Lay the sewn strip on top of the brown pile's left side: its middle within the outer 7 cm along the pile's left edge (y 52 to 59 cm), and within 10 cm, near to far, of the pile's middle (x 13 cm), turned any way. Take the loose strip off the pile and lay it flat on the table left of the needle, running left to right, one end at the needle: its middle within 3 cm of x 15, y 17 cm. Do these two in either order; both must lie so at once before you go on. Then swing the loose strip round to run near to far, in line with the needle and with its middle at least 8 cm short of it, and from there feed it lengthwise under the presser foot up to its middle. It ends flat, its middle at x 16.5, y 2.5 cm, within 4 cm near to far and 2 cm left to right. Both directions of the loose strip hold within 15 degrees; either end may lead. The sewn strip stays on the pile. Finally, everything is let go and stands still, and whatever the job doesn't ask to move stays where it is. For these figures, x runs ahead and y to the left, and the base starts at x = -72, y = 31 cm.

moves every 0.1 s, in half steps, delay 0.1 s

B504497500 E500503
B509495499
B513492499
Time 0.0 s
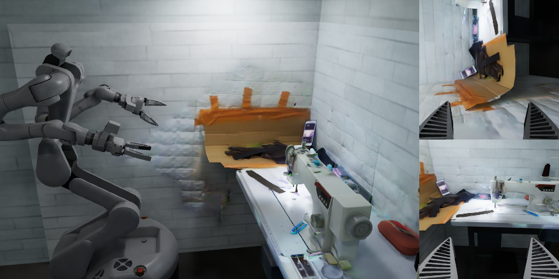C520 R432657625594532513515498401119e268621622 L430650753591541511459591497119e276646720 E500533

B516490498
B518489498
B519488498
B519488498
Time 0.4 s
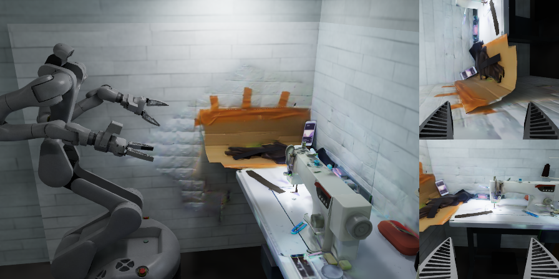C520 R435657624594532513515498401119e270621621 L433650751591541511459591497119e279646719 E500533

B519488498
B519488498
B519488498
B519488498
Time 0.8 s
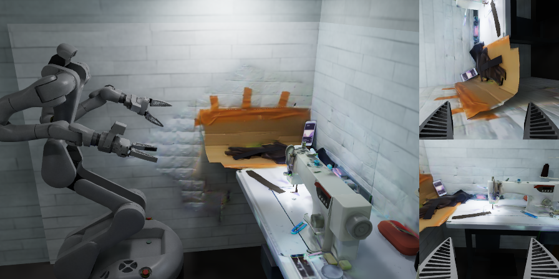C520 R439657621594532513514498401119e274621619 L438650749591541510459591497119e284646717 E500533

B519488498
B519488498
B519487498
B519487498
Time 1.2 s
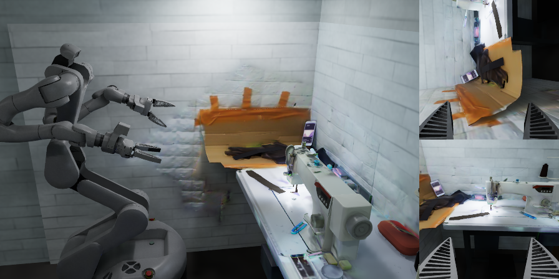C520 R444658619594532513514498401119e279621618 L443650746591541510459591497119e289646715 E500533

B519487498
B519488498
B519488498
B519488498
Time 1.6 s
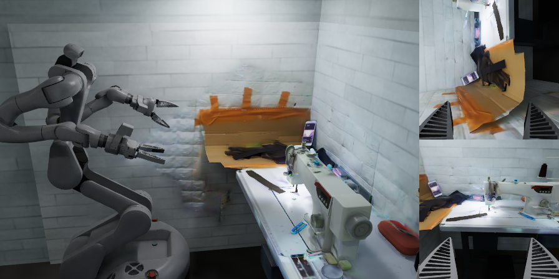C520 R448658617594532512514498401119e283621616 L448650744591541510459591497119e293646714 E500533

B519488498
B519488498
B519488497
B519488497
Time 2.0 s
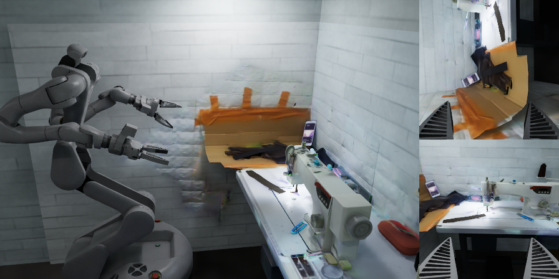C520 R453658614594532512513498401119e288621614 L453650742591541509459591497119e298646712 E500533

B519488498
B519488498
B519487498
B519487498
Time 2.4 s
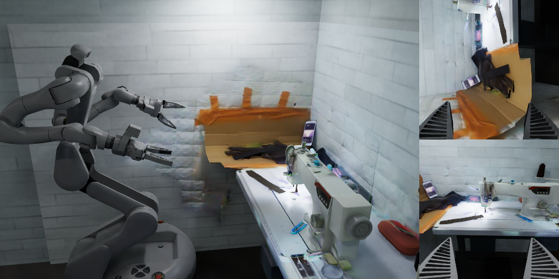C520 R456658612594532511513498401119e291621613 L457650740591541509459591498119e302646710 E500533

B519487498
B519488498
B519488498
B518488498
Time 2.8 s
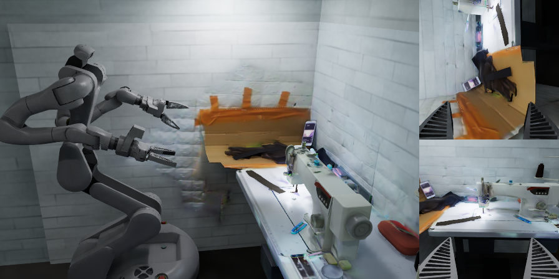C520 R461658609594532511512498401119e296621611 L463650737591541508459591498119e307646708 E500533

B518488498
B518488498
B519488497
B519488497
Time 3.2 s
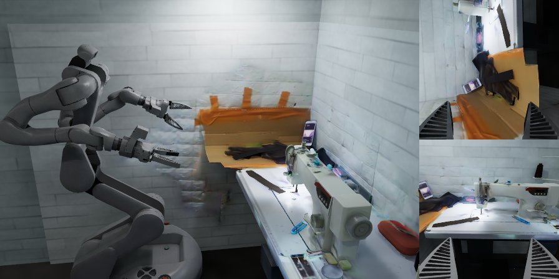C520 R465658607594532511512498401119e300621609 L466650735591541508459591498119e311646707 E500533

B519488498
B519488498
B519487498
B519487498
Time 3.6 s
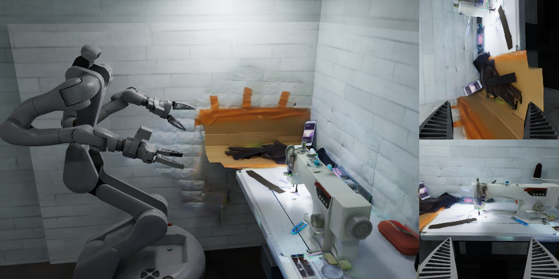C520 R469658604594532510512498401119e304621607 L471650732591541508459591498119e316646705 E500533

B519487498
B519488498
B519488498
B519488498
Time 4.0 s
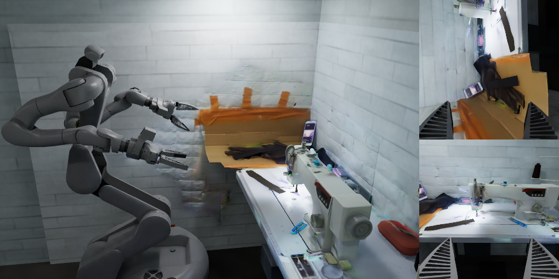C520 R474658602594532510511498401119e309621605 L477650729591541507459591498119e321646703 E500533

B519488498
B519488498
B519488497
B519488498
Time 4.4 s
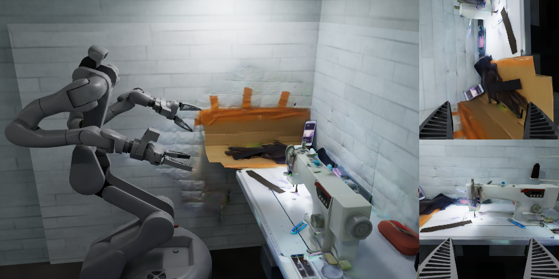C520 R477658599594532509511498401119e312621604 L481650727591541507459591498119e325646701 E500533

B519488498
B519488498
B519488498
B519487498
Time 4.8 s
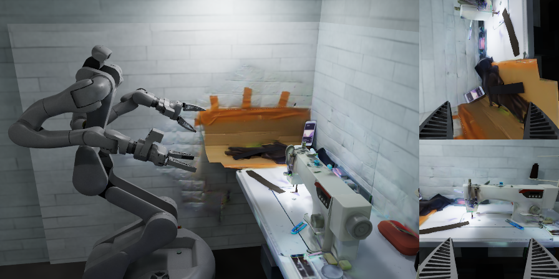C520 R481658597594532509510498401119e317621602 L485650725591541507459591499119e330646699 E500533

B519487497
B519487498
B519488498
B519488498
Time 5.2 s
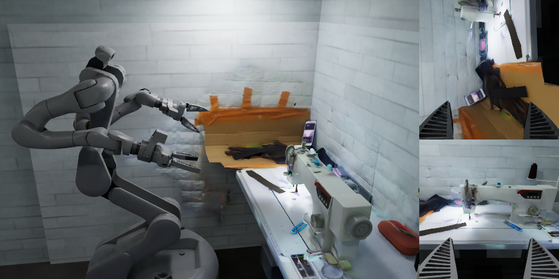C520 R486658594594532509510498401119e321621600 L490650722591541506459591499119e334646697 E500533

B519488498
B519488498
B519488498
B519488497
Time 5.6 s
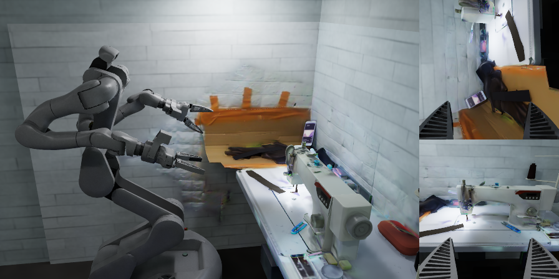C520 R490658592594532508509498400119e325621598 L495650719591541506459591499119e339646695 E500533

B519488497
B519488498
B519488498
B519488498
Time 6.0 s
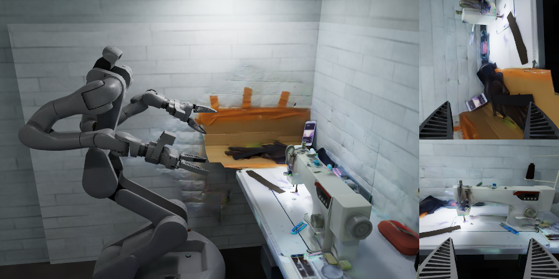C520 R494658589594532508509498400119e329621596 L499650717591541505459591499119e344646694 E500533

B519488498
B519488498
B519487498
B519487498
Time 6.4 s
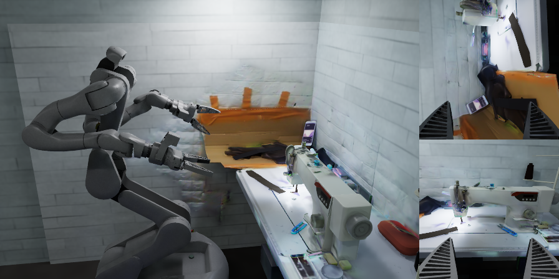C520 R498658586594532507509498400119e334621594 L505650714591541505459591499119e349646691 E500533

B519487498
B519488498
B519488498
B519488498
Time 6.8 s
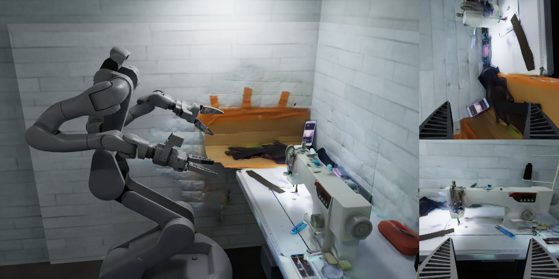C520 R502658584594532507508498400119e337621592 L509650712591541505459591500119e353646689 E500533

B519488498
B519488497
B519488497
B519488498
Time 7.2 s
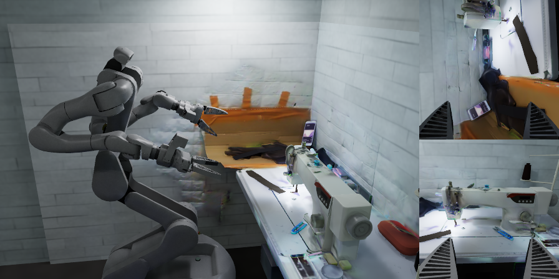C520 R506658581594532507508498400119e341621591 L513650709591541504459591500119e357646688 E500533

B519488498
B519488498
B519488498
B519488498
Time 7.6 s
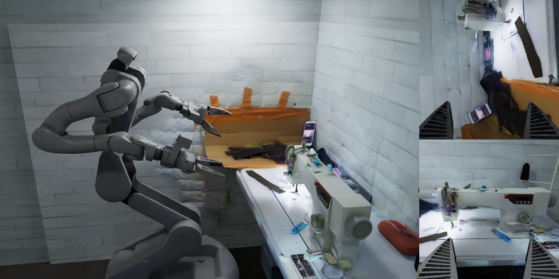C520 R510658579594532506507498400119e346621589 L518650706591541504459591500119e362646686 E500533

B519488498
B519488498
B519487498
B519487498
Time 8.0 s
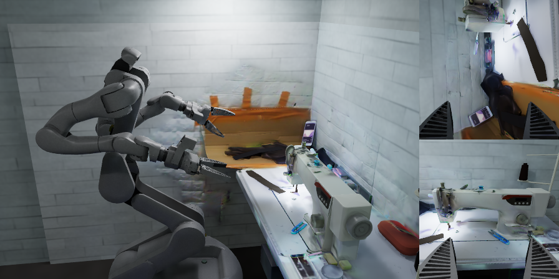C520 R514658576594532506507498400119e350621587 L523650704591541503459591500119e366646684 E500533

B519487498
B519488498
B519488497
B519488497
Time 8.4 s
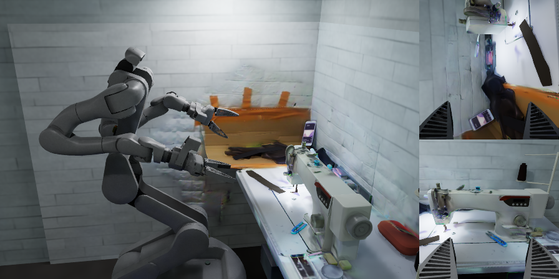C520 R519658573594532505506498400119e354621584 L528650700591541503459591500119e371646681 E500533

B519488498
B519488498
B519488498
B519488498
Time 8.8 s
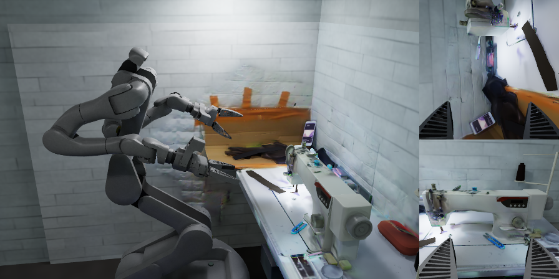C520 R523658570594532505506498400119e358621583 L532650698591541503459591500119e376646679 E500533

B519488498
B519488498
B515490498
B511493499
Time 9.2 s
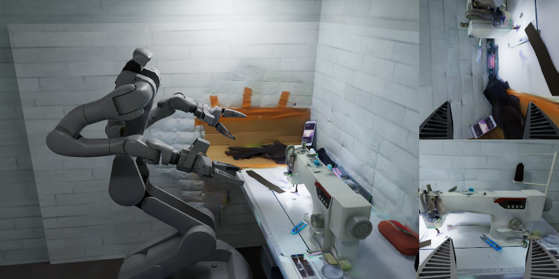C520 R526658568595532505506498400119e362621581 L536650695591541502459591501119e379646677 E500533

B507495500
hold
hold
hold
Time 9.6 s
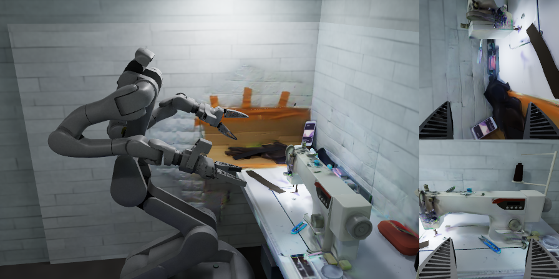C520 R528658567595532505506498400119e364621580 L538650694591541502459591501119e382647677 E500533

hold
L508504508504506508460
L514510514509512518460
L524500513512514514460e580546621
L528494515512516512460e580528637
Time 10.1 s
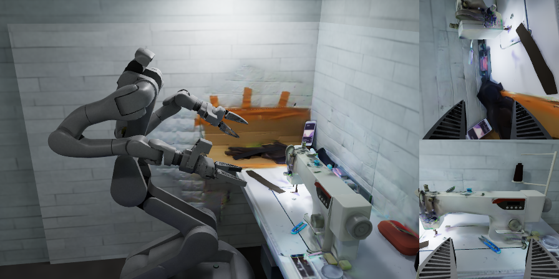C520 R528658567595532505506498400119e364621580 L539652696587549499452587506070e390651687 E500533

L521506521513516518460
L523500519511514516484
L521504521513514518500e555388722
L519510525515514520500
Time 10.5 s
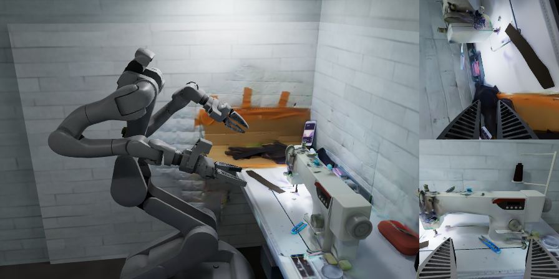C520 R528658567595532505506498400119e364621580 L543653698581559493443580516025e403647719 E500533

L517510525515514518500
L517508525513514518500e555390594
L519510523513514520500e558388578
L521508523513512516500
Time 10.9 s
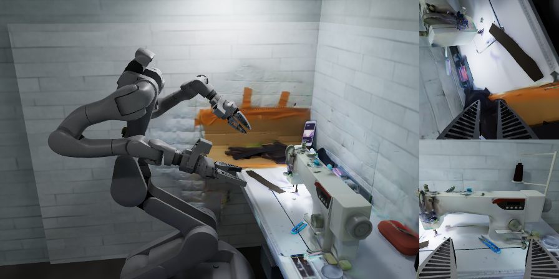C520 R528658567595532505506498400119e364621580 L546656702570570491434570529025e414626745 E500533

L521504525511512516500
L519508523511514518500e555406536
L519504525513514516500e551402530
L519504523513514516500
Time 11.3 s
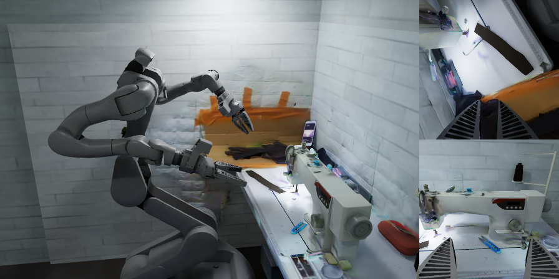C520 R528658567595532505506498400119e364621580 L549658706560580490429558539025e425608754 E500533

L521506523513516518500
L521502521511514516500e556400504
L525496523511514516500e556384494
L521506525513516518500
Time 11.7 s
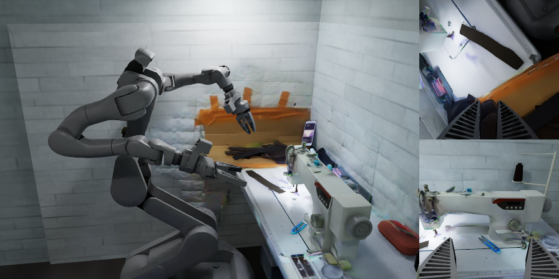C520 R528658567595532505506498400119e364621580 L552661709547588490426545550025e436591756 E500533

L527492529514514512500
L541468527512512508500
L545464523512512510500e576468498
L547464518510514510500e578450496
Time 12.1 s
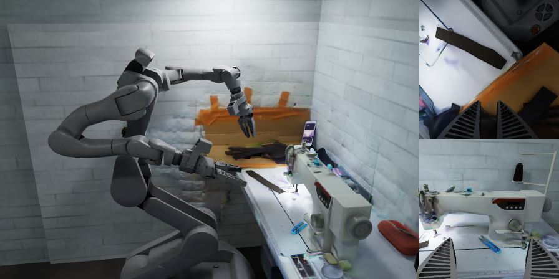C520 R528658567595532505506498400119e364621580 L552668713533594493425530559025e447582755 E500533

L545466525512510510500e576434492
L543468531512506510500e576426488
L541468535514502510500e570424486
L535472539514494506500e554434488
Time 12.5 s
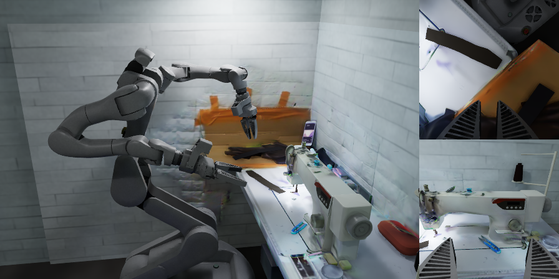C520 R528658567595532505506498400119e364621580 L554671714524597495425521562025e457577754 E500533

L531476543512486504500e540446489
L529478543510480500500e526460491
L533472529506482494500
L517492519504484496500
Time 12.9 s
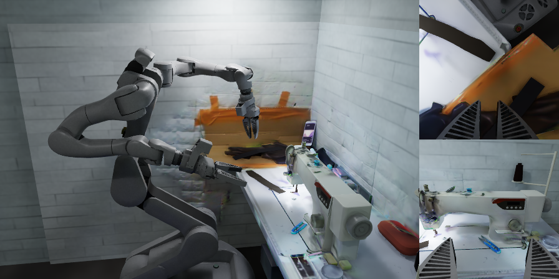C520 R528658567595532505506498400119e364621580 L557670721521598503418516556025e462571753 E500533

L499516520504482500500
L495520518504480500500
L493520516502482500500
L491522516502482502500
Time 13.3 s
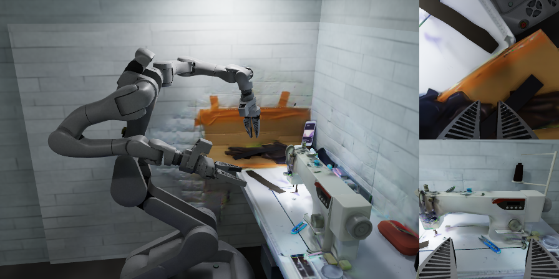C520 R528658567595532505506498400119e364621580 L557673724520598507413515546025e463571752 E500533

L491524518502480502500
L491526518502480500500
L491524516502482502500
L493524516502482502500e514492494
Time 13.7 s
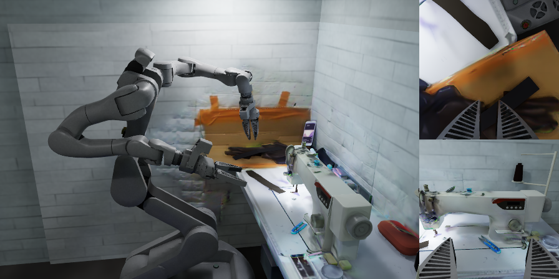C520 R528658567595532505506498400119e364621580 L555677728518598511407514534025e464572752 E500533

L493526516504480502500e516490493
L509504516502480496500
L504510514502482498500
L495520516502482500500
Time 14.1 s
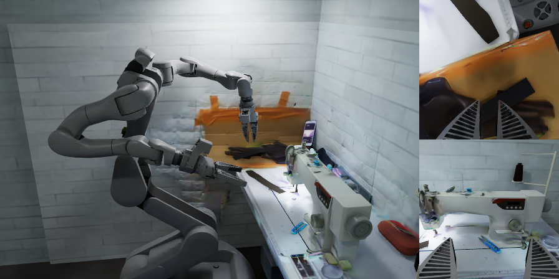C520 R528658567595532505506498400119e364621580 L554681731515598515403512522025e467571751 E500533

L493526516502480500500
L491528518502478502500e520492491
L492526514502482502500e522488489
L510504514502482496500
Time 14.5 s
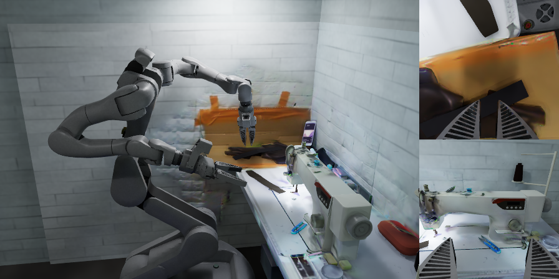C520 R528658567595532505506498400119e364621580 L551687735511598519401510507025e470572750 E500533

L505512516502480498500
L495522518502480502500
L491524516502482502500
L492522514502484500500e522488487
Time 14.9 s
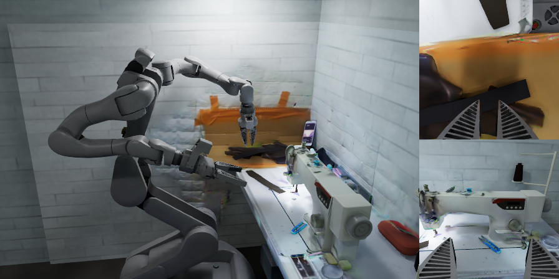C520 R528658567595532505506498400119e364621580 L551690739509597521401510494025e474571748 E500533

L494520512502484500500e524484485
L516498512504486496500
L508506512502488498500
L496514510502488502500
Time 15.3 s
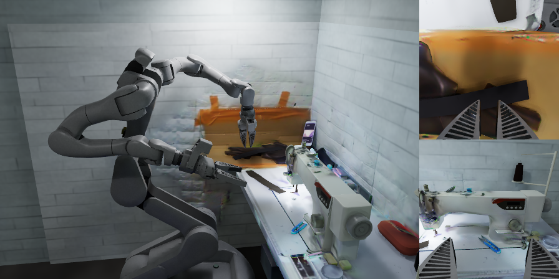C520 R528658567595532505506498400119e364621580 L550693741507597523402510485025e477570746 E500533

L496514510502490502500
L498510506500492500500
L498510506500492500500e512486490
L498510508502492500500e514482486
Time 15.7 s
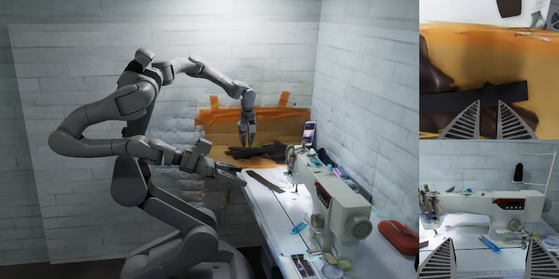C520 R528658567595532505506498400119e364621580 L548696742504597524403509479025e479570745 E500533

L512496508502494496500
L506500506502494498500
L498508508500492500500
L498510506500492500500
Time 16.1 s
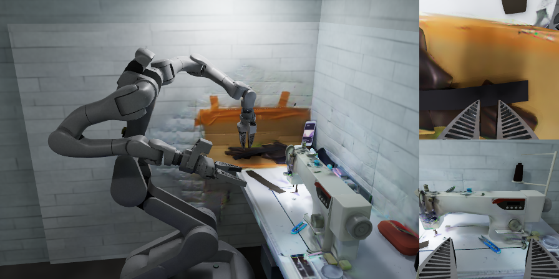C520 R528658567595532505506498400119e364621580 L548696744503597525404510475025e481569743 E500533

L498510508502492500500e512496490
L498510506502494500500e512494490
L504502506502494500500
L502504508502492500500
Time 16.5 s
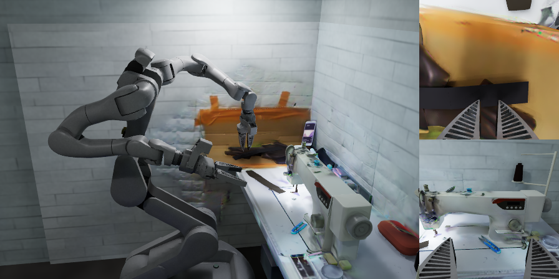C520 R528658567595532505506498400119e364621580 L547698745502597525405509470025e482569742 E500533

L498508508502492500500
L498508504
L498504502
hold
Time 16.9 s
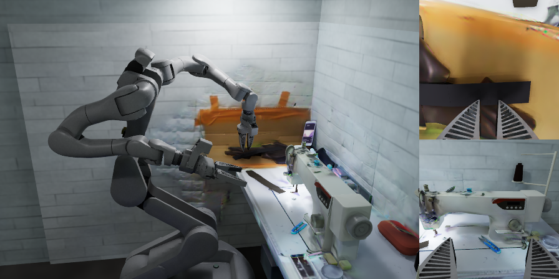C520 R528658567595532505506498400119e364621580 L547699746500597526406509467025e484569741 E500533

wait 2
L490504496
L480508489
L472510487
L470510487498498500500
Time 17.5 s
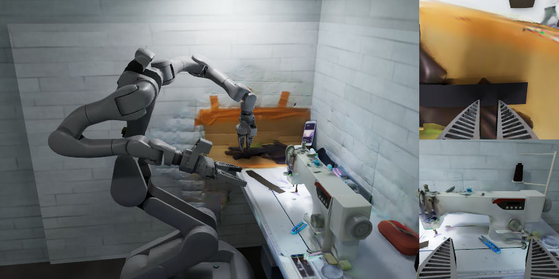C520 R528658567595532505506498400119e364621580 L545700745501596526406510467025e483569742 E500533

L468512489
L476510491
L478508491
L478508491500498502500
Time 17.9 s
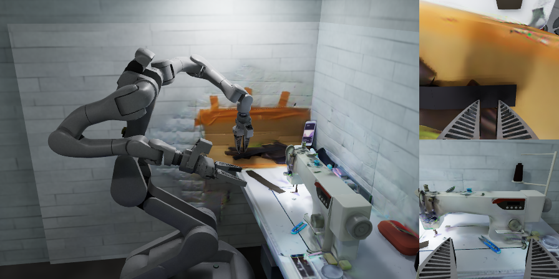C520 R528658567595532505506498400119e364621580 L540701742501597526407510466025e480570744 E500533

L476508491
L480508491
L482508489
L484506491
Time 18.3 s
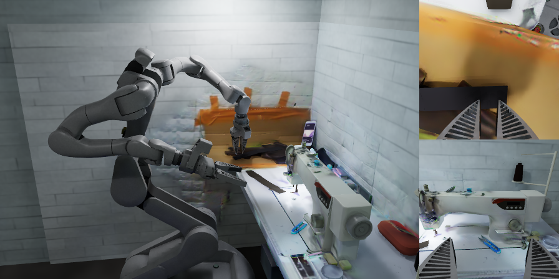C520 R528658567595532505506498400119e364621580 L537703741500597526407509465025e480571744 E500533

L484506493
L486504494
L488504496e502494498
L492506496e504492496
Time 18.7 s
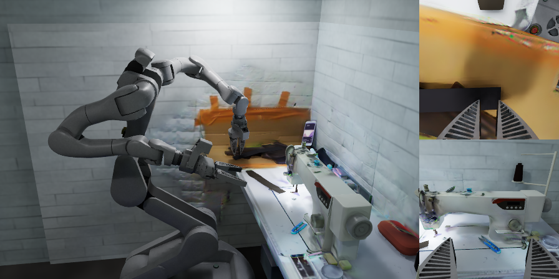C520 R528658567595532505506498400119e364621580 L534704740499597526407509465025e479571745 E500533

L500502496
L498504496
L492508496
L490510498
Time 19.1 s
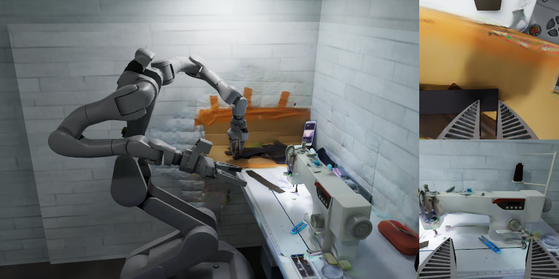C520 R528658567595532505506498400119e364621580 L533704739500597526407509465025e479571745 E500533

L490508496
L492508496
L494510498
L496510500e508496492
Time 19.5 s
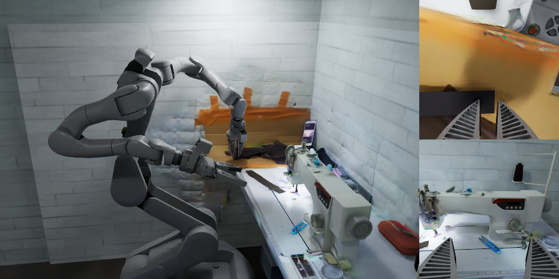C520 R528658567595532505506498400119e364621580 L532706738500597526407509465025e479572745 E500533

L496510498e510494492
L506504498
L504502496
hold
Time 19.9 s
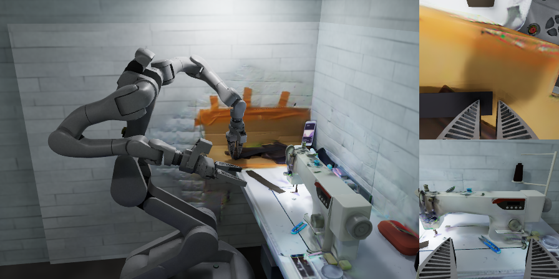C520 R528658567595532505506498400119e364621580 L531708738500597526407509465025e480571744 E500533

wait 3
L500504498
L500508500
L500506500
hold
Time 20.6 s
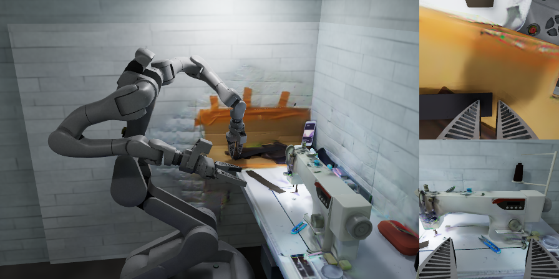C520 R528658567595532505506498400119e364621580 L531708738500597526407509465025e480571744 E500533

hold
hold
L500500500500498500474
L500500500500498500474
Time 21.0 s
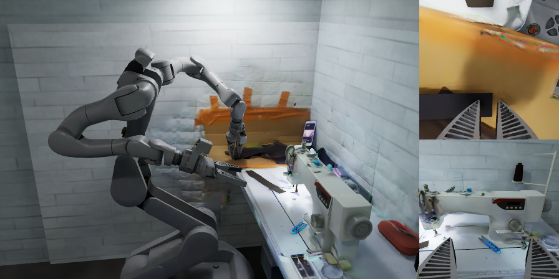C520 R528658567595532505506498400119e364621580 L532708738500597526407509465017e481572744 E500533

L498502500500498500492
L500500502500498500492
L500500502500500500492
hold
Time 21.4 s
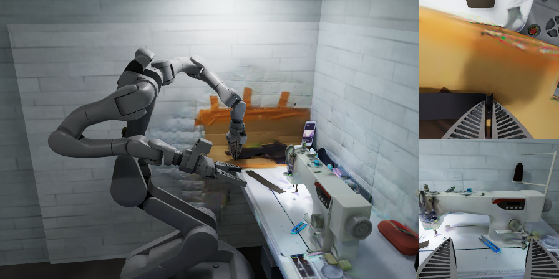C520 R528658567595532505506498400119e364621580 L531709738500597526407509464008e481571744 E500533

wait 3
L502488500
L504476500
L512468500
L514466502
L512472502
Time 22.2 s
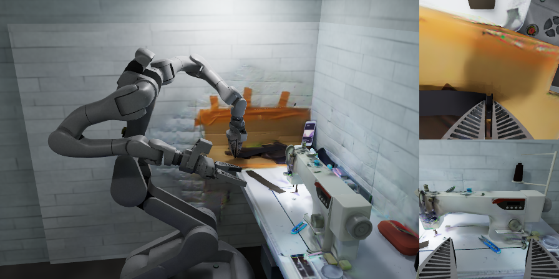C520 R528658567595532505506498400119e364621580 L532705738499597525407508464008e480569744 E500533

L512472500
L512470500502500498492
L514468502e504474492
L514468502e504472490
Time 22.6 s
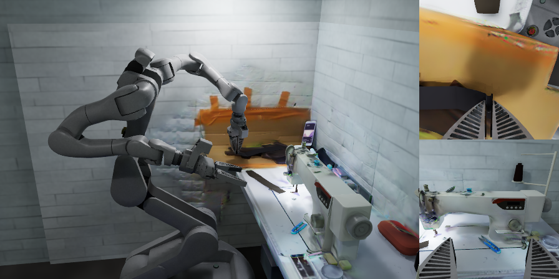C520 R528658567595532505506498400119e364621580 L532700739499597526407508464008e479566744 E500533

L522462501
L518464499
L514472500502500498492
L516472501
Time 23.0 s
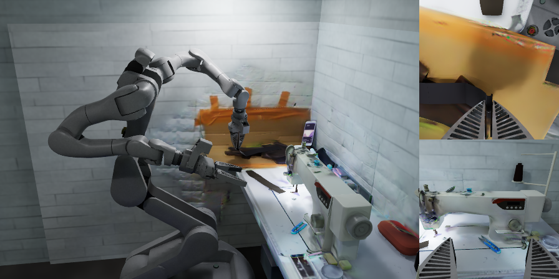C520 R528658567595532505506498400119e364621580 L534694739499597526407509464008e479562743 E500533

L512470502
L514466504
L516466505
L518466505502500496492
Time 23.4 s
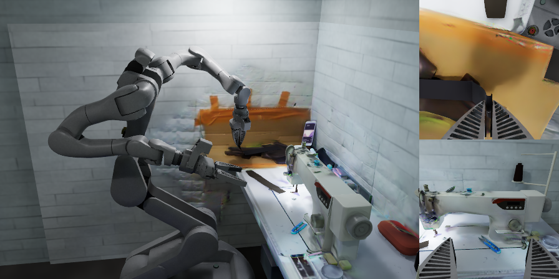C520 R528658567595532505506498400119e364621580 L536689739499596527407509464008e479559742 E500533

L516468503
L514468500e502474488
L512472500504502498492e504474486
L522466501
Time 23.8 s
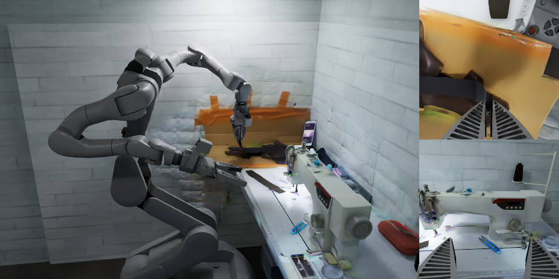C520 R528658567595532505506498400119e364621580 L537683739500596528407510464008e478555741 E500533

L516468501
L514468502
L516468503
L516466503
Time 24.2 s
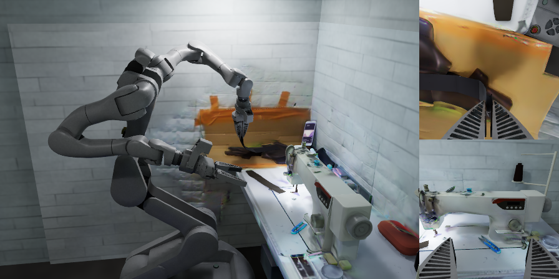C520 R528658567595532505506498400119e364621580 L539678739500596528407511465008e478551740 E500533

L516466503
L516466503502500498492e503470484
L516470503e503470482
L520466501
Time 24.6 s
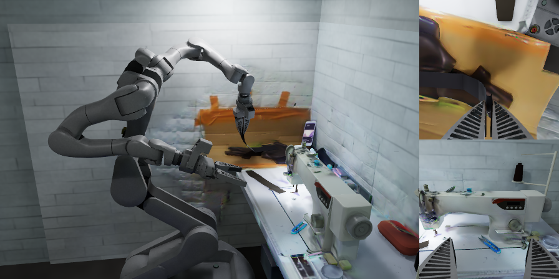C520 R528658567595532505506498400119e364621580 L541672740500596529407511464008e478547738 E500533

L518468501502500496492
L512468498
L512468500
L512468502e501468478
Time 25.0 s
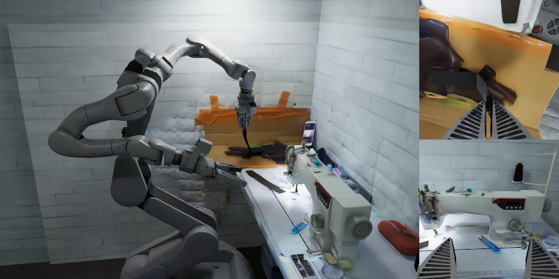C520 R528658567595532505506498400119e364621580 L544666740501595530407513464008e477543735 E500533

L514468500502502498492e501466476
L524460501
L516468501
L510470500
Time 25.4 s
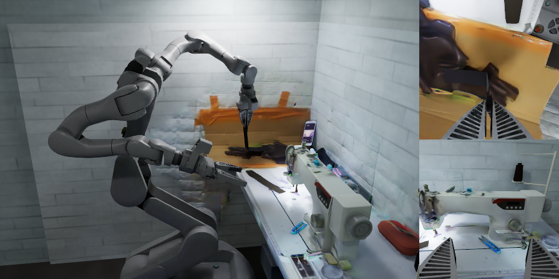C520 R528658567595532505506498400119e364621580 L545661740502595531407513465008e477538732 E500533

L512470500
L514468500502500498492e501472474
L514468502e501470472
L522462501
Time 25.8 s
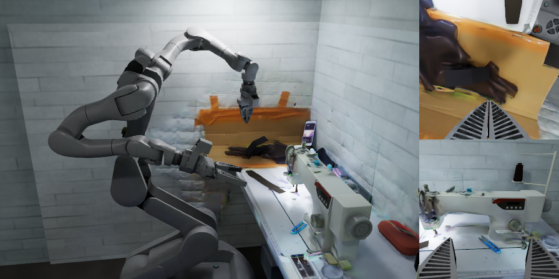C520 R528658567595532505506498400119e364621580 L547655741502595531407513465000e477534730 E500533

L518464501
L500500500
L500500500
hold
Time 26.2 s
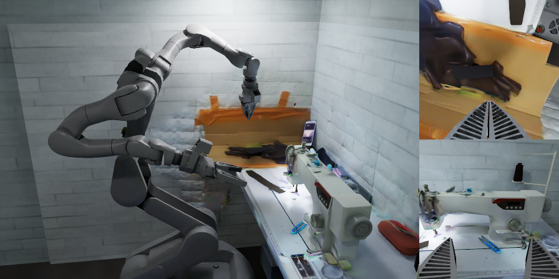C520 R528658567595532505506498400119e364621580 L548652741503595531407514466000e476532728 E500533

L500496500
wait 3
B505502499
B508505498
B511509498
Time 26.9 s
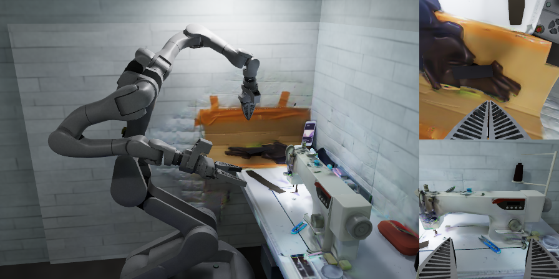C520 R528658567595532505506498400119e364621580 L548652741503595531407514466000e476532728 E500533

B514512498
B515514498
B515515498
B515516498
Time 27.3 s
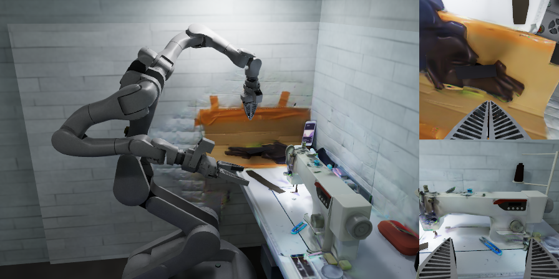C520 R531658569595532504505498400119e366621582 L551652742503595531407514466000e479532730 E500533

B512513498
B508509499
B505506500
hold
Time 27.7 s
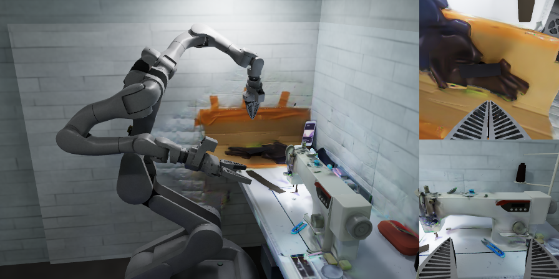C520 R533658571595532504505498400119e369621585 L554652745503595531407514466000e482532733 E500533

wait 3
B501501494
B501501489
B501500484
B501500481
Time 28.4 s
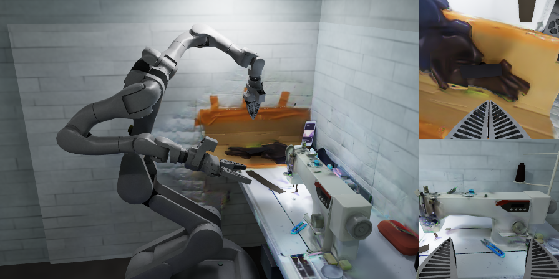C520 R533658571595532503504498400119e369621587 L556652745503595531407514467000e484532733 E500533

B501499481
B501499486
B501500492
hold
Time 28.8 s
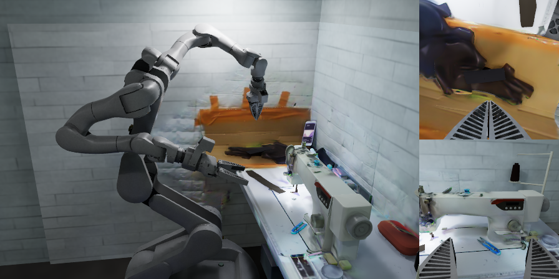C520 R530658569595532499500498400119e367621591 L560652741504595531405514471000e487532733 E500533

hold
hold
hold
L504510504500498502526
L506520508498498502526
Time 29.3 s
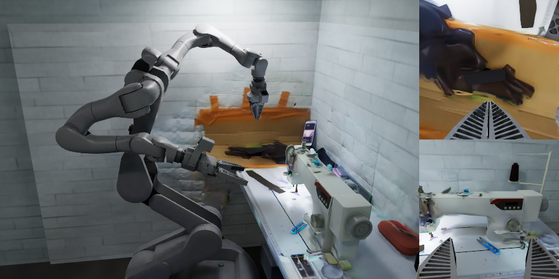C520 R530658569595532499500498400119e367621591 L560652741504595531406514470004e488532733 E500533

L506530508498498502518
L508532508
L508532508498498502500
L506532508496496502500
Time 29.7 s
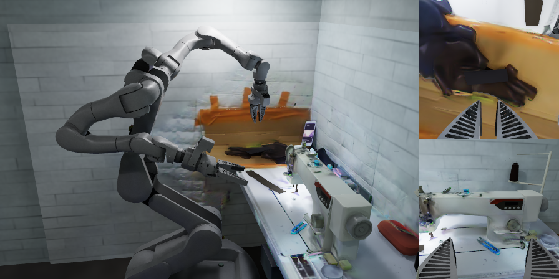C520 R530658569595532499500498400119e367621591 L562657744503595531406513468024e490535733 E500533

L504526506
L506526506e512506494
L508528506498498500500e514508492
L508528508
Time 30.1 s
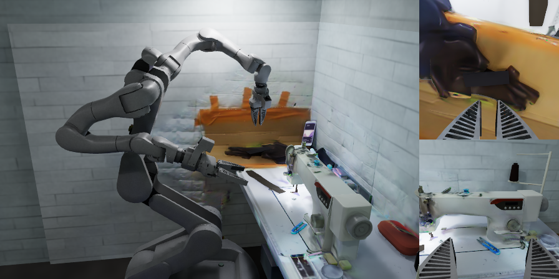C520 R530658569595532499500498400119e367621591 L563662746502596529407513465024e493538732 E500533

L506530508498498502500
L508532506
L508532508498498502500
L506526504
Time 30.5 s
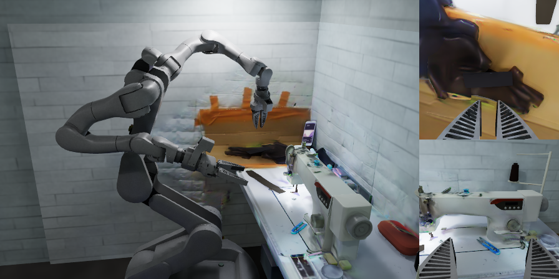C520 R530658569595532499500498400119e367621591 L565667748501596529408512464024e496540732 E500533

L506526504498498500500
L506530506
L506532508496498502500
L506532506
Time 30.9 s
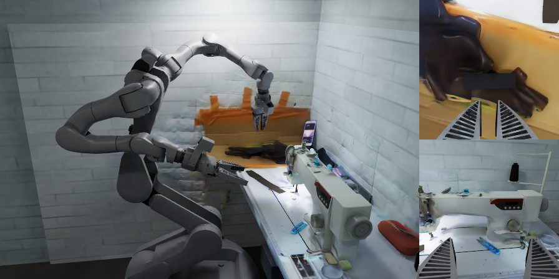C520 R530658569595532499500498400119e367621591 L566671750500596528408512462024e498544732 E500533

L506532506498498502500
L506532506498498502500
L506526506
L504526506498498502500
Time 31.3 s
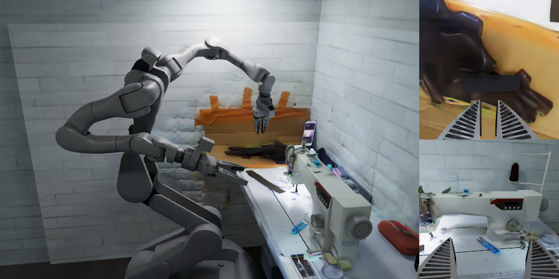C520 R530658569595532499500498400119e367621591 L568677752499596527409510460024e501548731 E500533

L506528504
L508532506498498500500
L508532506e510528506
L506532508496498502500
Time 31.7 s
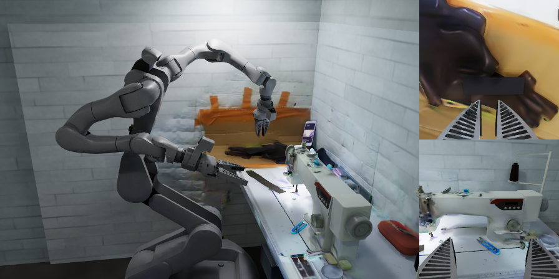C520 R530658569595532499500498400119e367621591 L569681753498596527410510458024e503551731 E500533

L500532510
L502528510
L502516502
L504514502500500500500
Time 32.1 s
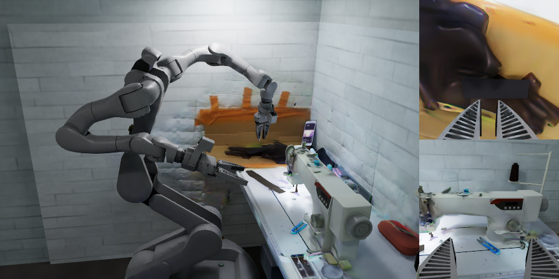C520 R530658569595532499500498400119e367621591 L570686755497597525410508456024e505555731 E500533

L508516504498498500500
L504520504
L502520502
L502516500
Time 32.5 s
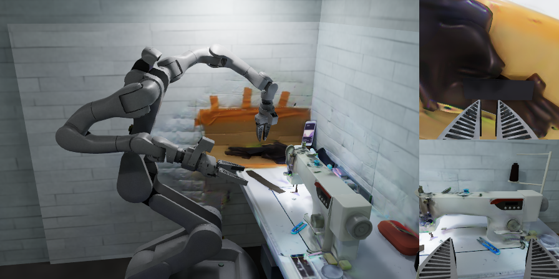C520 R530658569595532499500498400119e367621591 L571689757497597525411508455024e506558730 E500533

L502514500
L502514498498500500500
L504514498
L504512500
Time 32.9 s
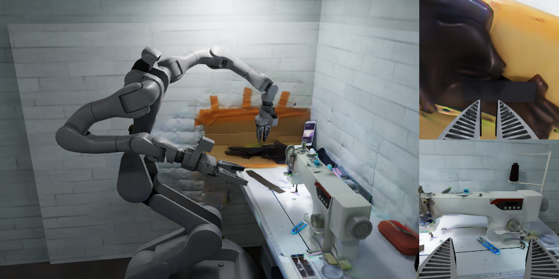C520 R530658569595532499500498400119e367621591 L571691757496597524411508455024e507560730 E500533

L504512500498500502500
L504512500
L500514498
L500514498
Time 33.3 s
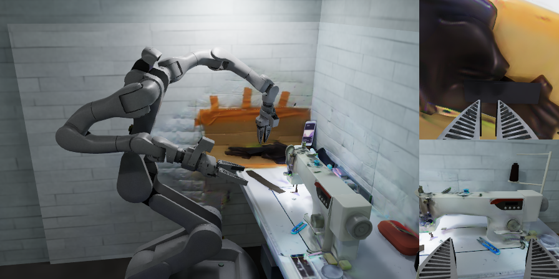C520 R530658569595532499500498400119e367621591 L572693758496597524412508454024e508561729 E500533

L502512498498500500500
L502512498
L502512498
L502510498498500500500
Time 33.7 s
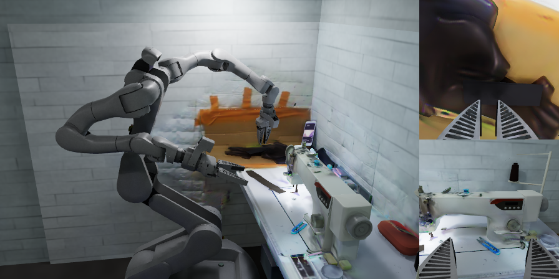C520 R530658569595532499500498400119e367621591 L572695759496597524412507453024e508563729 E500533

L502508498
L502504498
L500504496
L500502494
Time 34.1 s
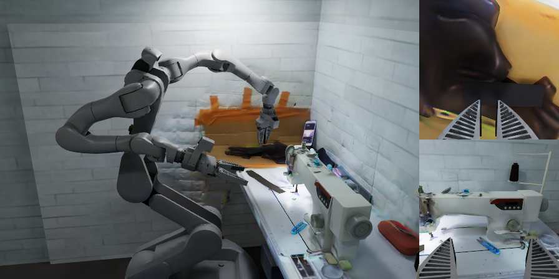C520 R530658569595532499500498400119e367621591 L573695759496597523412508453024e509564729 E500533

L500502494
L500502496
hold
hold
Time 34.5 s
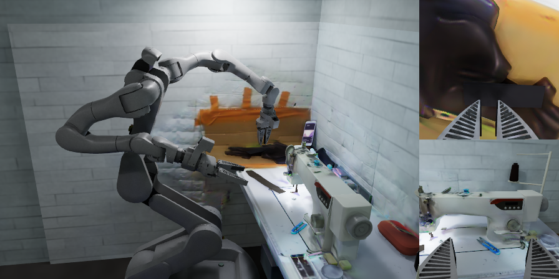C520 R530658569595532499500498400119e367621591 L573695759496597523412507453024e509564729 E500533

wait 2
L508506506
L518508512
L522510515
L520510515
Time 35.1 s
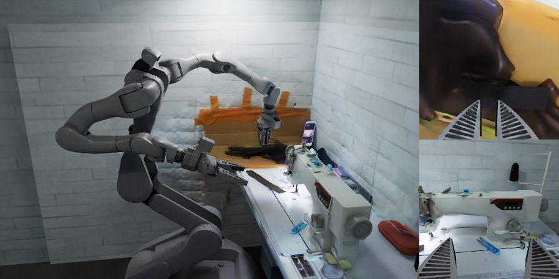C520 R530658569595532499500498400119e367621591 L576697760496597522412507453024e511566727 E500533

L518510516
L516508514502500502500
L514506512
L512506512
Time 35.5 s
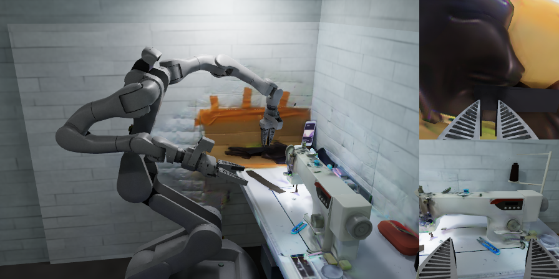C520 R530658569595532499500498400119e367621591 L579698762495597522412506453024e513570723 E500533

L510506512
L510506512
L510506510
L508506510
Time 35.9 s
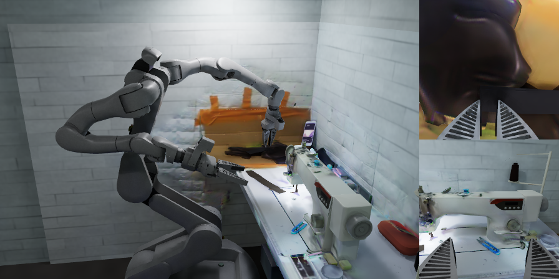C520 R530658569595532499500498400119e367621591 L581700763495597522412506453024e515574721 E500533

L508504508
L506504508
L504506508
L504508506
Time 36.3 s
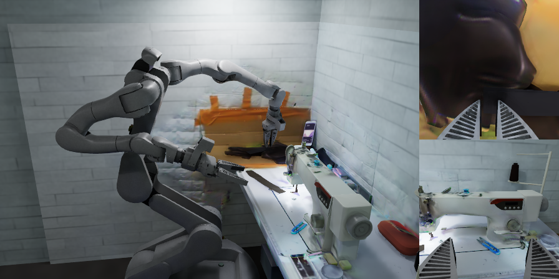C520 R530658569595532499500498400119e367621591 L582701764495597522412506453024e516578718 E500533

L504508506
L502508504
L500508504
L502508504
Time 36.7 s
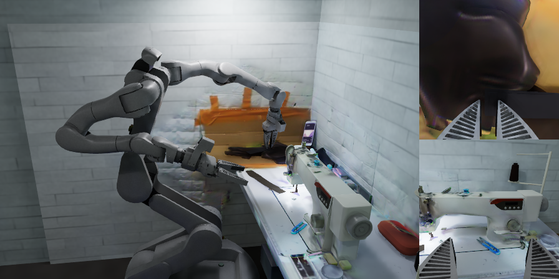C520 R530658569595532499500498400119e367621591 L583702764495597522412506453024e517580717 E500533

L502508506
L502508504
L500506504
L500502502
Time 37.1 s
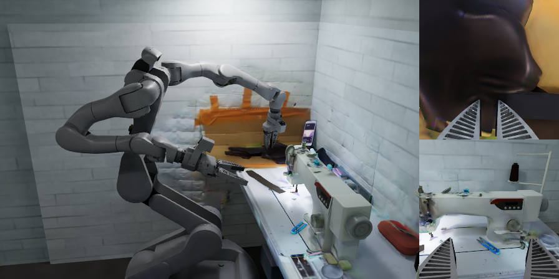C520 R530658569595532499500498400119e367621591 L583704765495597522412506453024e517582716 E500533

hold
hold
hold
L500500502502500500475
L500500502502498500475
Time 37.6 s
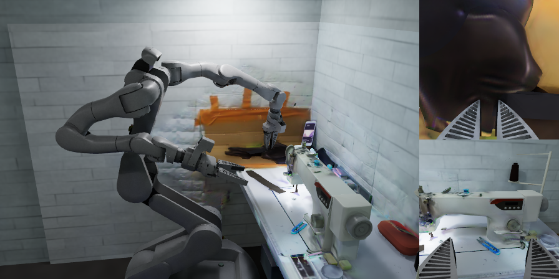C520 R530658569595532499500498400119e367621591 L583704765495597523412506453016e517582716 E500533

L500500504502498500492
L500498506500498500492
L500498502500500500492
Le498494506
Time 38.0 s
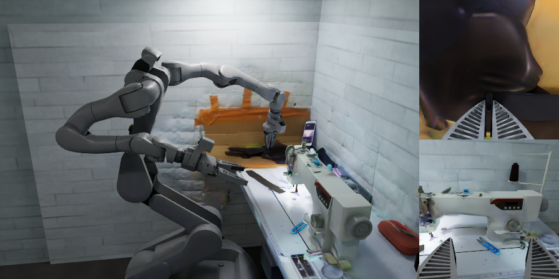C520 R530658569595532499500498400119e367621591 L583704765495597523412506453008e517583715 E500533

hold
L496500504
L496500504
hold
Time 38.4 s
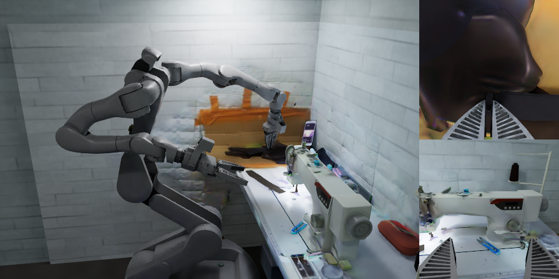C520 R530658569595532499500498400119e367621591 L584704765495597523412507453008e517582716 E500533

hold
hold
hold
hold
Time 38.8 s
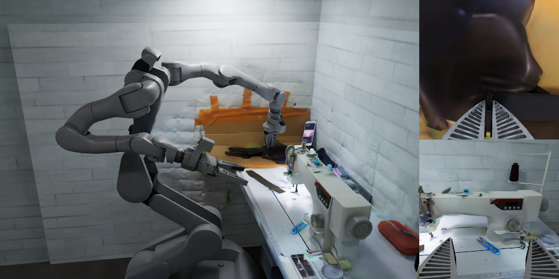C520 R530658569595532499500498400119e367621591 L583704765495597523412507453008e517582716 E500533

L500492498
L498482498
L500472500
L502468504
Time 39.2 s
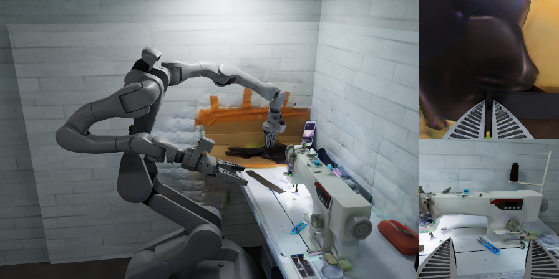C520 R530658569595532499500498400119e367621591 L583702764495597523412506453008e516579717 E500533

L502468502
L502470502
L502480502
L502490502
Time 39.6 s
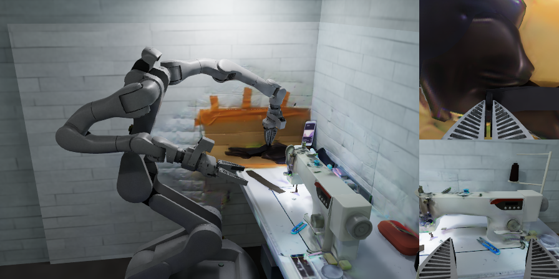C520 R530658569595532499500498400119e367621591 L583697764495597523412506453008e516576719 E500533

L500496504
L502498504
L502498504
hold
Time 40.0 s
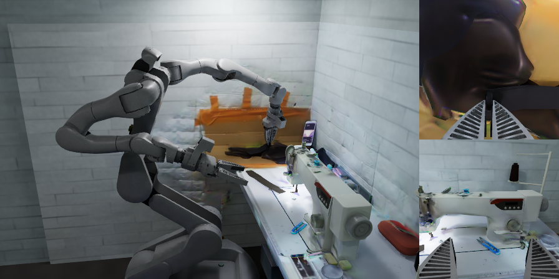C520 R530658569595532499500498400119e367621591 L583697764495597523412507453008e515575719 E500533

hold
hold
hold
L496488496
L490478494
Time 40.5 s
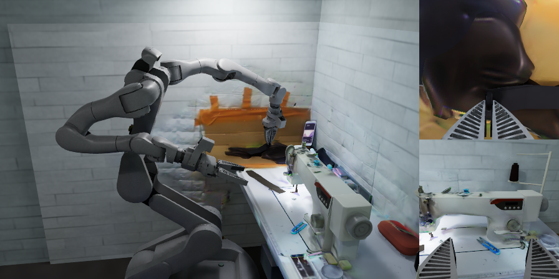C520 R530658569595532499500498400119e367621591 L582696764495597523412506453008e515574720 E500533

L490470496
L492470496
L492472496
L492470496
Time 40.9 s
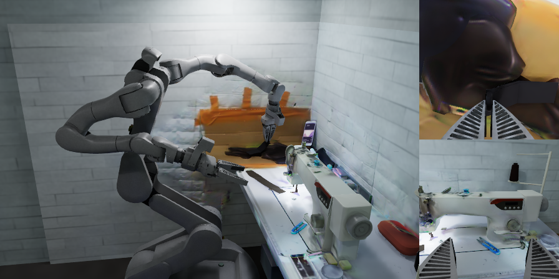C520 R530658569595532499500498400119e367621591 L579691763494597523412506453008e513568723 E500533

L492470496500498500492
L492470496
L488472494
L488472492498498500492
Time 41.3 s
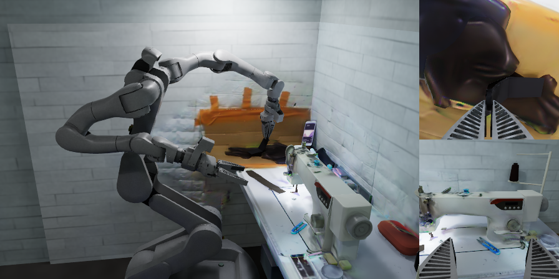C520 R530658569595532499500498400119e367621591 L578687762494597523412506453008e511563725 E500533

L488472492e492470500
L488474494e492472496
L496468486498500500492
L492470486
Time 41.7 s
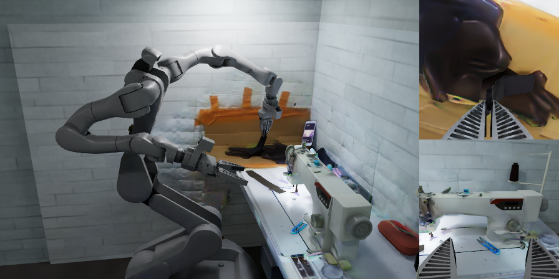C520 R530658569595532499500498400119e367621591 L575682761493597522412505452008e508558726 E500533

L486474488
L484476488498500502492
L484474490
L484474490498498502492
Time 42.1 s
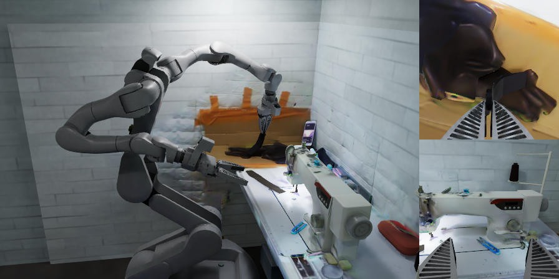C520 R530658569595532499500498400119e367621591 L572677759492597521412503453008e506554727 E500533

L484474490
L486476492498498502492e494474492
L486474492e494474488
L496468486
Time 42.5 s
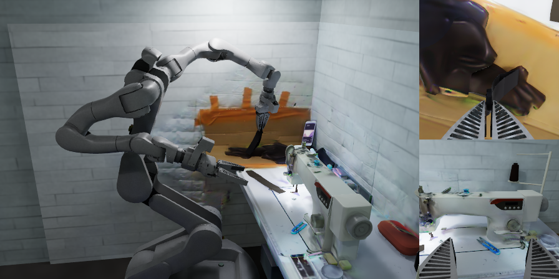C520 R530658569595532499500498400119e367621591 L567672758489597521413501451008e504549727 E500533

L492470484498502500492
L488476486
L486474490
L486472490498498502492
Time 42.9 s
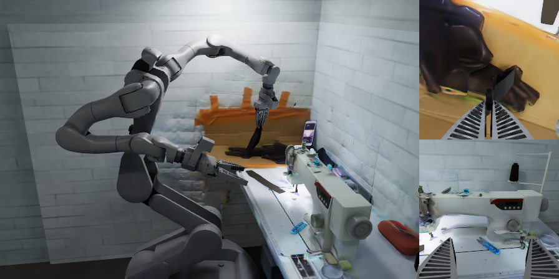C520 R530658569595532499500498400119e367621591 L566668756489597520412500453008e502545727 E500533

L488472492e492480494
L490474494
L496470488
L496470488
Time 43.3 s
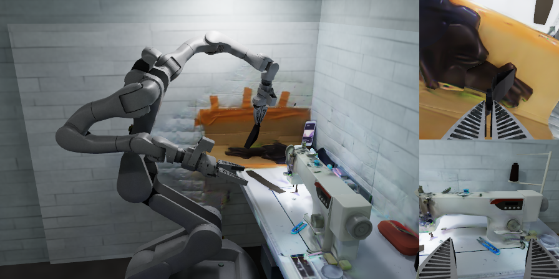C520 R530658569595532499500498400119e367621591 L564663755488597520412499452008e500541727 E500533

L492470492
L492472492
L496482494
L498492498
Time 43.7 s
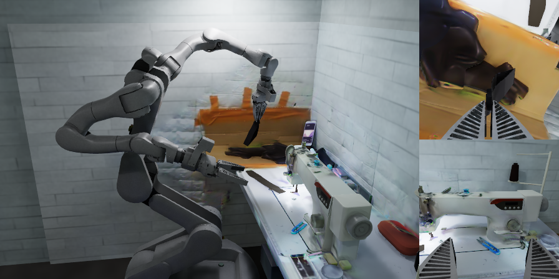C520 R530658569595532499500498400119e367621591 L562657753489597519412499452008e498538727 E500533

hold
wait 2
L498500500500500502509
hold
hold
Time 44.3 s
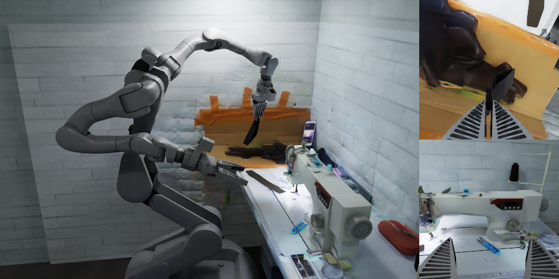C520 R530658569595532499500498400119e367621591 L562657753488597519412499452008e497537726 E500533

hold
hold
hold
hold
hold
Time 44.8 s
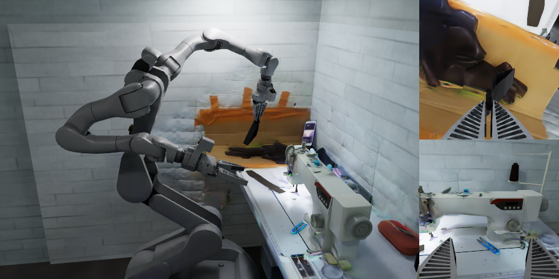C520 R530658569595532499500498400119e367621591 L562657753488597519412498452008e497537726 E500533

hold
L506490498502502494490
L512480498504504490492
L516470500506504488492
L516468500506504488492
L514472500506504488492
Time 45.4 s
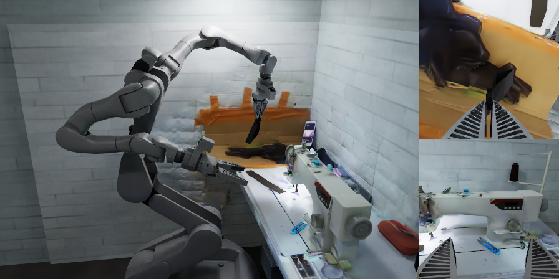C520 R530658569595532499500498400119e367621591 L564653753494597522411505455008e494534727 E500533

L514474500506504488492
L514472500506504488492
L516470500506504488492
L516470500506504486492
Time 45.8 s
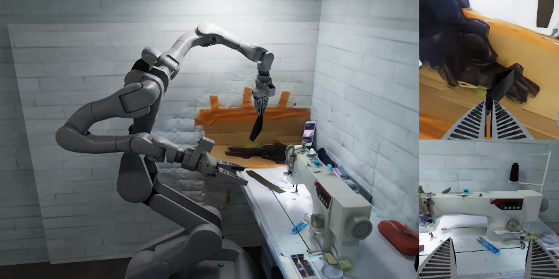C520 R530658569595532499500498400119e367621591 L567648752502597526410513459008e490531729 E500533

L514474500506504488492
L512472500506504488492
L514470500506504488492
L514470500506504486492e473498523
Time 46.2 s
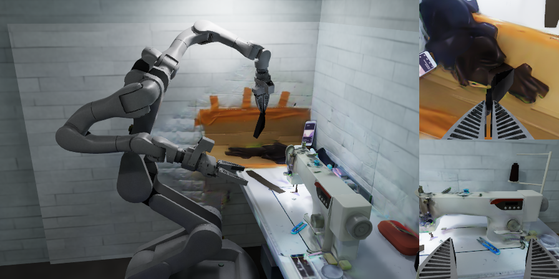C520 R530658569595532499500498400119e367621591 L570643752511595529410522463008e485528731 E500533

L516470500506504486492e473500527
L510478496502502490492
L512474498504504488492
L516470498506506486492
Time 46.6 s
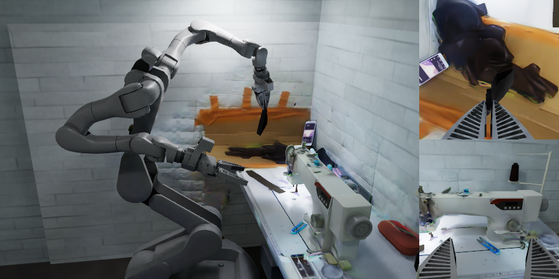C520 R530658569595532499500498400119e367621591 L573638751520593532411531467008e480528734 E500533

L514468498506506484492
L512468498506506484492e471504525
L508476498504504490492e481508523
L508478496502504490492
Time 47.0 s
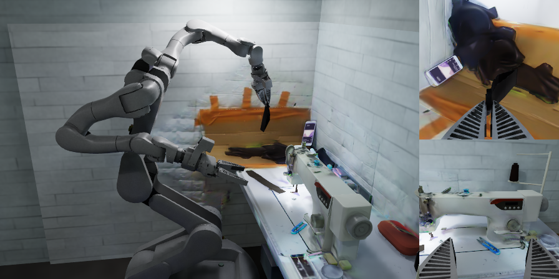C520 R530658569595532499500498400119e367621591 L575633751529589534412540472008e476527737 E500533

L510476496504504488492
L514468498506504484492
L512468498506506484492
L508478500502504490492
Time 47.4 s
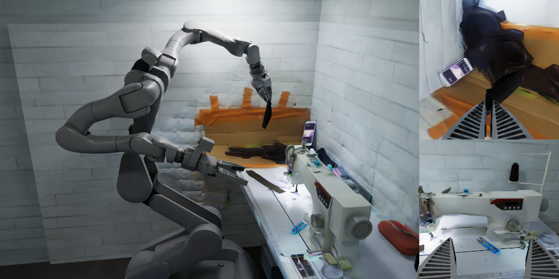C520 R530658569595532499500498400119e367621591 L577629750538585536415547477008e472528740 E500533

L508476498502504490492
L512472498506506486492
L514468496506506484492
L512468496504506484492
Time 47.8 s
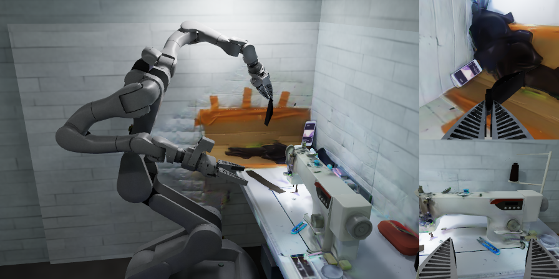C520 R530658569595532499500498400119e367621591 L579624749546581536418555482008e468528743 E500533

L508476500502504488492e482512518
L504486500
hold
hold
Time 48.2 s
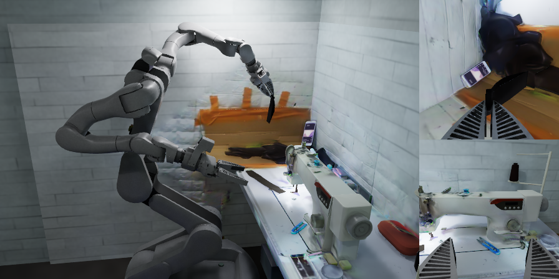C520 R530658569595532499500498400119e367621591 L581621749552578536421560485008e465530745 E500533

hold
hold
hold
hold
L506508504500500500507
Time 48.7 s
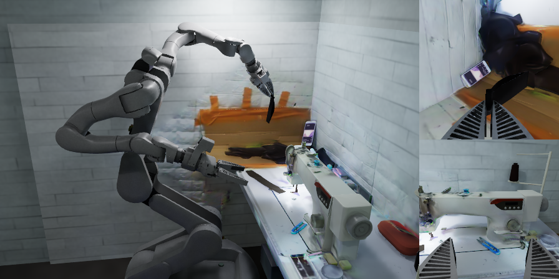C520 R530658569595532499500498400119e367621591 L581621749552577536421560484008e465530745 E500533

L512516510
L516524514
L518526512
L518526510500500500500
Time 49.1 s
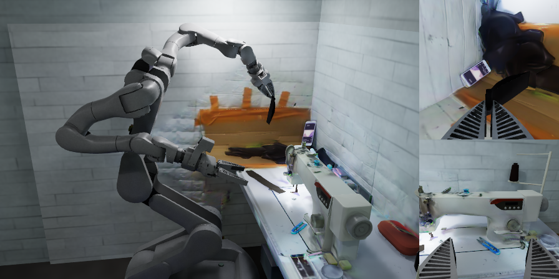C520 R530658569595532499500498400119e367621591 L582624751552577537422560484008e467531746 E500533

L520524509
L518528512
L512520508
L514520508
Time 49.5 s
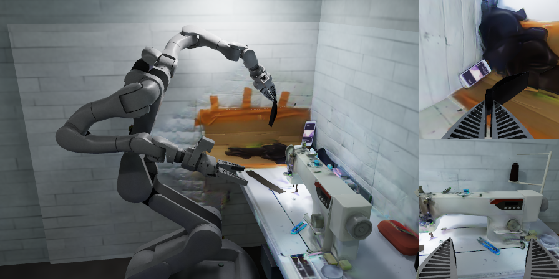C520 R530658569595532499500498400119e367621591 L585628753551577537422560484008e470533746 E500533

L518520510502500500500e518522508
L518526512e520526507
L508538514
L512532514
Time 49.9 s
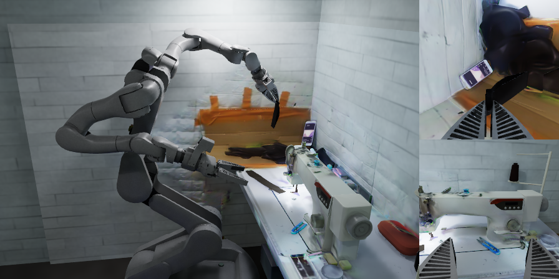C520 R530658569595532499500498400119e367621591 L589631755552577537422560484008e473537747 E500533

L518526512
L518528512500500500500
L512520508
L510522508
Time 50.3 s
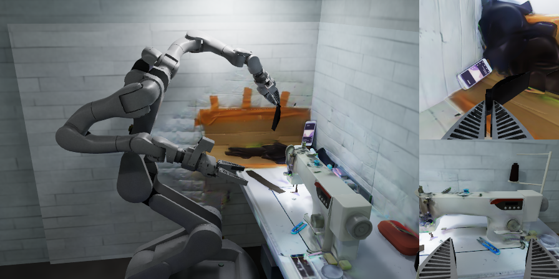C520 R530658569595532499500498400119e367621591 L592636758551577538422560484008e476539747 E500533

L516524510
L516528512
L516528510
L516528510500500500500
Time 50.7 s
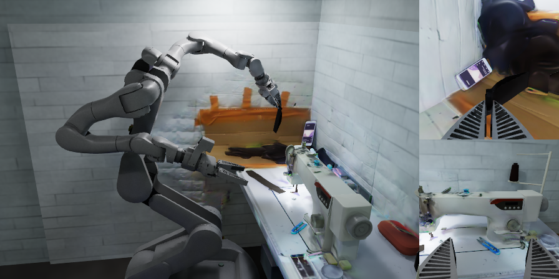C520 R530658569595532499500498400119e367621591 L595640760552577538422560484008e479541747 E500533

L516530510
L514530510
L510522506
L510522506498500500500
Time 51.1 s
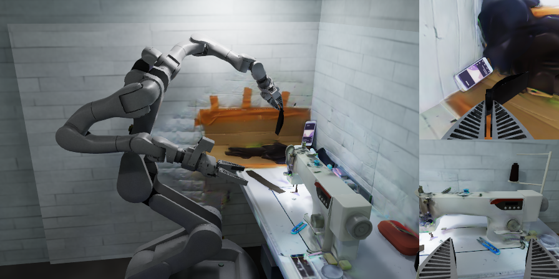C520 R530658569595532499500498400119e367621591 L597644763552577539422561484008e481543746 E500533

L514524506
L516530510
L516530510
L516530510
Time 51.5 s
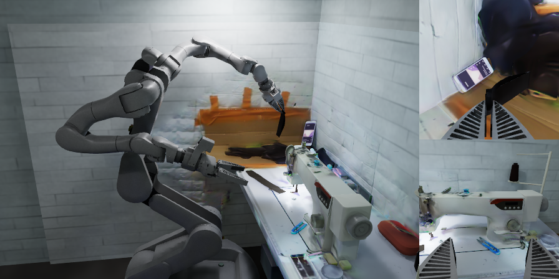C520 R530658569595532499500498400119e367621591 L600647765552577538423561483008e484546746 E500533

L514530510500500500500
L514530510
L510524504
L510524504
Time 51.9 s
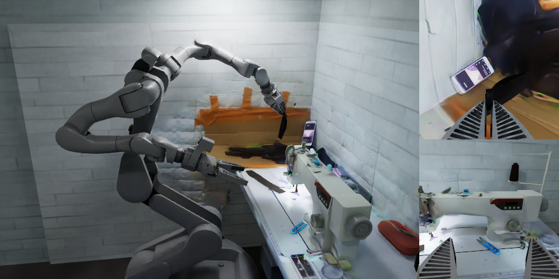C520 R530658569595532499500498400119e367621591 L603652767552576539423561483008e487548745 E500533

L514526506
L514530508
L514530508500498500500e516526500
L514530508e516526500
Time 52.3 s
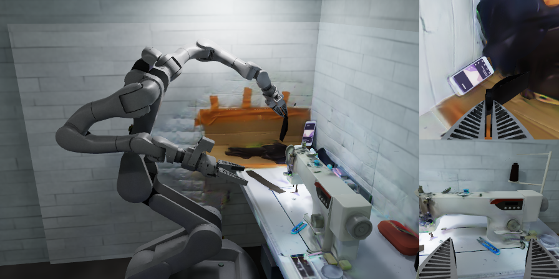C520 R530658569595532499500498400119e367621591 L606655768552576539423562483008e490550744 E500533

L504540518
L498536510
L496532498
L492526496
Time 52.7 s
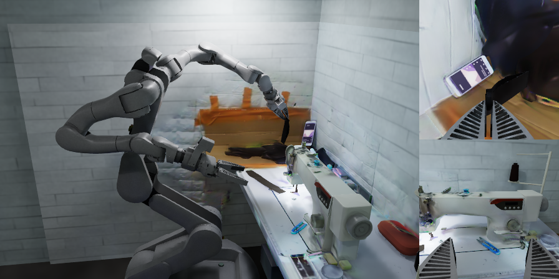C520 R530658569595532499500498400119e367621591 L608661771552576540423562482008e492554744 E500533

L486524494
L480524493
L482522494
L478520497
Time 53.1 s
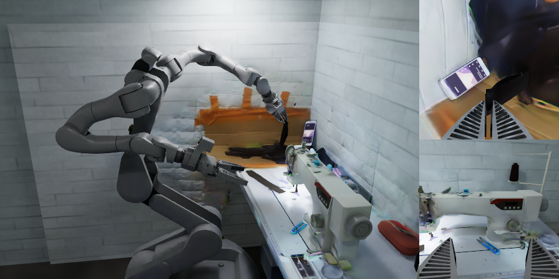C520 R530658569595532499500498400119e367621591 L606664769552576539423562483008e491556745 E500533

L474516495
L478512495
L480506495
L474506495
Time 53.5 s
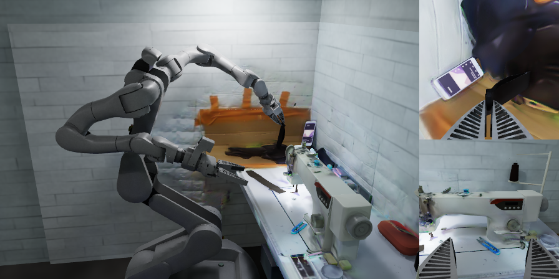C520 R530658569595532499500498400119e367621591 L601667768551576539423561482008e489557747 E500533

L476504495
L478502495
L474502493
L472502493
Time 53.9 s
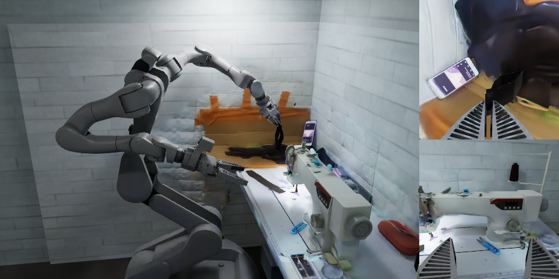C520 R530658569595532499500498400119e367621591 L596668766551577539423561482008e486557749 E500533

L474500493
L474500493
L474500493
L474502493
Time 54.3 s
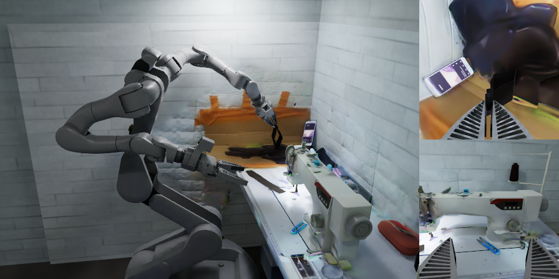C520 R530658569595532499500498400119e367621591 L589669764551577539423561482008e482558752 E500533

L476504493
L480504495
L482508496
L484512496e498492498
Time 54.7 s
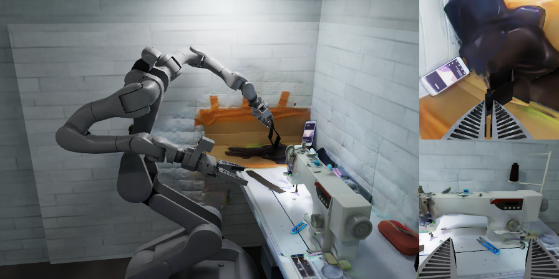C520 R530658569595532499500498400119e367621591 L585669763551576539423561482008e480558753 E500533

L486512496e502488496
L494502494
L492508494
L484516496
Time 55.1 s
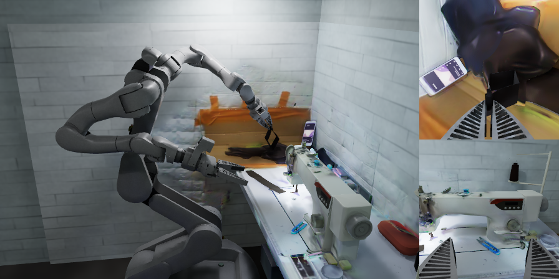C520 R530658569595532499500498400119e367621591 L583671762552576539423562483008e480558753 E500533

L486514498
L486514498
L488514498e504492496
L486516498e506490494
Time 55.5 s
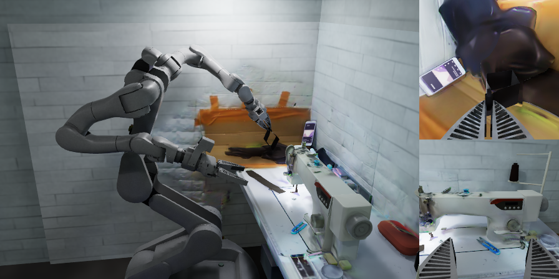C520 R530658569595532499500498400119e367621591 L581673762552576539423561482008e479558754 E500533

L498504496
L500504494
L494510494
L492514494
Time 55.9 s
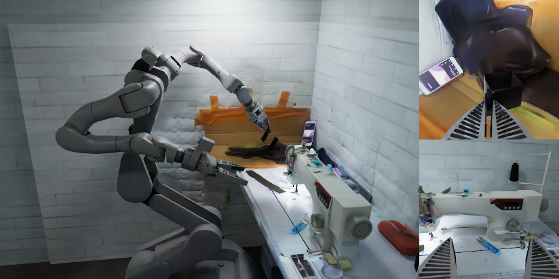C520 R530658569595532499500498400119e367621591 L580674761552576539423562482008e480558753 E500533

L490514496
L490514498
L492512498e506492496
L490512498e506490494
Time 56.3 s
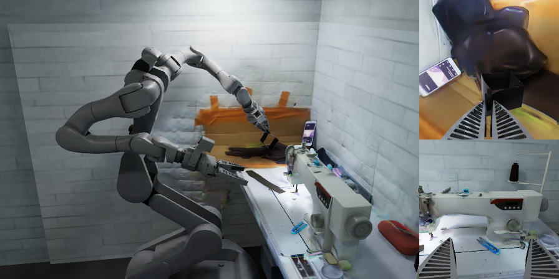C520 R530658569595532499500498400119e367621591 L578676761552576539423561482008e480558753 E500533

L498506498
L498506496
L494512494
L492514494
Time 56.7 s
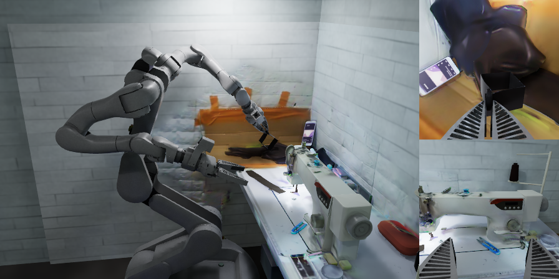C520 R530658569595532499500498400119e367621591 L578677761552576539423562483008e481558753 E500533

L494510496
L496506498
L496504500
L496504500
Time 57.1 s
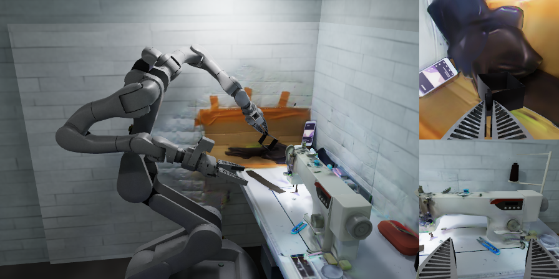C520 R530658569595532499500498400119e367621591 L577678760552576539423561482008e481558753 E500533

hold
L488506496498500504500
L476508493498498506500
L484504492
L482504494498500504500
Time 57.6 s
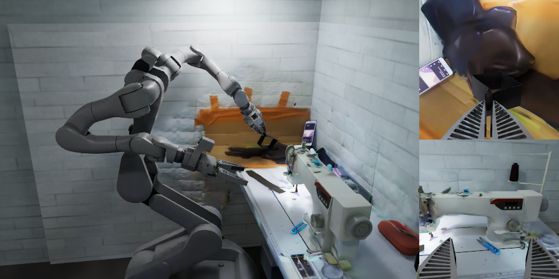C520 R530658569595532499500498400119e367621591 L574680759549578539422559481008e480558753 E500533

L478508493498500506500
L486502492
L486502492498498504500
L482504494e502486496
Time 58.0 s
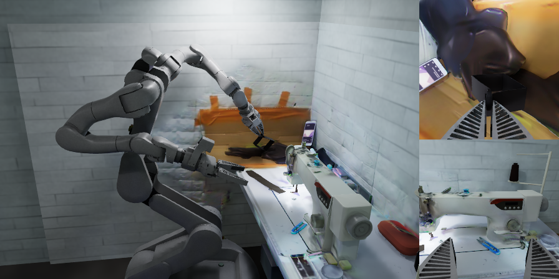C520 R530658569595532499500498400119e367621591 L570681758547580538420557480008e480558753 E500533

L482504494498500504500e500486494
L490498492498502502500
L492498488498500502500
L492500490498500502500
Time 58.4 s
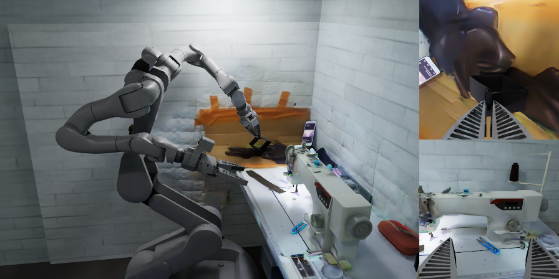C520 R530658569595532499500498400119e367621591 L566682757544582537418554479008e479556753 E500533

L488504494498500504500
L490504498
L494500496
L494502494500500502500e506490494
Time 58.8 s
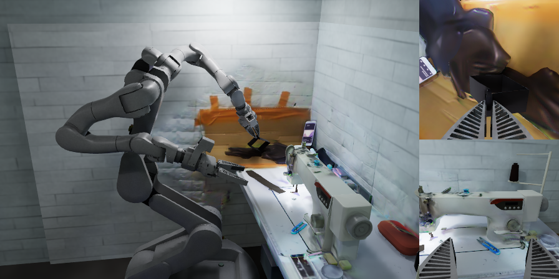C520 R530658569595532499500498400119e367621591 L564683756542583537417552478008e479555753 E500533

L494500496e506488492
L496498498500500502500
L494500496
L494502496
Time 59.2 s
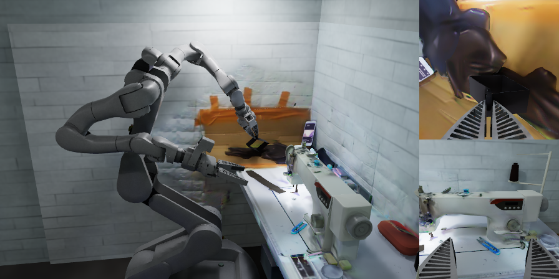C520 R530658569595532499500498400119e367621591 L563683756541583537417551478008e480554752 E500533

L490504496498500502500
L492502496
L494500494498500502500
L492502494
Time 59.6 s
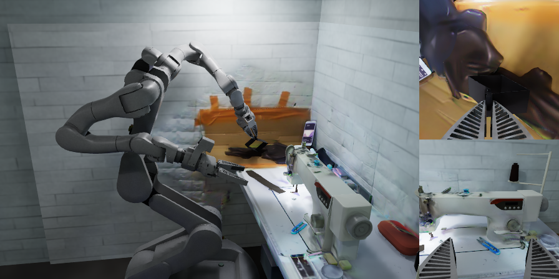C520 R530658569595532499500498400119e367621591 L561684755540584537416550477008e479554752 E500533

L490502496498498504500
L490502496e504490494
L496498500
L504496502
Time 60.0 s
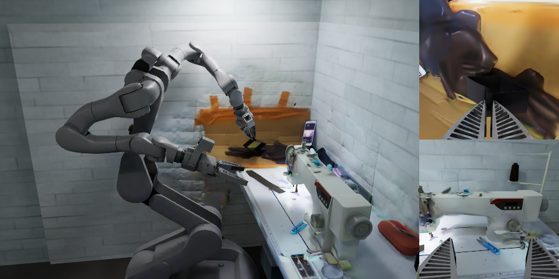C520 R530658569595532499500498400119e367621591 L558685755538585536415548476008e480553752 E500533

L504498500
L504498500
hold
L504498498
hold
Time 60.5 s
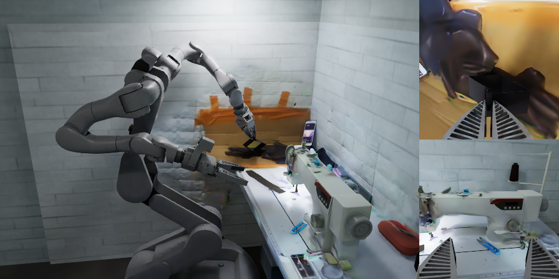C520 R530658569595532499500498400119e367621591 L559684755538585536416548476008e480553752 E500533

hold
R502504510500496500460 L502492498
R507508522500494500460 L504482498
R509512528500492498460 L504478498
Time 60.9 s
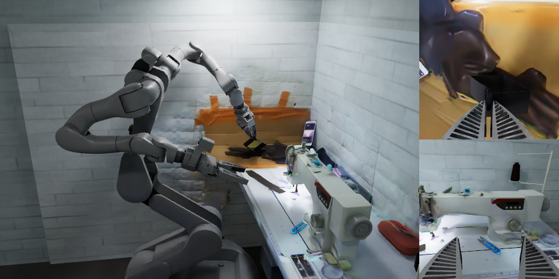C520 R530658570595532500501498400087e367621591 L559683755538585536416548476008e479552751 E500533

R509512528500492498460 L504478496500502502500
R511510528500492498460 L502478496
R511508530500490498478 L506476496
R509506526500492498494 L506478496
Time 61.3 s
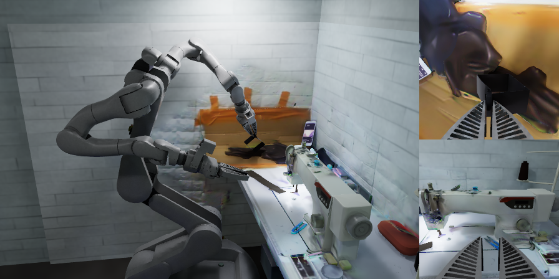C520 R532661575595532506507498400024e368623588 L560679754538585536415547477008e479549751 E500533

R509506524500492500500 L504480496
R511508528502492500500 L504480496500502502500
R511512530502492500500 L504478496
R509514530500492498500 L506476498
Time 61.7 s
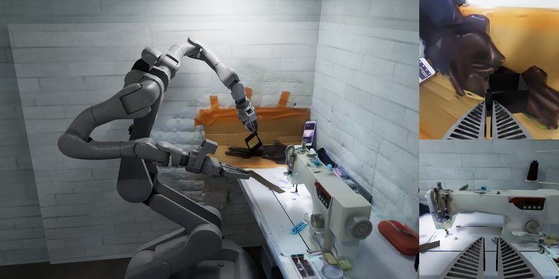C520 R534662581594531511512499401020e369627586 L561675753537586536415547477008e478546750 E500533

R509512530500490498500 L506476498
R509508530500490498500 L506476498498502500500
R509506524500492498500 L504480498
R509508526502492498500 L512474498
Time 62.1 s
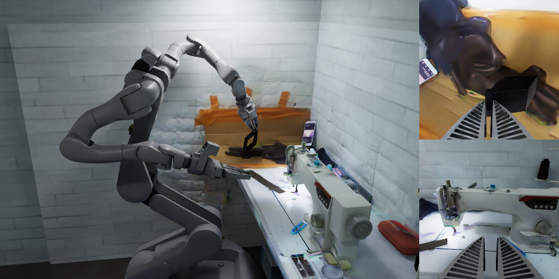C520 R535665585594531516518499402020e371629584 L561671753537586535414546477008e476543749 E500533

R511508530502492498500 L510476496
R511508532500492498500 L508478496502502500500e492498502
R511508530500492498500 L508478496e490498504
R511508528500492498500 L502480498500502502500
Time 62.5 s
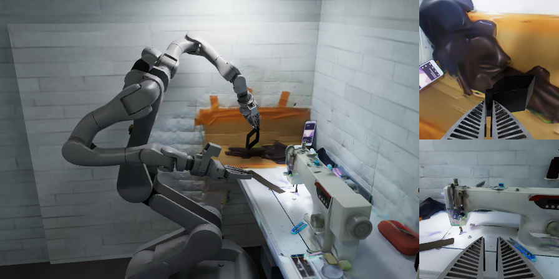C520 R537668591593530522523499403020e373632582 L563667752538586534414546478008e475541748 E500533

R511508530500490498500 L504478498
R509506526500492500500 L510478496
R509506526500492500500 L512482492500504498500
R509510528500492500500 L510486488500506498500e492502504
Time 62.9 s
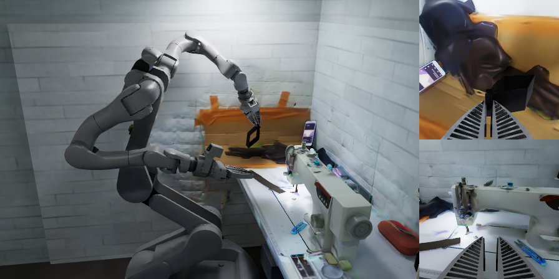C520 R538669596592530526528499404020e375634580 L564664751537586534414546479008e474540748 E500533

R509512530500492498500 L512488486500508498500e494504506
R509514530500492498500 L510490484500506500500
R509510530502490498500 L512488484500506500500
R511508528500490498500 L512490484500508498500
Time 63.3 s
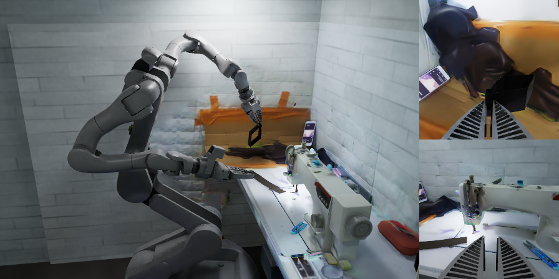C520 R539672601590530531533500406020e377637579 L566661749539586532413546483008e473539748 E500533

R511504524500492498500 L510492486500506498500e494506506
R509506528502492498500 L512492482500508498500
R509508530502492500500 L509498480500510500500
R509508530502492500500 L509502476500510500500
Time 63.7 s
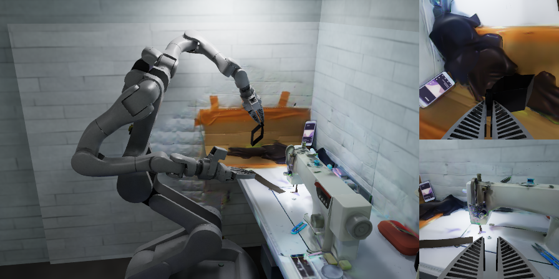C520 R541673606589529536538500408020e380640577 L569659746542586530413548487008e473539748 E500533

R509510530500492500500 L513498476502510498500e502512506
R509512530500492498500 L515498474502512496500e500516508
R509512530500490498500 L507506476500510500500
R509508526500492498500 L507504480500508500500
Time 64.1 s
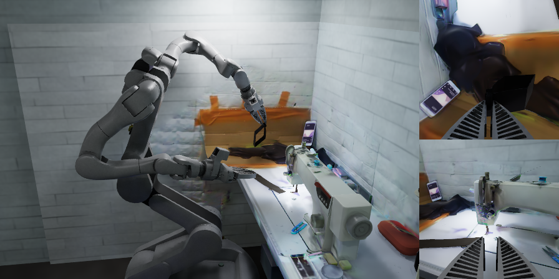C520 R543676612586528542544500410020e384643575 L572659740546585527413549494008e473541749 E500533

R509506526500492498500 L511500478500510498500
R509508528502492498500 L515498476500512496500e500514508
R511508528500492498500 L515500474500512498500e500516508
R511508530500492498500 L511504472500510500500
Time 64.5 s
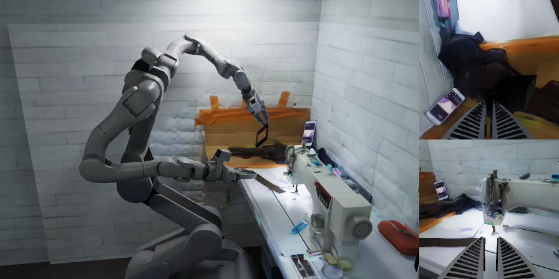C520 R544678616584528546548500412020e387646574 L574659737549584524414551500008e474541749 E500533

R509508530500490498500 L511504474500510498500
R509508530500490498500 L513502474500512498500
R509506526500492498500 L513500476500510498500
R511506524502494498500 L513502478500510498500e502518508
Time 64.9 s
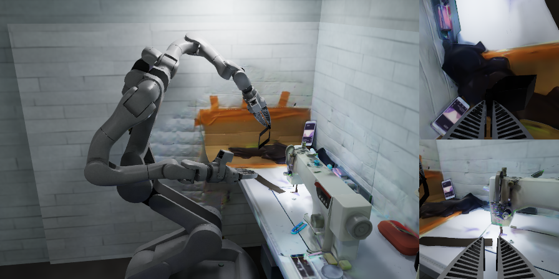C520 R546680622581527551553500415020e391649573 L577659731551584520414551506008e475543750 E500533

R511508526502492498500 L515500476502512496500e500520510
R511508528500492498500 L507510472500512498500
R513506530500492498500 L509506470500512498500
R513506528500492498500 L515502470500512498500
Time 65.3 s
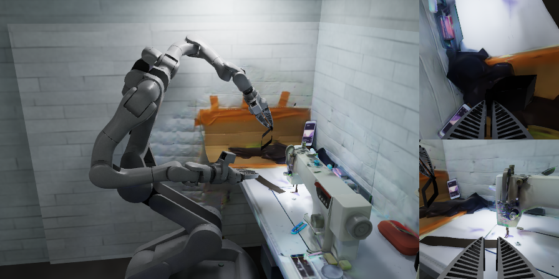C520 R547682626579527555557500418020e394651572 L580659727554582517416553512008e475545750 E500533

R513508526500492498500 L515500470500512498500
R509504520 L511500480500508498500e500516508
R510504518500496498500 L511502480500508496500e498520510
R513506520 L505512476498510498500
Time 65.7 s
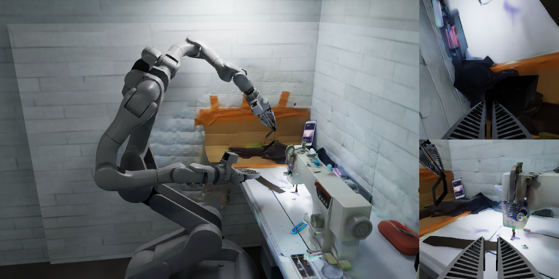C520 R549684631577526558560500420020e399654572 L583659722557581513418555518008e476546750 E500533

R515508522500496498500 L507510470498512498500
R515506520502496498500 L509508472500512498500
R515506520502494498500 L511508474500512496500
R515506522 L513504472500512496500e502516506
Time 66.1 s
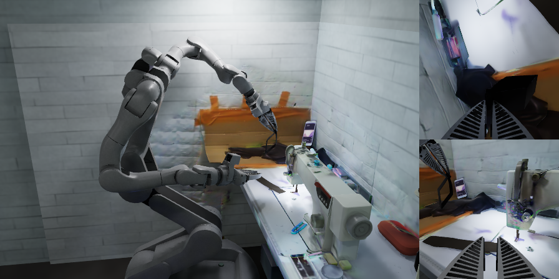C520 R551686634576526560562500422020e402655573 L584660717559580508421556524008e477548751 E500533

R512502518 L507504480500508498500
R512502516500498498500 L501512480498508500500
R514504516500496498500 L505510476498510498500
R516506518 L509508474498510496500
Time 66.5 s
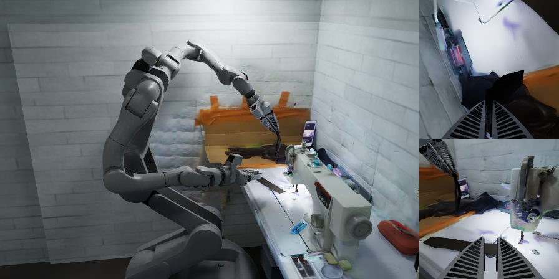C520 R554688637574525562564501423020e405657573 L586661712561579503423558529008e477550752 E500533

R517504520 L507510472498510496500
R517504520500496498500 L509508472500512496500
R516506518 L509506472500512496500
R512504514 L507504478500510498500
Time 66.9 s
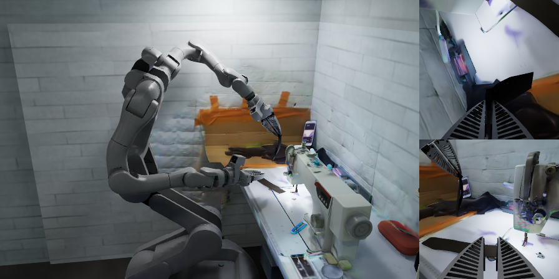C520 R557690641573525564566501424020e410658574 L588663705563578497428560534008e479551751 E500533

R512504514502498498500 L507504478500508498500
R514504516 L511504474498510496500e506514504
R515504520502496498500 L509508472498512496500e504518504
R517504520 L507512472498510498500
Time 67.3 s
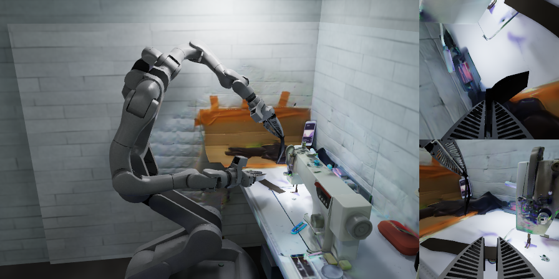C520 R559692644572524565566501425020e413659575 L590664700564577492431562539008e480552751 E500533

R517506520500496498500 L509510472500512496500
R517504522 L507510472500512496500
R512502516 L503508480500508498500
R512502514500496498500 L505508478500508498500
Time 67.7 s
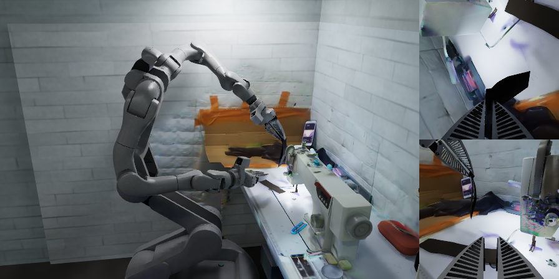C520 R562693647571524566568501427020e417661576 L591666695564575487435563543008e482553751 E500533

R514506516 L509506474498510496500
R515506520502496498500 L509508472498512496500
R515504520 L509506472500512496500
R515504520 L509506472500512496500
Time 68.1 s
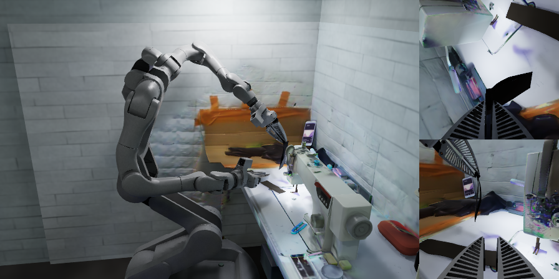C520 R564695650570523568569501428020e421661577 L593667690565573481440565546008e484554750 E500533

R514504518500496498500 L507508474500510498500
R514504514 L507508478500508498500
R508500510 L504504486500506498500e504508500
R506500512 L504504486498506498500e502510502
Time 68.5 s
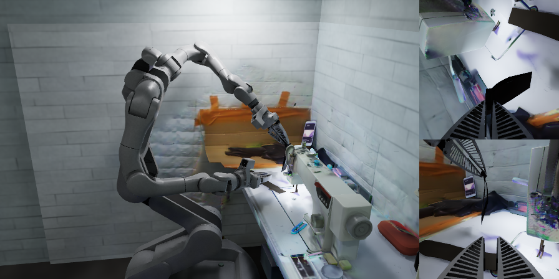C520 R566696652569523569570501429020e424662578 L594668686565572478443566549008e486554748 E500533

R508502512500498498500 L504506486498506498500
R508502512 L504506484500506498500
R508500512 L506504484500506498500
R506500512500498498500 L506502486500506498500
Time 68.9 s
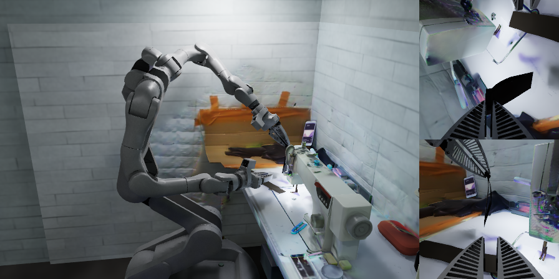C520 R567697654569522569571501429020e425662579 L595669683565572475446567551008e487555748 E500533

R508500510 L504502488
R506502508 L504502488500506498500
R504500510500498498500 L504502488
R504500510 L504502490500504498500
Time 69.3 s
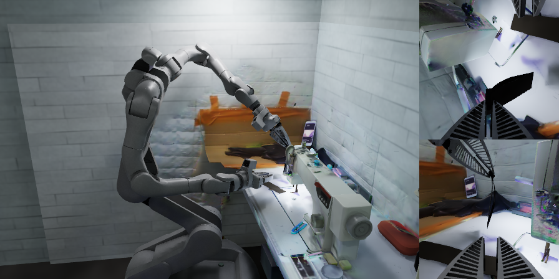C520 R569698655569522569571500430020e427662579 L596669681565571472448568552008e488555747 E500533

R506500510 L504502490
R504500510500498500500 L504502490500504498500
R504500508 L504502490500506498500
R504502508502498498500 L504502490
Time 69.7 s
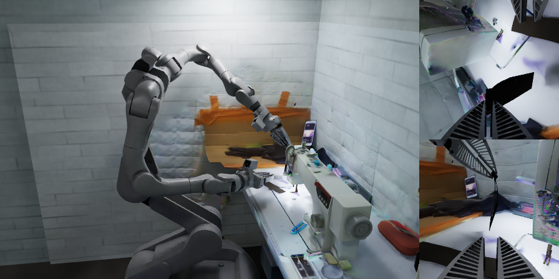C520 R570698656568522570572500430020e429663580 L596670679564570470450568553008e489556747 E500533

R504504510 L504502490500504498500
R504500512 L504502488
R504498510500498500500 L504502488500504498500
R504498508 L504500492
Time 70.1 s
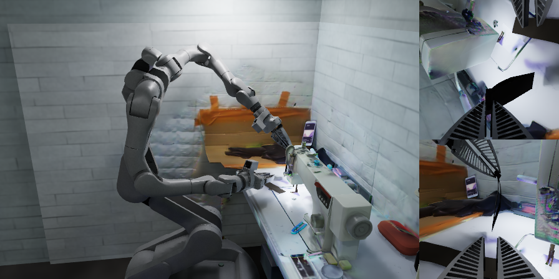C520 R571699657568521570572500431020e430663581 L597670677564570469452569554008e490556746 E500533

R502500506 L502500496
R498502506 L502498496
R498502504 L502498496
R498502504
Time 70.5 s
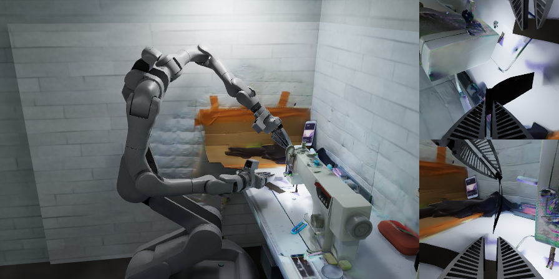C520 R571699657568521571572500431020e431663581 L597670677564570468452569554008e491556746 E500533

hold
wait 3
L498510504
L494522506
L494522508
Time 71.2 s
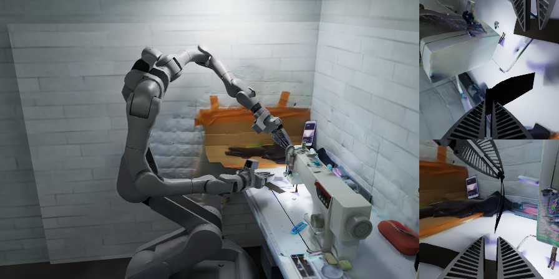C520 R571699658567521571572500431020e431663581 L597671676564569468453569555008e491556746 E500533

L492522514
L490522518
L485520520
L481516521
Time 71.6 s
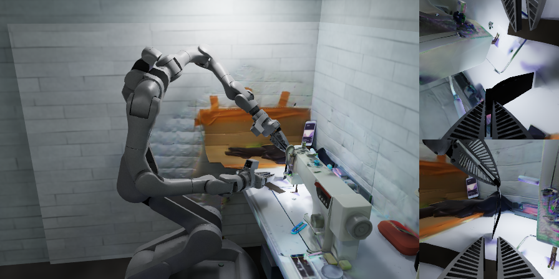C520 R571699658567521571572500431020e431663581 L594676679564570468453569555008e490558747 E500533

L481510521500500502500
L483508520
L486514512504500504500
L488522508506498508500
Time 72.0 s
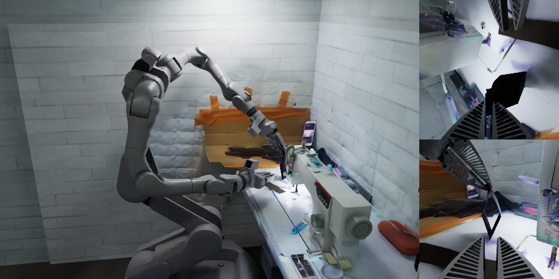C520 R571699658567521571572500431020e431663581 L591678682564571469452568556008e488560749 E500533

L494516504504500506500e504508500
L496518504502498504500e506512500
L494528504504498506500
L496528504504498508500
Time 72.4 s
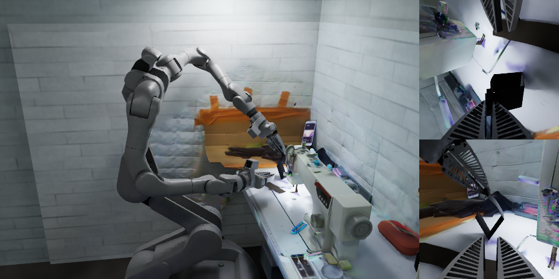C520 R571699658567521571572500431020e431663581 L591680682562573470450565557008e489560748 E500533

L498522504504498506500
L498520504504498504500
L498518502504498504500
L498518504
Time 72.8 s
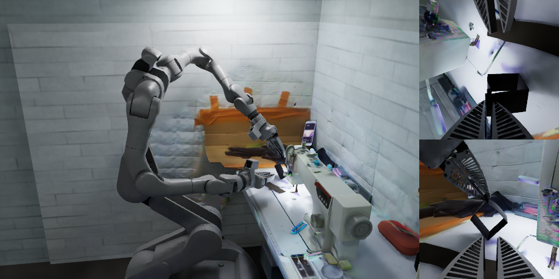C520 R571699658567521571572500431020e431663581 L591684682560575472449562559008e493560746 E500533

L498518504502498504500
L500516506
L500512504502498504500
L498510504
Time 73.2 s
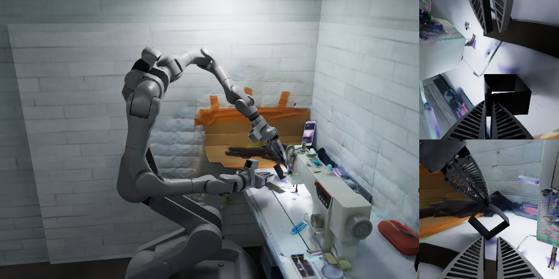C520 R571699658567521571572500431020e431663581 L591687682559577474447561559008e495561744 E500533

L498510504
L498514506502498504500
L500512504
L500512504e504510500
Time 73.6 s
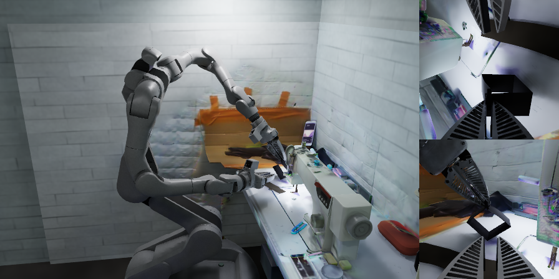C520 R571699658567521571572500431020e431663581 L591688681558578474446559560008e496561743 E500533

L498514504502498504500
L496516506
L498514504
L500514506502498502500
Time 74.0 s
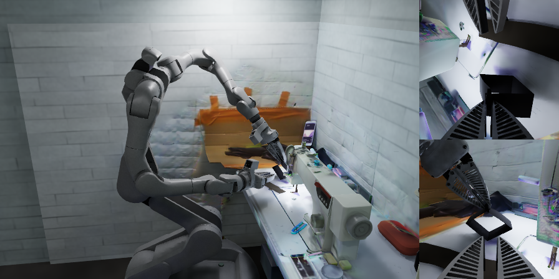C520 R571699658567521571572500431020e431663581 L591690681557579475446558560008e497562743 E500533

L500508504
L500504504
hold
hold
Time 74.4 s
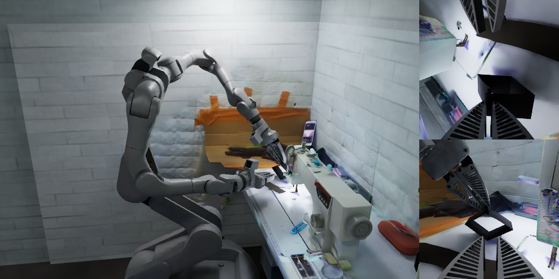C520 R571699658567521571572500431020e431663581 L591691682556579476445558561008e498562742 E500533

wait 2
R514504518500498500524
R529510535500498500524
R539508543500500498514
R543504543
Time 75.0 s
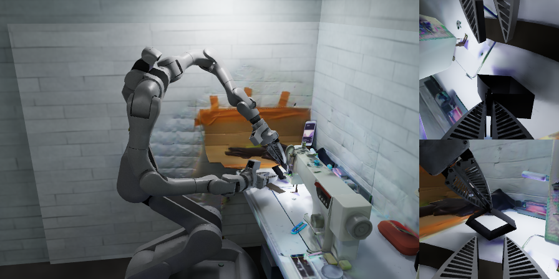C520 R574702664566522571573501432043e436663584 L591692682556579476445558560008e498563742 E500533

R541502541
R541500539
R537500535
R535498533
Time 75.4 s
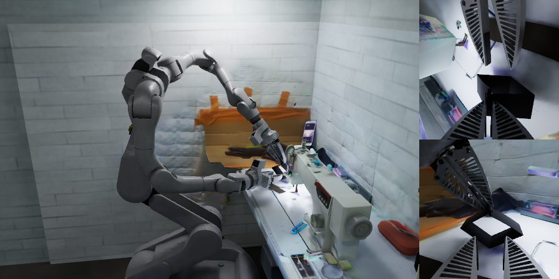C520 R580704671567522571573501432043e443662589 L591692682556579476445557560008e498563742 E500533

R533498529
R531496527502502498500
R520494515
R516494514
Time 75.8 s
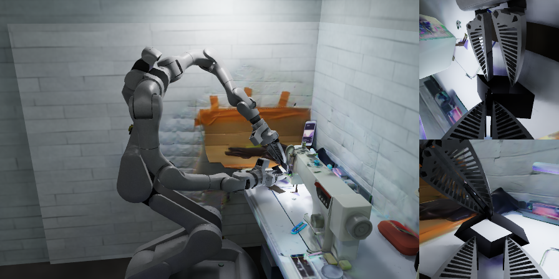C520 R586705677567521571573501431043e450660593 L591692682556579476445557560008e498563742 E500533

R518498514
R518496516
R512492510
R510492508
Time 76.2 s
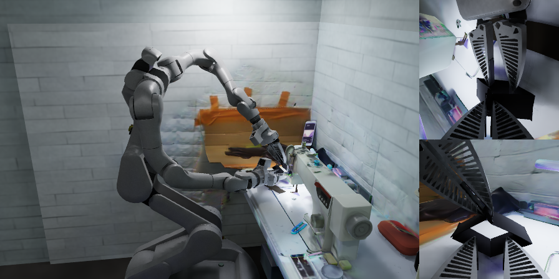C520 R588706679567522571573501431043e453659595 L591691682557579477445557560008e498563742 E500533

R510494510500502498500 L498500496
R512492510
R512494510
R512496508
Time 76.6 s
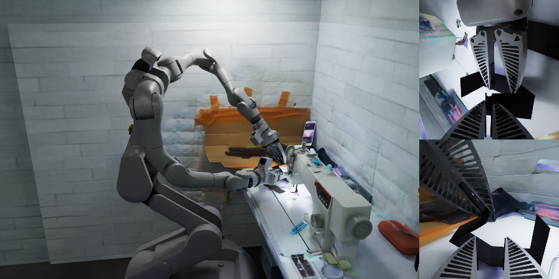C520 R590706681567522570572501431043e455658596 L591691682557579477445557560008e498562742 E500533

R510494508
R508494504
R504494502
R502494500
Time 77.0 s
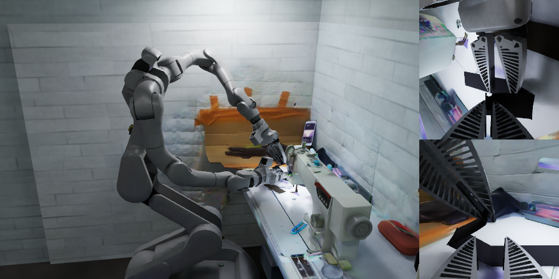C520 R591706682567522570572501431043e456658597 L591691682556579477445557560008e498562742 E500533

R502494500
R502494500
R502494500
R502496500
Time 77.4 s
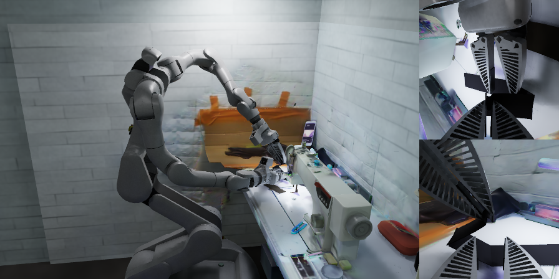C520 R591706682568522570572500431043e456658597 L591691682556579476445557560008e498562742 E500533

hold
hold
hold
hold
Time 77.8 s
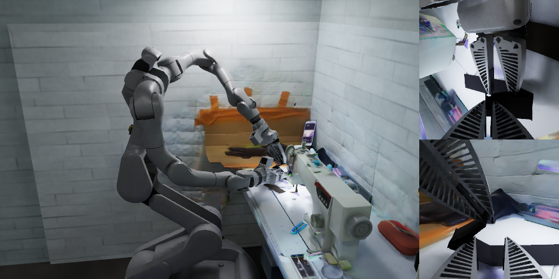C520 R591706682568521570572500431043e456658597 L591691682556579476445557560008e498562742 E500533

R492498490 L496498504
R484494482 L492498506
R477500477 L492498510
R475508473 L494496510
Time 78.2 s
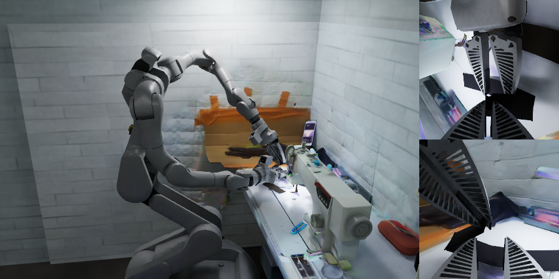C520 R590703681568520571572499431043e454659596 L590692682556579476444557560008e497562743 E500533

R475508471 L494494510
R475508471 L494494510500500498500
R481508478 L498494510
R481508478 L498494510
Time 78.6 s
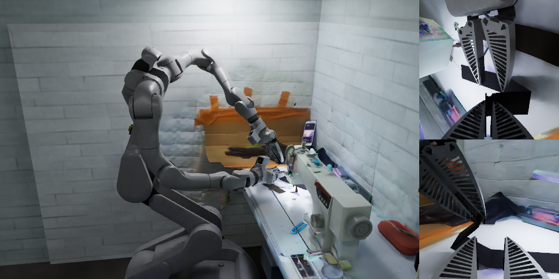C520 R586702676568520571572499431043e449660593 L588691684556579476444557560008e495562744 E500533

R479504475 L498494508500502496500
R477504471 L496494510
R475504473 L496494510
R475504473500502504500 L498492508
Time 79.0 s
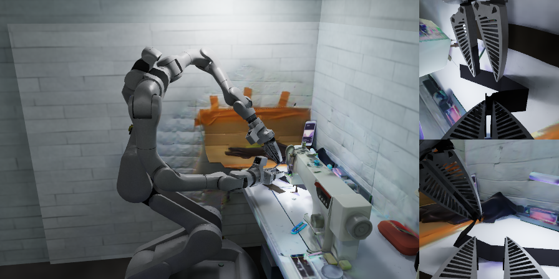C520 R583701673568520571572499431043e445661591 L586691686556579476445558560008e493562746 E500533

R475504473 L498492508498500498500
R479506477 L498494508
R481506476 L498494508
R479502473502504504500 L498494506
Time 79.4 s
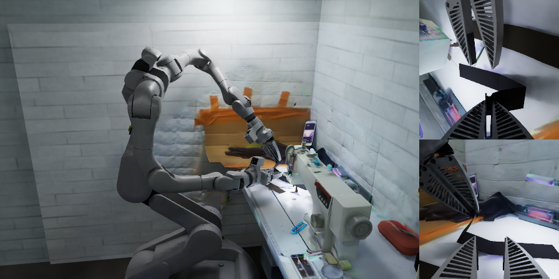C520 R579700669568521570572499431043e440662588 L585691687557579475445558560008e491563748 E500533

R477500471 L498494508
R475502473 L496494510
R477502473 L496494510
R475502473498502504500 L496494508
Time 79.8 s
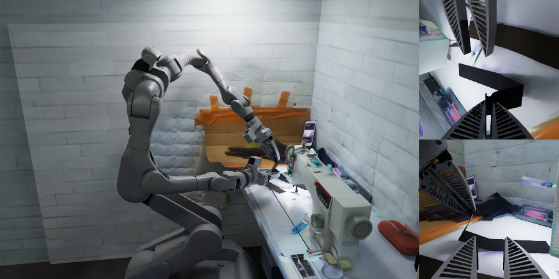C520 R576698665569520569571499429043e435663586 L584690688557578475445559560008e489563749 E500533

R475502473 L496496508
R481504478 L498496508e486508510
R483504478 L498496508e488508510
R479502475500504504500 L496498508502500500500
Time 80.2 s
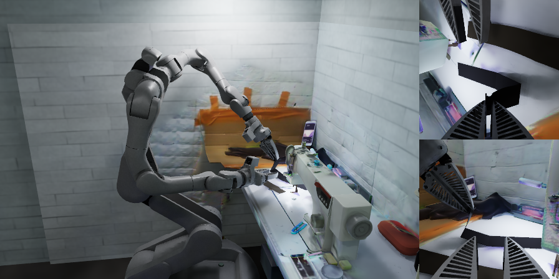C520 R572697661570521569570499429043e430663584 L583690689557578475445559560008e487563750 E500533

R477500473 L494500508
R475500473 L496498508502500502500
R477500473 L496498510
R475502475500502504500 L496496510
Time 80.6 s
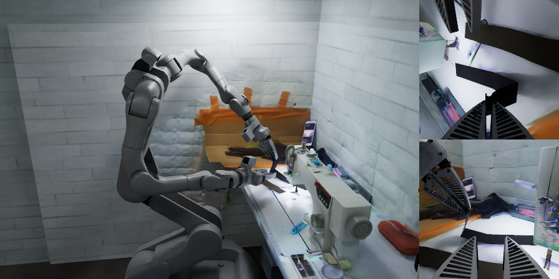C520 R568695656571522567569499428043e425662582 L581690690556579476445557560008e486563751 E500533

R477500473 L496498512502498500500
R479500477500504504500 L498496510
R479500477 L498496510504500500500
R479500475500504504500 L500496512
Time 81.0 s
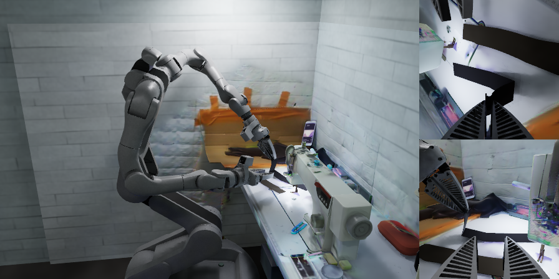C520 R565694653571522566568500427043e421661580 L580690691555580476444556561008e485563752 E500533

R479500471 L500496512502500500500
R479500473500504504500 L498498512502498502500
R479500473 L496498510
R477498473498504504500 L496498510502500500500e490506508
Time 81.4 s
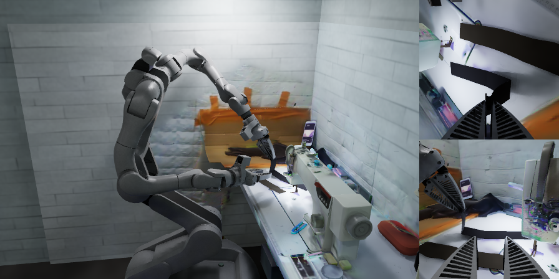C520 R562692648573523565567500425043e416660579 L579690692554581478443555561008e484562752 E500533

R477498473 L496498512504500500500
R481500476500504504500 L498496508
R483500474500504504500 L500496508502500500500
R483498472500506504500 L498500510
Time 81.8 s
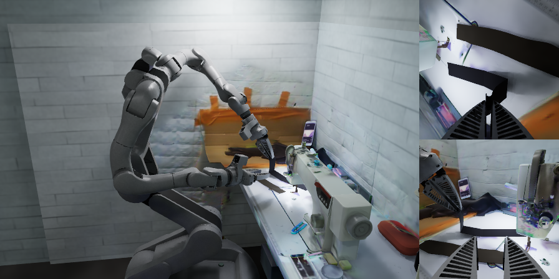C520 R559690643574524563565500424043e411659577 L577690694553582479442553562008e483563753 E500533

R483498470500506502500 L498500510502498502500
R483498470500506504500 L498500510
R485494470500506504500 L498500510
R483494470500506504500 L496500510502500500500
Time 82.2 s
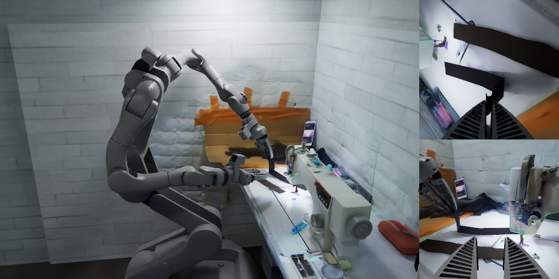C520 R557688639576524560562500422043e407658577 L576691695552583480441552562008e482563753 E500533

R483496470500506502500 L496500510
R485498474500506502500 L498498506502500500500
R485496474500506504500 L498500508502500502500
R485494472500506504500 L498502508
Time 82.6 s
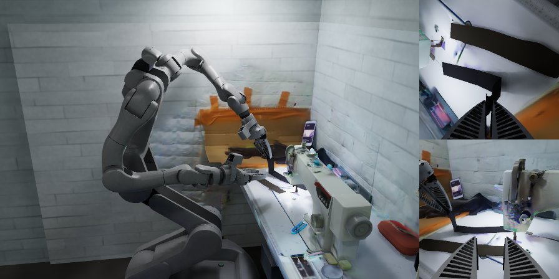C520 R555686634578525557559499419043e403656576 L575691696551584481441551563008e481563754 E500533

R485496470502506504500 L498502510504500500500
R485496470502508504500 L496504510
R485494472500508502500 L498502510502498500500e494508504
R483496472500506502500 L500502512502498502500
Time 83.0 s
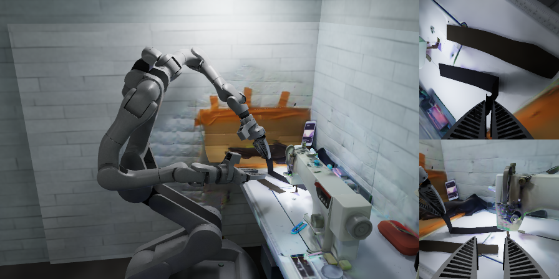C520 R553683629581525554555500417043e399654576 L574692697550585482440549563008e481563754 E500533

R483496468500506504500 L498504512
R487494474500506504500 L498504510
R487496476500506504500 L498504510504500500500
R485496472500506502500 L498504510
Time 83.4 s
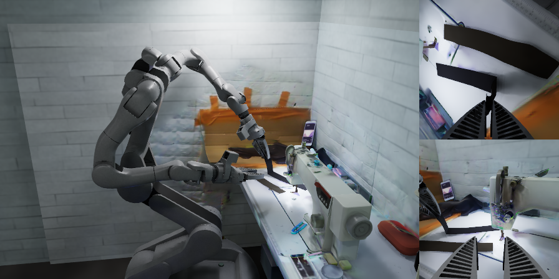C520 R551681624583526550552500414043e394651576 L573693698549585483439548564008e480563754 E500533

R483496470500506502500 L498504512502498500500
R483494470500508504500 L498504512502498502500
R485490472500508502500 L498502512
R485494472500506504500 L498504512
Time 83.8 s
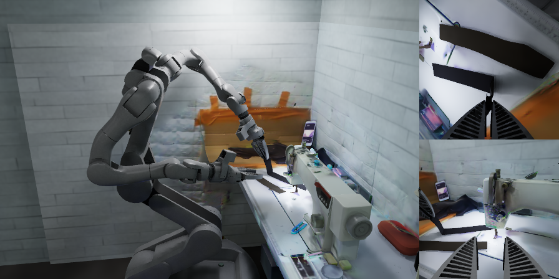C520 R549679619584527546548500412043e391649577 L571694699548586484439546564008e480564754 E500533

R485494470500506504500 L498504510502500500500
R485496474502506504500 L500502510
R485498476502506502500 L500502510504500500500
R485496474500506502500 L500504510
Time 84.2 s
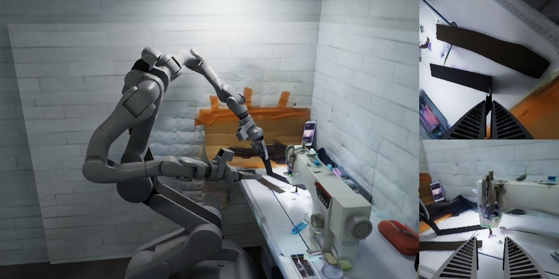C520 R547677614586527543545500411043e388647577 L570695700547587484438545564008e480564755 E500533

R485490472500506502500 L500504510e496510504
R485492470500506502500 L500506510e494512506
R483496470500506504500 L498506508
R483494472500508504500 L498506506500500502500
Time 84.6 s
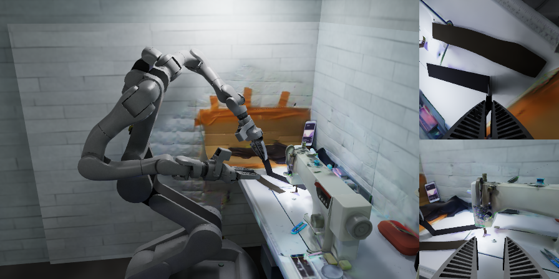C520 R545675609588528540541500409043e384644578 L570696701547587485438545565008e480565755 E500533

R483494472500508504500 L498506506
R485498474500506504500 L500506508
R487498474500506504500 L500506506
R485496474502506502500 L500506506
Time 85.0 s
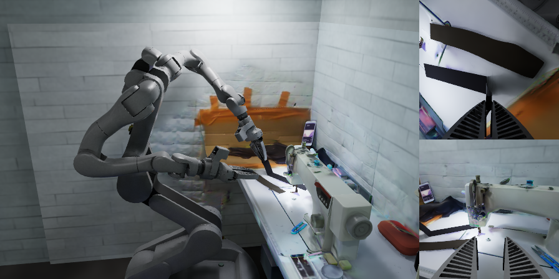C520 R543672604589529535537500407043e381641579 L569697702546587485438544565008e480565755 E500533

R483494472502506502500 L500506506
R485492472500506502500 L500508508
R485490472500506502500 L500508508
R485492472500506504500 L500508508
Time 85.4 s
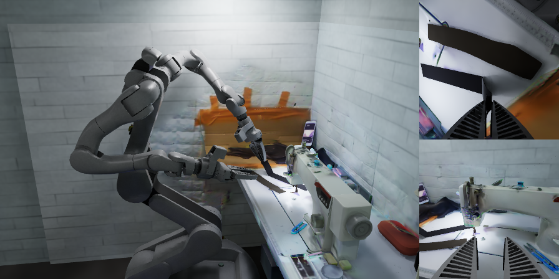C520 R541670599590529532533500406043e378638580 L569698702546587485438544565008e480565755 E500533

R483494472500506504500 L500508508
R485496476500506504500 L502506508
R485496476500506502500 L502506506
R485496474502506502500 L502508506
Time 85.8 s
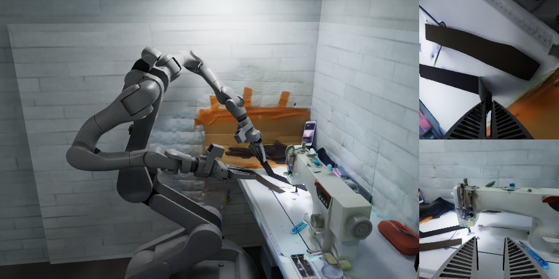C520 R539668594591530528530500404043e376636581 L568699702546588485438544565008e480566755 E500533

R485492472502506502500 L502508508
R485490472500506502500 L504506510
R485490474500506502500 L504506510
R485492474500506502500 L502506510
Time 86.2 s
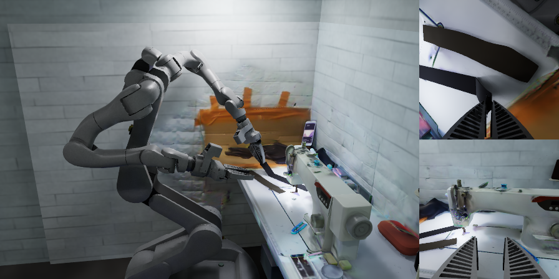C520 R536666589592530524526500403043e373633583 L567700702546588485438544565008e480566755 E500533

R485492474500506502500 L502506510
R485492476500506502500 L504506510
R487492478500506502500 L504506510
R489492480 L504504510
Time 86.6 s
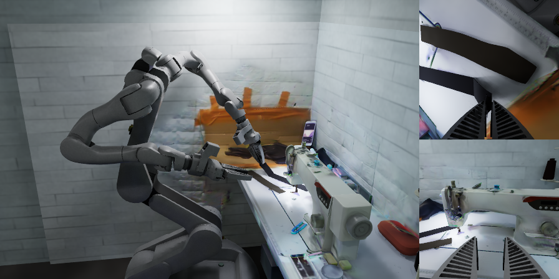C520 R534664585593531521522500402043e371630584 L567702703546588484438544565008e480567755 E500533

R489494480502504502500 L504504510
R490498484 L504504510
R490498486500504502500 L504504510
R490498488 L504504510
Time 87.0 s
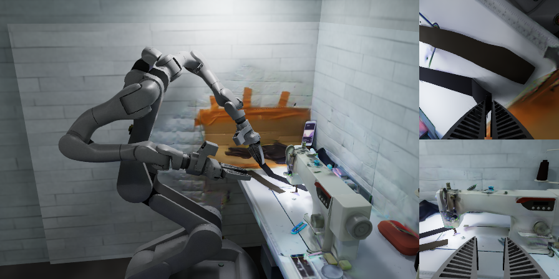C520 R533662581593531518519500402043e370628585 L566703703546588484438544565008e480567755 E500533

R490498488500504502500 L504504510
R492498488 L504502510
R494498490e494492490 L506502510
R494498492e494492488 L506502508
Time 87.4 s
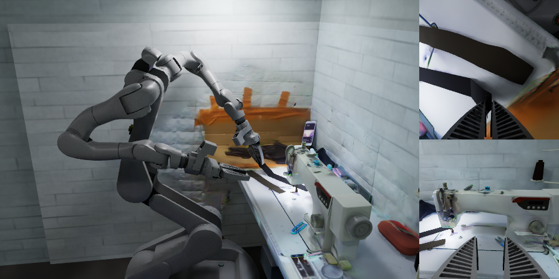C520 R532662579594531516517500401043e369627586 L566703703546588485438544565008e480568755 E500533

R492496492500502502500 L506502508
R492496492 L506500508
R492500492 L504500506e496510504
R492502490500502502500 L504502506
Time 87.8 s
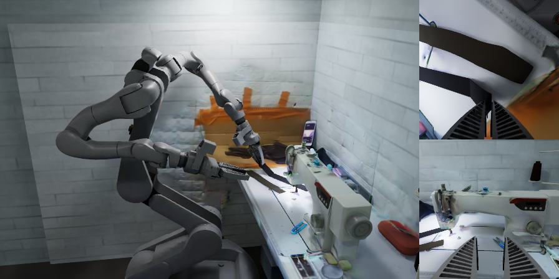C520 R531661577594532515515500401043e368625586 L567703704546587485438544565008e480568755 E500533

R494498492 L498504504
R494498492 L500502502
R494498490500502502500 L500502502
R492500492
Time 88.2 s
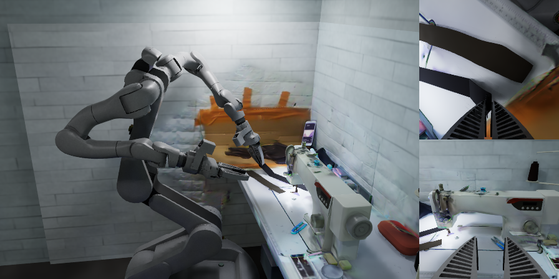C520 R531660576594532514515500401043e368625586 L567704704546587485438544565008e480569755 E500533

R492502494
R494504498
R496502500e496494490
R496502500e496494490
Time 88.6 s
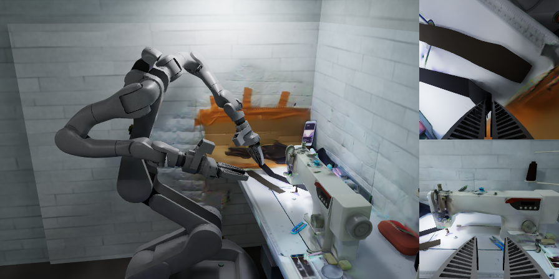C520 R530659575594532513514500401043e368624586 L566704704546587485438544565008e480569756 E500533

R496504500
hold
hold
hold
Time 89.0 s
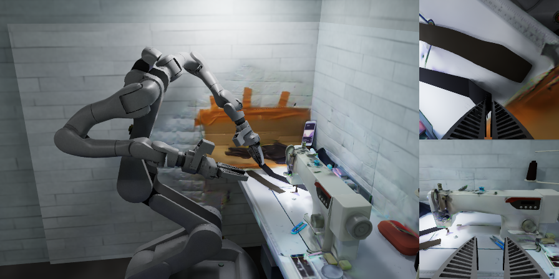C520 R530660575594532513514500401043e367624585 L567704704546587485438544565008e480569756 E500533

hold
hold
L500500500502500502514
L500498500504500504511
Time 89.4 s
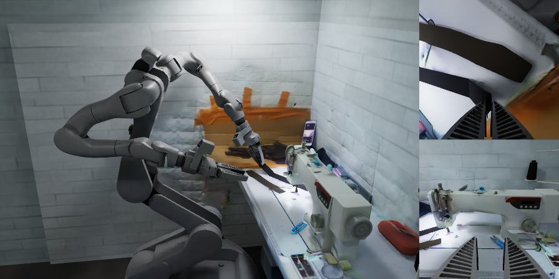C520 R530660575594533513514500401043e367624585 L567704704546587485438544565010e480568755 E500533

L500500498508500512506
L504502498512500516500
L504504496519502522500
L500506496521504525500
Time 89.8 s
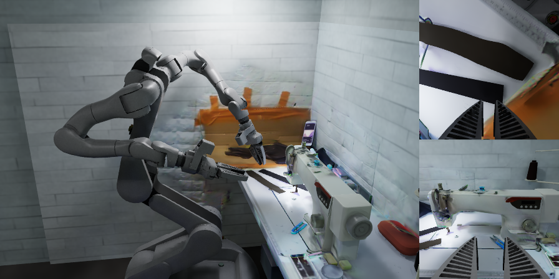C520 R530660575594533513514500401043e367624585 L568703704539591491434535567018e487565751 E500533

L500506496512504518500
L496508492512504518500
L496506492517502524500
L500504490512504518500
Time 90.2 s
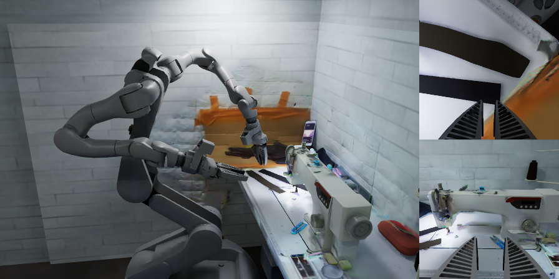C520 R530660575594533513514500401043e367624585 L569704704527596500431519570018e498561741 E500533

L498506492512504518500
L496504492517504524500
L498502490512504518500
L494504490504502510500e516510482
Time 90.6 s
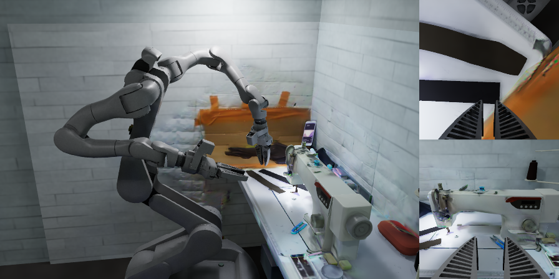C520 R530660575594533513514500401043e367624585 L570704703514599509431503572018e506560731 E500533

L494504494
L494504496
L494502498
L496500496
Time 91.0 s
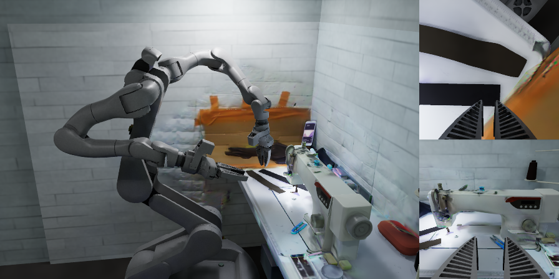C520 R530660575594533513514500401043e367624585 L569705703512599510431501572018e508561729 E500533

L496498496
L498498496
hold
hold
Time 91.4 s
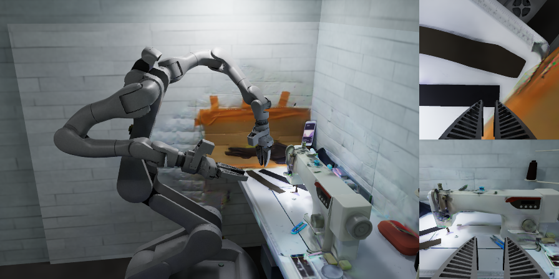C520 R530660575594533513514500401043e367624585 L569705703511599510431500573018e508561729 E500533

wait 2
L498506502
L494512504
L494514506
L494514510
L494514510502500498500
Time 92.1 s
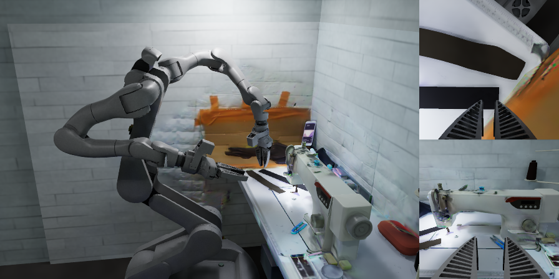C520 R530660575594533513514500401043e367624585 L568706703511599510432500573018e508562729 E500533

L494512508
L496510506
L498510508
L498512508
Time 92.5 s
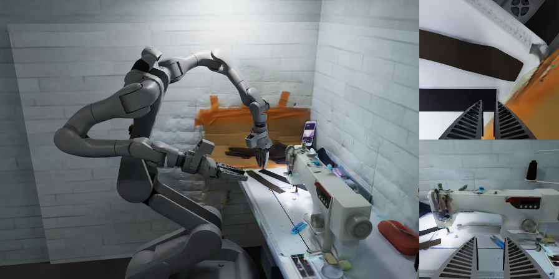C520 R530660575594533513514500401043e367624585 L567708703511599511432500573018e508562730 E500533

L500512508
L500512508
L500512508
L500512508
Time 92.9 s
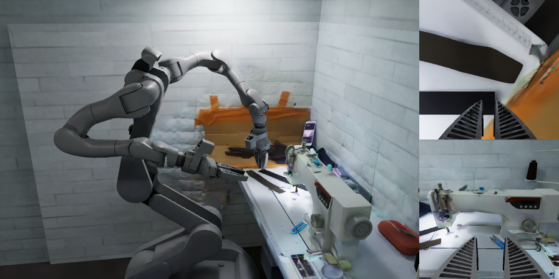C520 R530660575594533513514500401043e367624585 L566710704511599510432500573018e508563730 E500533

L502512508
L502512508
L502510508
L502506508
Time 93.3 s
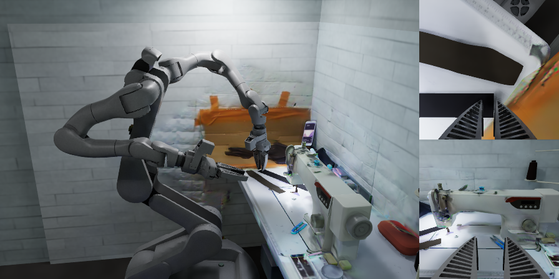C520 R530660575594533513514500401043e367624585 L566712704511599510432500573018e508564730 E500533

L502504508
L504502506
L504502506
L504502506
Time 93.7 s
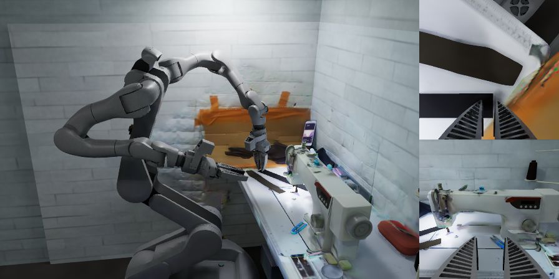C520 R530660575594533513514500401043e367624585 L566712704511599510432500573018e508565730 E500533

L504502506
L502502504
hold
hold
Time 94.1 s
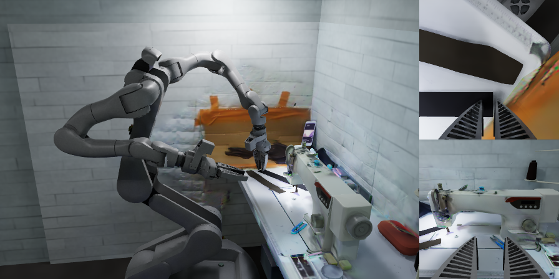C520 R530660575594533513514500401043e367624585 L566712705512599511432500573018e509565730 E500533

L500500500500502500482
L500500500500502500482
L500500500498500500493
L498500498498500500493
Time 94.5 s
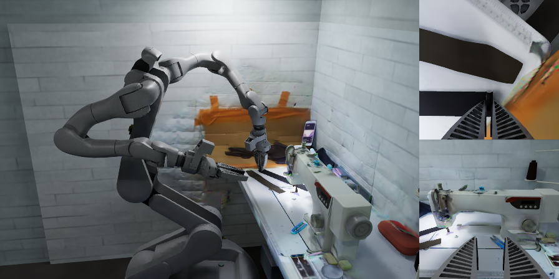C520 R530660575594533513514500401043e367624585 L567712705512599511432500573008e508565730 E500533

L498500500500500500493
hold
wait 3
L504492500500504500493
L508486502500508500493
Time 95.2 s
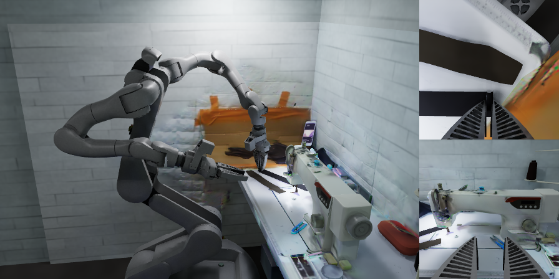C520 R530660575594533513514500401043e367624585 L566712705512599510432501573008e508565730 E500533

L516488504500516500493
L522494507500522500493
L520498503500520500493
L518500504500518502493
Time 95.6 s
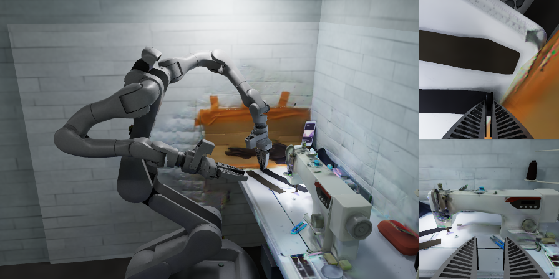C520 R530660575594533513514500401043e367624585 L570711706513599509442500582008e508564729 E500533

L518500504500518502493
L516502504500518500493
L510502502500516500493
L508504502500514502493
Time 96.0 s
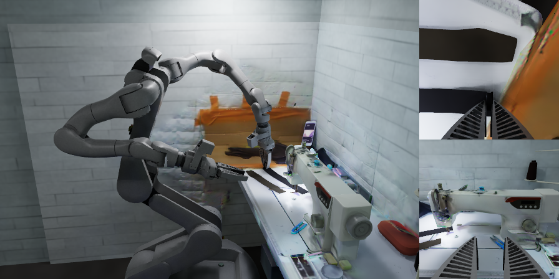C520 R530660575594533513514500401043e367624585 L574710707515599508452500588008e509564728 E500533

L510504500498514502493
L510504500498514500493e502510502
L508502502500512500493
L504504502500508502493
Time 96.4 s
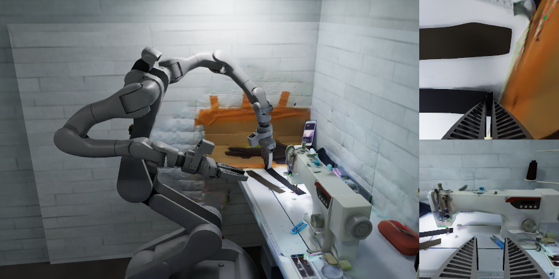C520 R530660575594533513514500401043e367624585 L576710707515599506460500592008e510564727 E500533

L506502500500508502493
L506502496498508500493
L506502496498508500493
L506502500500508500493
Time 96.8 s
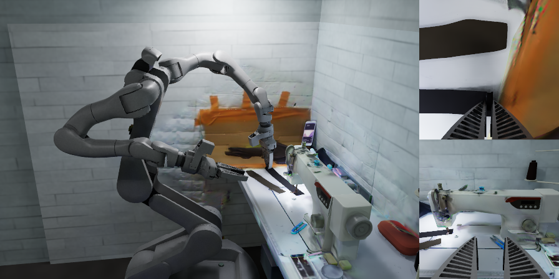C520 R530660575594533513514500401043e367624585 L577711707515599505465500594008e511565726 E500533

L508502500500510500493
L508502498500510502493
L508502500500510502493
L508502498498510500493
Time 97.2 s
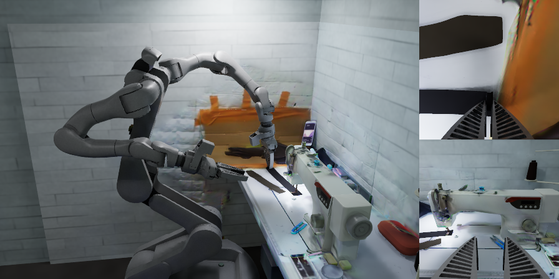C520 R530660575594533513514500401043e367624585 L579711708515599505471500596008e511566725 E500533

L508502498498510500493
L504502500500506500493
hold
hold
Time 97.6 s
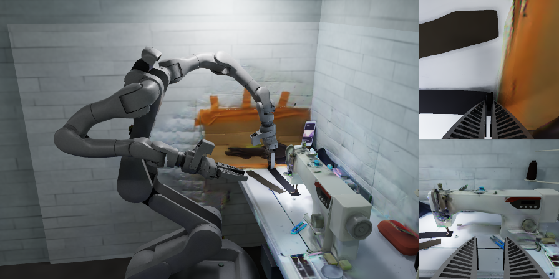C520 R530660575594533513514500401043e367624585 L581711708516599504476500597008e512566724 E500533

L498500496
L498500496
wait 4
L500494500500500500514
L500486500500500500512
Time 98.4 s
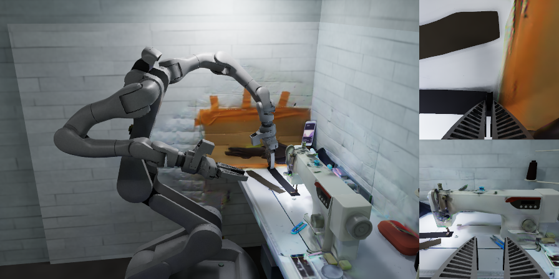C520 R530660575594533513514500401043e367624585 L580711708516599504476500597008e512566724 E500533

L496476498500498498510
L490472496
L494474496500496496500
L488482496502494494500
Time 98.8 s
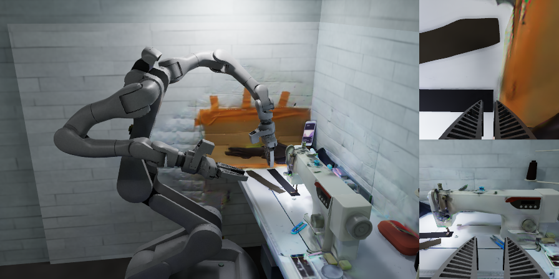C520 R530660575594533513514500401043e367624585 L579707707516599504476500597018e510563727 E500533

L480486493502492492500
L478486491502490492500
L480486491504492490500
L488490496502494494500
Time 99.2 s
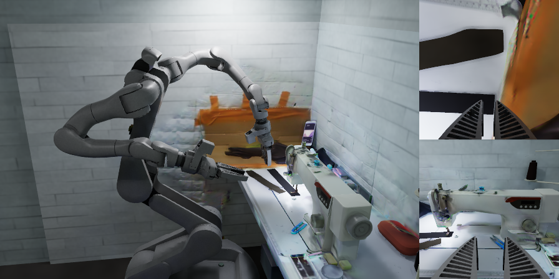C520 R530660575594532513514500401043e367624585 L575705705521598506472500596018e506560731 E500533

L486494494502494494500
L482496494504492492500
L476498491504492490500e483508524
L478496493502492490500e485512524
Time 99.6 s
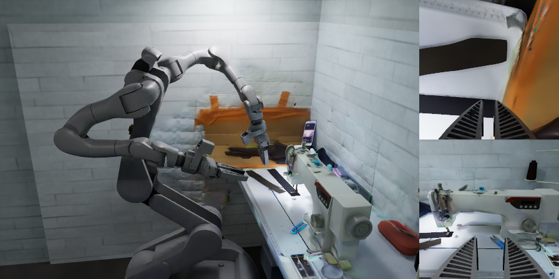C520 R530660575594532513514500401043e367624585 L571704703526596509468499595018e504560734 E500533

L478500491502492492500
L480500495502492494500
L484502496502494496500
L484502498502496496500
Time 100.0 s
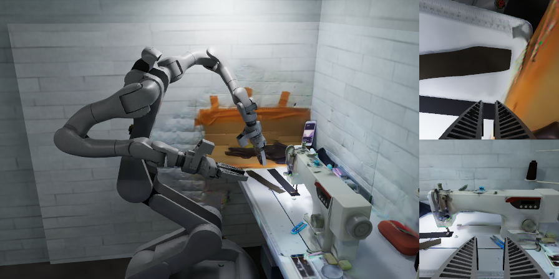C520 R530660575594532513514500401043e367624585 L567703701531594512463500593018e502561737 E500533

L484502498502496496500
L484502496502496496500
L486502498502496496500
L486502498502496498500
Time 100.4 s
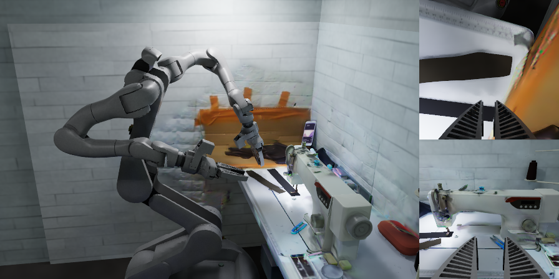C520 R530660575594532513514500401043e367624585 L565703700533593514462500592018e502562737 E500533

L488502500502496498500
L490502498502496496500
L490502498
L488502498502496498500
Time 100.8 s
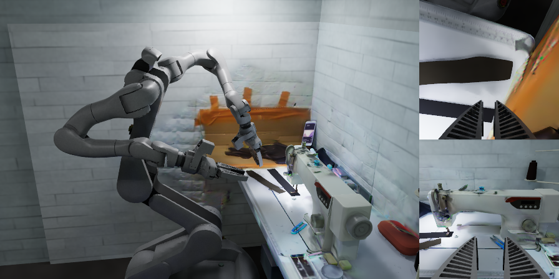C520 R530660575594532513514500401043e367624585 L563703699535592515460500591018e502563737 E500533

L490502500
L488502498502498498500
L490502500502498496500
L488504498502496496500
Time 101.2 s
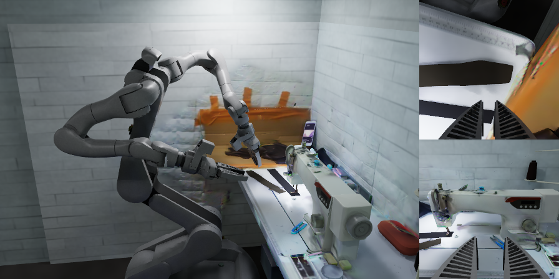C520 R530660575594532513514500401043e367624585 L561703698536592516458500591018e503563737 E500533

L488502498
L488502498500496498500
L494502500
L494502502
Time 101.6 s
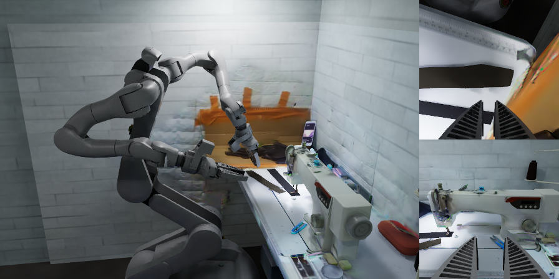C520 R530660575594532513514500401043e367624585 L559703697538591517456501590018e504565736 E500533

L496502504
L498502504
L500502504
L500500504
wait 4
B497497505
B494494510
B491491515
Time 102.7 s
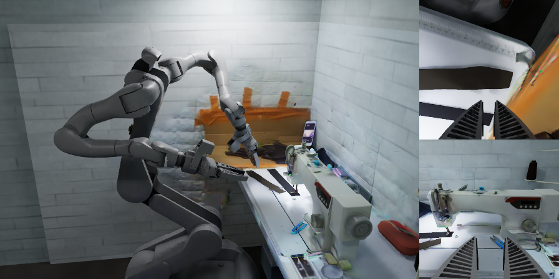C520 R530660575594532513514500401043e367624585 L559703697538591518456501590018e503565736 E500533

B489489517
B487488518
B487487518
B490490513
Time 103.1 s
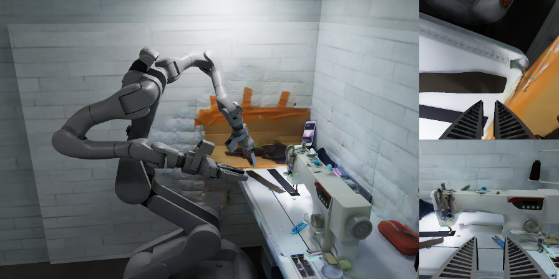C520 R529660575593532517518500402043e367624579 L554703699537591519452501588018e497565735 E500533

B493493508
B495495503
hold
hold
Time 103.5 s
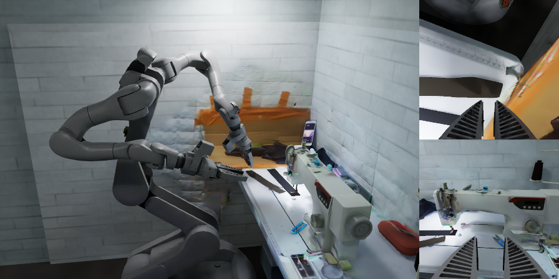C520 R529660574593532518519500402043e366624576 L551703698537591520451501587018e494565734 E500533

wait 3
L496508504502500500508
L494514506502500500508
L494516506500500500505
L496516504
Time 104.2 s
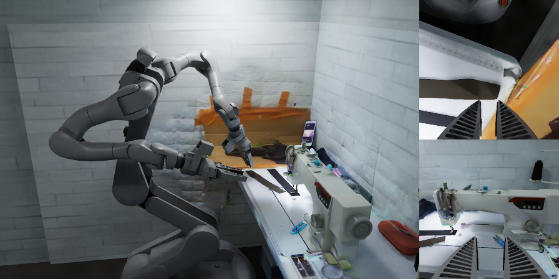C520 R529660574593532518519500402043e366624576 L551704699537591521451500587024e494566734 E500533

L498514502
L496512502
L496512502
L498512500
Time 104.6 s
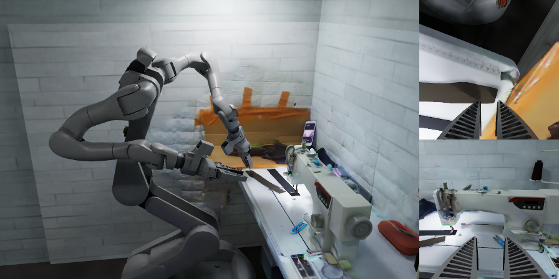C520 R529660574593532518519500402043e366624576 L550707701537591521450500587025e494567734 E500533

L500508500e506500492
L500508498e508500492
L502506498
L500508498
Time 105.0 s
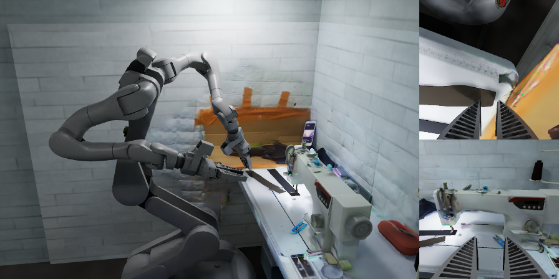C520 R529660574593532518519500402043e366624576 L549708701537591521450500587025e495567733 E500533

L496512500
L498510498
L500508498
L500508498
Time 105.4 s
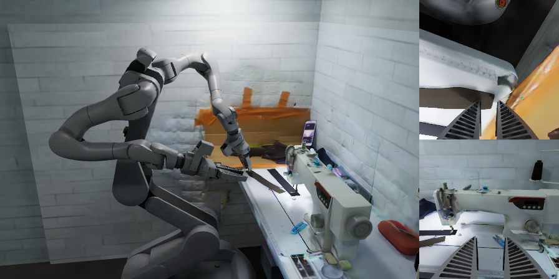C520 R529660574593532518519500402043e366624576 L549710702536591521450500587025e495568733 E500533

L500510498
L498512498
L500508498
L500504496
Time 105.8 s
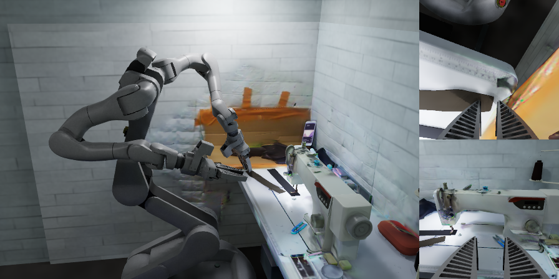C520 R529660574593532518519500402043e366624576 L549711702536591521450500587025e496569733 E500533

L500502496
L500502496
L500502496
L500502496
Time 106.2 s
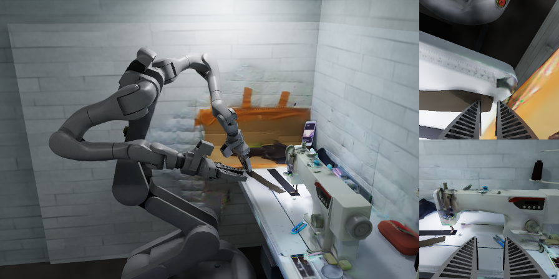C520 R529660574593532518519500402043e366624576 L549712702537591521450500587025e496569733 E500533

hold
hold
L500500498500500500475
L500500498500500500475
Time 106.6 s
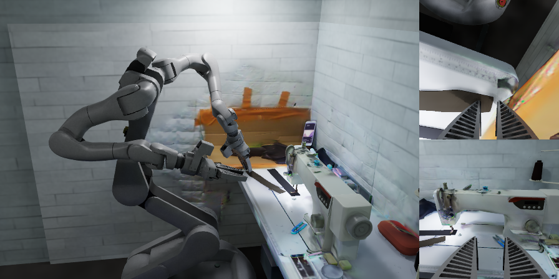C520 R529660574593532518519500402043e366624576 L549712702537591520451500587008e496569733 E500533

L500500500500500500492
L500500500500500500492
L500500500500500500492
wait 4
L500488498
L502476496
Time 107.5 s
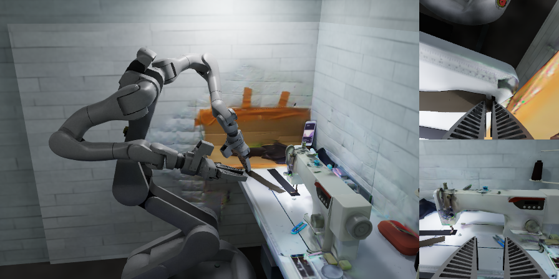C520 R529660574593532518519500402043e366624576 L549712702537591520451500587008e496569733 E500533

L504468494
L502468494
L502470494
L502470494
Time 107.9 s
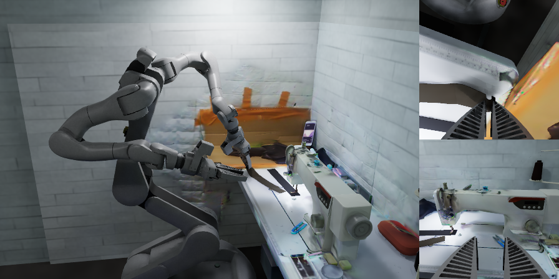C520 R529660574593532518519500402043e366624576 L550706701537591521451500587008e494566734 E500533

L502468494
L502466494502500500492
L502466494
L502468494
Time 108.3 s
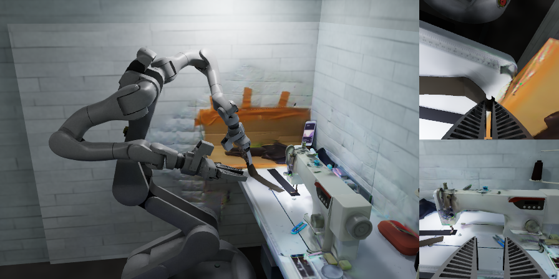C520 R529660574593532518519500402043e366624576 L550700700537590521450500587008e493562734 E500533

L502468494
L502468496e496468492
L502468496e496466490
L506464492502502500492
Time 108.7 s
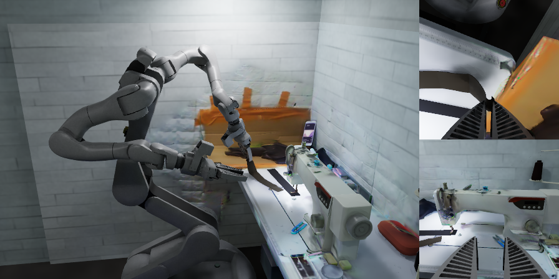C520 R529660574593532518519500402043e366624576 L550695700537591522450500587008e491558734 E500533

L504466492
L502466494
L502468496
L502468494
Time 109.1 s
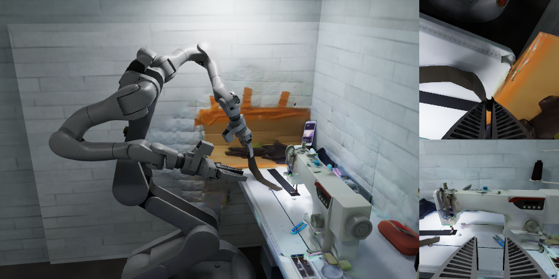C520 R529660574593532518519500402043e366624576 L551689699537590522451499587008e490553733 E500533

L500466494e494466488
L500468496500500502492e494462484
L506464494
L506466494
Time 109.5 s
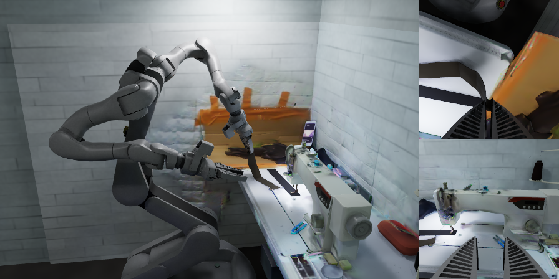C520 R529660574593532518519500402043e366624576 L551683698536591522450499587008e488548732 E500533

L504466494502500500492
L500466494e492468486
L500468494e492466482
L504466494
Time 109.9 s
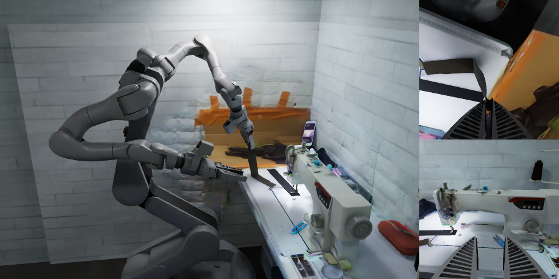C520 R529660574593532518519500402043e366624576 L551677697535591523450498586008e487543731 E500533

L502468494
L500468496
L500478496e494472482
L500478496e495468478
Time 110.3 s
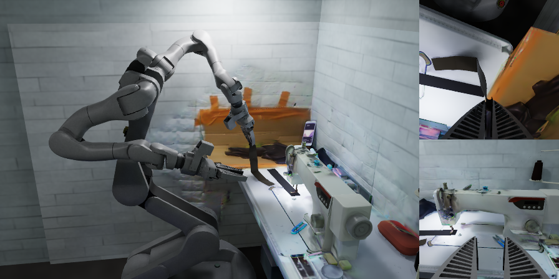C520 R529660574593532518519500402043e366624576 L552672696536591523450498587008e484539730 E500533

L506468496502500500492
L506466496
L504466496
L502468496
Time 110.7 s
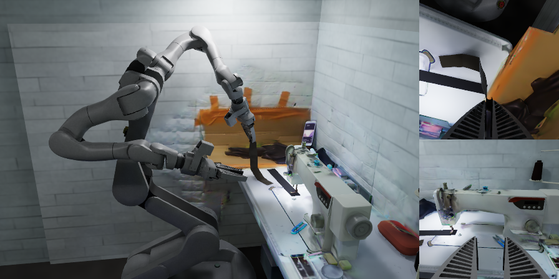C520 R529660574593532518519500402043e366624576 L552667695535591523450497586008e483534727 E500533

L502466496e486468482
L502466498502500500492e487466476
L506462496
L504478496
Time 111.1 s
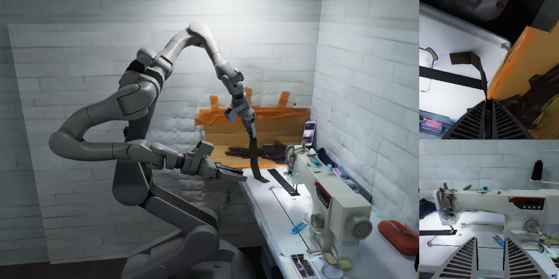C520 R529660574593532518519500402043e366624576 L553661695535591524450497586008e480529725 E500533

L502478498
L500472498e486474482
L502466496e483470478
L506464496502500500492
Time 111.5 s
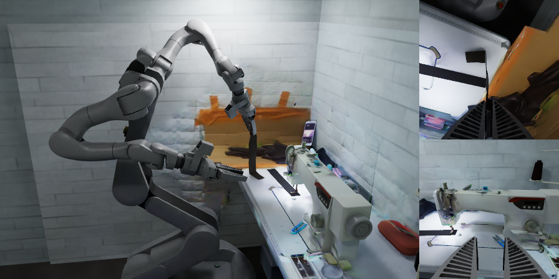C520 R529660574593532518519500402043e366624576 L553656694535591524450496586008e478526723 E500533

L504466496
L502468496
L502468496e483476482
L502466496e483472478
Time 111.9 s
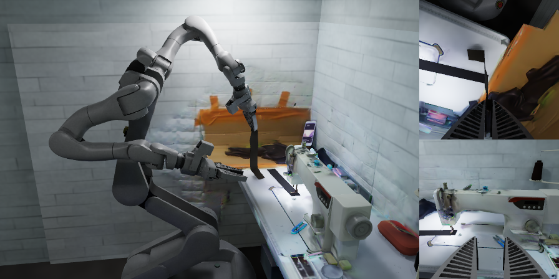C520 R529660574593532518519500402043e366624576 L553651693534591525449496586008e475522721 E500533

L504476498
L502478498
L500474498502500502492
L502468498e485478480
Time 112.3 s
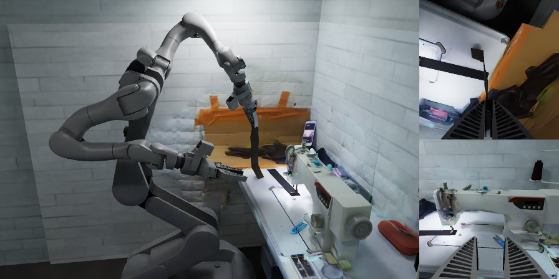C520 R529660574593532518519500402043e366624576 L554646693535590525449496586008e472519719 E500533

L504468496e483476476
L506466498
L504466498
L502466498
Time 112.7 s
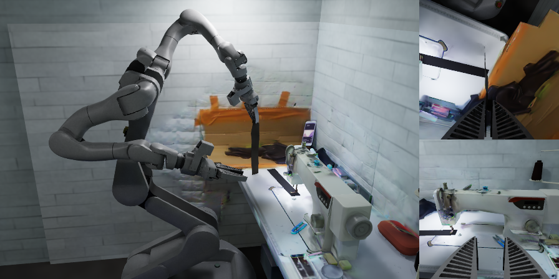C520 R529660574593532518519500402043e366624576 L555640693534590526449495586008e469516716 E500533

L502474496e485480478
L504476502500498500492e485480476
L510472510
L510470512
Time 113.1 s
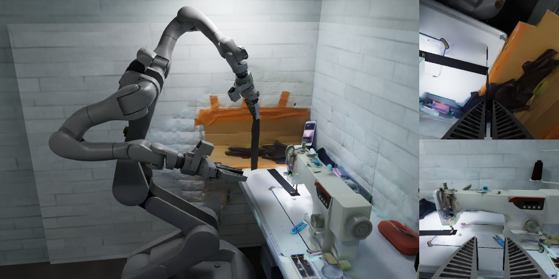C520 R529660574593532518519500402043e366624576 L556635693534590526449495586008e467513713 E500533

L508472514500496500492
L510472512e486486484
L506482508e489486478
L510486512500498498492
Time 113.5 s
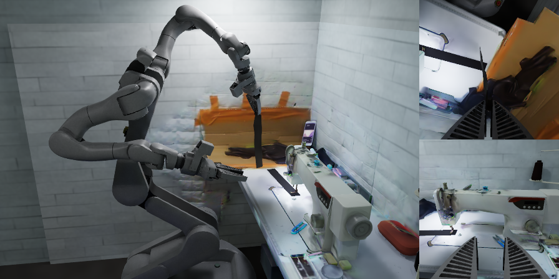C520 R529660574593532518519500402043e366624576 L558630696534590527447495585008e465512712 E500533

L512492518
L513494522498496500492
L515494524498496498492
L515494526498496498492
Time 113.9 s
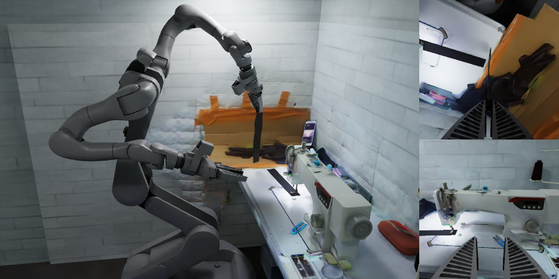C520 R529660574593532518519500402043e366624576 L560629699534590527445495583008e464511712 E500533

L513494522
L515494522498496498492
L515498524
L515498526498496498492
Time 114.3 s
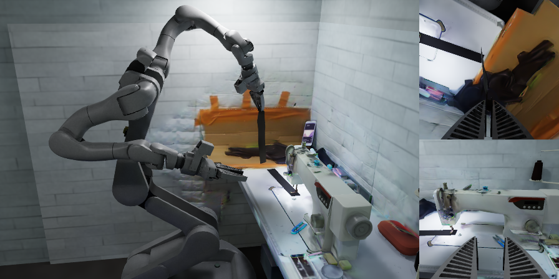C520 R529660574593532518519500402043e366624576 L563628704534590527442497582008e465512714 E500533

L513500524498496500492
L515500524498496500492
L515500526500496500492
L511500522
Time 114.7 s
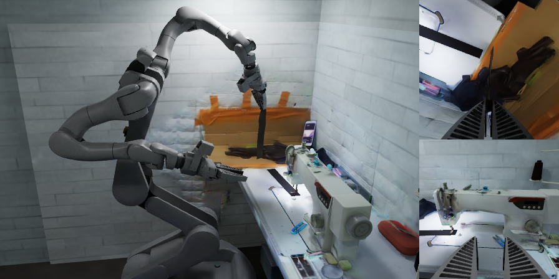C520 R529660574593532518519500402043e366624576 L566628710534590527440498580008e465514716 E500533

L509502522498498500492
L511502524498496498492
L515500524
L515500524498496498492
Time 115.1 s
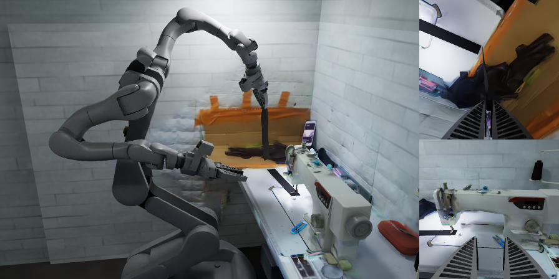C520 R529660574593532518519500402043e366624576 L568628714534590528438499578008e466515717 E500533

L513500526498496500492e507516522
L513500526498496500492e507518524
L509502522
L511502522498496500492
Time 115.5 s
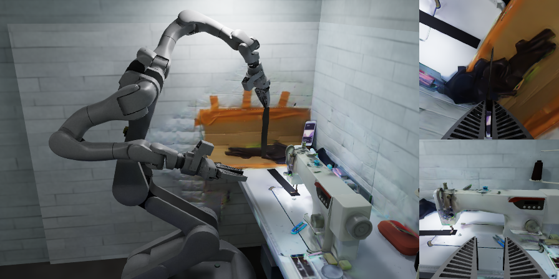C520 R529660574593532518519500402043e366624576 L572628720534590528435501576008e468517720 E500533

L511502524
L511502526500496500492
L513502526498496498492
L515502526498496498492e506516518
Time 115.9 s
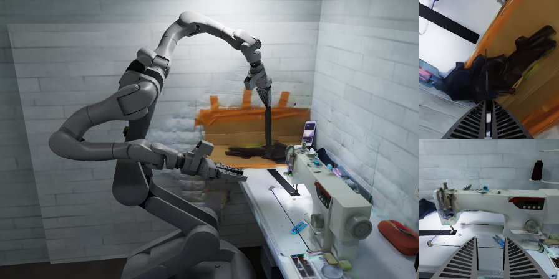C520 R529660574593532518519500402043e366624576 L574628724534590528433502575008e469519721 E500533

L513500526498496500492
L509502522
L511500522500496500492
L511500524500496498492
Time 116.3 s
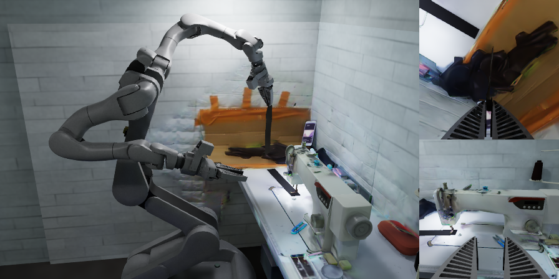C520 R529660574593532518519500402043e366624576 L577628730534590528431503572008e470521724 E500533

L513500526498496498492
L513502526498496500492
L513502526498496500492
L513502526e510516514
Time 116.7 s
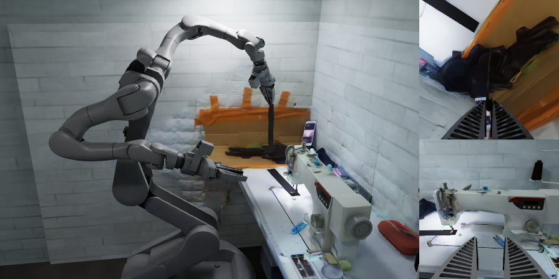C520 R529660574593532518519500402043e366624576 L580627735534590528429505570008e472523724 E500533

L511502522498496500492e508516514
L509504522
L511502524500496500492
L513500524500496498492
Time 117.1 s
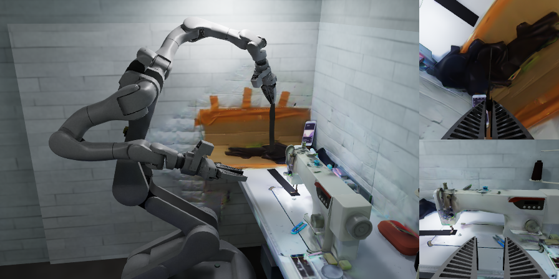C520 R529660574593532518519500402043e366624576 L582628740533590528427505568008e473525726 E500533

L515500524498496498492
L515500524
L513500524498496500492
L512500518
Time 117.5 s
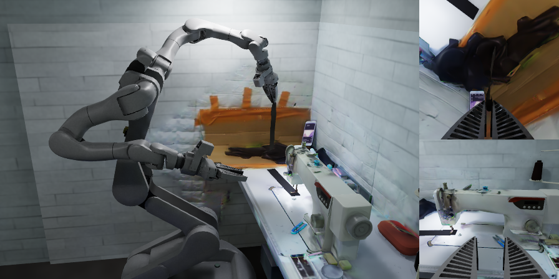C520 R529660574593532518519500402043e366624576 L585628745533590529425507566008e475527726 E500533

L512500518498498498492
L514500518498498498492
L515500524498496498492
L515500524
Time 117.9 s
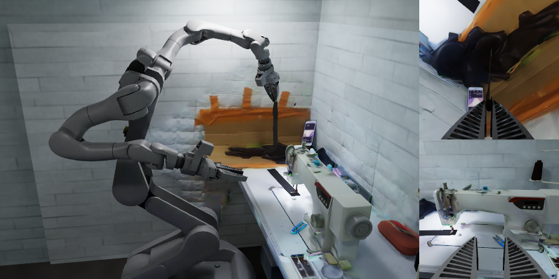C520 R529660574593532518519500402043e366624576 L588628750534590529423508564008e477528726 E500533

L515500522498496500492
L515500522
L512502518498496500492
L512502516
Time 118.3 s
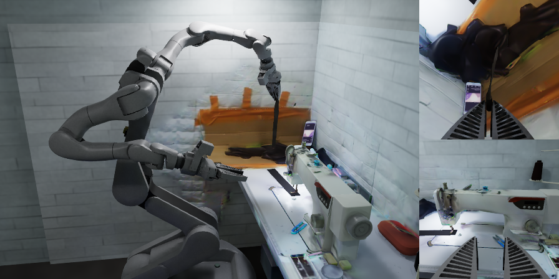C520 R529660574593532518519500402043e366624576 L591627756533590530421509561008e480530726 E500533

L514502516498498498492
L516502518498496498492
L515500520
L513500520498496500492
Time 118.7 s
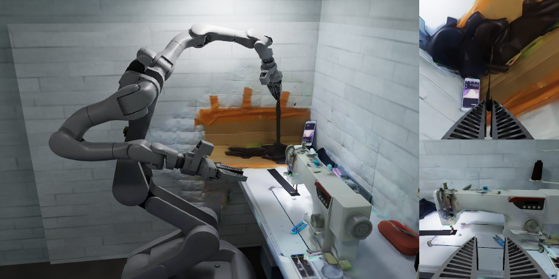C520 R529660574593532518519500402043e366624576 L593627760534589530420510559008e483533725 E500533

L514502518
L512502516498498500492
L508502506
L508502504498498500492
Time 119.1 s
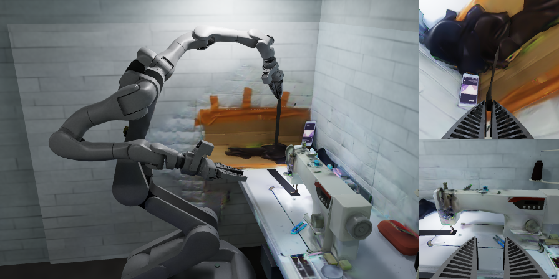C520 R529660574593532518519500402043e366624576 L596627765533589530418511557008e487535724 E500533

L510500506
L508502510498498500492
L508502508
L508502506
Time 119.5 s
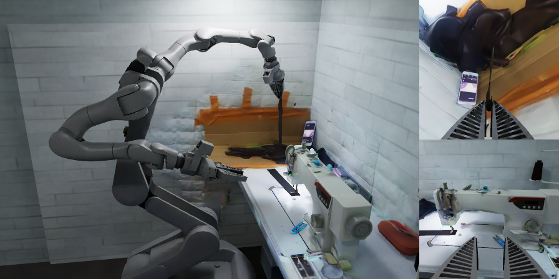C520 R529660574593532518519500402043e366624576 L598627768533589530417512555008e489537723 E500533

L506502506498500498492
L506500504
L504500506
L506500506498498500492
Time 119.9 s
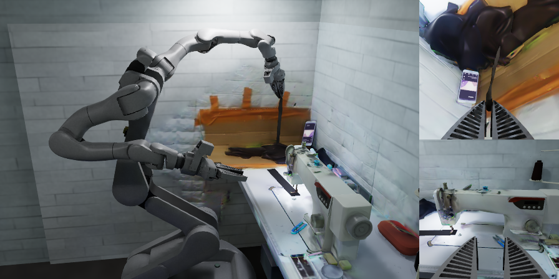C520 R529660574593532518519500402043e366624576 L598628769534589530417513555008e491539722 E500533

L506500502
L504502504
L504500504
L504500502
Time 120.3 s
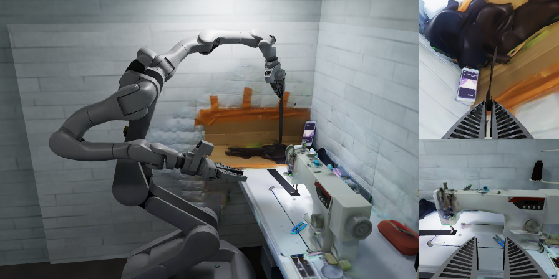C520 R529660574593532518519500402043e366624576 L600627771534589530417513554008e493541721 E500533

L504502502498498500492
L504502502
L504500504
L504500504
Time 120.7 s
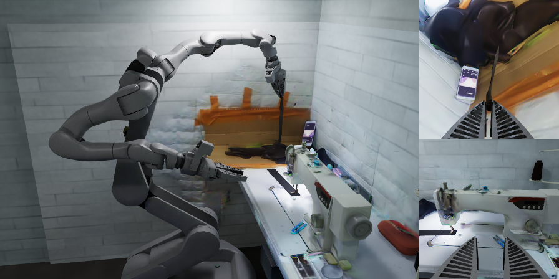C520 R529660574593532518519500402043e366624576 L601627773534589530416514553008e495543720 E500533

hold
L500502496
L498500494
L498500494
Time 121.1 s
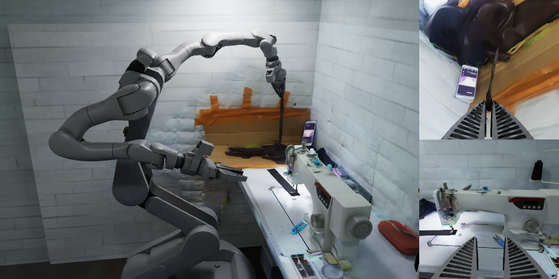C520 R529660574593532518519500402043e366624576 L601628774533589530416514553008e496544719 E500533

hold
hold
hold
hold
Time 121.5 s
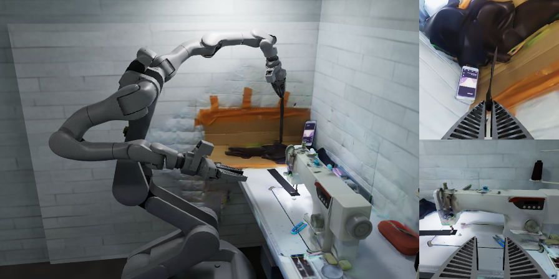C520 R529660574593532518519500402043e366624576 L601627773533590529416514553008e496544719 E500533

L492508500502496504492
L484514500504492508492
L480518499506492510492
L476522499508492510492
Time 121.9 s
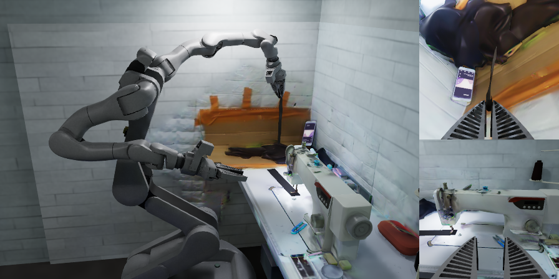C520 R529660574593532518519500402043e366624576 L599629773529590532414510550008e497544718 E500533

L480518499506494508492
L482510498504492506492
L476508499504490506492
L474508499504490508492
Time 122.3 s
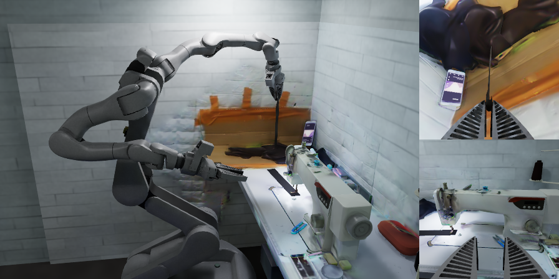C520 R529660574593532518519500402043e366624576 L593633773521591537411502545008e496543718 E500533

L474504499504488504492e494486494
L474502499502488502492
L476494495502488500492
L480496499502490500492
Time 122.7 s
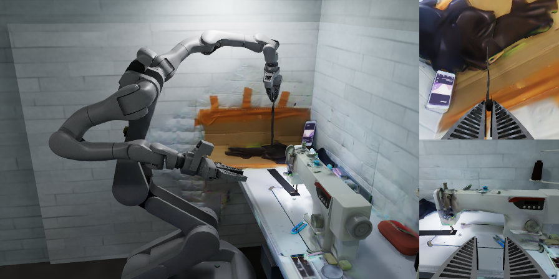C520 R529660574593532518519500402043e366624576 L587634772515591539407499538008e495541718 E500533

L476500499500490500492
L472500499500488500492
L470498499502486502492
L478498499502490500492
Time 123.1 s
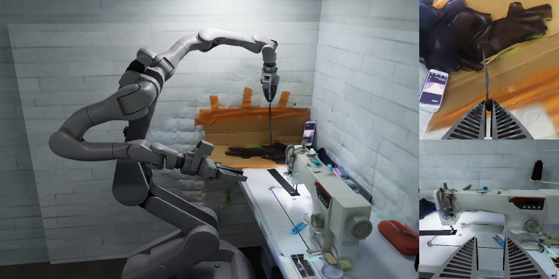C520 R529660574593532518519500402043e366624576 L582634772511591541405498530008e492537719 E500533

L478504501500490500492
L476508501500488500492
L474510501500488500492
L480508499502492500492
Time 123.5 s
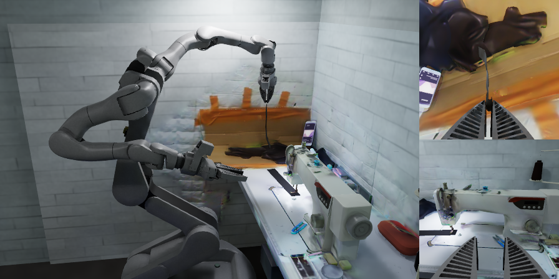C520 R529660574593532518519500402043e366624576 L578635772508591542403497525008e490536720 E500533

L482512502502492500492
L482520502500492500492
L482524502500492500492
L482524502500492500492
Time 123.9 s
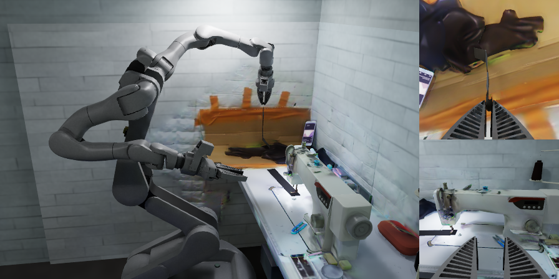C520 R529660574593532518519500402043e366624576 L574638771505590542402497519008e489535721 E500533

L490514500
L490514502500494498492
L488520502500494498492
L484524502500492498492
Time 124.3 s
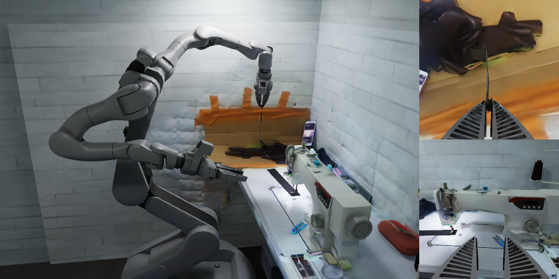C520 R529660574593532518519500402043e366624576 L571642771503590542401497515008e488535721 E500533

L484524500500492498492
L490516500
L490514502500494500492
L486518502500494500492
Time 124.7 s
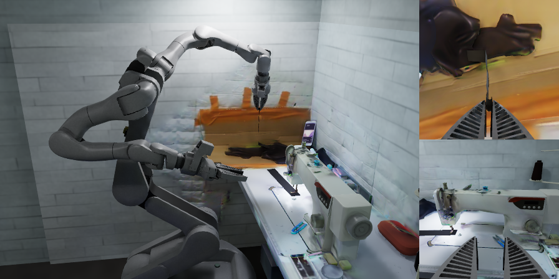C520 R529660574593532518519500402043e366624576 L568646771502591542401497511008e488535723 E500533

L482526502500492500492
L482528502500492500492
L488518502e496508514
L486518502502496500492e492508518
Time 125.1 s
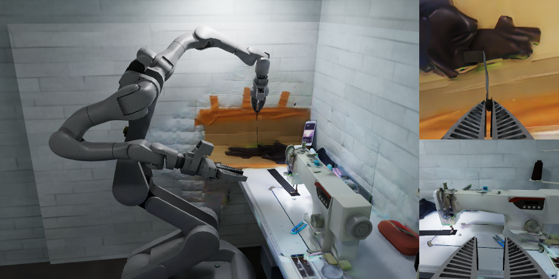C520 R529660574593532518519500402043e366624576 L564650771500591542400497506008e487536724 E500533

L480522501502494500492
L478524501
L480522503500496498492
L488512506
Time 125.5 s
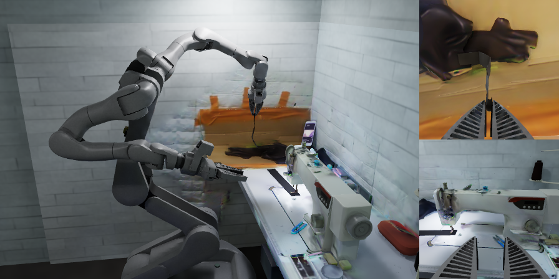C520 R529660574593532518519500402043e366624576 L560655770498591542400497503008e486537726 E500533

L490512504502496498492
L486516504
L480520503502496500492
L482518504500494500492
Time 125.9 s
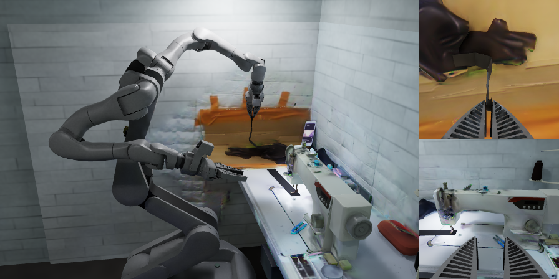C520 R529660574593532518519500402043e366624576 L557658770497591542400497501008e485538727 E500533

L490512504
L486516504
L482520502500496498492
L480520501
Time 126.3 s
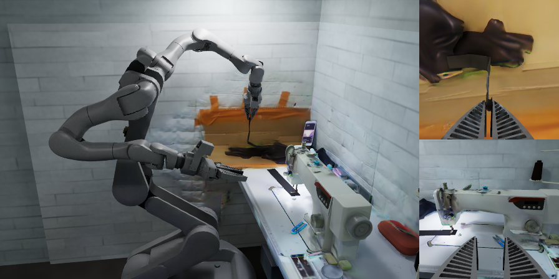C520 R529660574593532518519500402043e366624576 L554661770496591542400497498008e485538729 E500533

L480520501502496500492
L488512502e494512516
L488514502500496500492e492514518
L478522501
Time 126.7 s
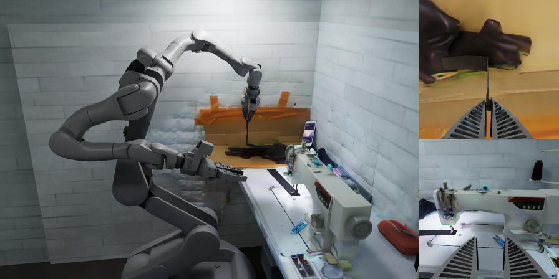C520 R529660574593532518519500402043e366624576 L551664770496591542400497496008e483539731 E500533

L476524501502496500492
L480520503502496498492
L488512504
L488512504
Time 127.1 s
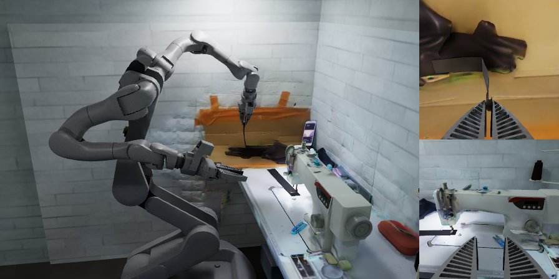C520 R529660574593532518519500402043e366624576 L545668769494591542400496493008e482541733 E500533

L486516504
L482518504
L482518504
L490510504e490514518
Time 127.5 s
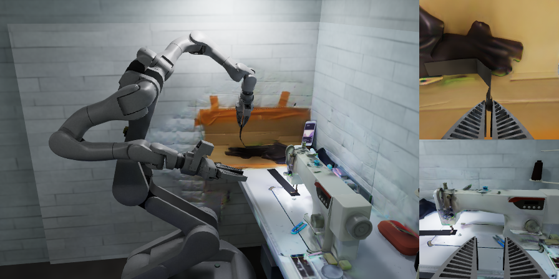C520 R529660574593532518519500402043e366624576 L542672769494591542400496493008e481542735 E500533

L488510504e487516520
L480518501
L476522501
L482518502
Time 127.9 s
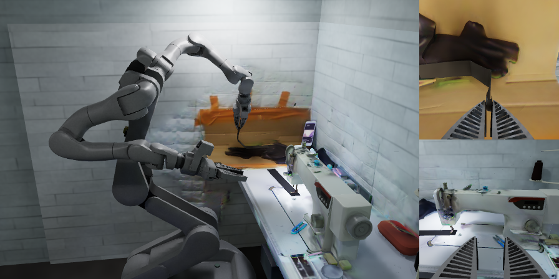C520 R529660574593532518519500402043e366624576 L538675769494591542400496493008e478544738 E500533

L490510504
L490510504
L486514504e488516518
L482518502e485520522
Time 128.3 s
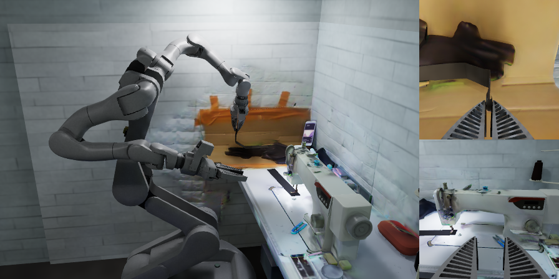C520 R529660574593532518519500402043e366624576 L535678769494590542400497494008e477545740 E500533

L478520499
L486514502
L488514502
L488516504
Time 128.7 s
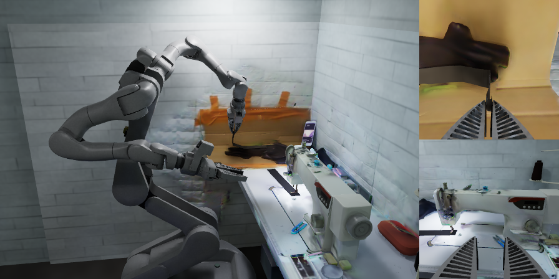C520 R529660574593532518519500402043e366624576 L531681769494591542400497493008e474548743 E500533

L482520504
L484518504e488522518
L492512502e490520516
L490518498
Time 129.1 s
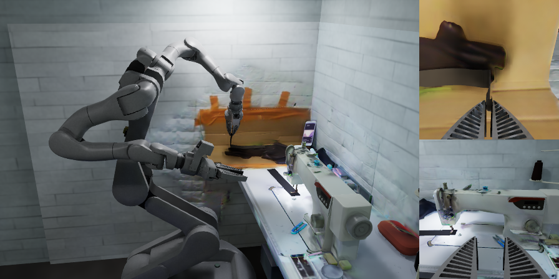C520 R529660574593532518519500402043e366624576 L528684769494590542400497493008e473550745 E500533

L490522502
L490526502
L488526504
L492520504
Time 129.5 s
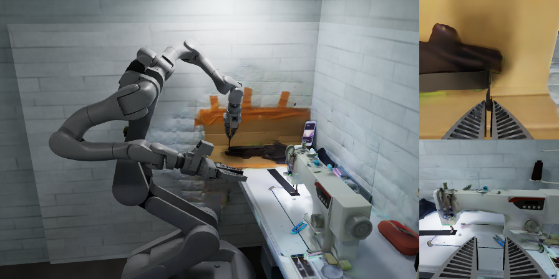C520 R529660574593532518519500402043e366624576 L525688768494591542400497493008e473552746 E500533

L494518504
L494522502
L500500500 B500500500
L500500500
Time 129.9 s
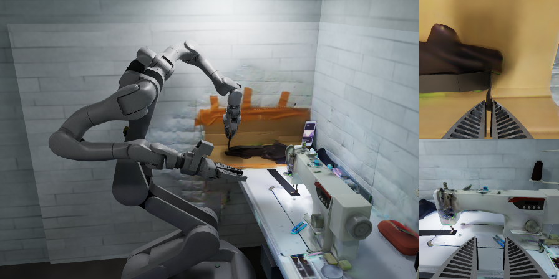C520 R528660574593532518519500402043e366624576 L525689769495590542400498493008e473553746 E500533

L504500500
L504496500
L504496500
hold
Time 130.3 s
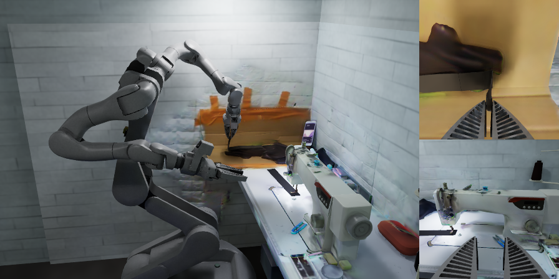C520 R528660574593532518519500402043e366624576 L526689768495590542400497493008e473553746 E500533

hold
L502490500
L504478500
L510476502500500498492
L516480500
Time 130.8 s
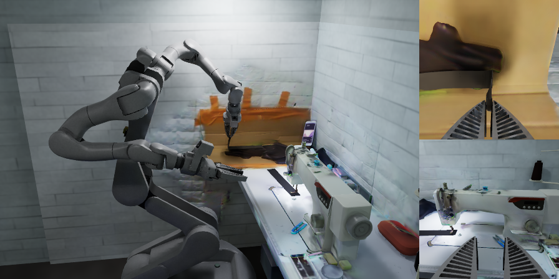C520 R528660574593532518519500402043e366624576 L526686769495590542400498493008e472552746 E500533

L518488500500500496492
L524492503500500494492e494506506
L524496503500502494492e494508506
L514502504
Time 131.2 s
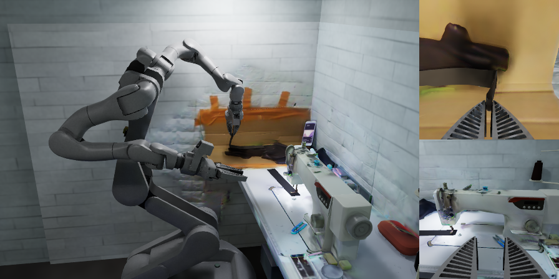C520 R528660574593532518519500402043e366624576 L530684768497591542400500493008e471551746 E500533

L514500504500500496492
L518500504
L520498505500502496492
L516500504
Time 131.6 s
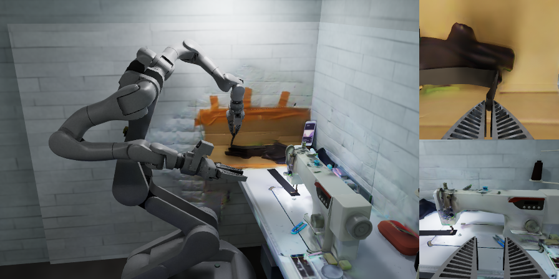C520 R528660574593532518519500402043e366624576 L532684769499591542400502493008e471552746 E500533

L514500502502502496492
L512500502
L510500502
L514500504500500496492
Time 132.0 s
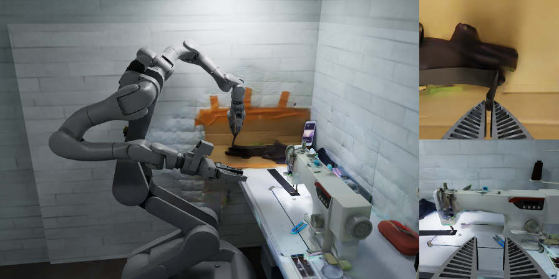C520 R528660574593532518519500402043e366624576 L534684769500591542400503494008e472552746 E500533

L514500504
L514500502500502496492
L514502502
L512502502502502496492
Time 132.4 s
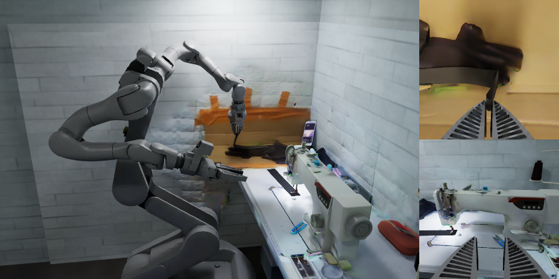C520 R528660574593532518519500402043e366624576 L536684769502591542400505494008e472552746 E500533

L512504502
L512504502
L512504504e500514506
L510504506500500496492e498514506
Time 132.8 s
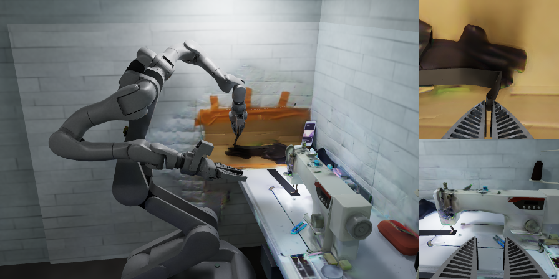C520 R528660574593532518519500402043e366624576 L539684769505590542400507495008e473553746 E500533

L498508506
hold
L504500500
hold
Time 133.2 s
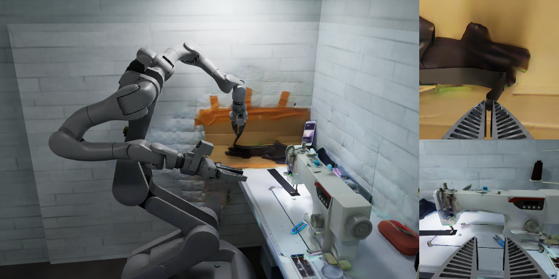C520 R528660574593532518519500402043e366624576 L539685769505591542400508495008e472554747 E500533

hold
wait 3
L508500500
L514498500
L518498502
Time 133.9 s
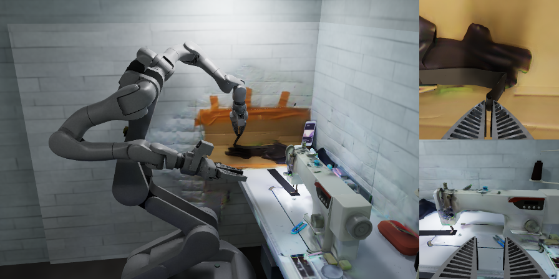C520 R528660574593532518519500402043e366624576 L540685769505591542400508495008e473554747 E500533

L514500502
L506500502
hold
L496500500
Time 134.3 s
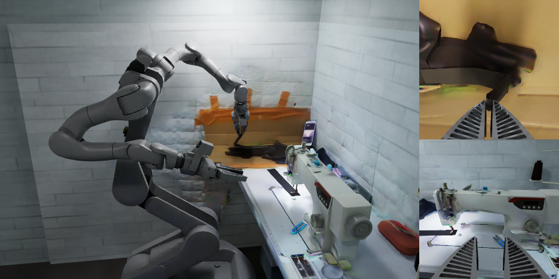C520 R528660574593532518519500402043e366624576 L542685770505591542400508495008e474554746 E500533

L492500500
L490500500
L494498500
L494496502
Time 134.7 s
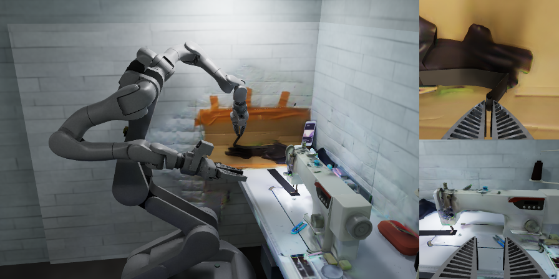C520 R528660574593532518519500402043e366624576 L540685769505591542400508495008e473554746 E500533

L494496504
L494496504
L492498502
L492498502
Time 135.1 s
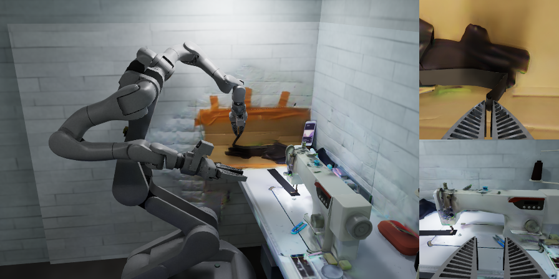C520 R528660574593532518519500402043e366624576 L538686769505591542400508495008e472554747 E500533

L492498502
L492496504
L492496504
L496496502
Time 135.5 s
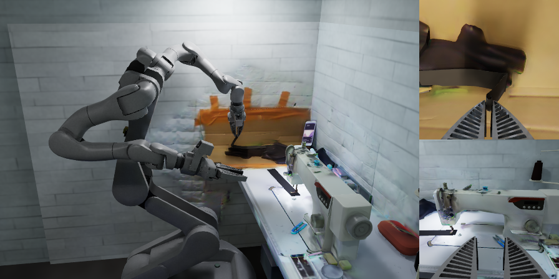C520 R528660574593532518519500402043e366624576 L536686769505591542400508495008e470555748 E500533

hold
L500498504
L500498504
L500496504
hold
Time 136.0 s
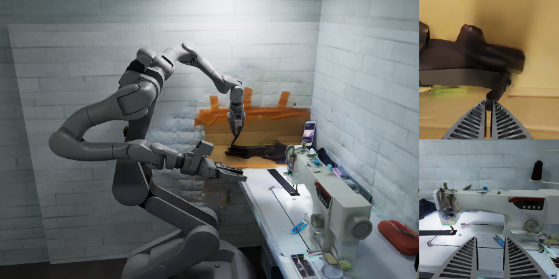C520 R528660574593532518519500402043e366624576 L536686769505591542400508495008e470555748 E500533

hold
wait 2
L508500500502500496492
L518498500502502492492
L522500501500504490492
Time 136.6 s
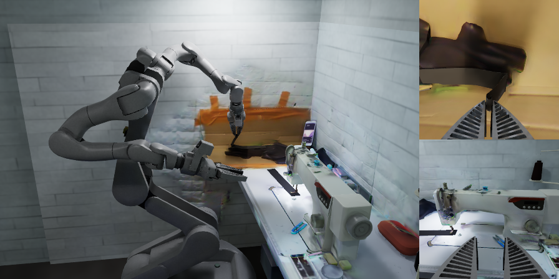C520 R528660574593532518519500402043e366624576 L537685769507590543401510495008e469555748 E500533

L516500500500502492492
L516498498500502492492
L518496500500502492492
L516498500500502492492
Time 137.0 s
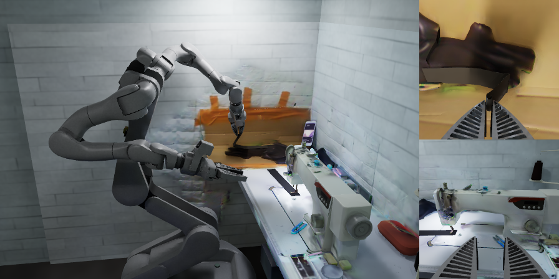C520 R528660574593532518519500402043e366624576 L540685769513589543401515497008e468556749 E500533

L516498500500502492492
L514498498500500494492
L510498500
L510500500500502496492e490516508
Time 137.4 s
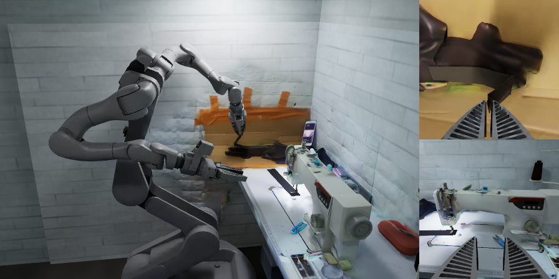C520 R528660574593532518519500402043e366624576 L542685770516589543402519497008e467557750 E500533

L510502500e488518510
L506508494498500496492
L506508496500502496492
L510504498
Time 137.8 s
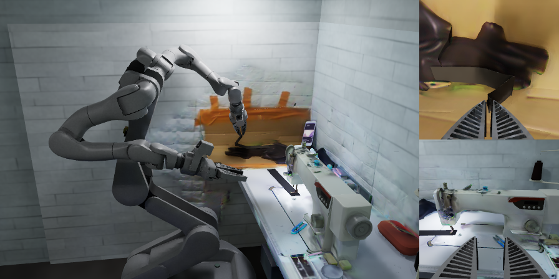C520 R528660574593532518519500402043e366624576 L544685770519588543402522498008e465559751 E500533

L510506500500502496492
L510506500
L508508502500500496492
L508508500
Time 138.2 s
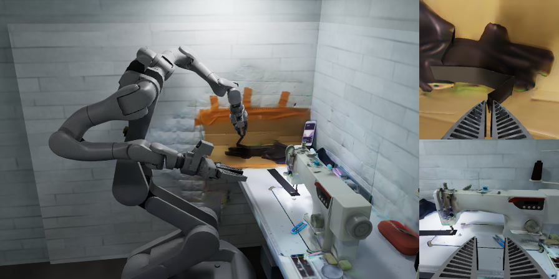C520 R528660574593532518519500402043e366624576 L545686770522587543403525499008e465560752 E500533

L506506500
Le494510504
Le492508504
L494506500
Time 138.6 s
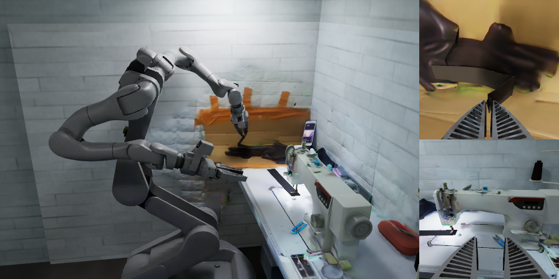C520 R528660574593532518519500402043e366624576 L547686770523587544403526499008e466561752 E500533

hold
hold
hold
hold
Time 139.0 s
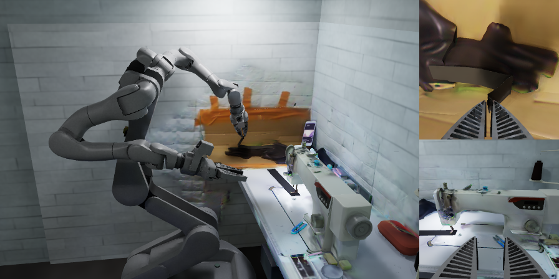C520 R528660574593532518519500402043e366624576 L546687770522587544403525499008e465562752 E500533

L502500500500500498514
L502500500500500498511
L502498500500500498510
hold
hold
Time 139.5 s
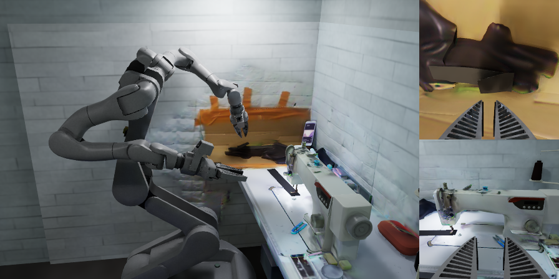C520 R528660574593532518519500402043e366624576 L546687770523587543403526499017e465562752 E500533

hold
hold
hold
hold
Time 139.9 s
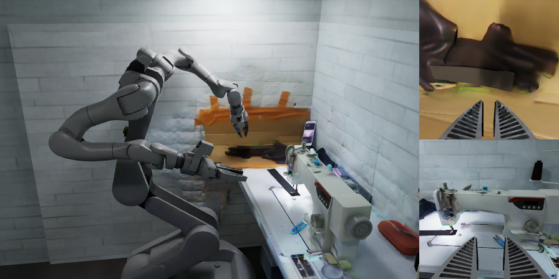C520 R528660574593532518519500402043e366624576 L546686770523587543403526499017e465562752 E500533

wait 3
L506500490498506504500
L513502480496512508500
L517500472494514510500
L515502472494512512500
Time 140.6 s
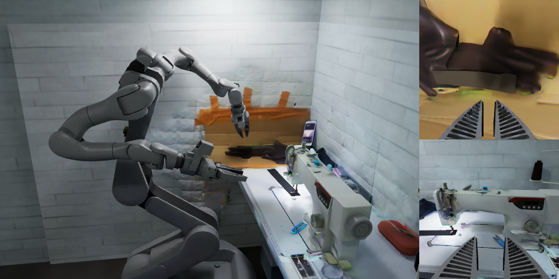C520 R528660574593532518519500402043e366624576 L549686767523589540403523504017e466561752 E500533

L511504476494512510500
L509506476496512510500
L509504474496512512500
L513504472496514512500
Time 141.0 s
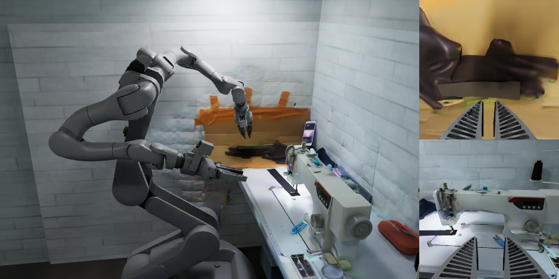C520 R528660574593532518519500402043e366624576 L552686763521591536402519510017e469559750 E500533

L511506472494514512500
L509506476494512510500
L509504476496514508500
L509506474496514510500
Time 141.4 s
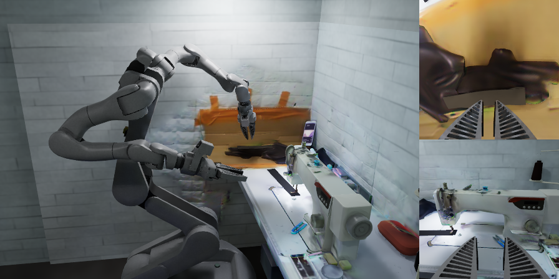C520 R528660574593532518519500402043e366624576 L555687758519593531403513519017e473557748 E500533

L511506470496516510500
L511506472496516510500
L507506476496512508500
L507506478498512506500
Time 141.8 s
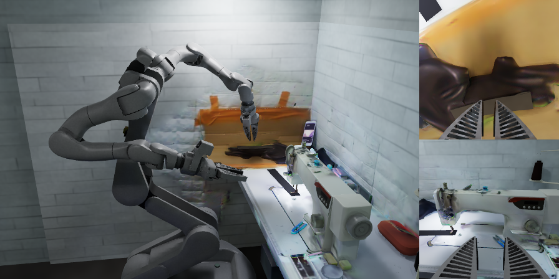C520 R528660574593532518519500402043e366624576 L558687753517595527405509528017e476556745 E500533

L507508472498516506500
L509508468498520506500
L511508470498520504500
L509504480498512502500
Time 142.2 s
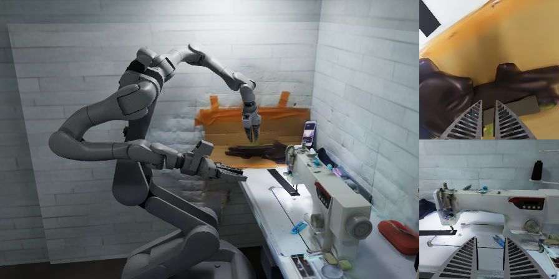C520 R528660574593532518519500402043e366624576 L560688748517596524408506539017e479555743 E500533

L509504480498512504500
L513506474500518504500
L513508468500520504500
L513508470498520504500
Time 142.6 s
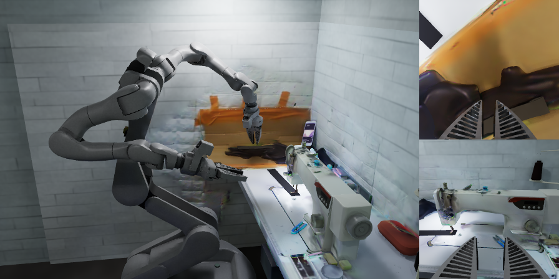C520 R528660574593532518519500402043e366624576 L562689744517596522412505548018e481555742 E500533

L509506480498514502500
L507506480500514502500
L509506474500518504500
L511508470498520504500
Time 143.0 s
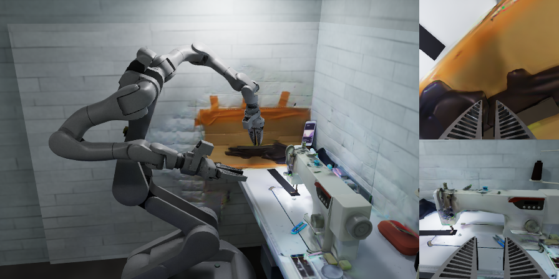C520 R528660574593532518519500402043e366624576 L565690739518596519419504558018e484555740 E500533

L513508470498520504500
L507506480500512504500
L507506480500514502500
L509508474500518504500e512508494
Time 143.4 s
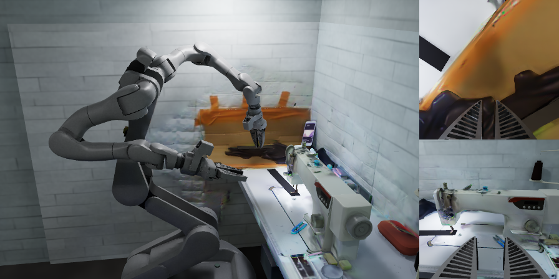C520 R528660574593532518519500402043e366624576 L567691735519597517425503566018e487555737 E500533

L511508470498520504500
L505512474500518506500
L502508482500512504500
L507506478500514502500
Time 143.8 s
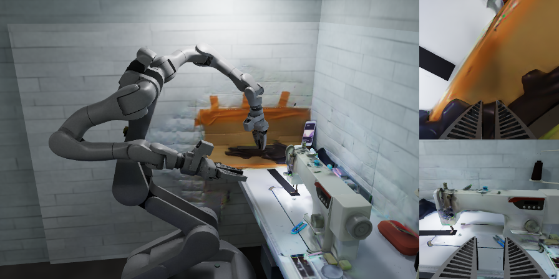C520 R528660574593532518519500402043e366624576 L569692730518597514433502574018e489556735 E500533

L509508474498518504500
L511508470498520504500
L511508472500520504500
L507506480500514502500
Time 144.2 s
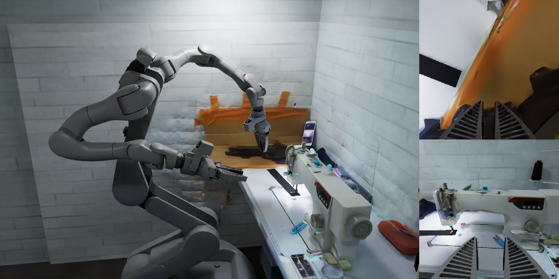C520 R528660574593532518519500402043e366624576 L571693726518598512441502581018e492556733 E500533

L507506478500512502500
L509508474498516504500
L511510470498520504500
L509512472500518504500
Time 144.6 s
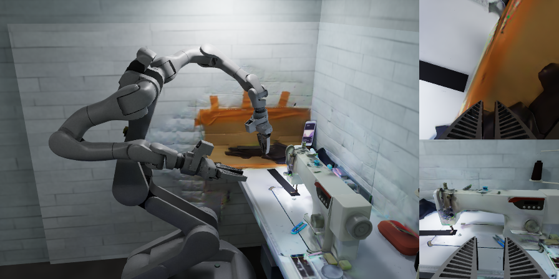C520 R528660574593532518519500402043e366624576 L574694721518598509450501586018e495557730 E500533

L505510476500514504500
L505510478500512504500
L507512476500512504500
L509516472500514502500e516518486
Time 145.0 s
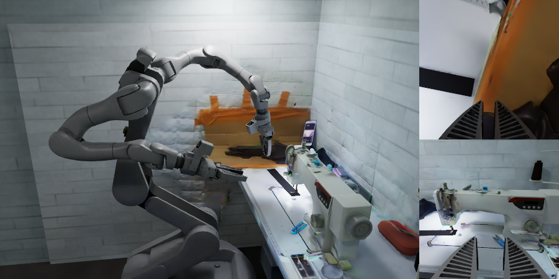C520 R528660574593532518519500402043e366624576 L576696716517598507459501591018e498559726 E500533

L509516474500514502500e514518488
L503518478498512504500
L503514480498510504500
L503514480500508502500
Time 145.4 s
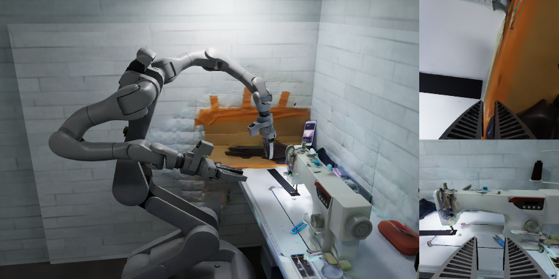C520 R528660574593532518519500402043e366624576 L578699712517598505466501594018e501561723 E500533

L502512482500506502500
L504512482500506502500
L504510484500506502500
L502510484500506502500
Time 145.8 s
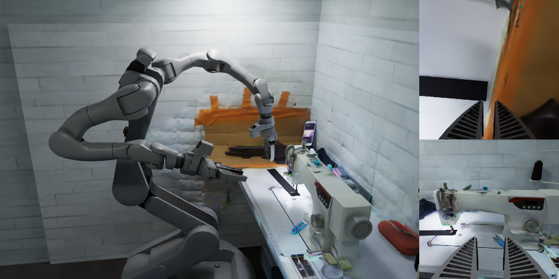C520 R528660574593532518519500402043e366624576 L579700710517598505469500595018e503562721 E500533

L500508486
L500508488500504502500
L500508488
L500508488498504502500
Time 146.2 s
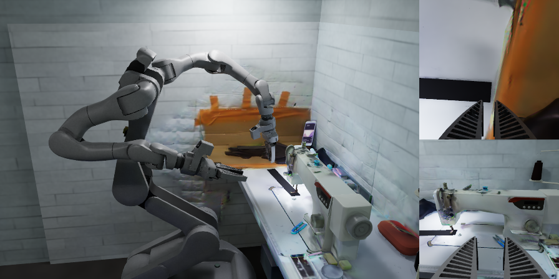C520 R528660574593532518519500402043e366624576 L580702708517599505471500596018e504564719 E500533

L500508488498506502500
L500506490
L500506488
L500508488500504502500
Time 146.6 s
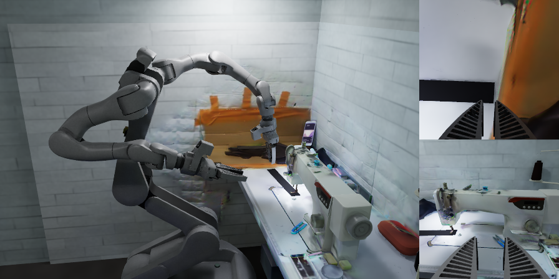C520 R528660574593532518519500402043e366624576 L581703706516599504474500596018e505565717 E500533

L500508488
L500508488500504502500
L500506488500504500500
L500506490
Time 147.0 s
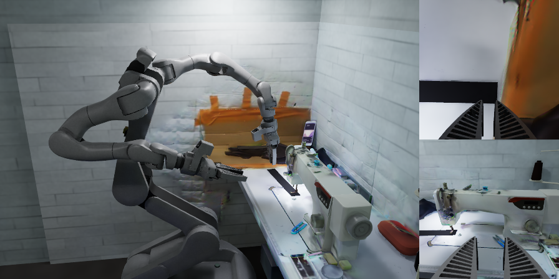C520 R528660574593532518519500402043e366624576 L582704705516599504476500597018e506566716 E500533

L500504492
L500502494
hold
hold
hold
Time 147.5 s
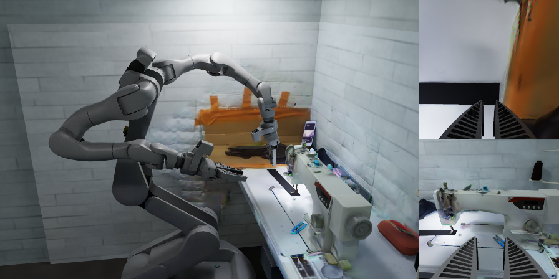C520 R528660574593532518519500402043e366624576 L582704704516599504476500597018e506566715 E500533

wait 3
L498506504
L498512508
L496514508
L496514510
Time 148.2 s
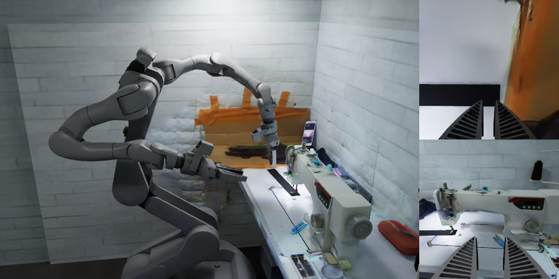C520 R528660574593532518519500402043e366624576 L581706704516599504477500597018e507567715 E500533

L496514510
L496514510
L496512510
L496510510
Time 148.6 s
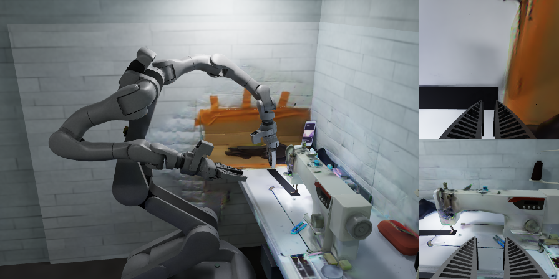C520 R528660574593532518519500402043e366624576 L581708705516599503477500597018e507568716 E500533

L498508508
L498508508
L498510508
L496512508
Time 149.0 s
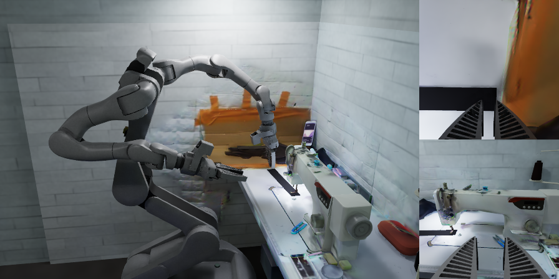C520 R528660574593532518519500402043e366624576 L581709706516599503477501597018e507569716 E500533

L496512508
L498508506
L498508506
L500510506
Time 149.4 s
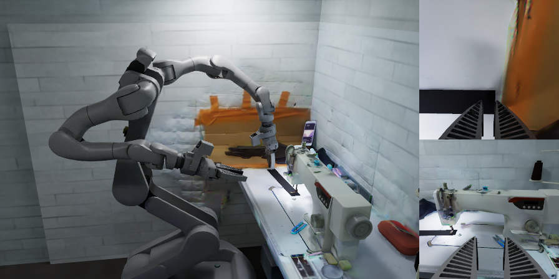C520 R528660574593532518519500402043e366624576 L580711706516599503477501597018e507570716 E500533

L498510506
L498510506
L498508506
L498504506
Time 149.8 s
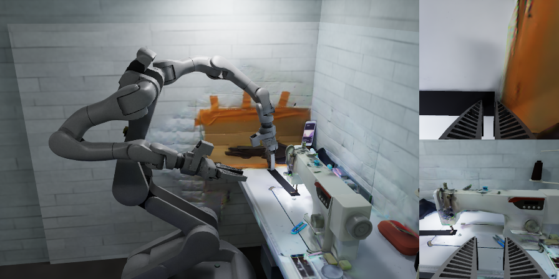C520 R528660574593532518519500402043e366624576 L580712707516599503477501597018e507571716 E500533

L498502504
L500502504
L500502504
L498502504
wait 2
L500500502500500502482
L500500502500500502482
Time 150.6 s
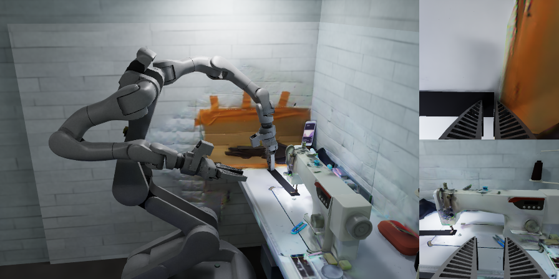C520 R528660574593532518519500402043e366624576 L581713707516599504476500597013e507571715 E500533

L496502498498500502492
L496500496498500500492
L498500498500500500492
hold
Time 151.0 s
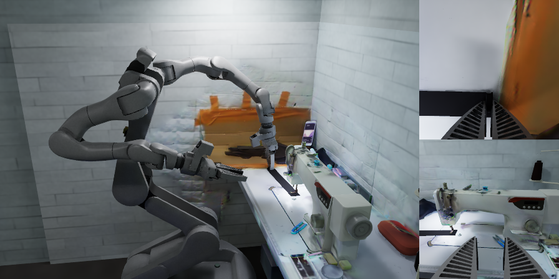C520 R528660574593532518519500402043e366624576 L580713707516599503477501597008e507571715 E500533

hold
hold
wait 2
L490494498500496500492
L480488493500492500492
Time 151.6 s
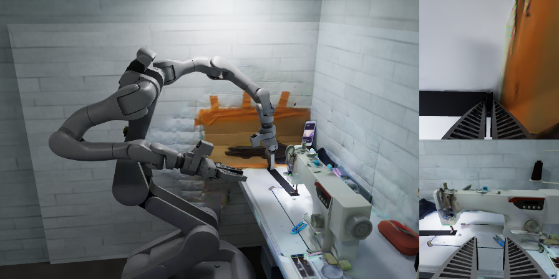C520 R528660574593532518519500402043e366624576 L579713707515599504476500597008e507571716 E500533

L486488496498494500492
L488490494498492500492
L478496491500490500492
L474496491500488498492
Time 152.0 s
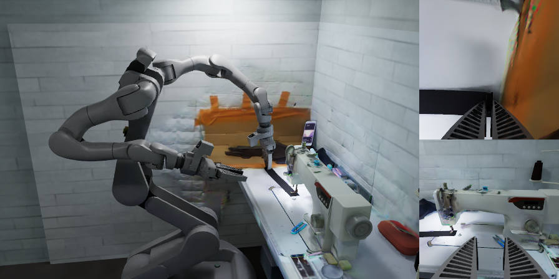C520 R528660574593532518519500402043e366624576 L575712706514599504470500595008e505568719 E500533

L476496491500488498492
L478496491500488498492
L476496489500488498492
L482496494500490500492
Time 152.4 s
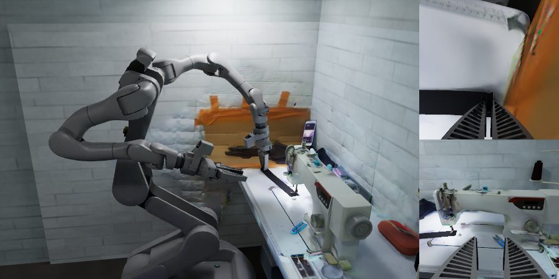C520 R528660574593532518519500402043e366624576 L570712704515599506464500593008e503567723 E500533

L484496492500492500492
L482496490500490498492e487502522
L476496487498488498492e485502524
L474500487498488500492
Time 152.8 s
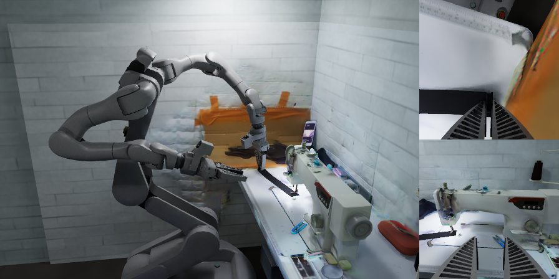C520 R528660574593532518519500402043e366624576 L566711703514599507457500590008e501566725 E500533

L474500487500488500492
L476496485500488498492
L482496490500490500492
L484496490500490500492
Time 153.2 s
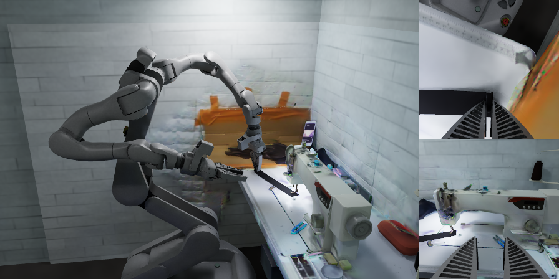C520 R528660574593532518519500402043e366624576 L560711700513599508450500586008e499566728 E500533

L482498486500488498492
L478496481500488498492
L478496481500488500492
L480496481500488500492e494508510
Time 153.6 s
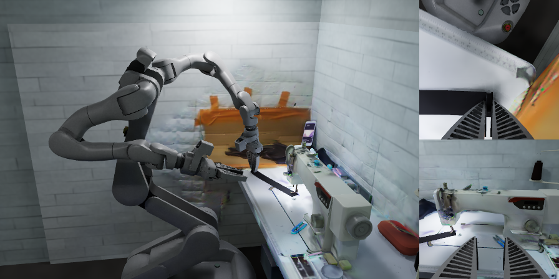C520 R528660574593532518519500402043e366624576 L555712698512599509443499582008e498566729 E500533

L480496481500488498492e494510512
L480502489500492500492
L484500486500492500492
L482498482500488500492
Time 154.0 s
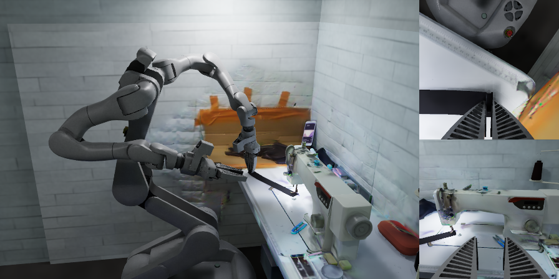C520 R528660574593532518519500402043e366624576 L552711695512599510438499579008e498567730 E500533

L479500477500488500492
L479500477500488500492
L479498477500488500492
L479498477500488500492
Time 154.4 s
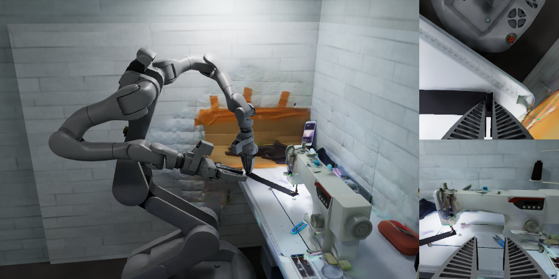C520 R528660574593532518519500402043e366624576 L548711692511599512432499573008e498568729 E500533

L484500484500492500492
L486500482500492500492
L485498478500490500492
L481498475500490500492
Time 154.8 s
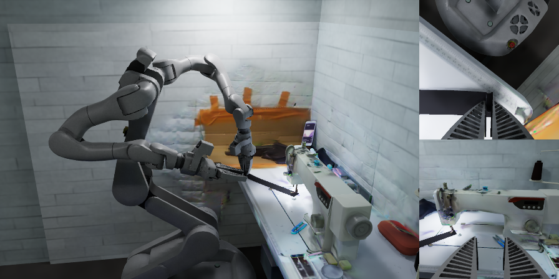C520 R528660574593532518519500402044e366624576 L544711688510599512427499568008e499569728 E500533

L479500475500488500492
L479500475500488500492
L479500475500488500492
L486500484500492500492
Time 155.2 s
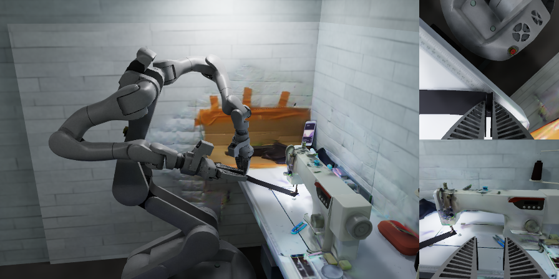C520 R528660574593532518519500402044e366624576 L540711684508599513421499562008e501570726 E500533

L488500482500492500492
L487500476500490500492
L483500472500488500492
L483500474500488502492
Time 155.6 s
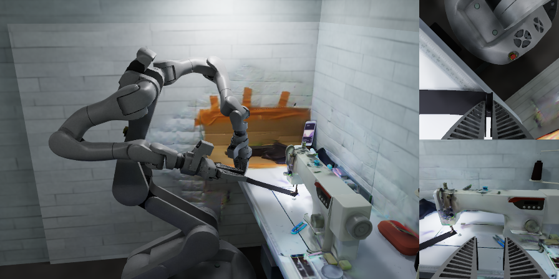C520 R528660574593532518519500402044e366624576 L537711680507599514417498556008e503571724 E500533

L483500474500488502492
L483500474502488500492
L488502484502494500492
L489502480500494500492
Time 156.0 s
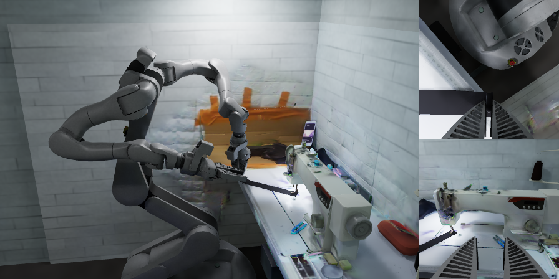C520 R528660574593532518519500402044e366624576 L534711676505599515413497549008e505574720 E500533

L489500476500490500492
L489500472500488500492
L489500470500488500492
L489500472500488500492
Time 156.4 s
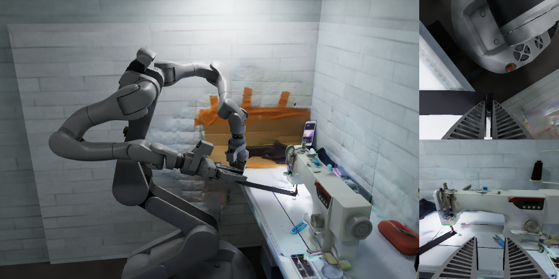C520 R528660574593532518519500402044e366624576 L531711671504599516410496543008e507576717 E500533

L489502472500488500492
L491502472500488500492
L493502470500488500492
L493502470500486500492
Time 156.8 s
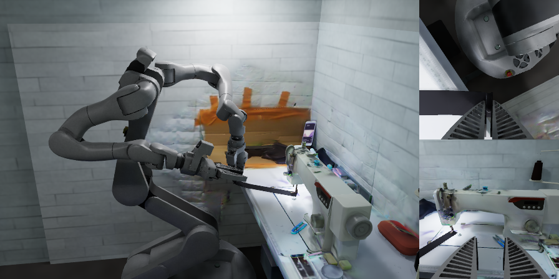C520 R528660574593532518519500402044e366624576 L529711666502599516407496535008e509579713 E500533

L493502470500486500492e511510468
L493502472502488502492e511508468
L501498470500490500492
L497500470500488500492
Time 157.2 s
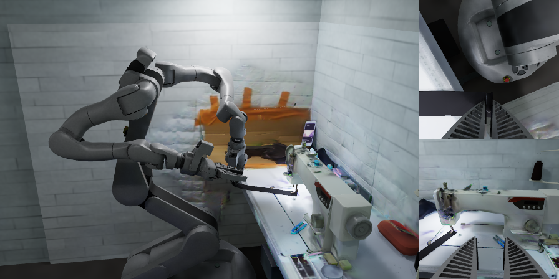C520 R528660574593532518519500402044e366624576 L527711660499599516404495527008e511582707 E500533

L493500472500486500492
L495500470500488500492
L495502470502488502492e509480454
L503498468502488500492
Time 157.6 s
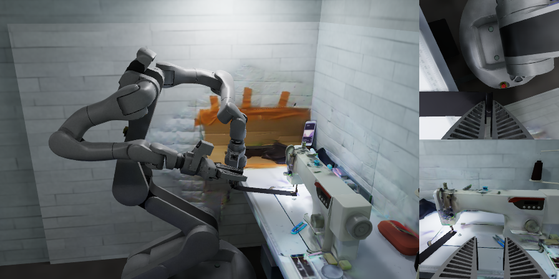C520 R528660574593532518519500402044e366624576 L524712654496599516402493518008e512584702 E500533

L515494468500488496492
L513494470500488496492
L513496472500488498492
L513496472502490498492
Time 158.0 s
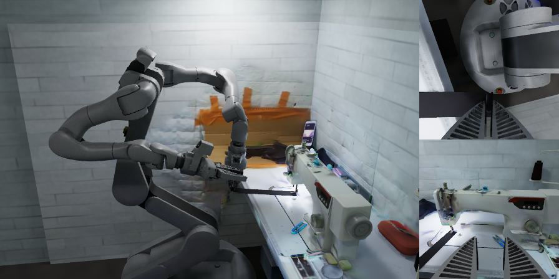C520 R528660574593532518519500402044e366624576 L524712648493599516401492509008e514580693 E500533

L509496472500490498492e501484458
L511496472500490498492
L513496472500490498492
L507498476500492500492
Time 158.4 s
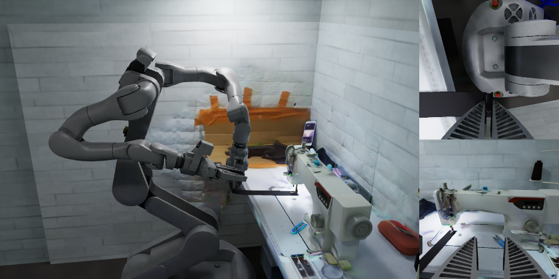C520 R528660574593532518519500402044e366624576 L525711642492598515400492500008e514578686 E500533

L504498482500494500492
L504498482500494500492e499486472
L504498482500494500492e497482470
L515496480500496496492
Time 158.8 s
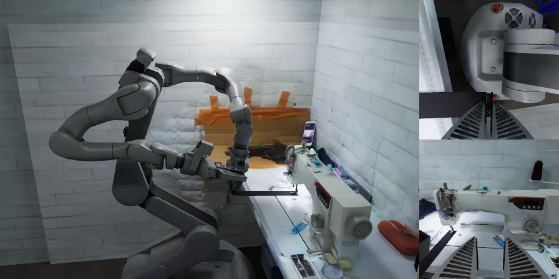C520 R528660574593532518519500402044e366624576 L524712640489598516401490496008e514577681 E500533

L512496482500496498492
L506498486500494500492
L502500488e495478476
L500500490500496500492e493472472
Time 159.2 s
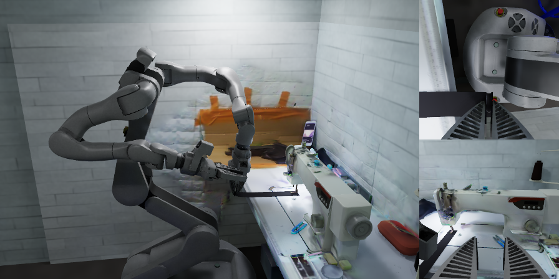C520 R528660574593532518519500402044e366624576 L525712637489598515401490492008e513576678 E500533

L516492482
L514494484498496496492
L508498488
L504500490500496500492e491476470
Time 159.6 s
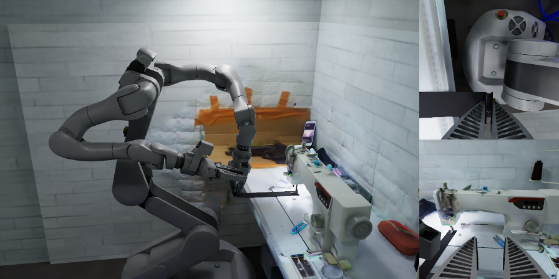C520 R528660574593532518519500402044e366624576 L526711635489598514401491490008e512573673 E500533

L502500490e489470462
L519492480498498496492
L512494484498496498492
L508498488e491484474
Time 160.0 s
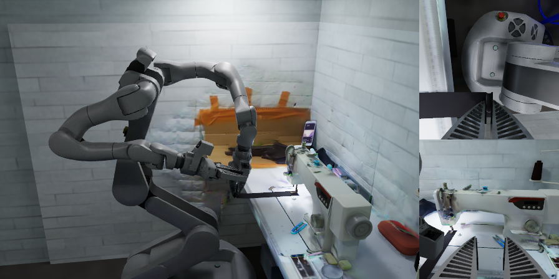C520 R528660574593532518519500402044e366624576 L525711633488598514401490487008e511570669 E500533

L504498492e491482476
L510494490
L506496494
L504498498
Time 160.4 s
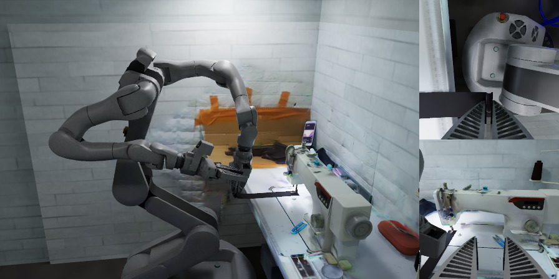C520 R528660574593532518519500402044e366624576 L526711633488598514401490486008e510568666 E500533

L504498498
hold
hold
hold
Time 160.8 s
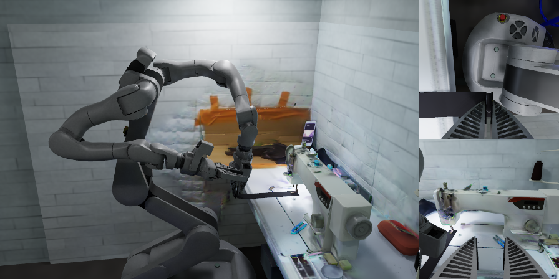C520 R528660574593532518519500402044e366624576 L526711632488598514401490486008e510568666 E500533

L512500502
L524500503500500496492
L534500503
L534500503502500494492e491490478
L526498503e491488478
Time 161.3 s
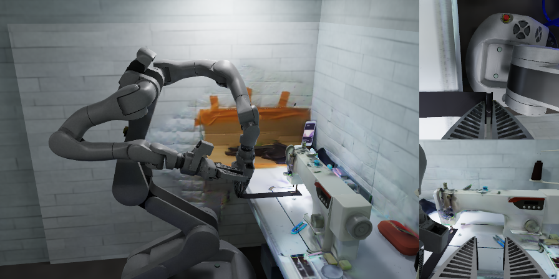C520 R528660574593532518519500402044e366624576 L530711633490598514401492486008e510568665 E500533

L524496495
L528498499500500496492
L534500503
L534500503500502496492
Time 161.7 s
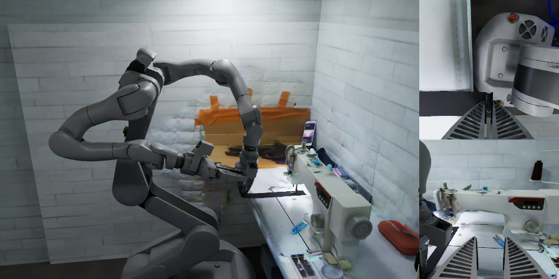C520 R528660574593532518519500402044e366624576 L535711634492599515401494485008e508567662 E500533

L524500501
L522498501500500496492
L528498503
L534500505500500494492
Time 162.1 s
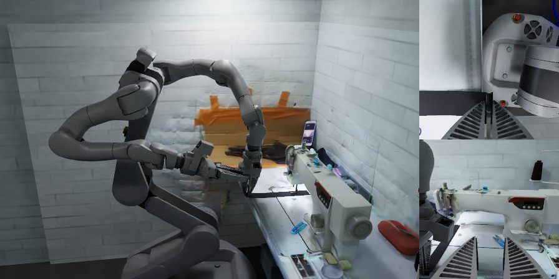C520 R528660574593532518519500402044e366624576 L540711634494599515401496486008e508568661 E500533

L534500503
L526500503
L522500501500502496492
L520502501
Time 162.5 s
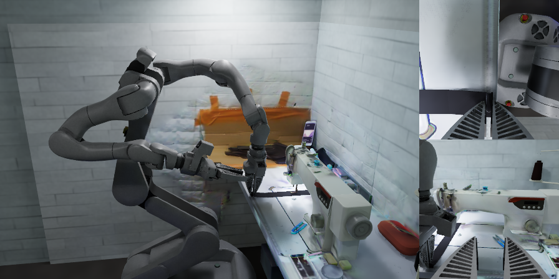C520 R528660574593532518519500402044e366624576 L545711635496599515401498486008e508568660 E500533

L524502505
L522502503502500496492
L518502500
L516502502
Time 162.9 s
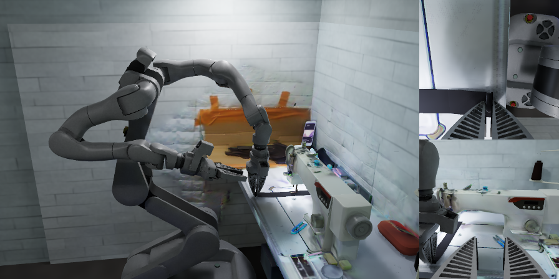C520 R528660574593532518519500402044e366624576 L549711635498599515401500486008e508569659 E500533

L514502504
L512502500
L512502500500502498492e504506508
L512502500e506506510
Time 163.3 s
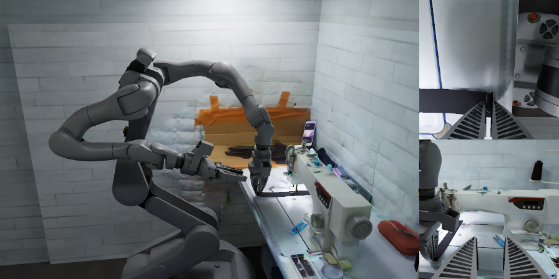C520 R528660574593532518519500402044e366624576 L553711635499599516401501487008e507570658 E500533

L506504506
L506502506500498498492
L508500504
L506500504
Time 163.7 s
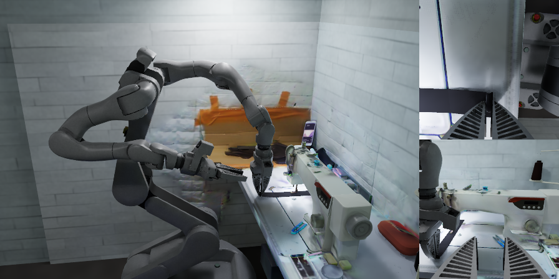C520 R528660574593532518519500402044e366624576 L555711636501599515401503487008e508571659 E500533

L508500502
L512502502
L510502500502500498492
L510502500
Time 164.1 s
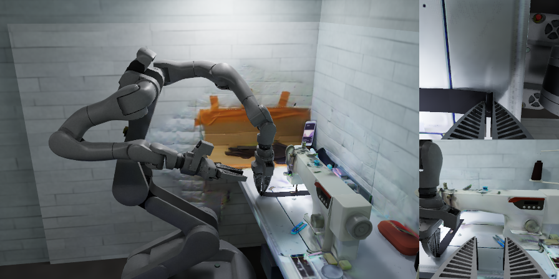C520 R528660574593532518519500402044e366624576 L556711636501599516401503486008e508572659 E500533

L510502502
L508502504e504506508
L504502500e506502510
L496504506
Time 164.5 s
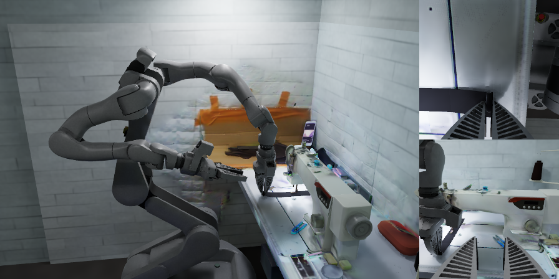C520 R528660574593532518519500402044e366624576 L558711636501599516401504487008e508573658 E500533

L498502506
hold
hold
hold
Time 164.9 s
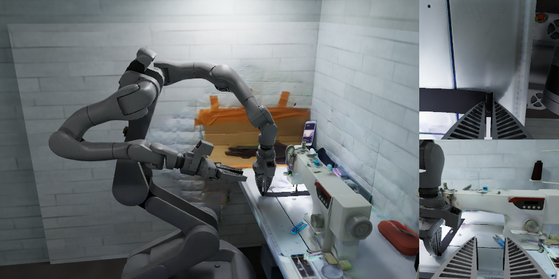C520 R528660574593532518519500402044e366624576 L558711636501599516401503486008e508573659 E500533

hold
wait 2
L502494500500502498522
L502486500500502498522
L500474500500500500518
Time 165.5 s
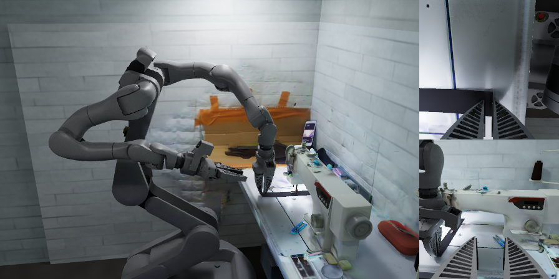C520 R528660574593532518519500402044e366624576 L558710636502599516401504487019e508572659 E500533

L498468500
L496468498
L496476500
L494476500
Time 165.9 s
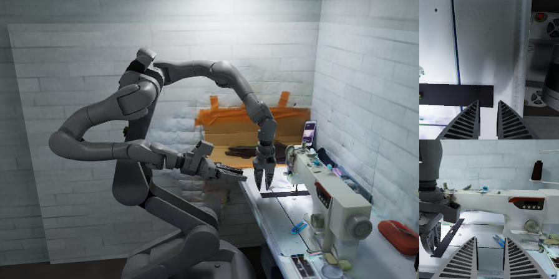C520 R528660574593532518519500402044e366624576 L558705637502599517401505487028e508568661 E500533

L492472498
L494468498
L494468498
L494468500
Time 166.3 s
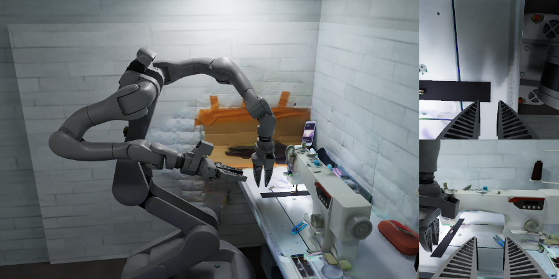C520 R528660574593532518519500402044e366624576 L556700636502599516401504487028e508565662 E500533

L496478500
L494478500
L492472498
L492468498
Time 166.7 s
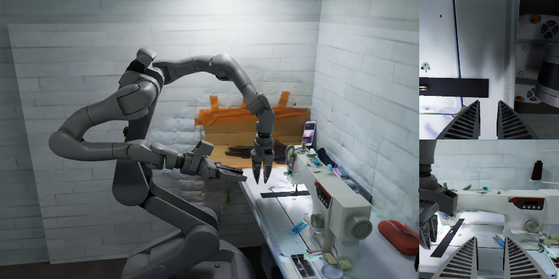C520 R528660574593532518519500402044e366624576 L555695636502599516401504487028e507560663 E500533

L492468500
L490468500
L492470500e486466496
L496482500e488474492
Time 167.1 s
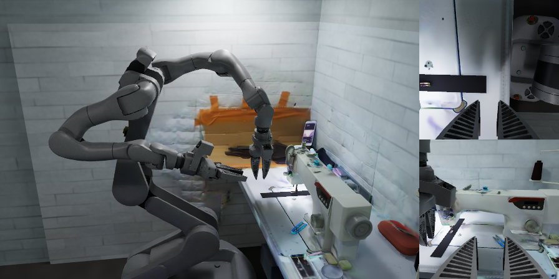C520 R528660574593532518519500402044e366624576 L553690636501599517401504487028e506557664 E500533

L506490494
L500498494
hold
hold
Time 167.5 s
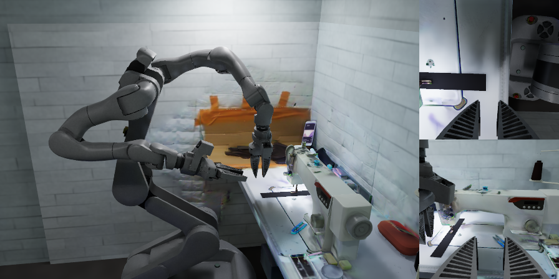C520 R528660574593532518519500402044e366624576 L553689636502599517401504487028e505554663 E500533

hold
hold
hold
hold
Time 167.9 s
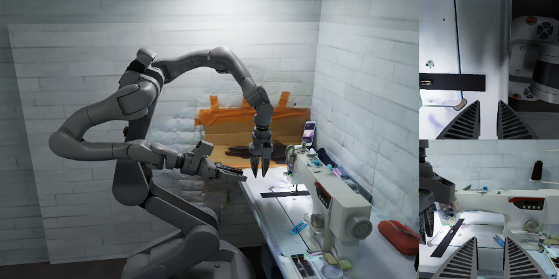C520 R528660574593532518519500402044e366624576 L553689636502599516401504487028e505554663 E500533

hold
hold
hold
hold
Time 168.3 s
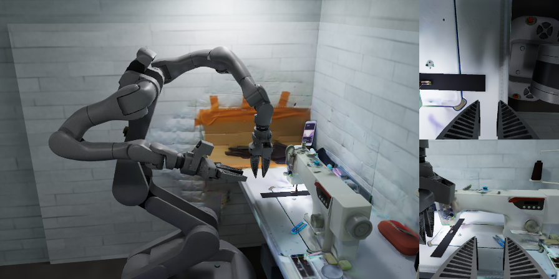C520 R528660574593532518519500402044e366624576 L553689636502599516401504487028e505554663 E500533

hold
hold
hold
hold
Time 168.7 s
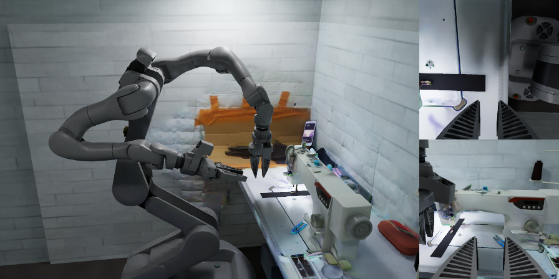C520 R528660574593532518519500402044e366624576 L553689636502599516401504487028e505554663 E500533

hold
hold
hold
hold
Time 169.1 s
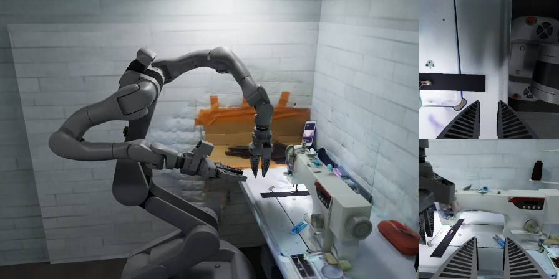C520 R528660574593532518519500402044e366624576 L553689636502599516401504487028e505554663 E500533

done
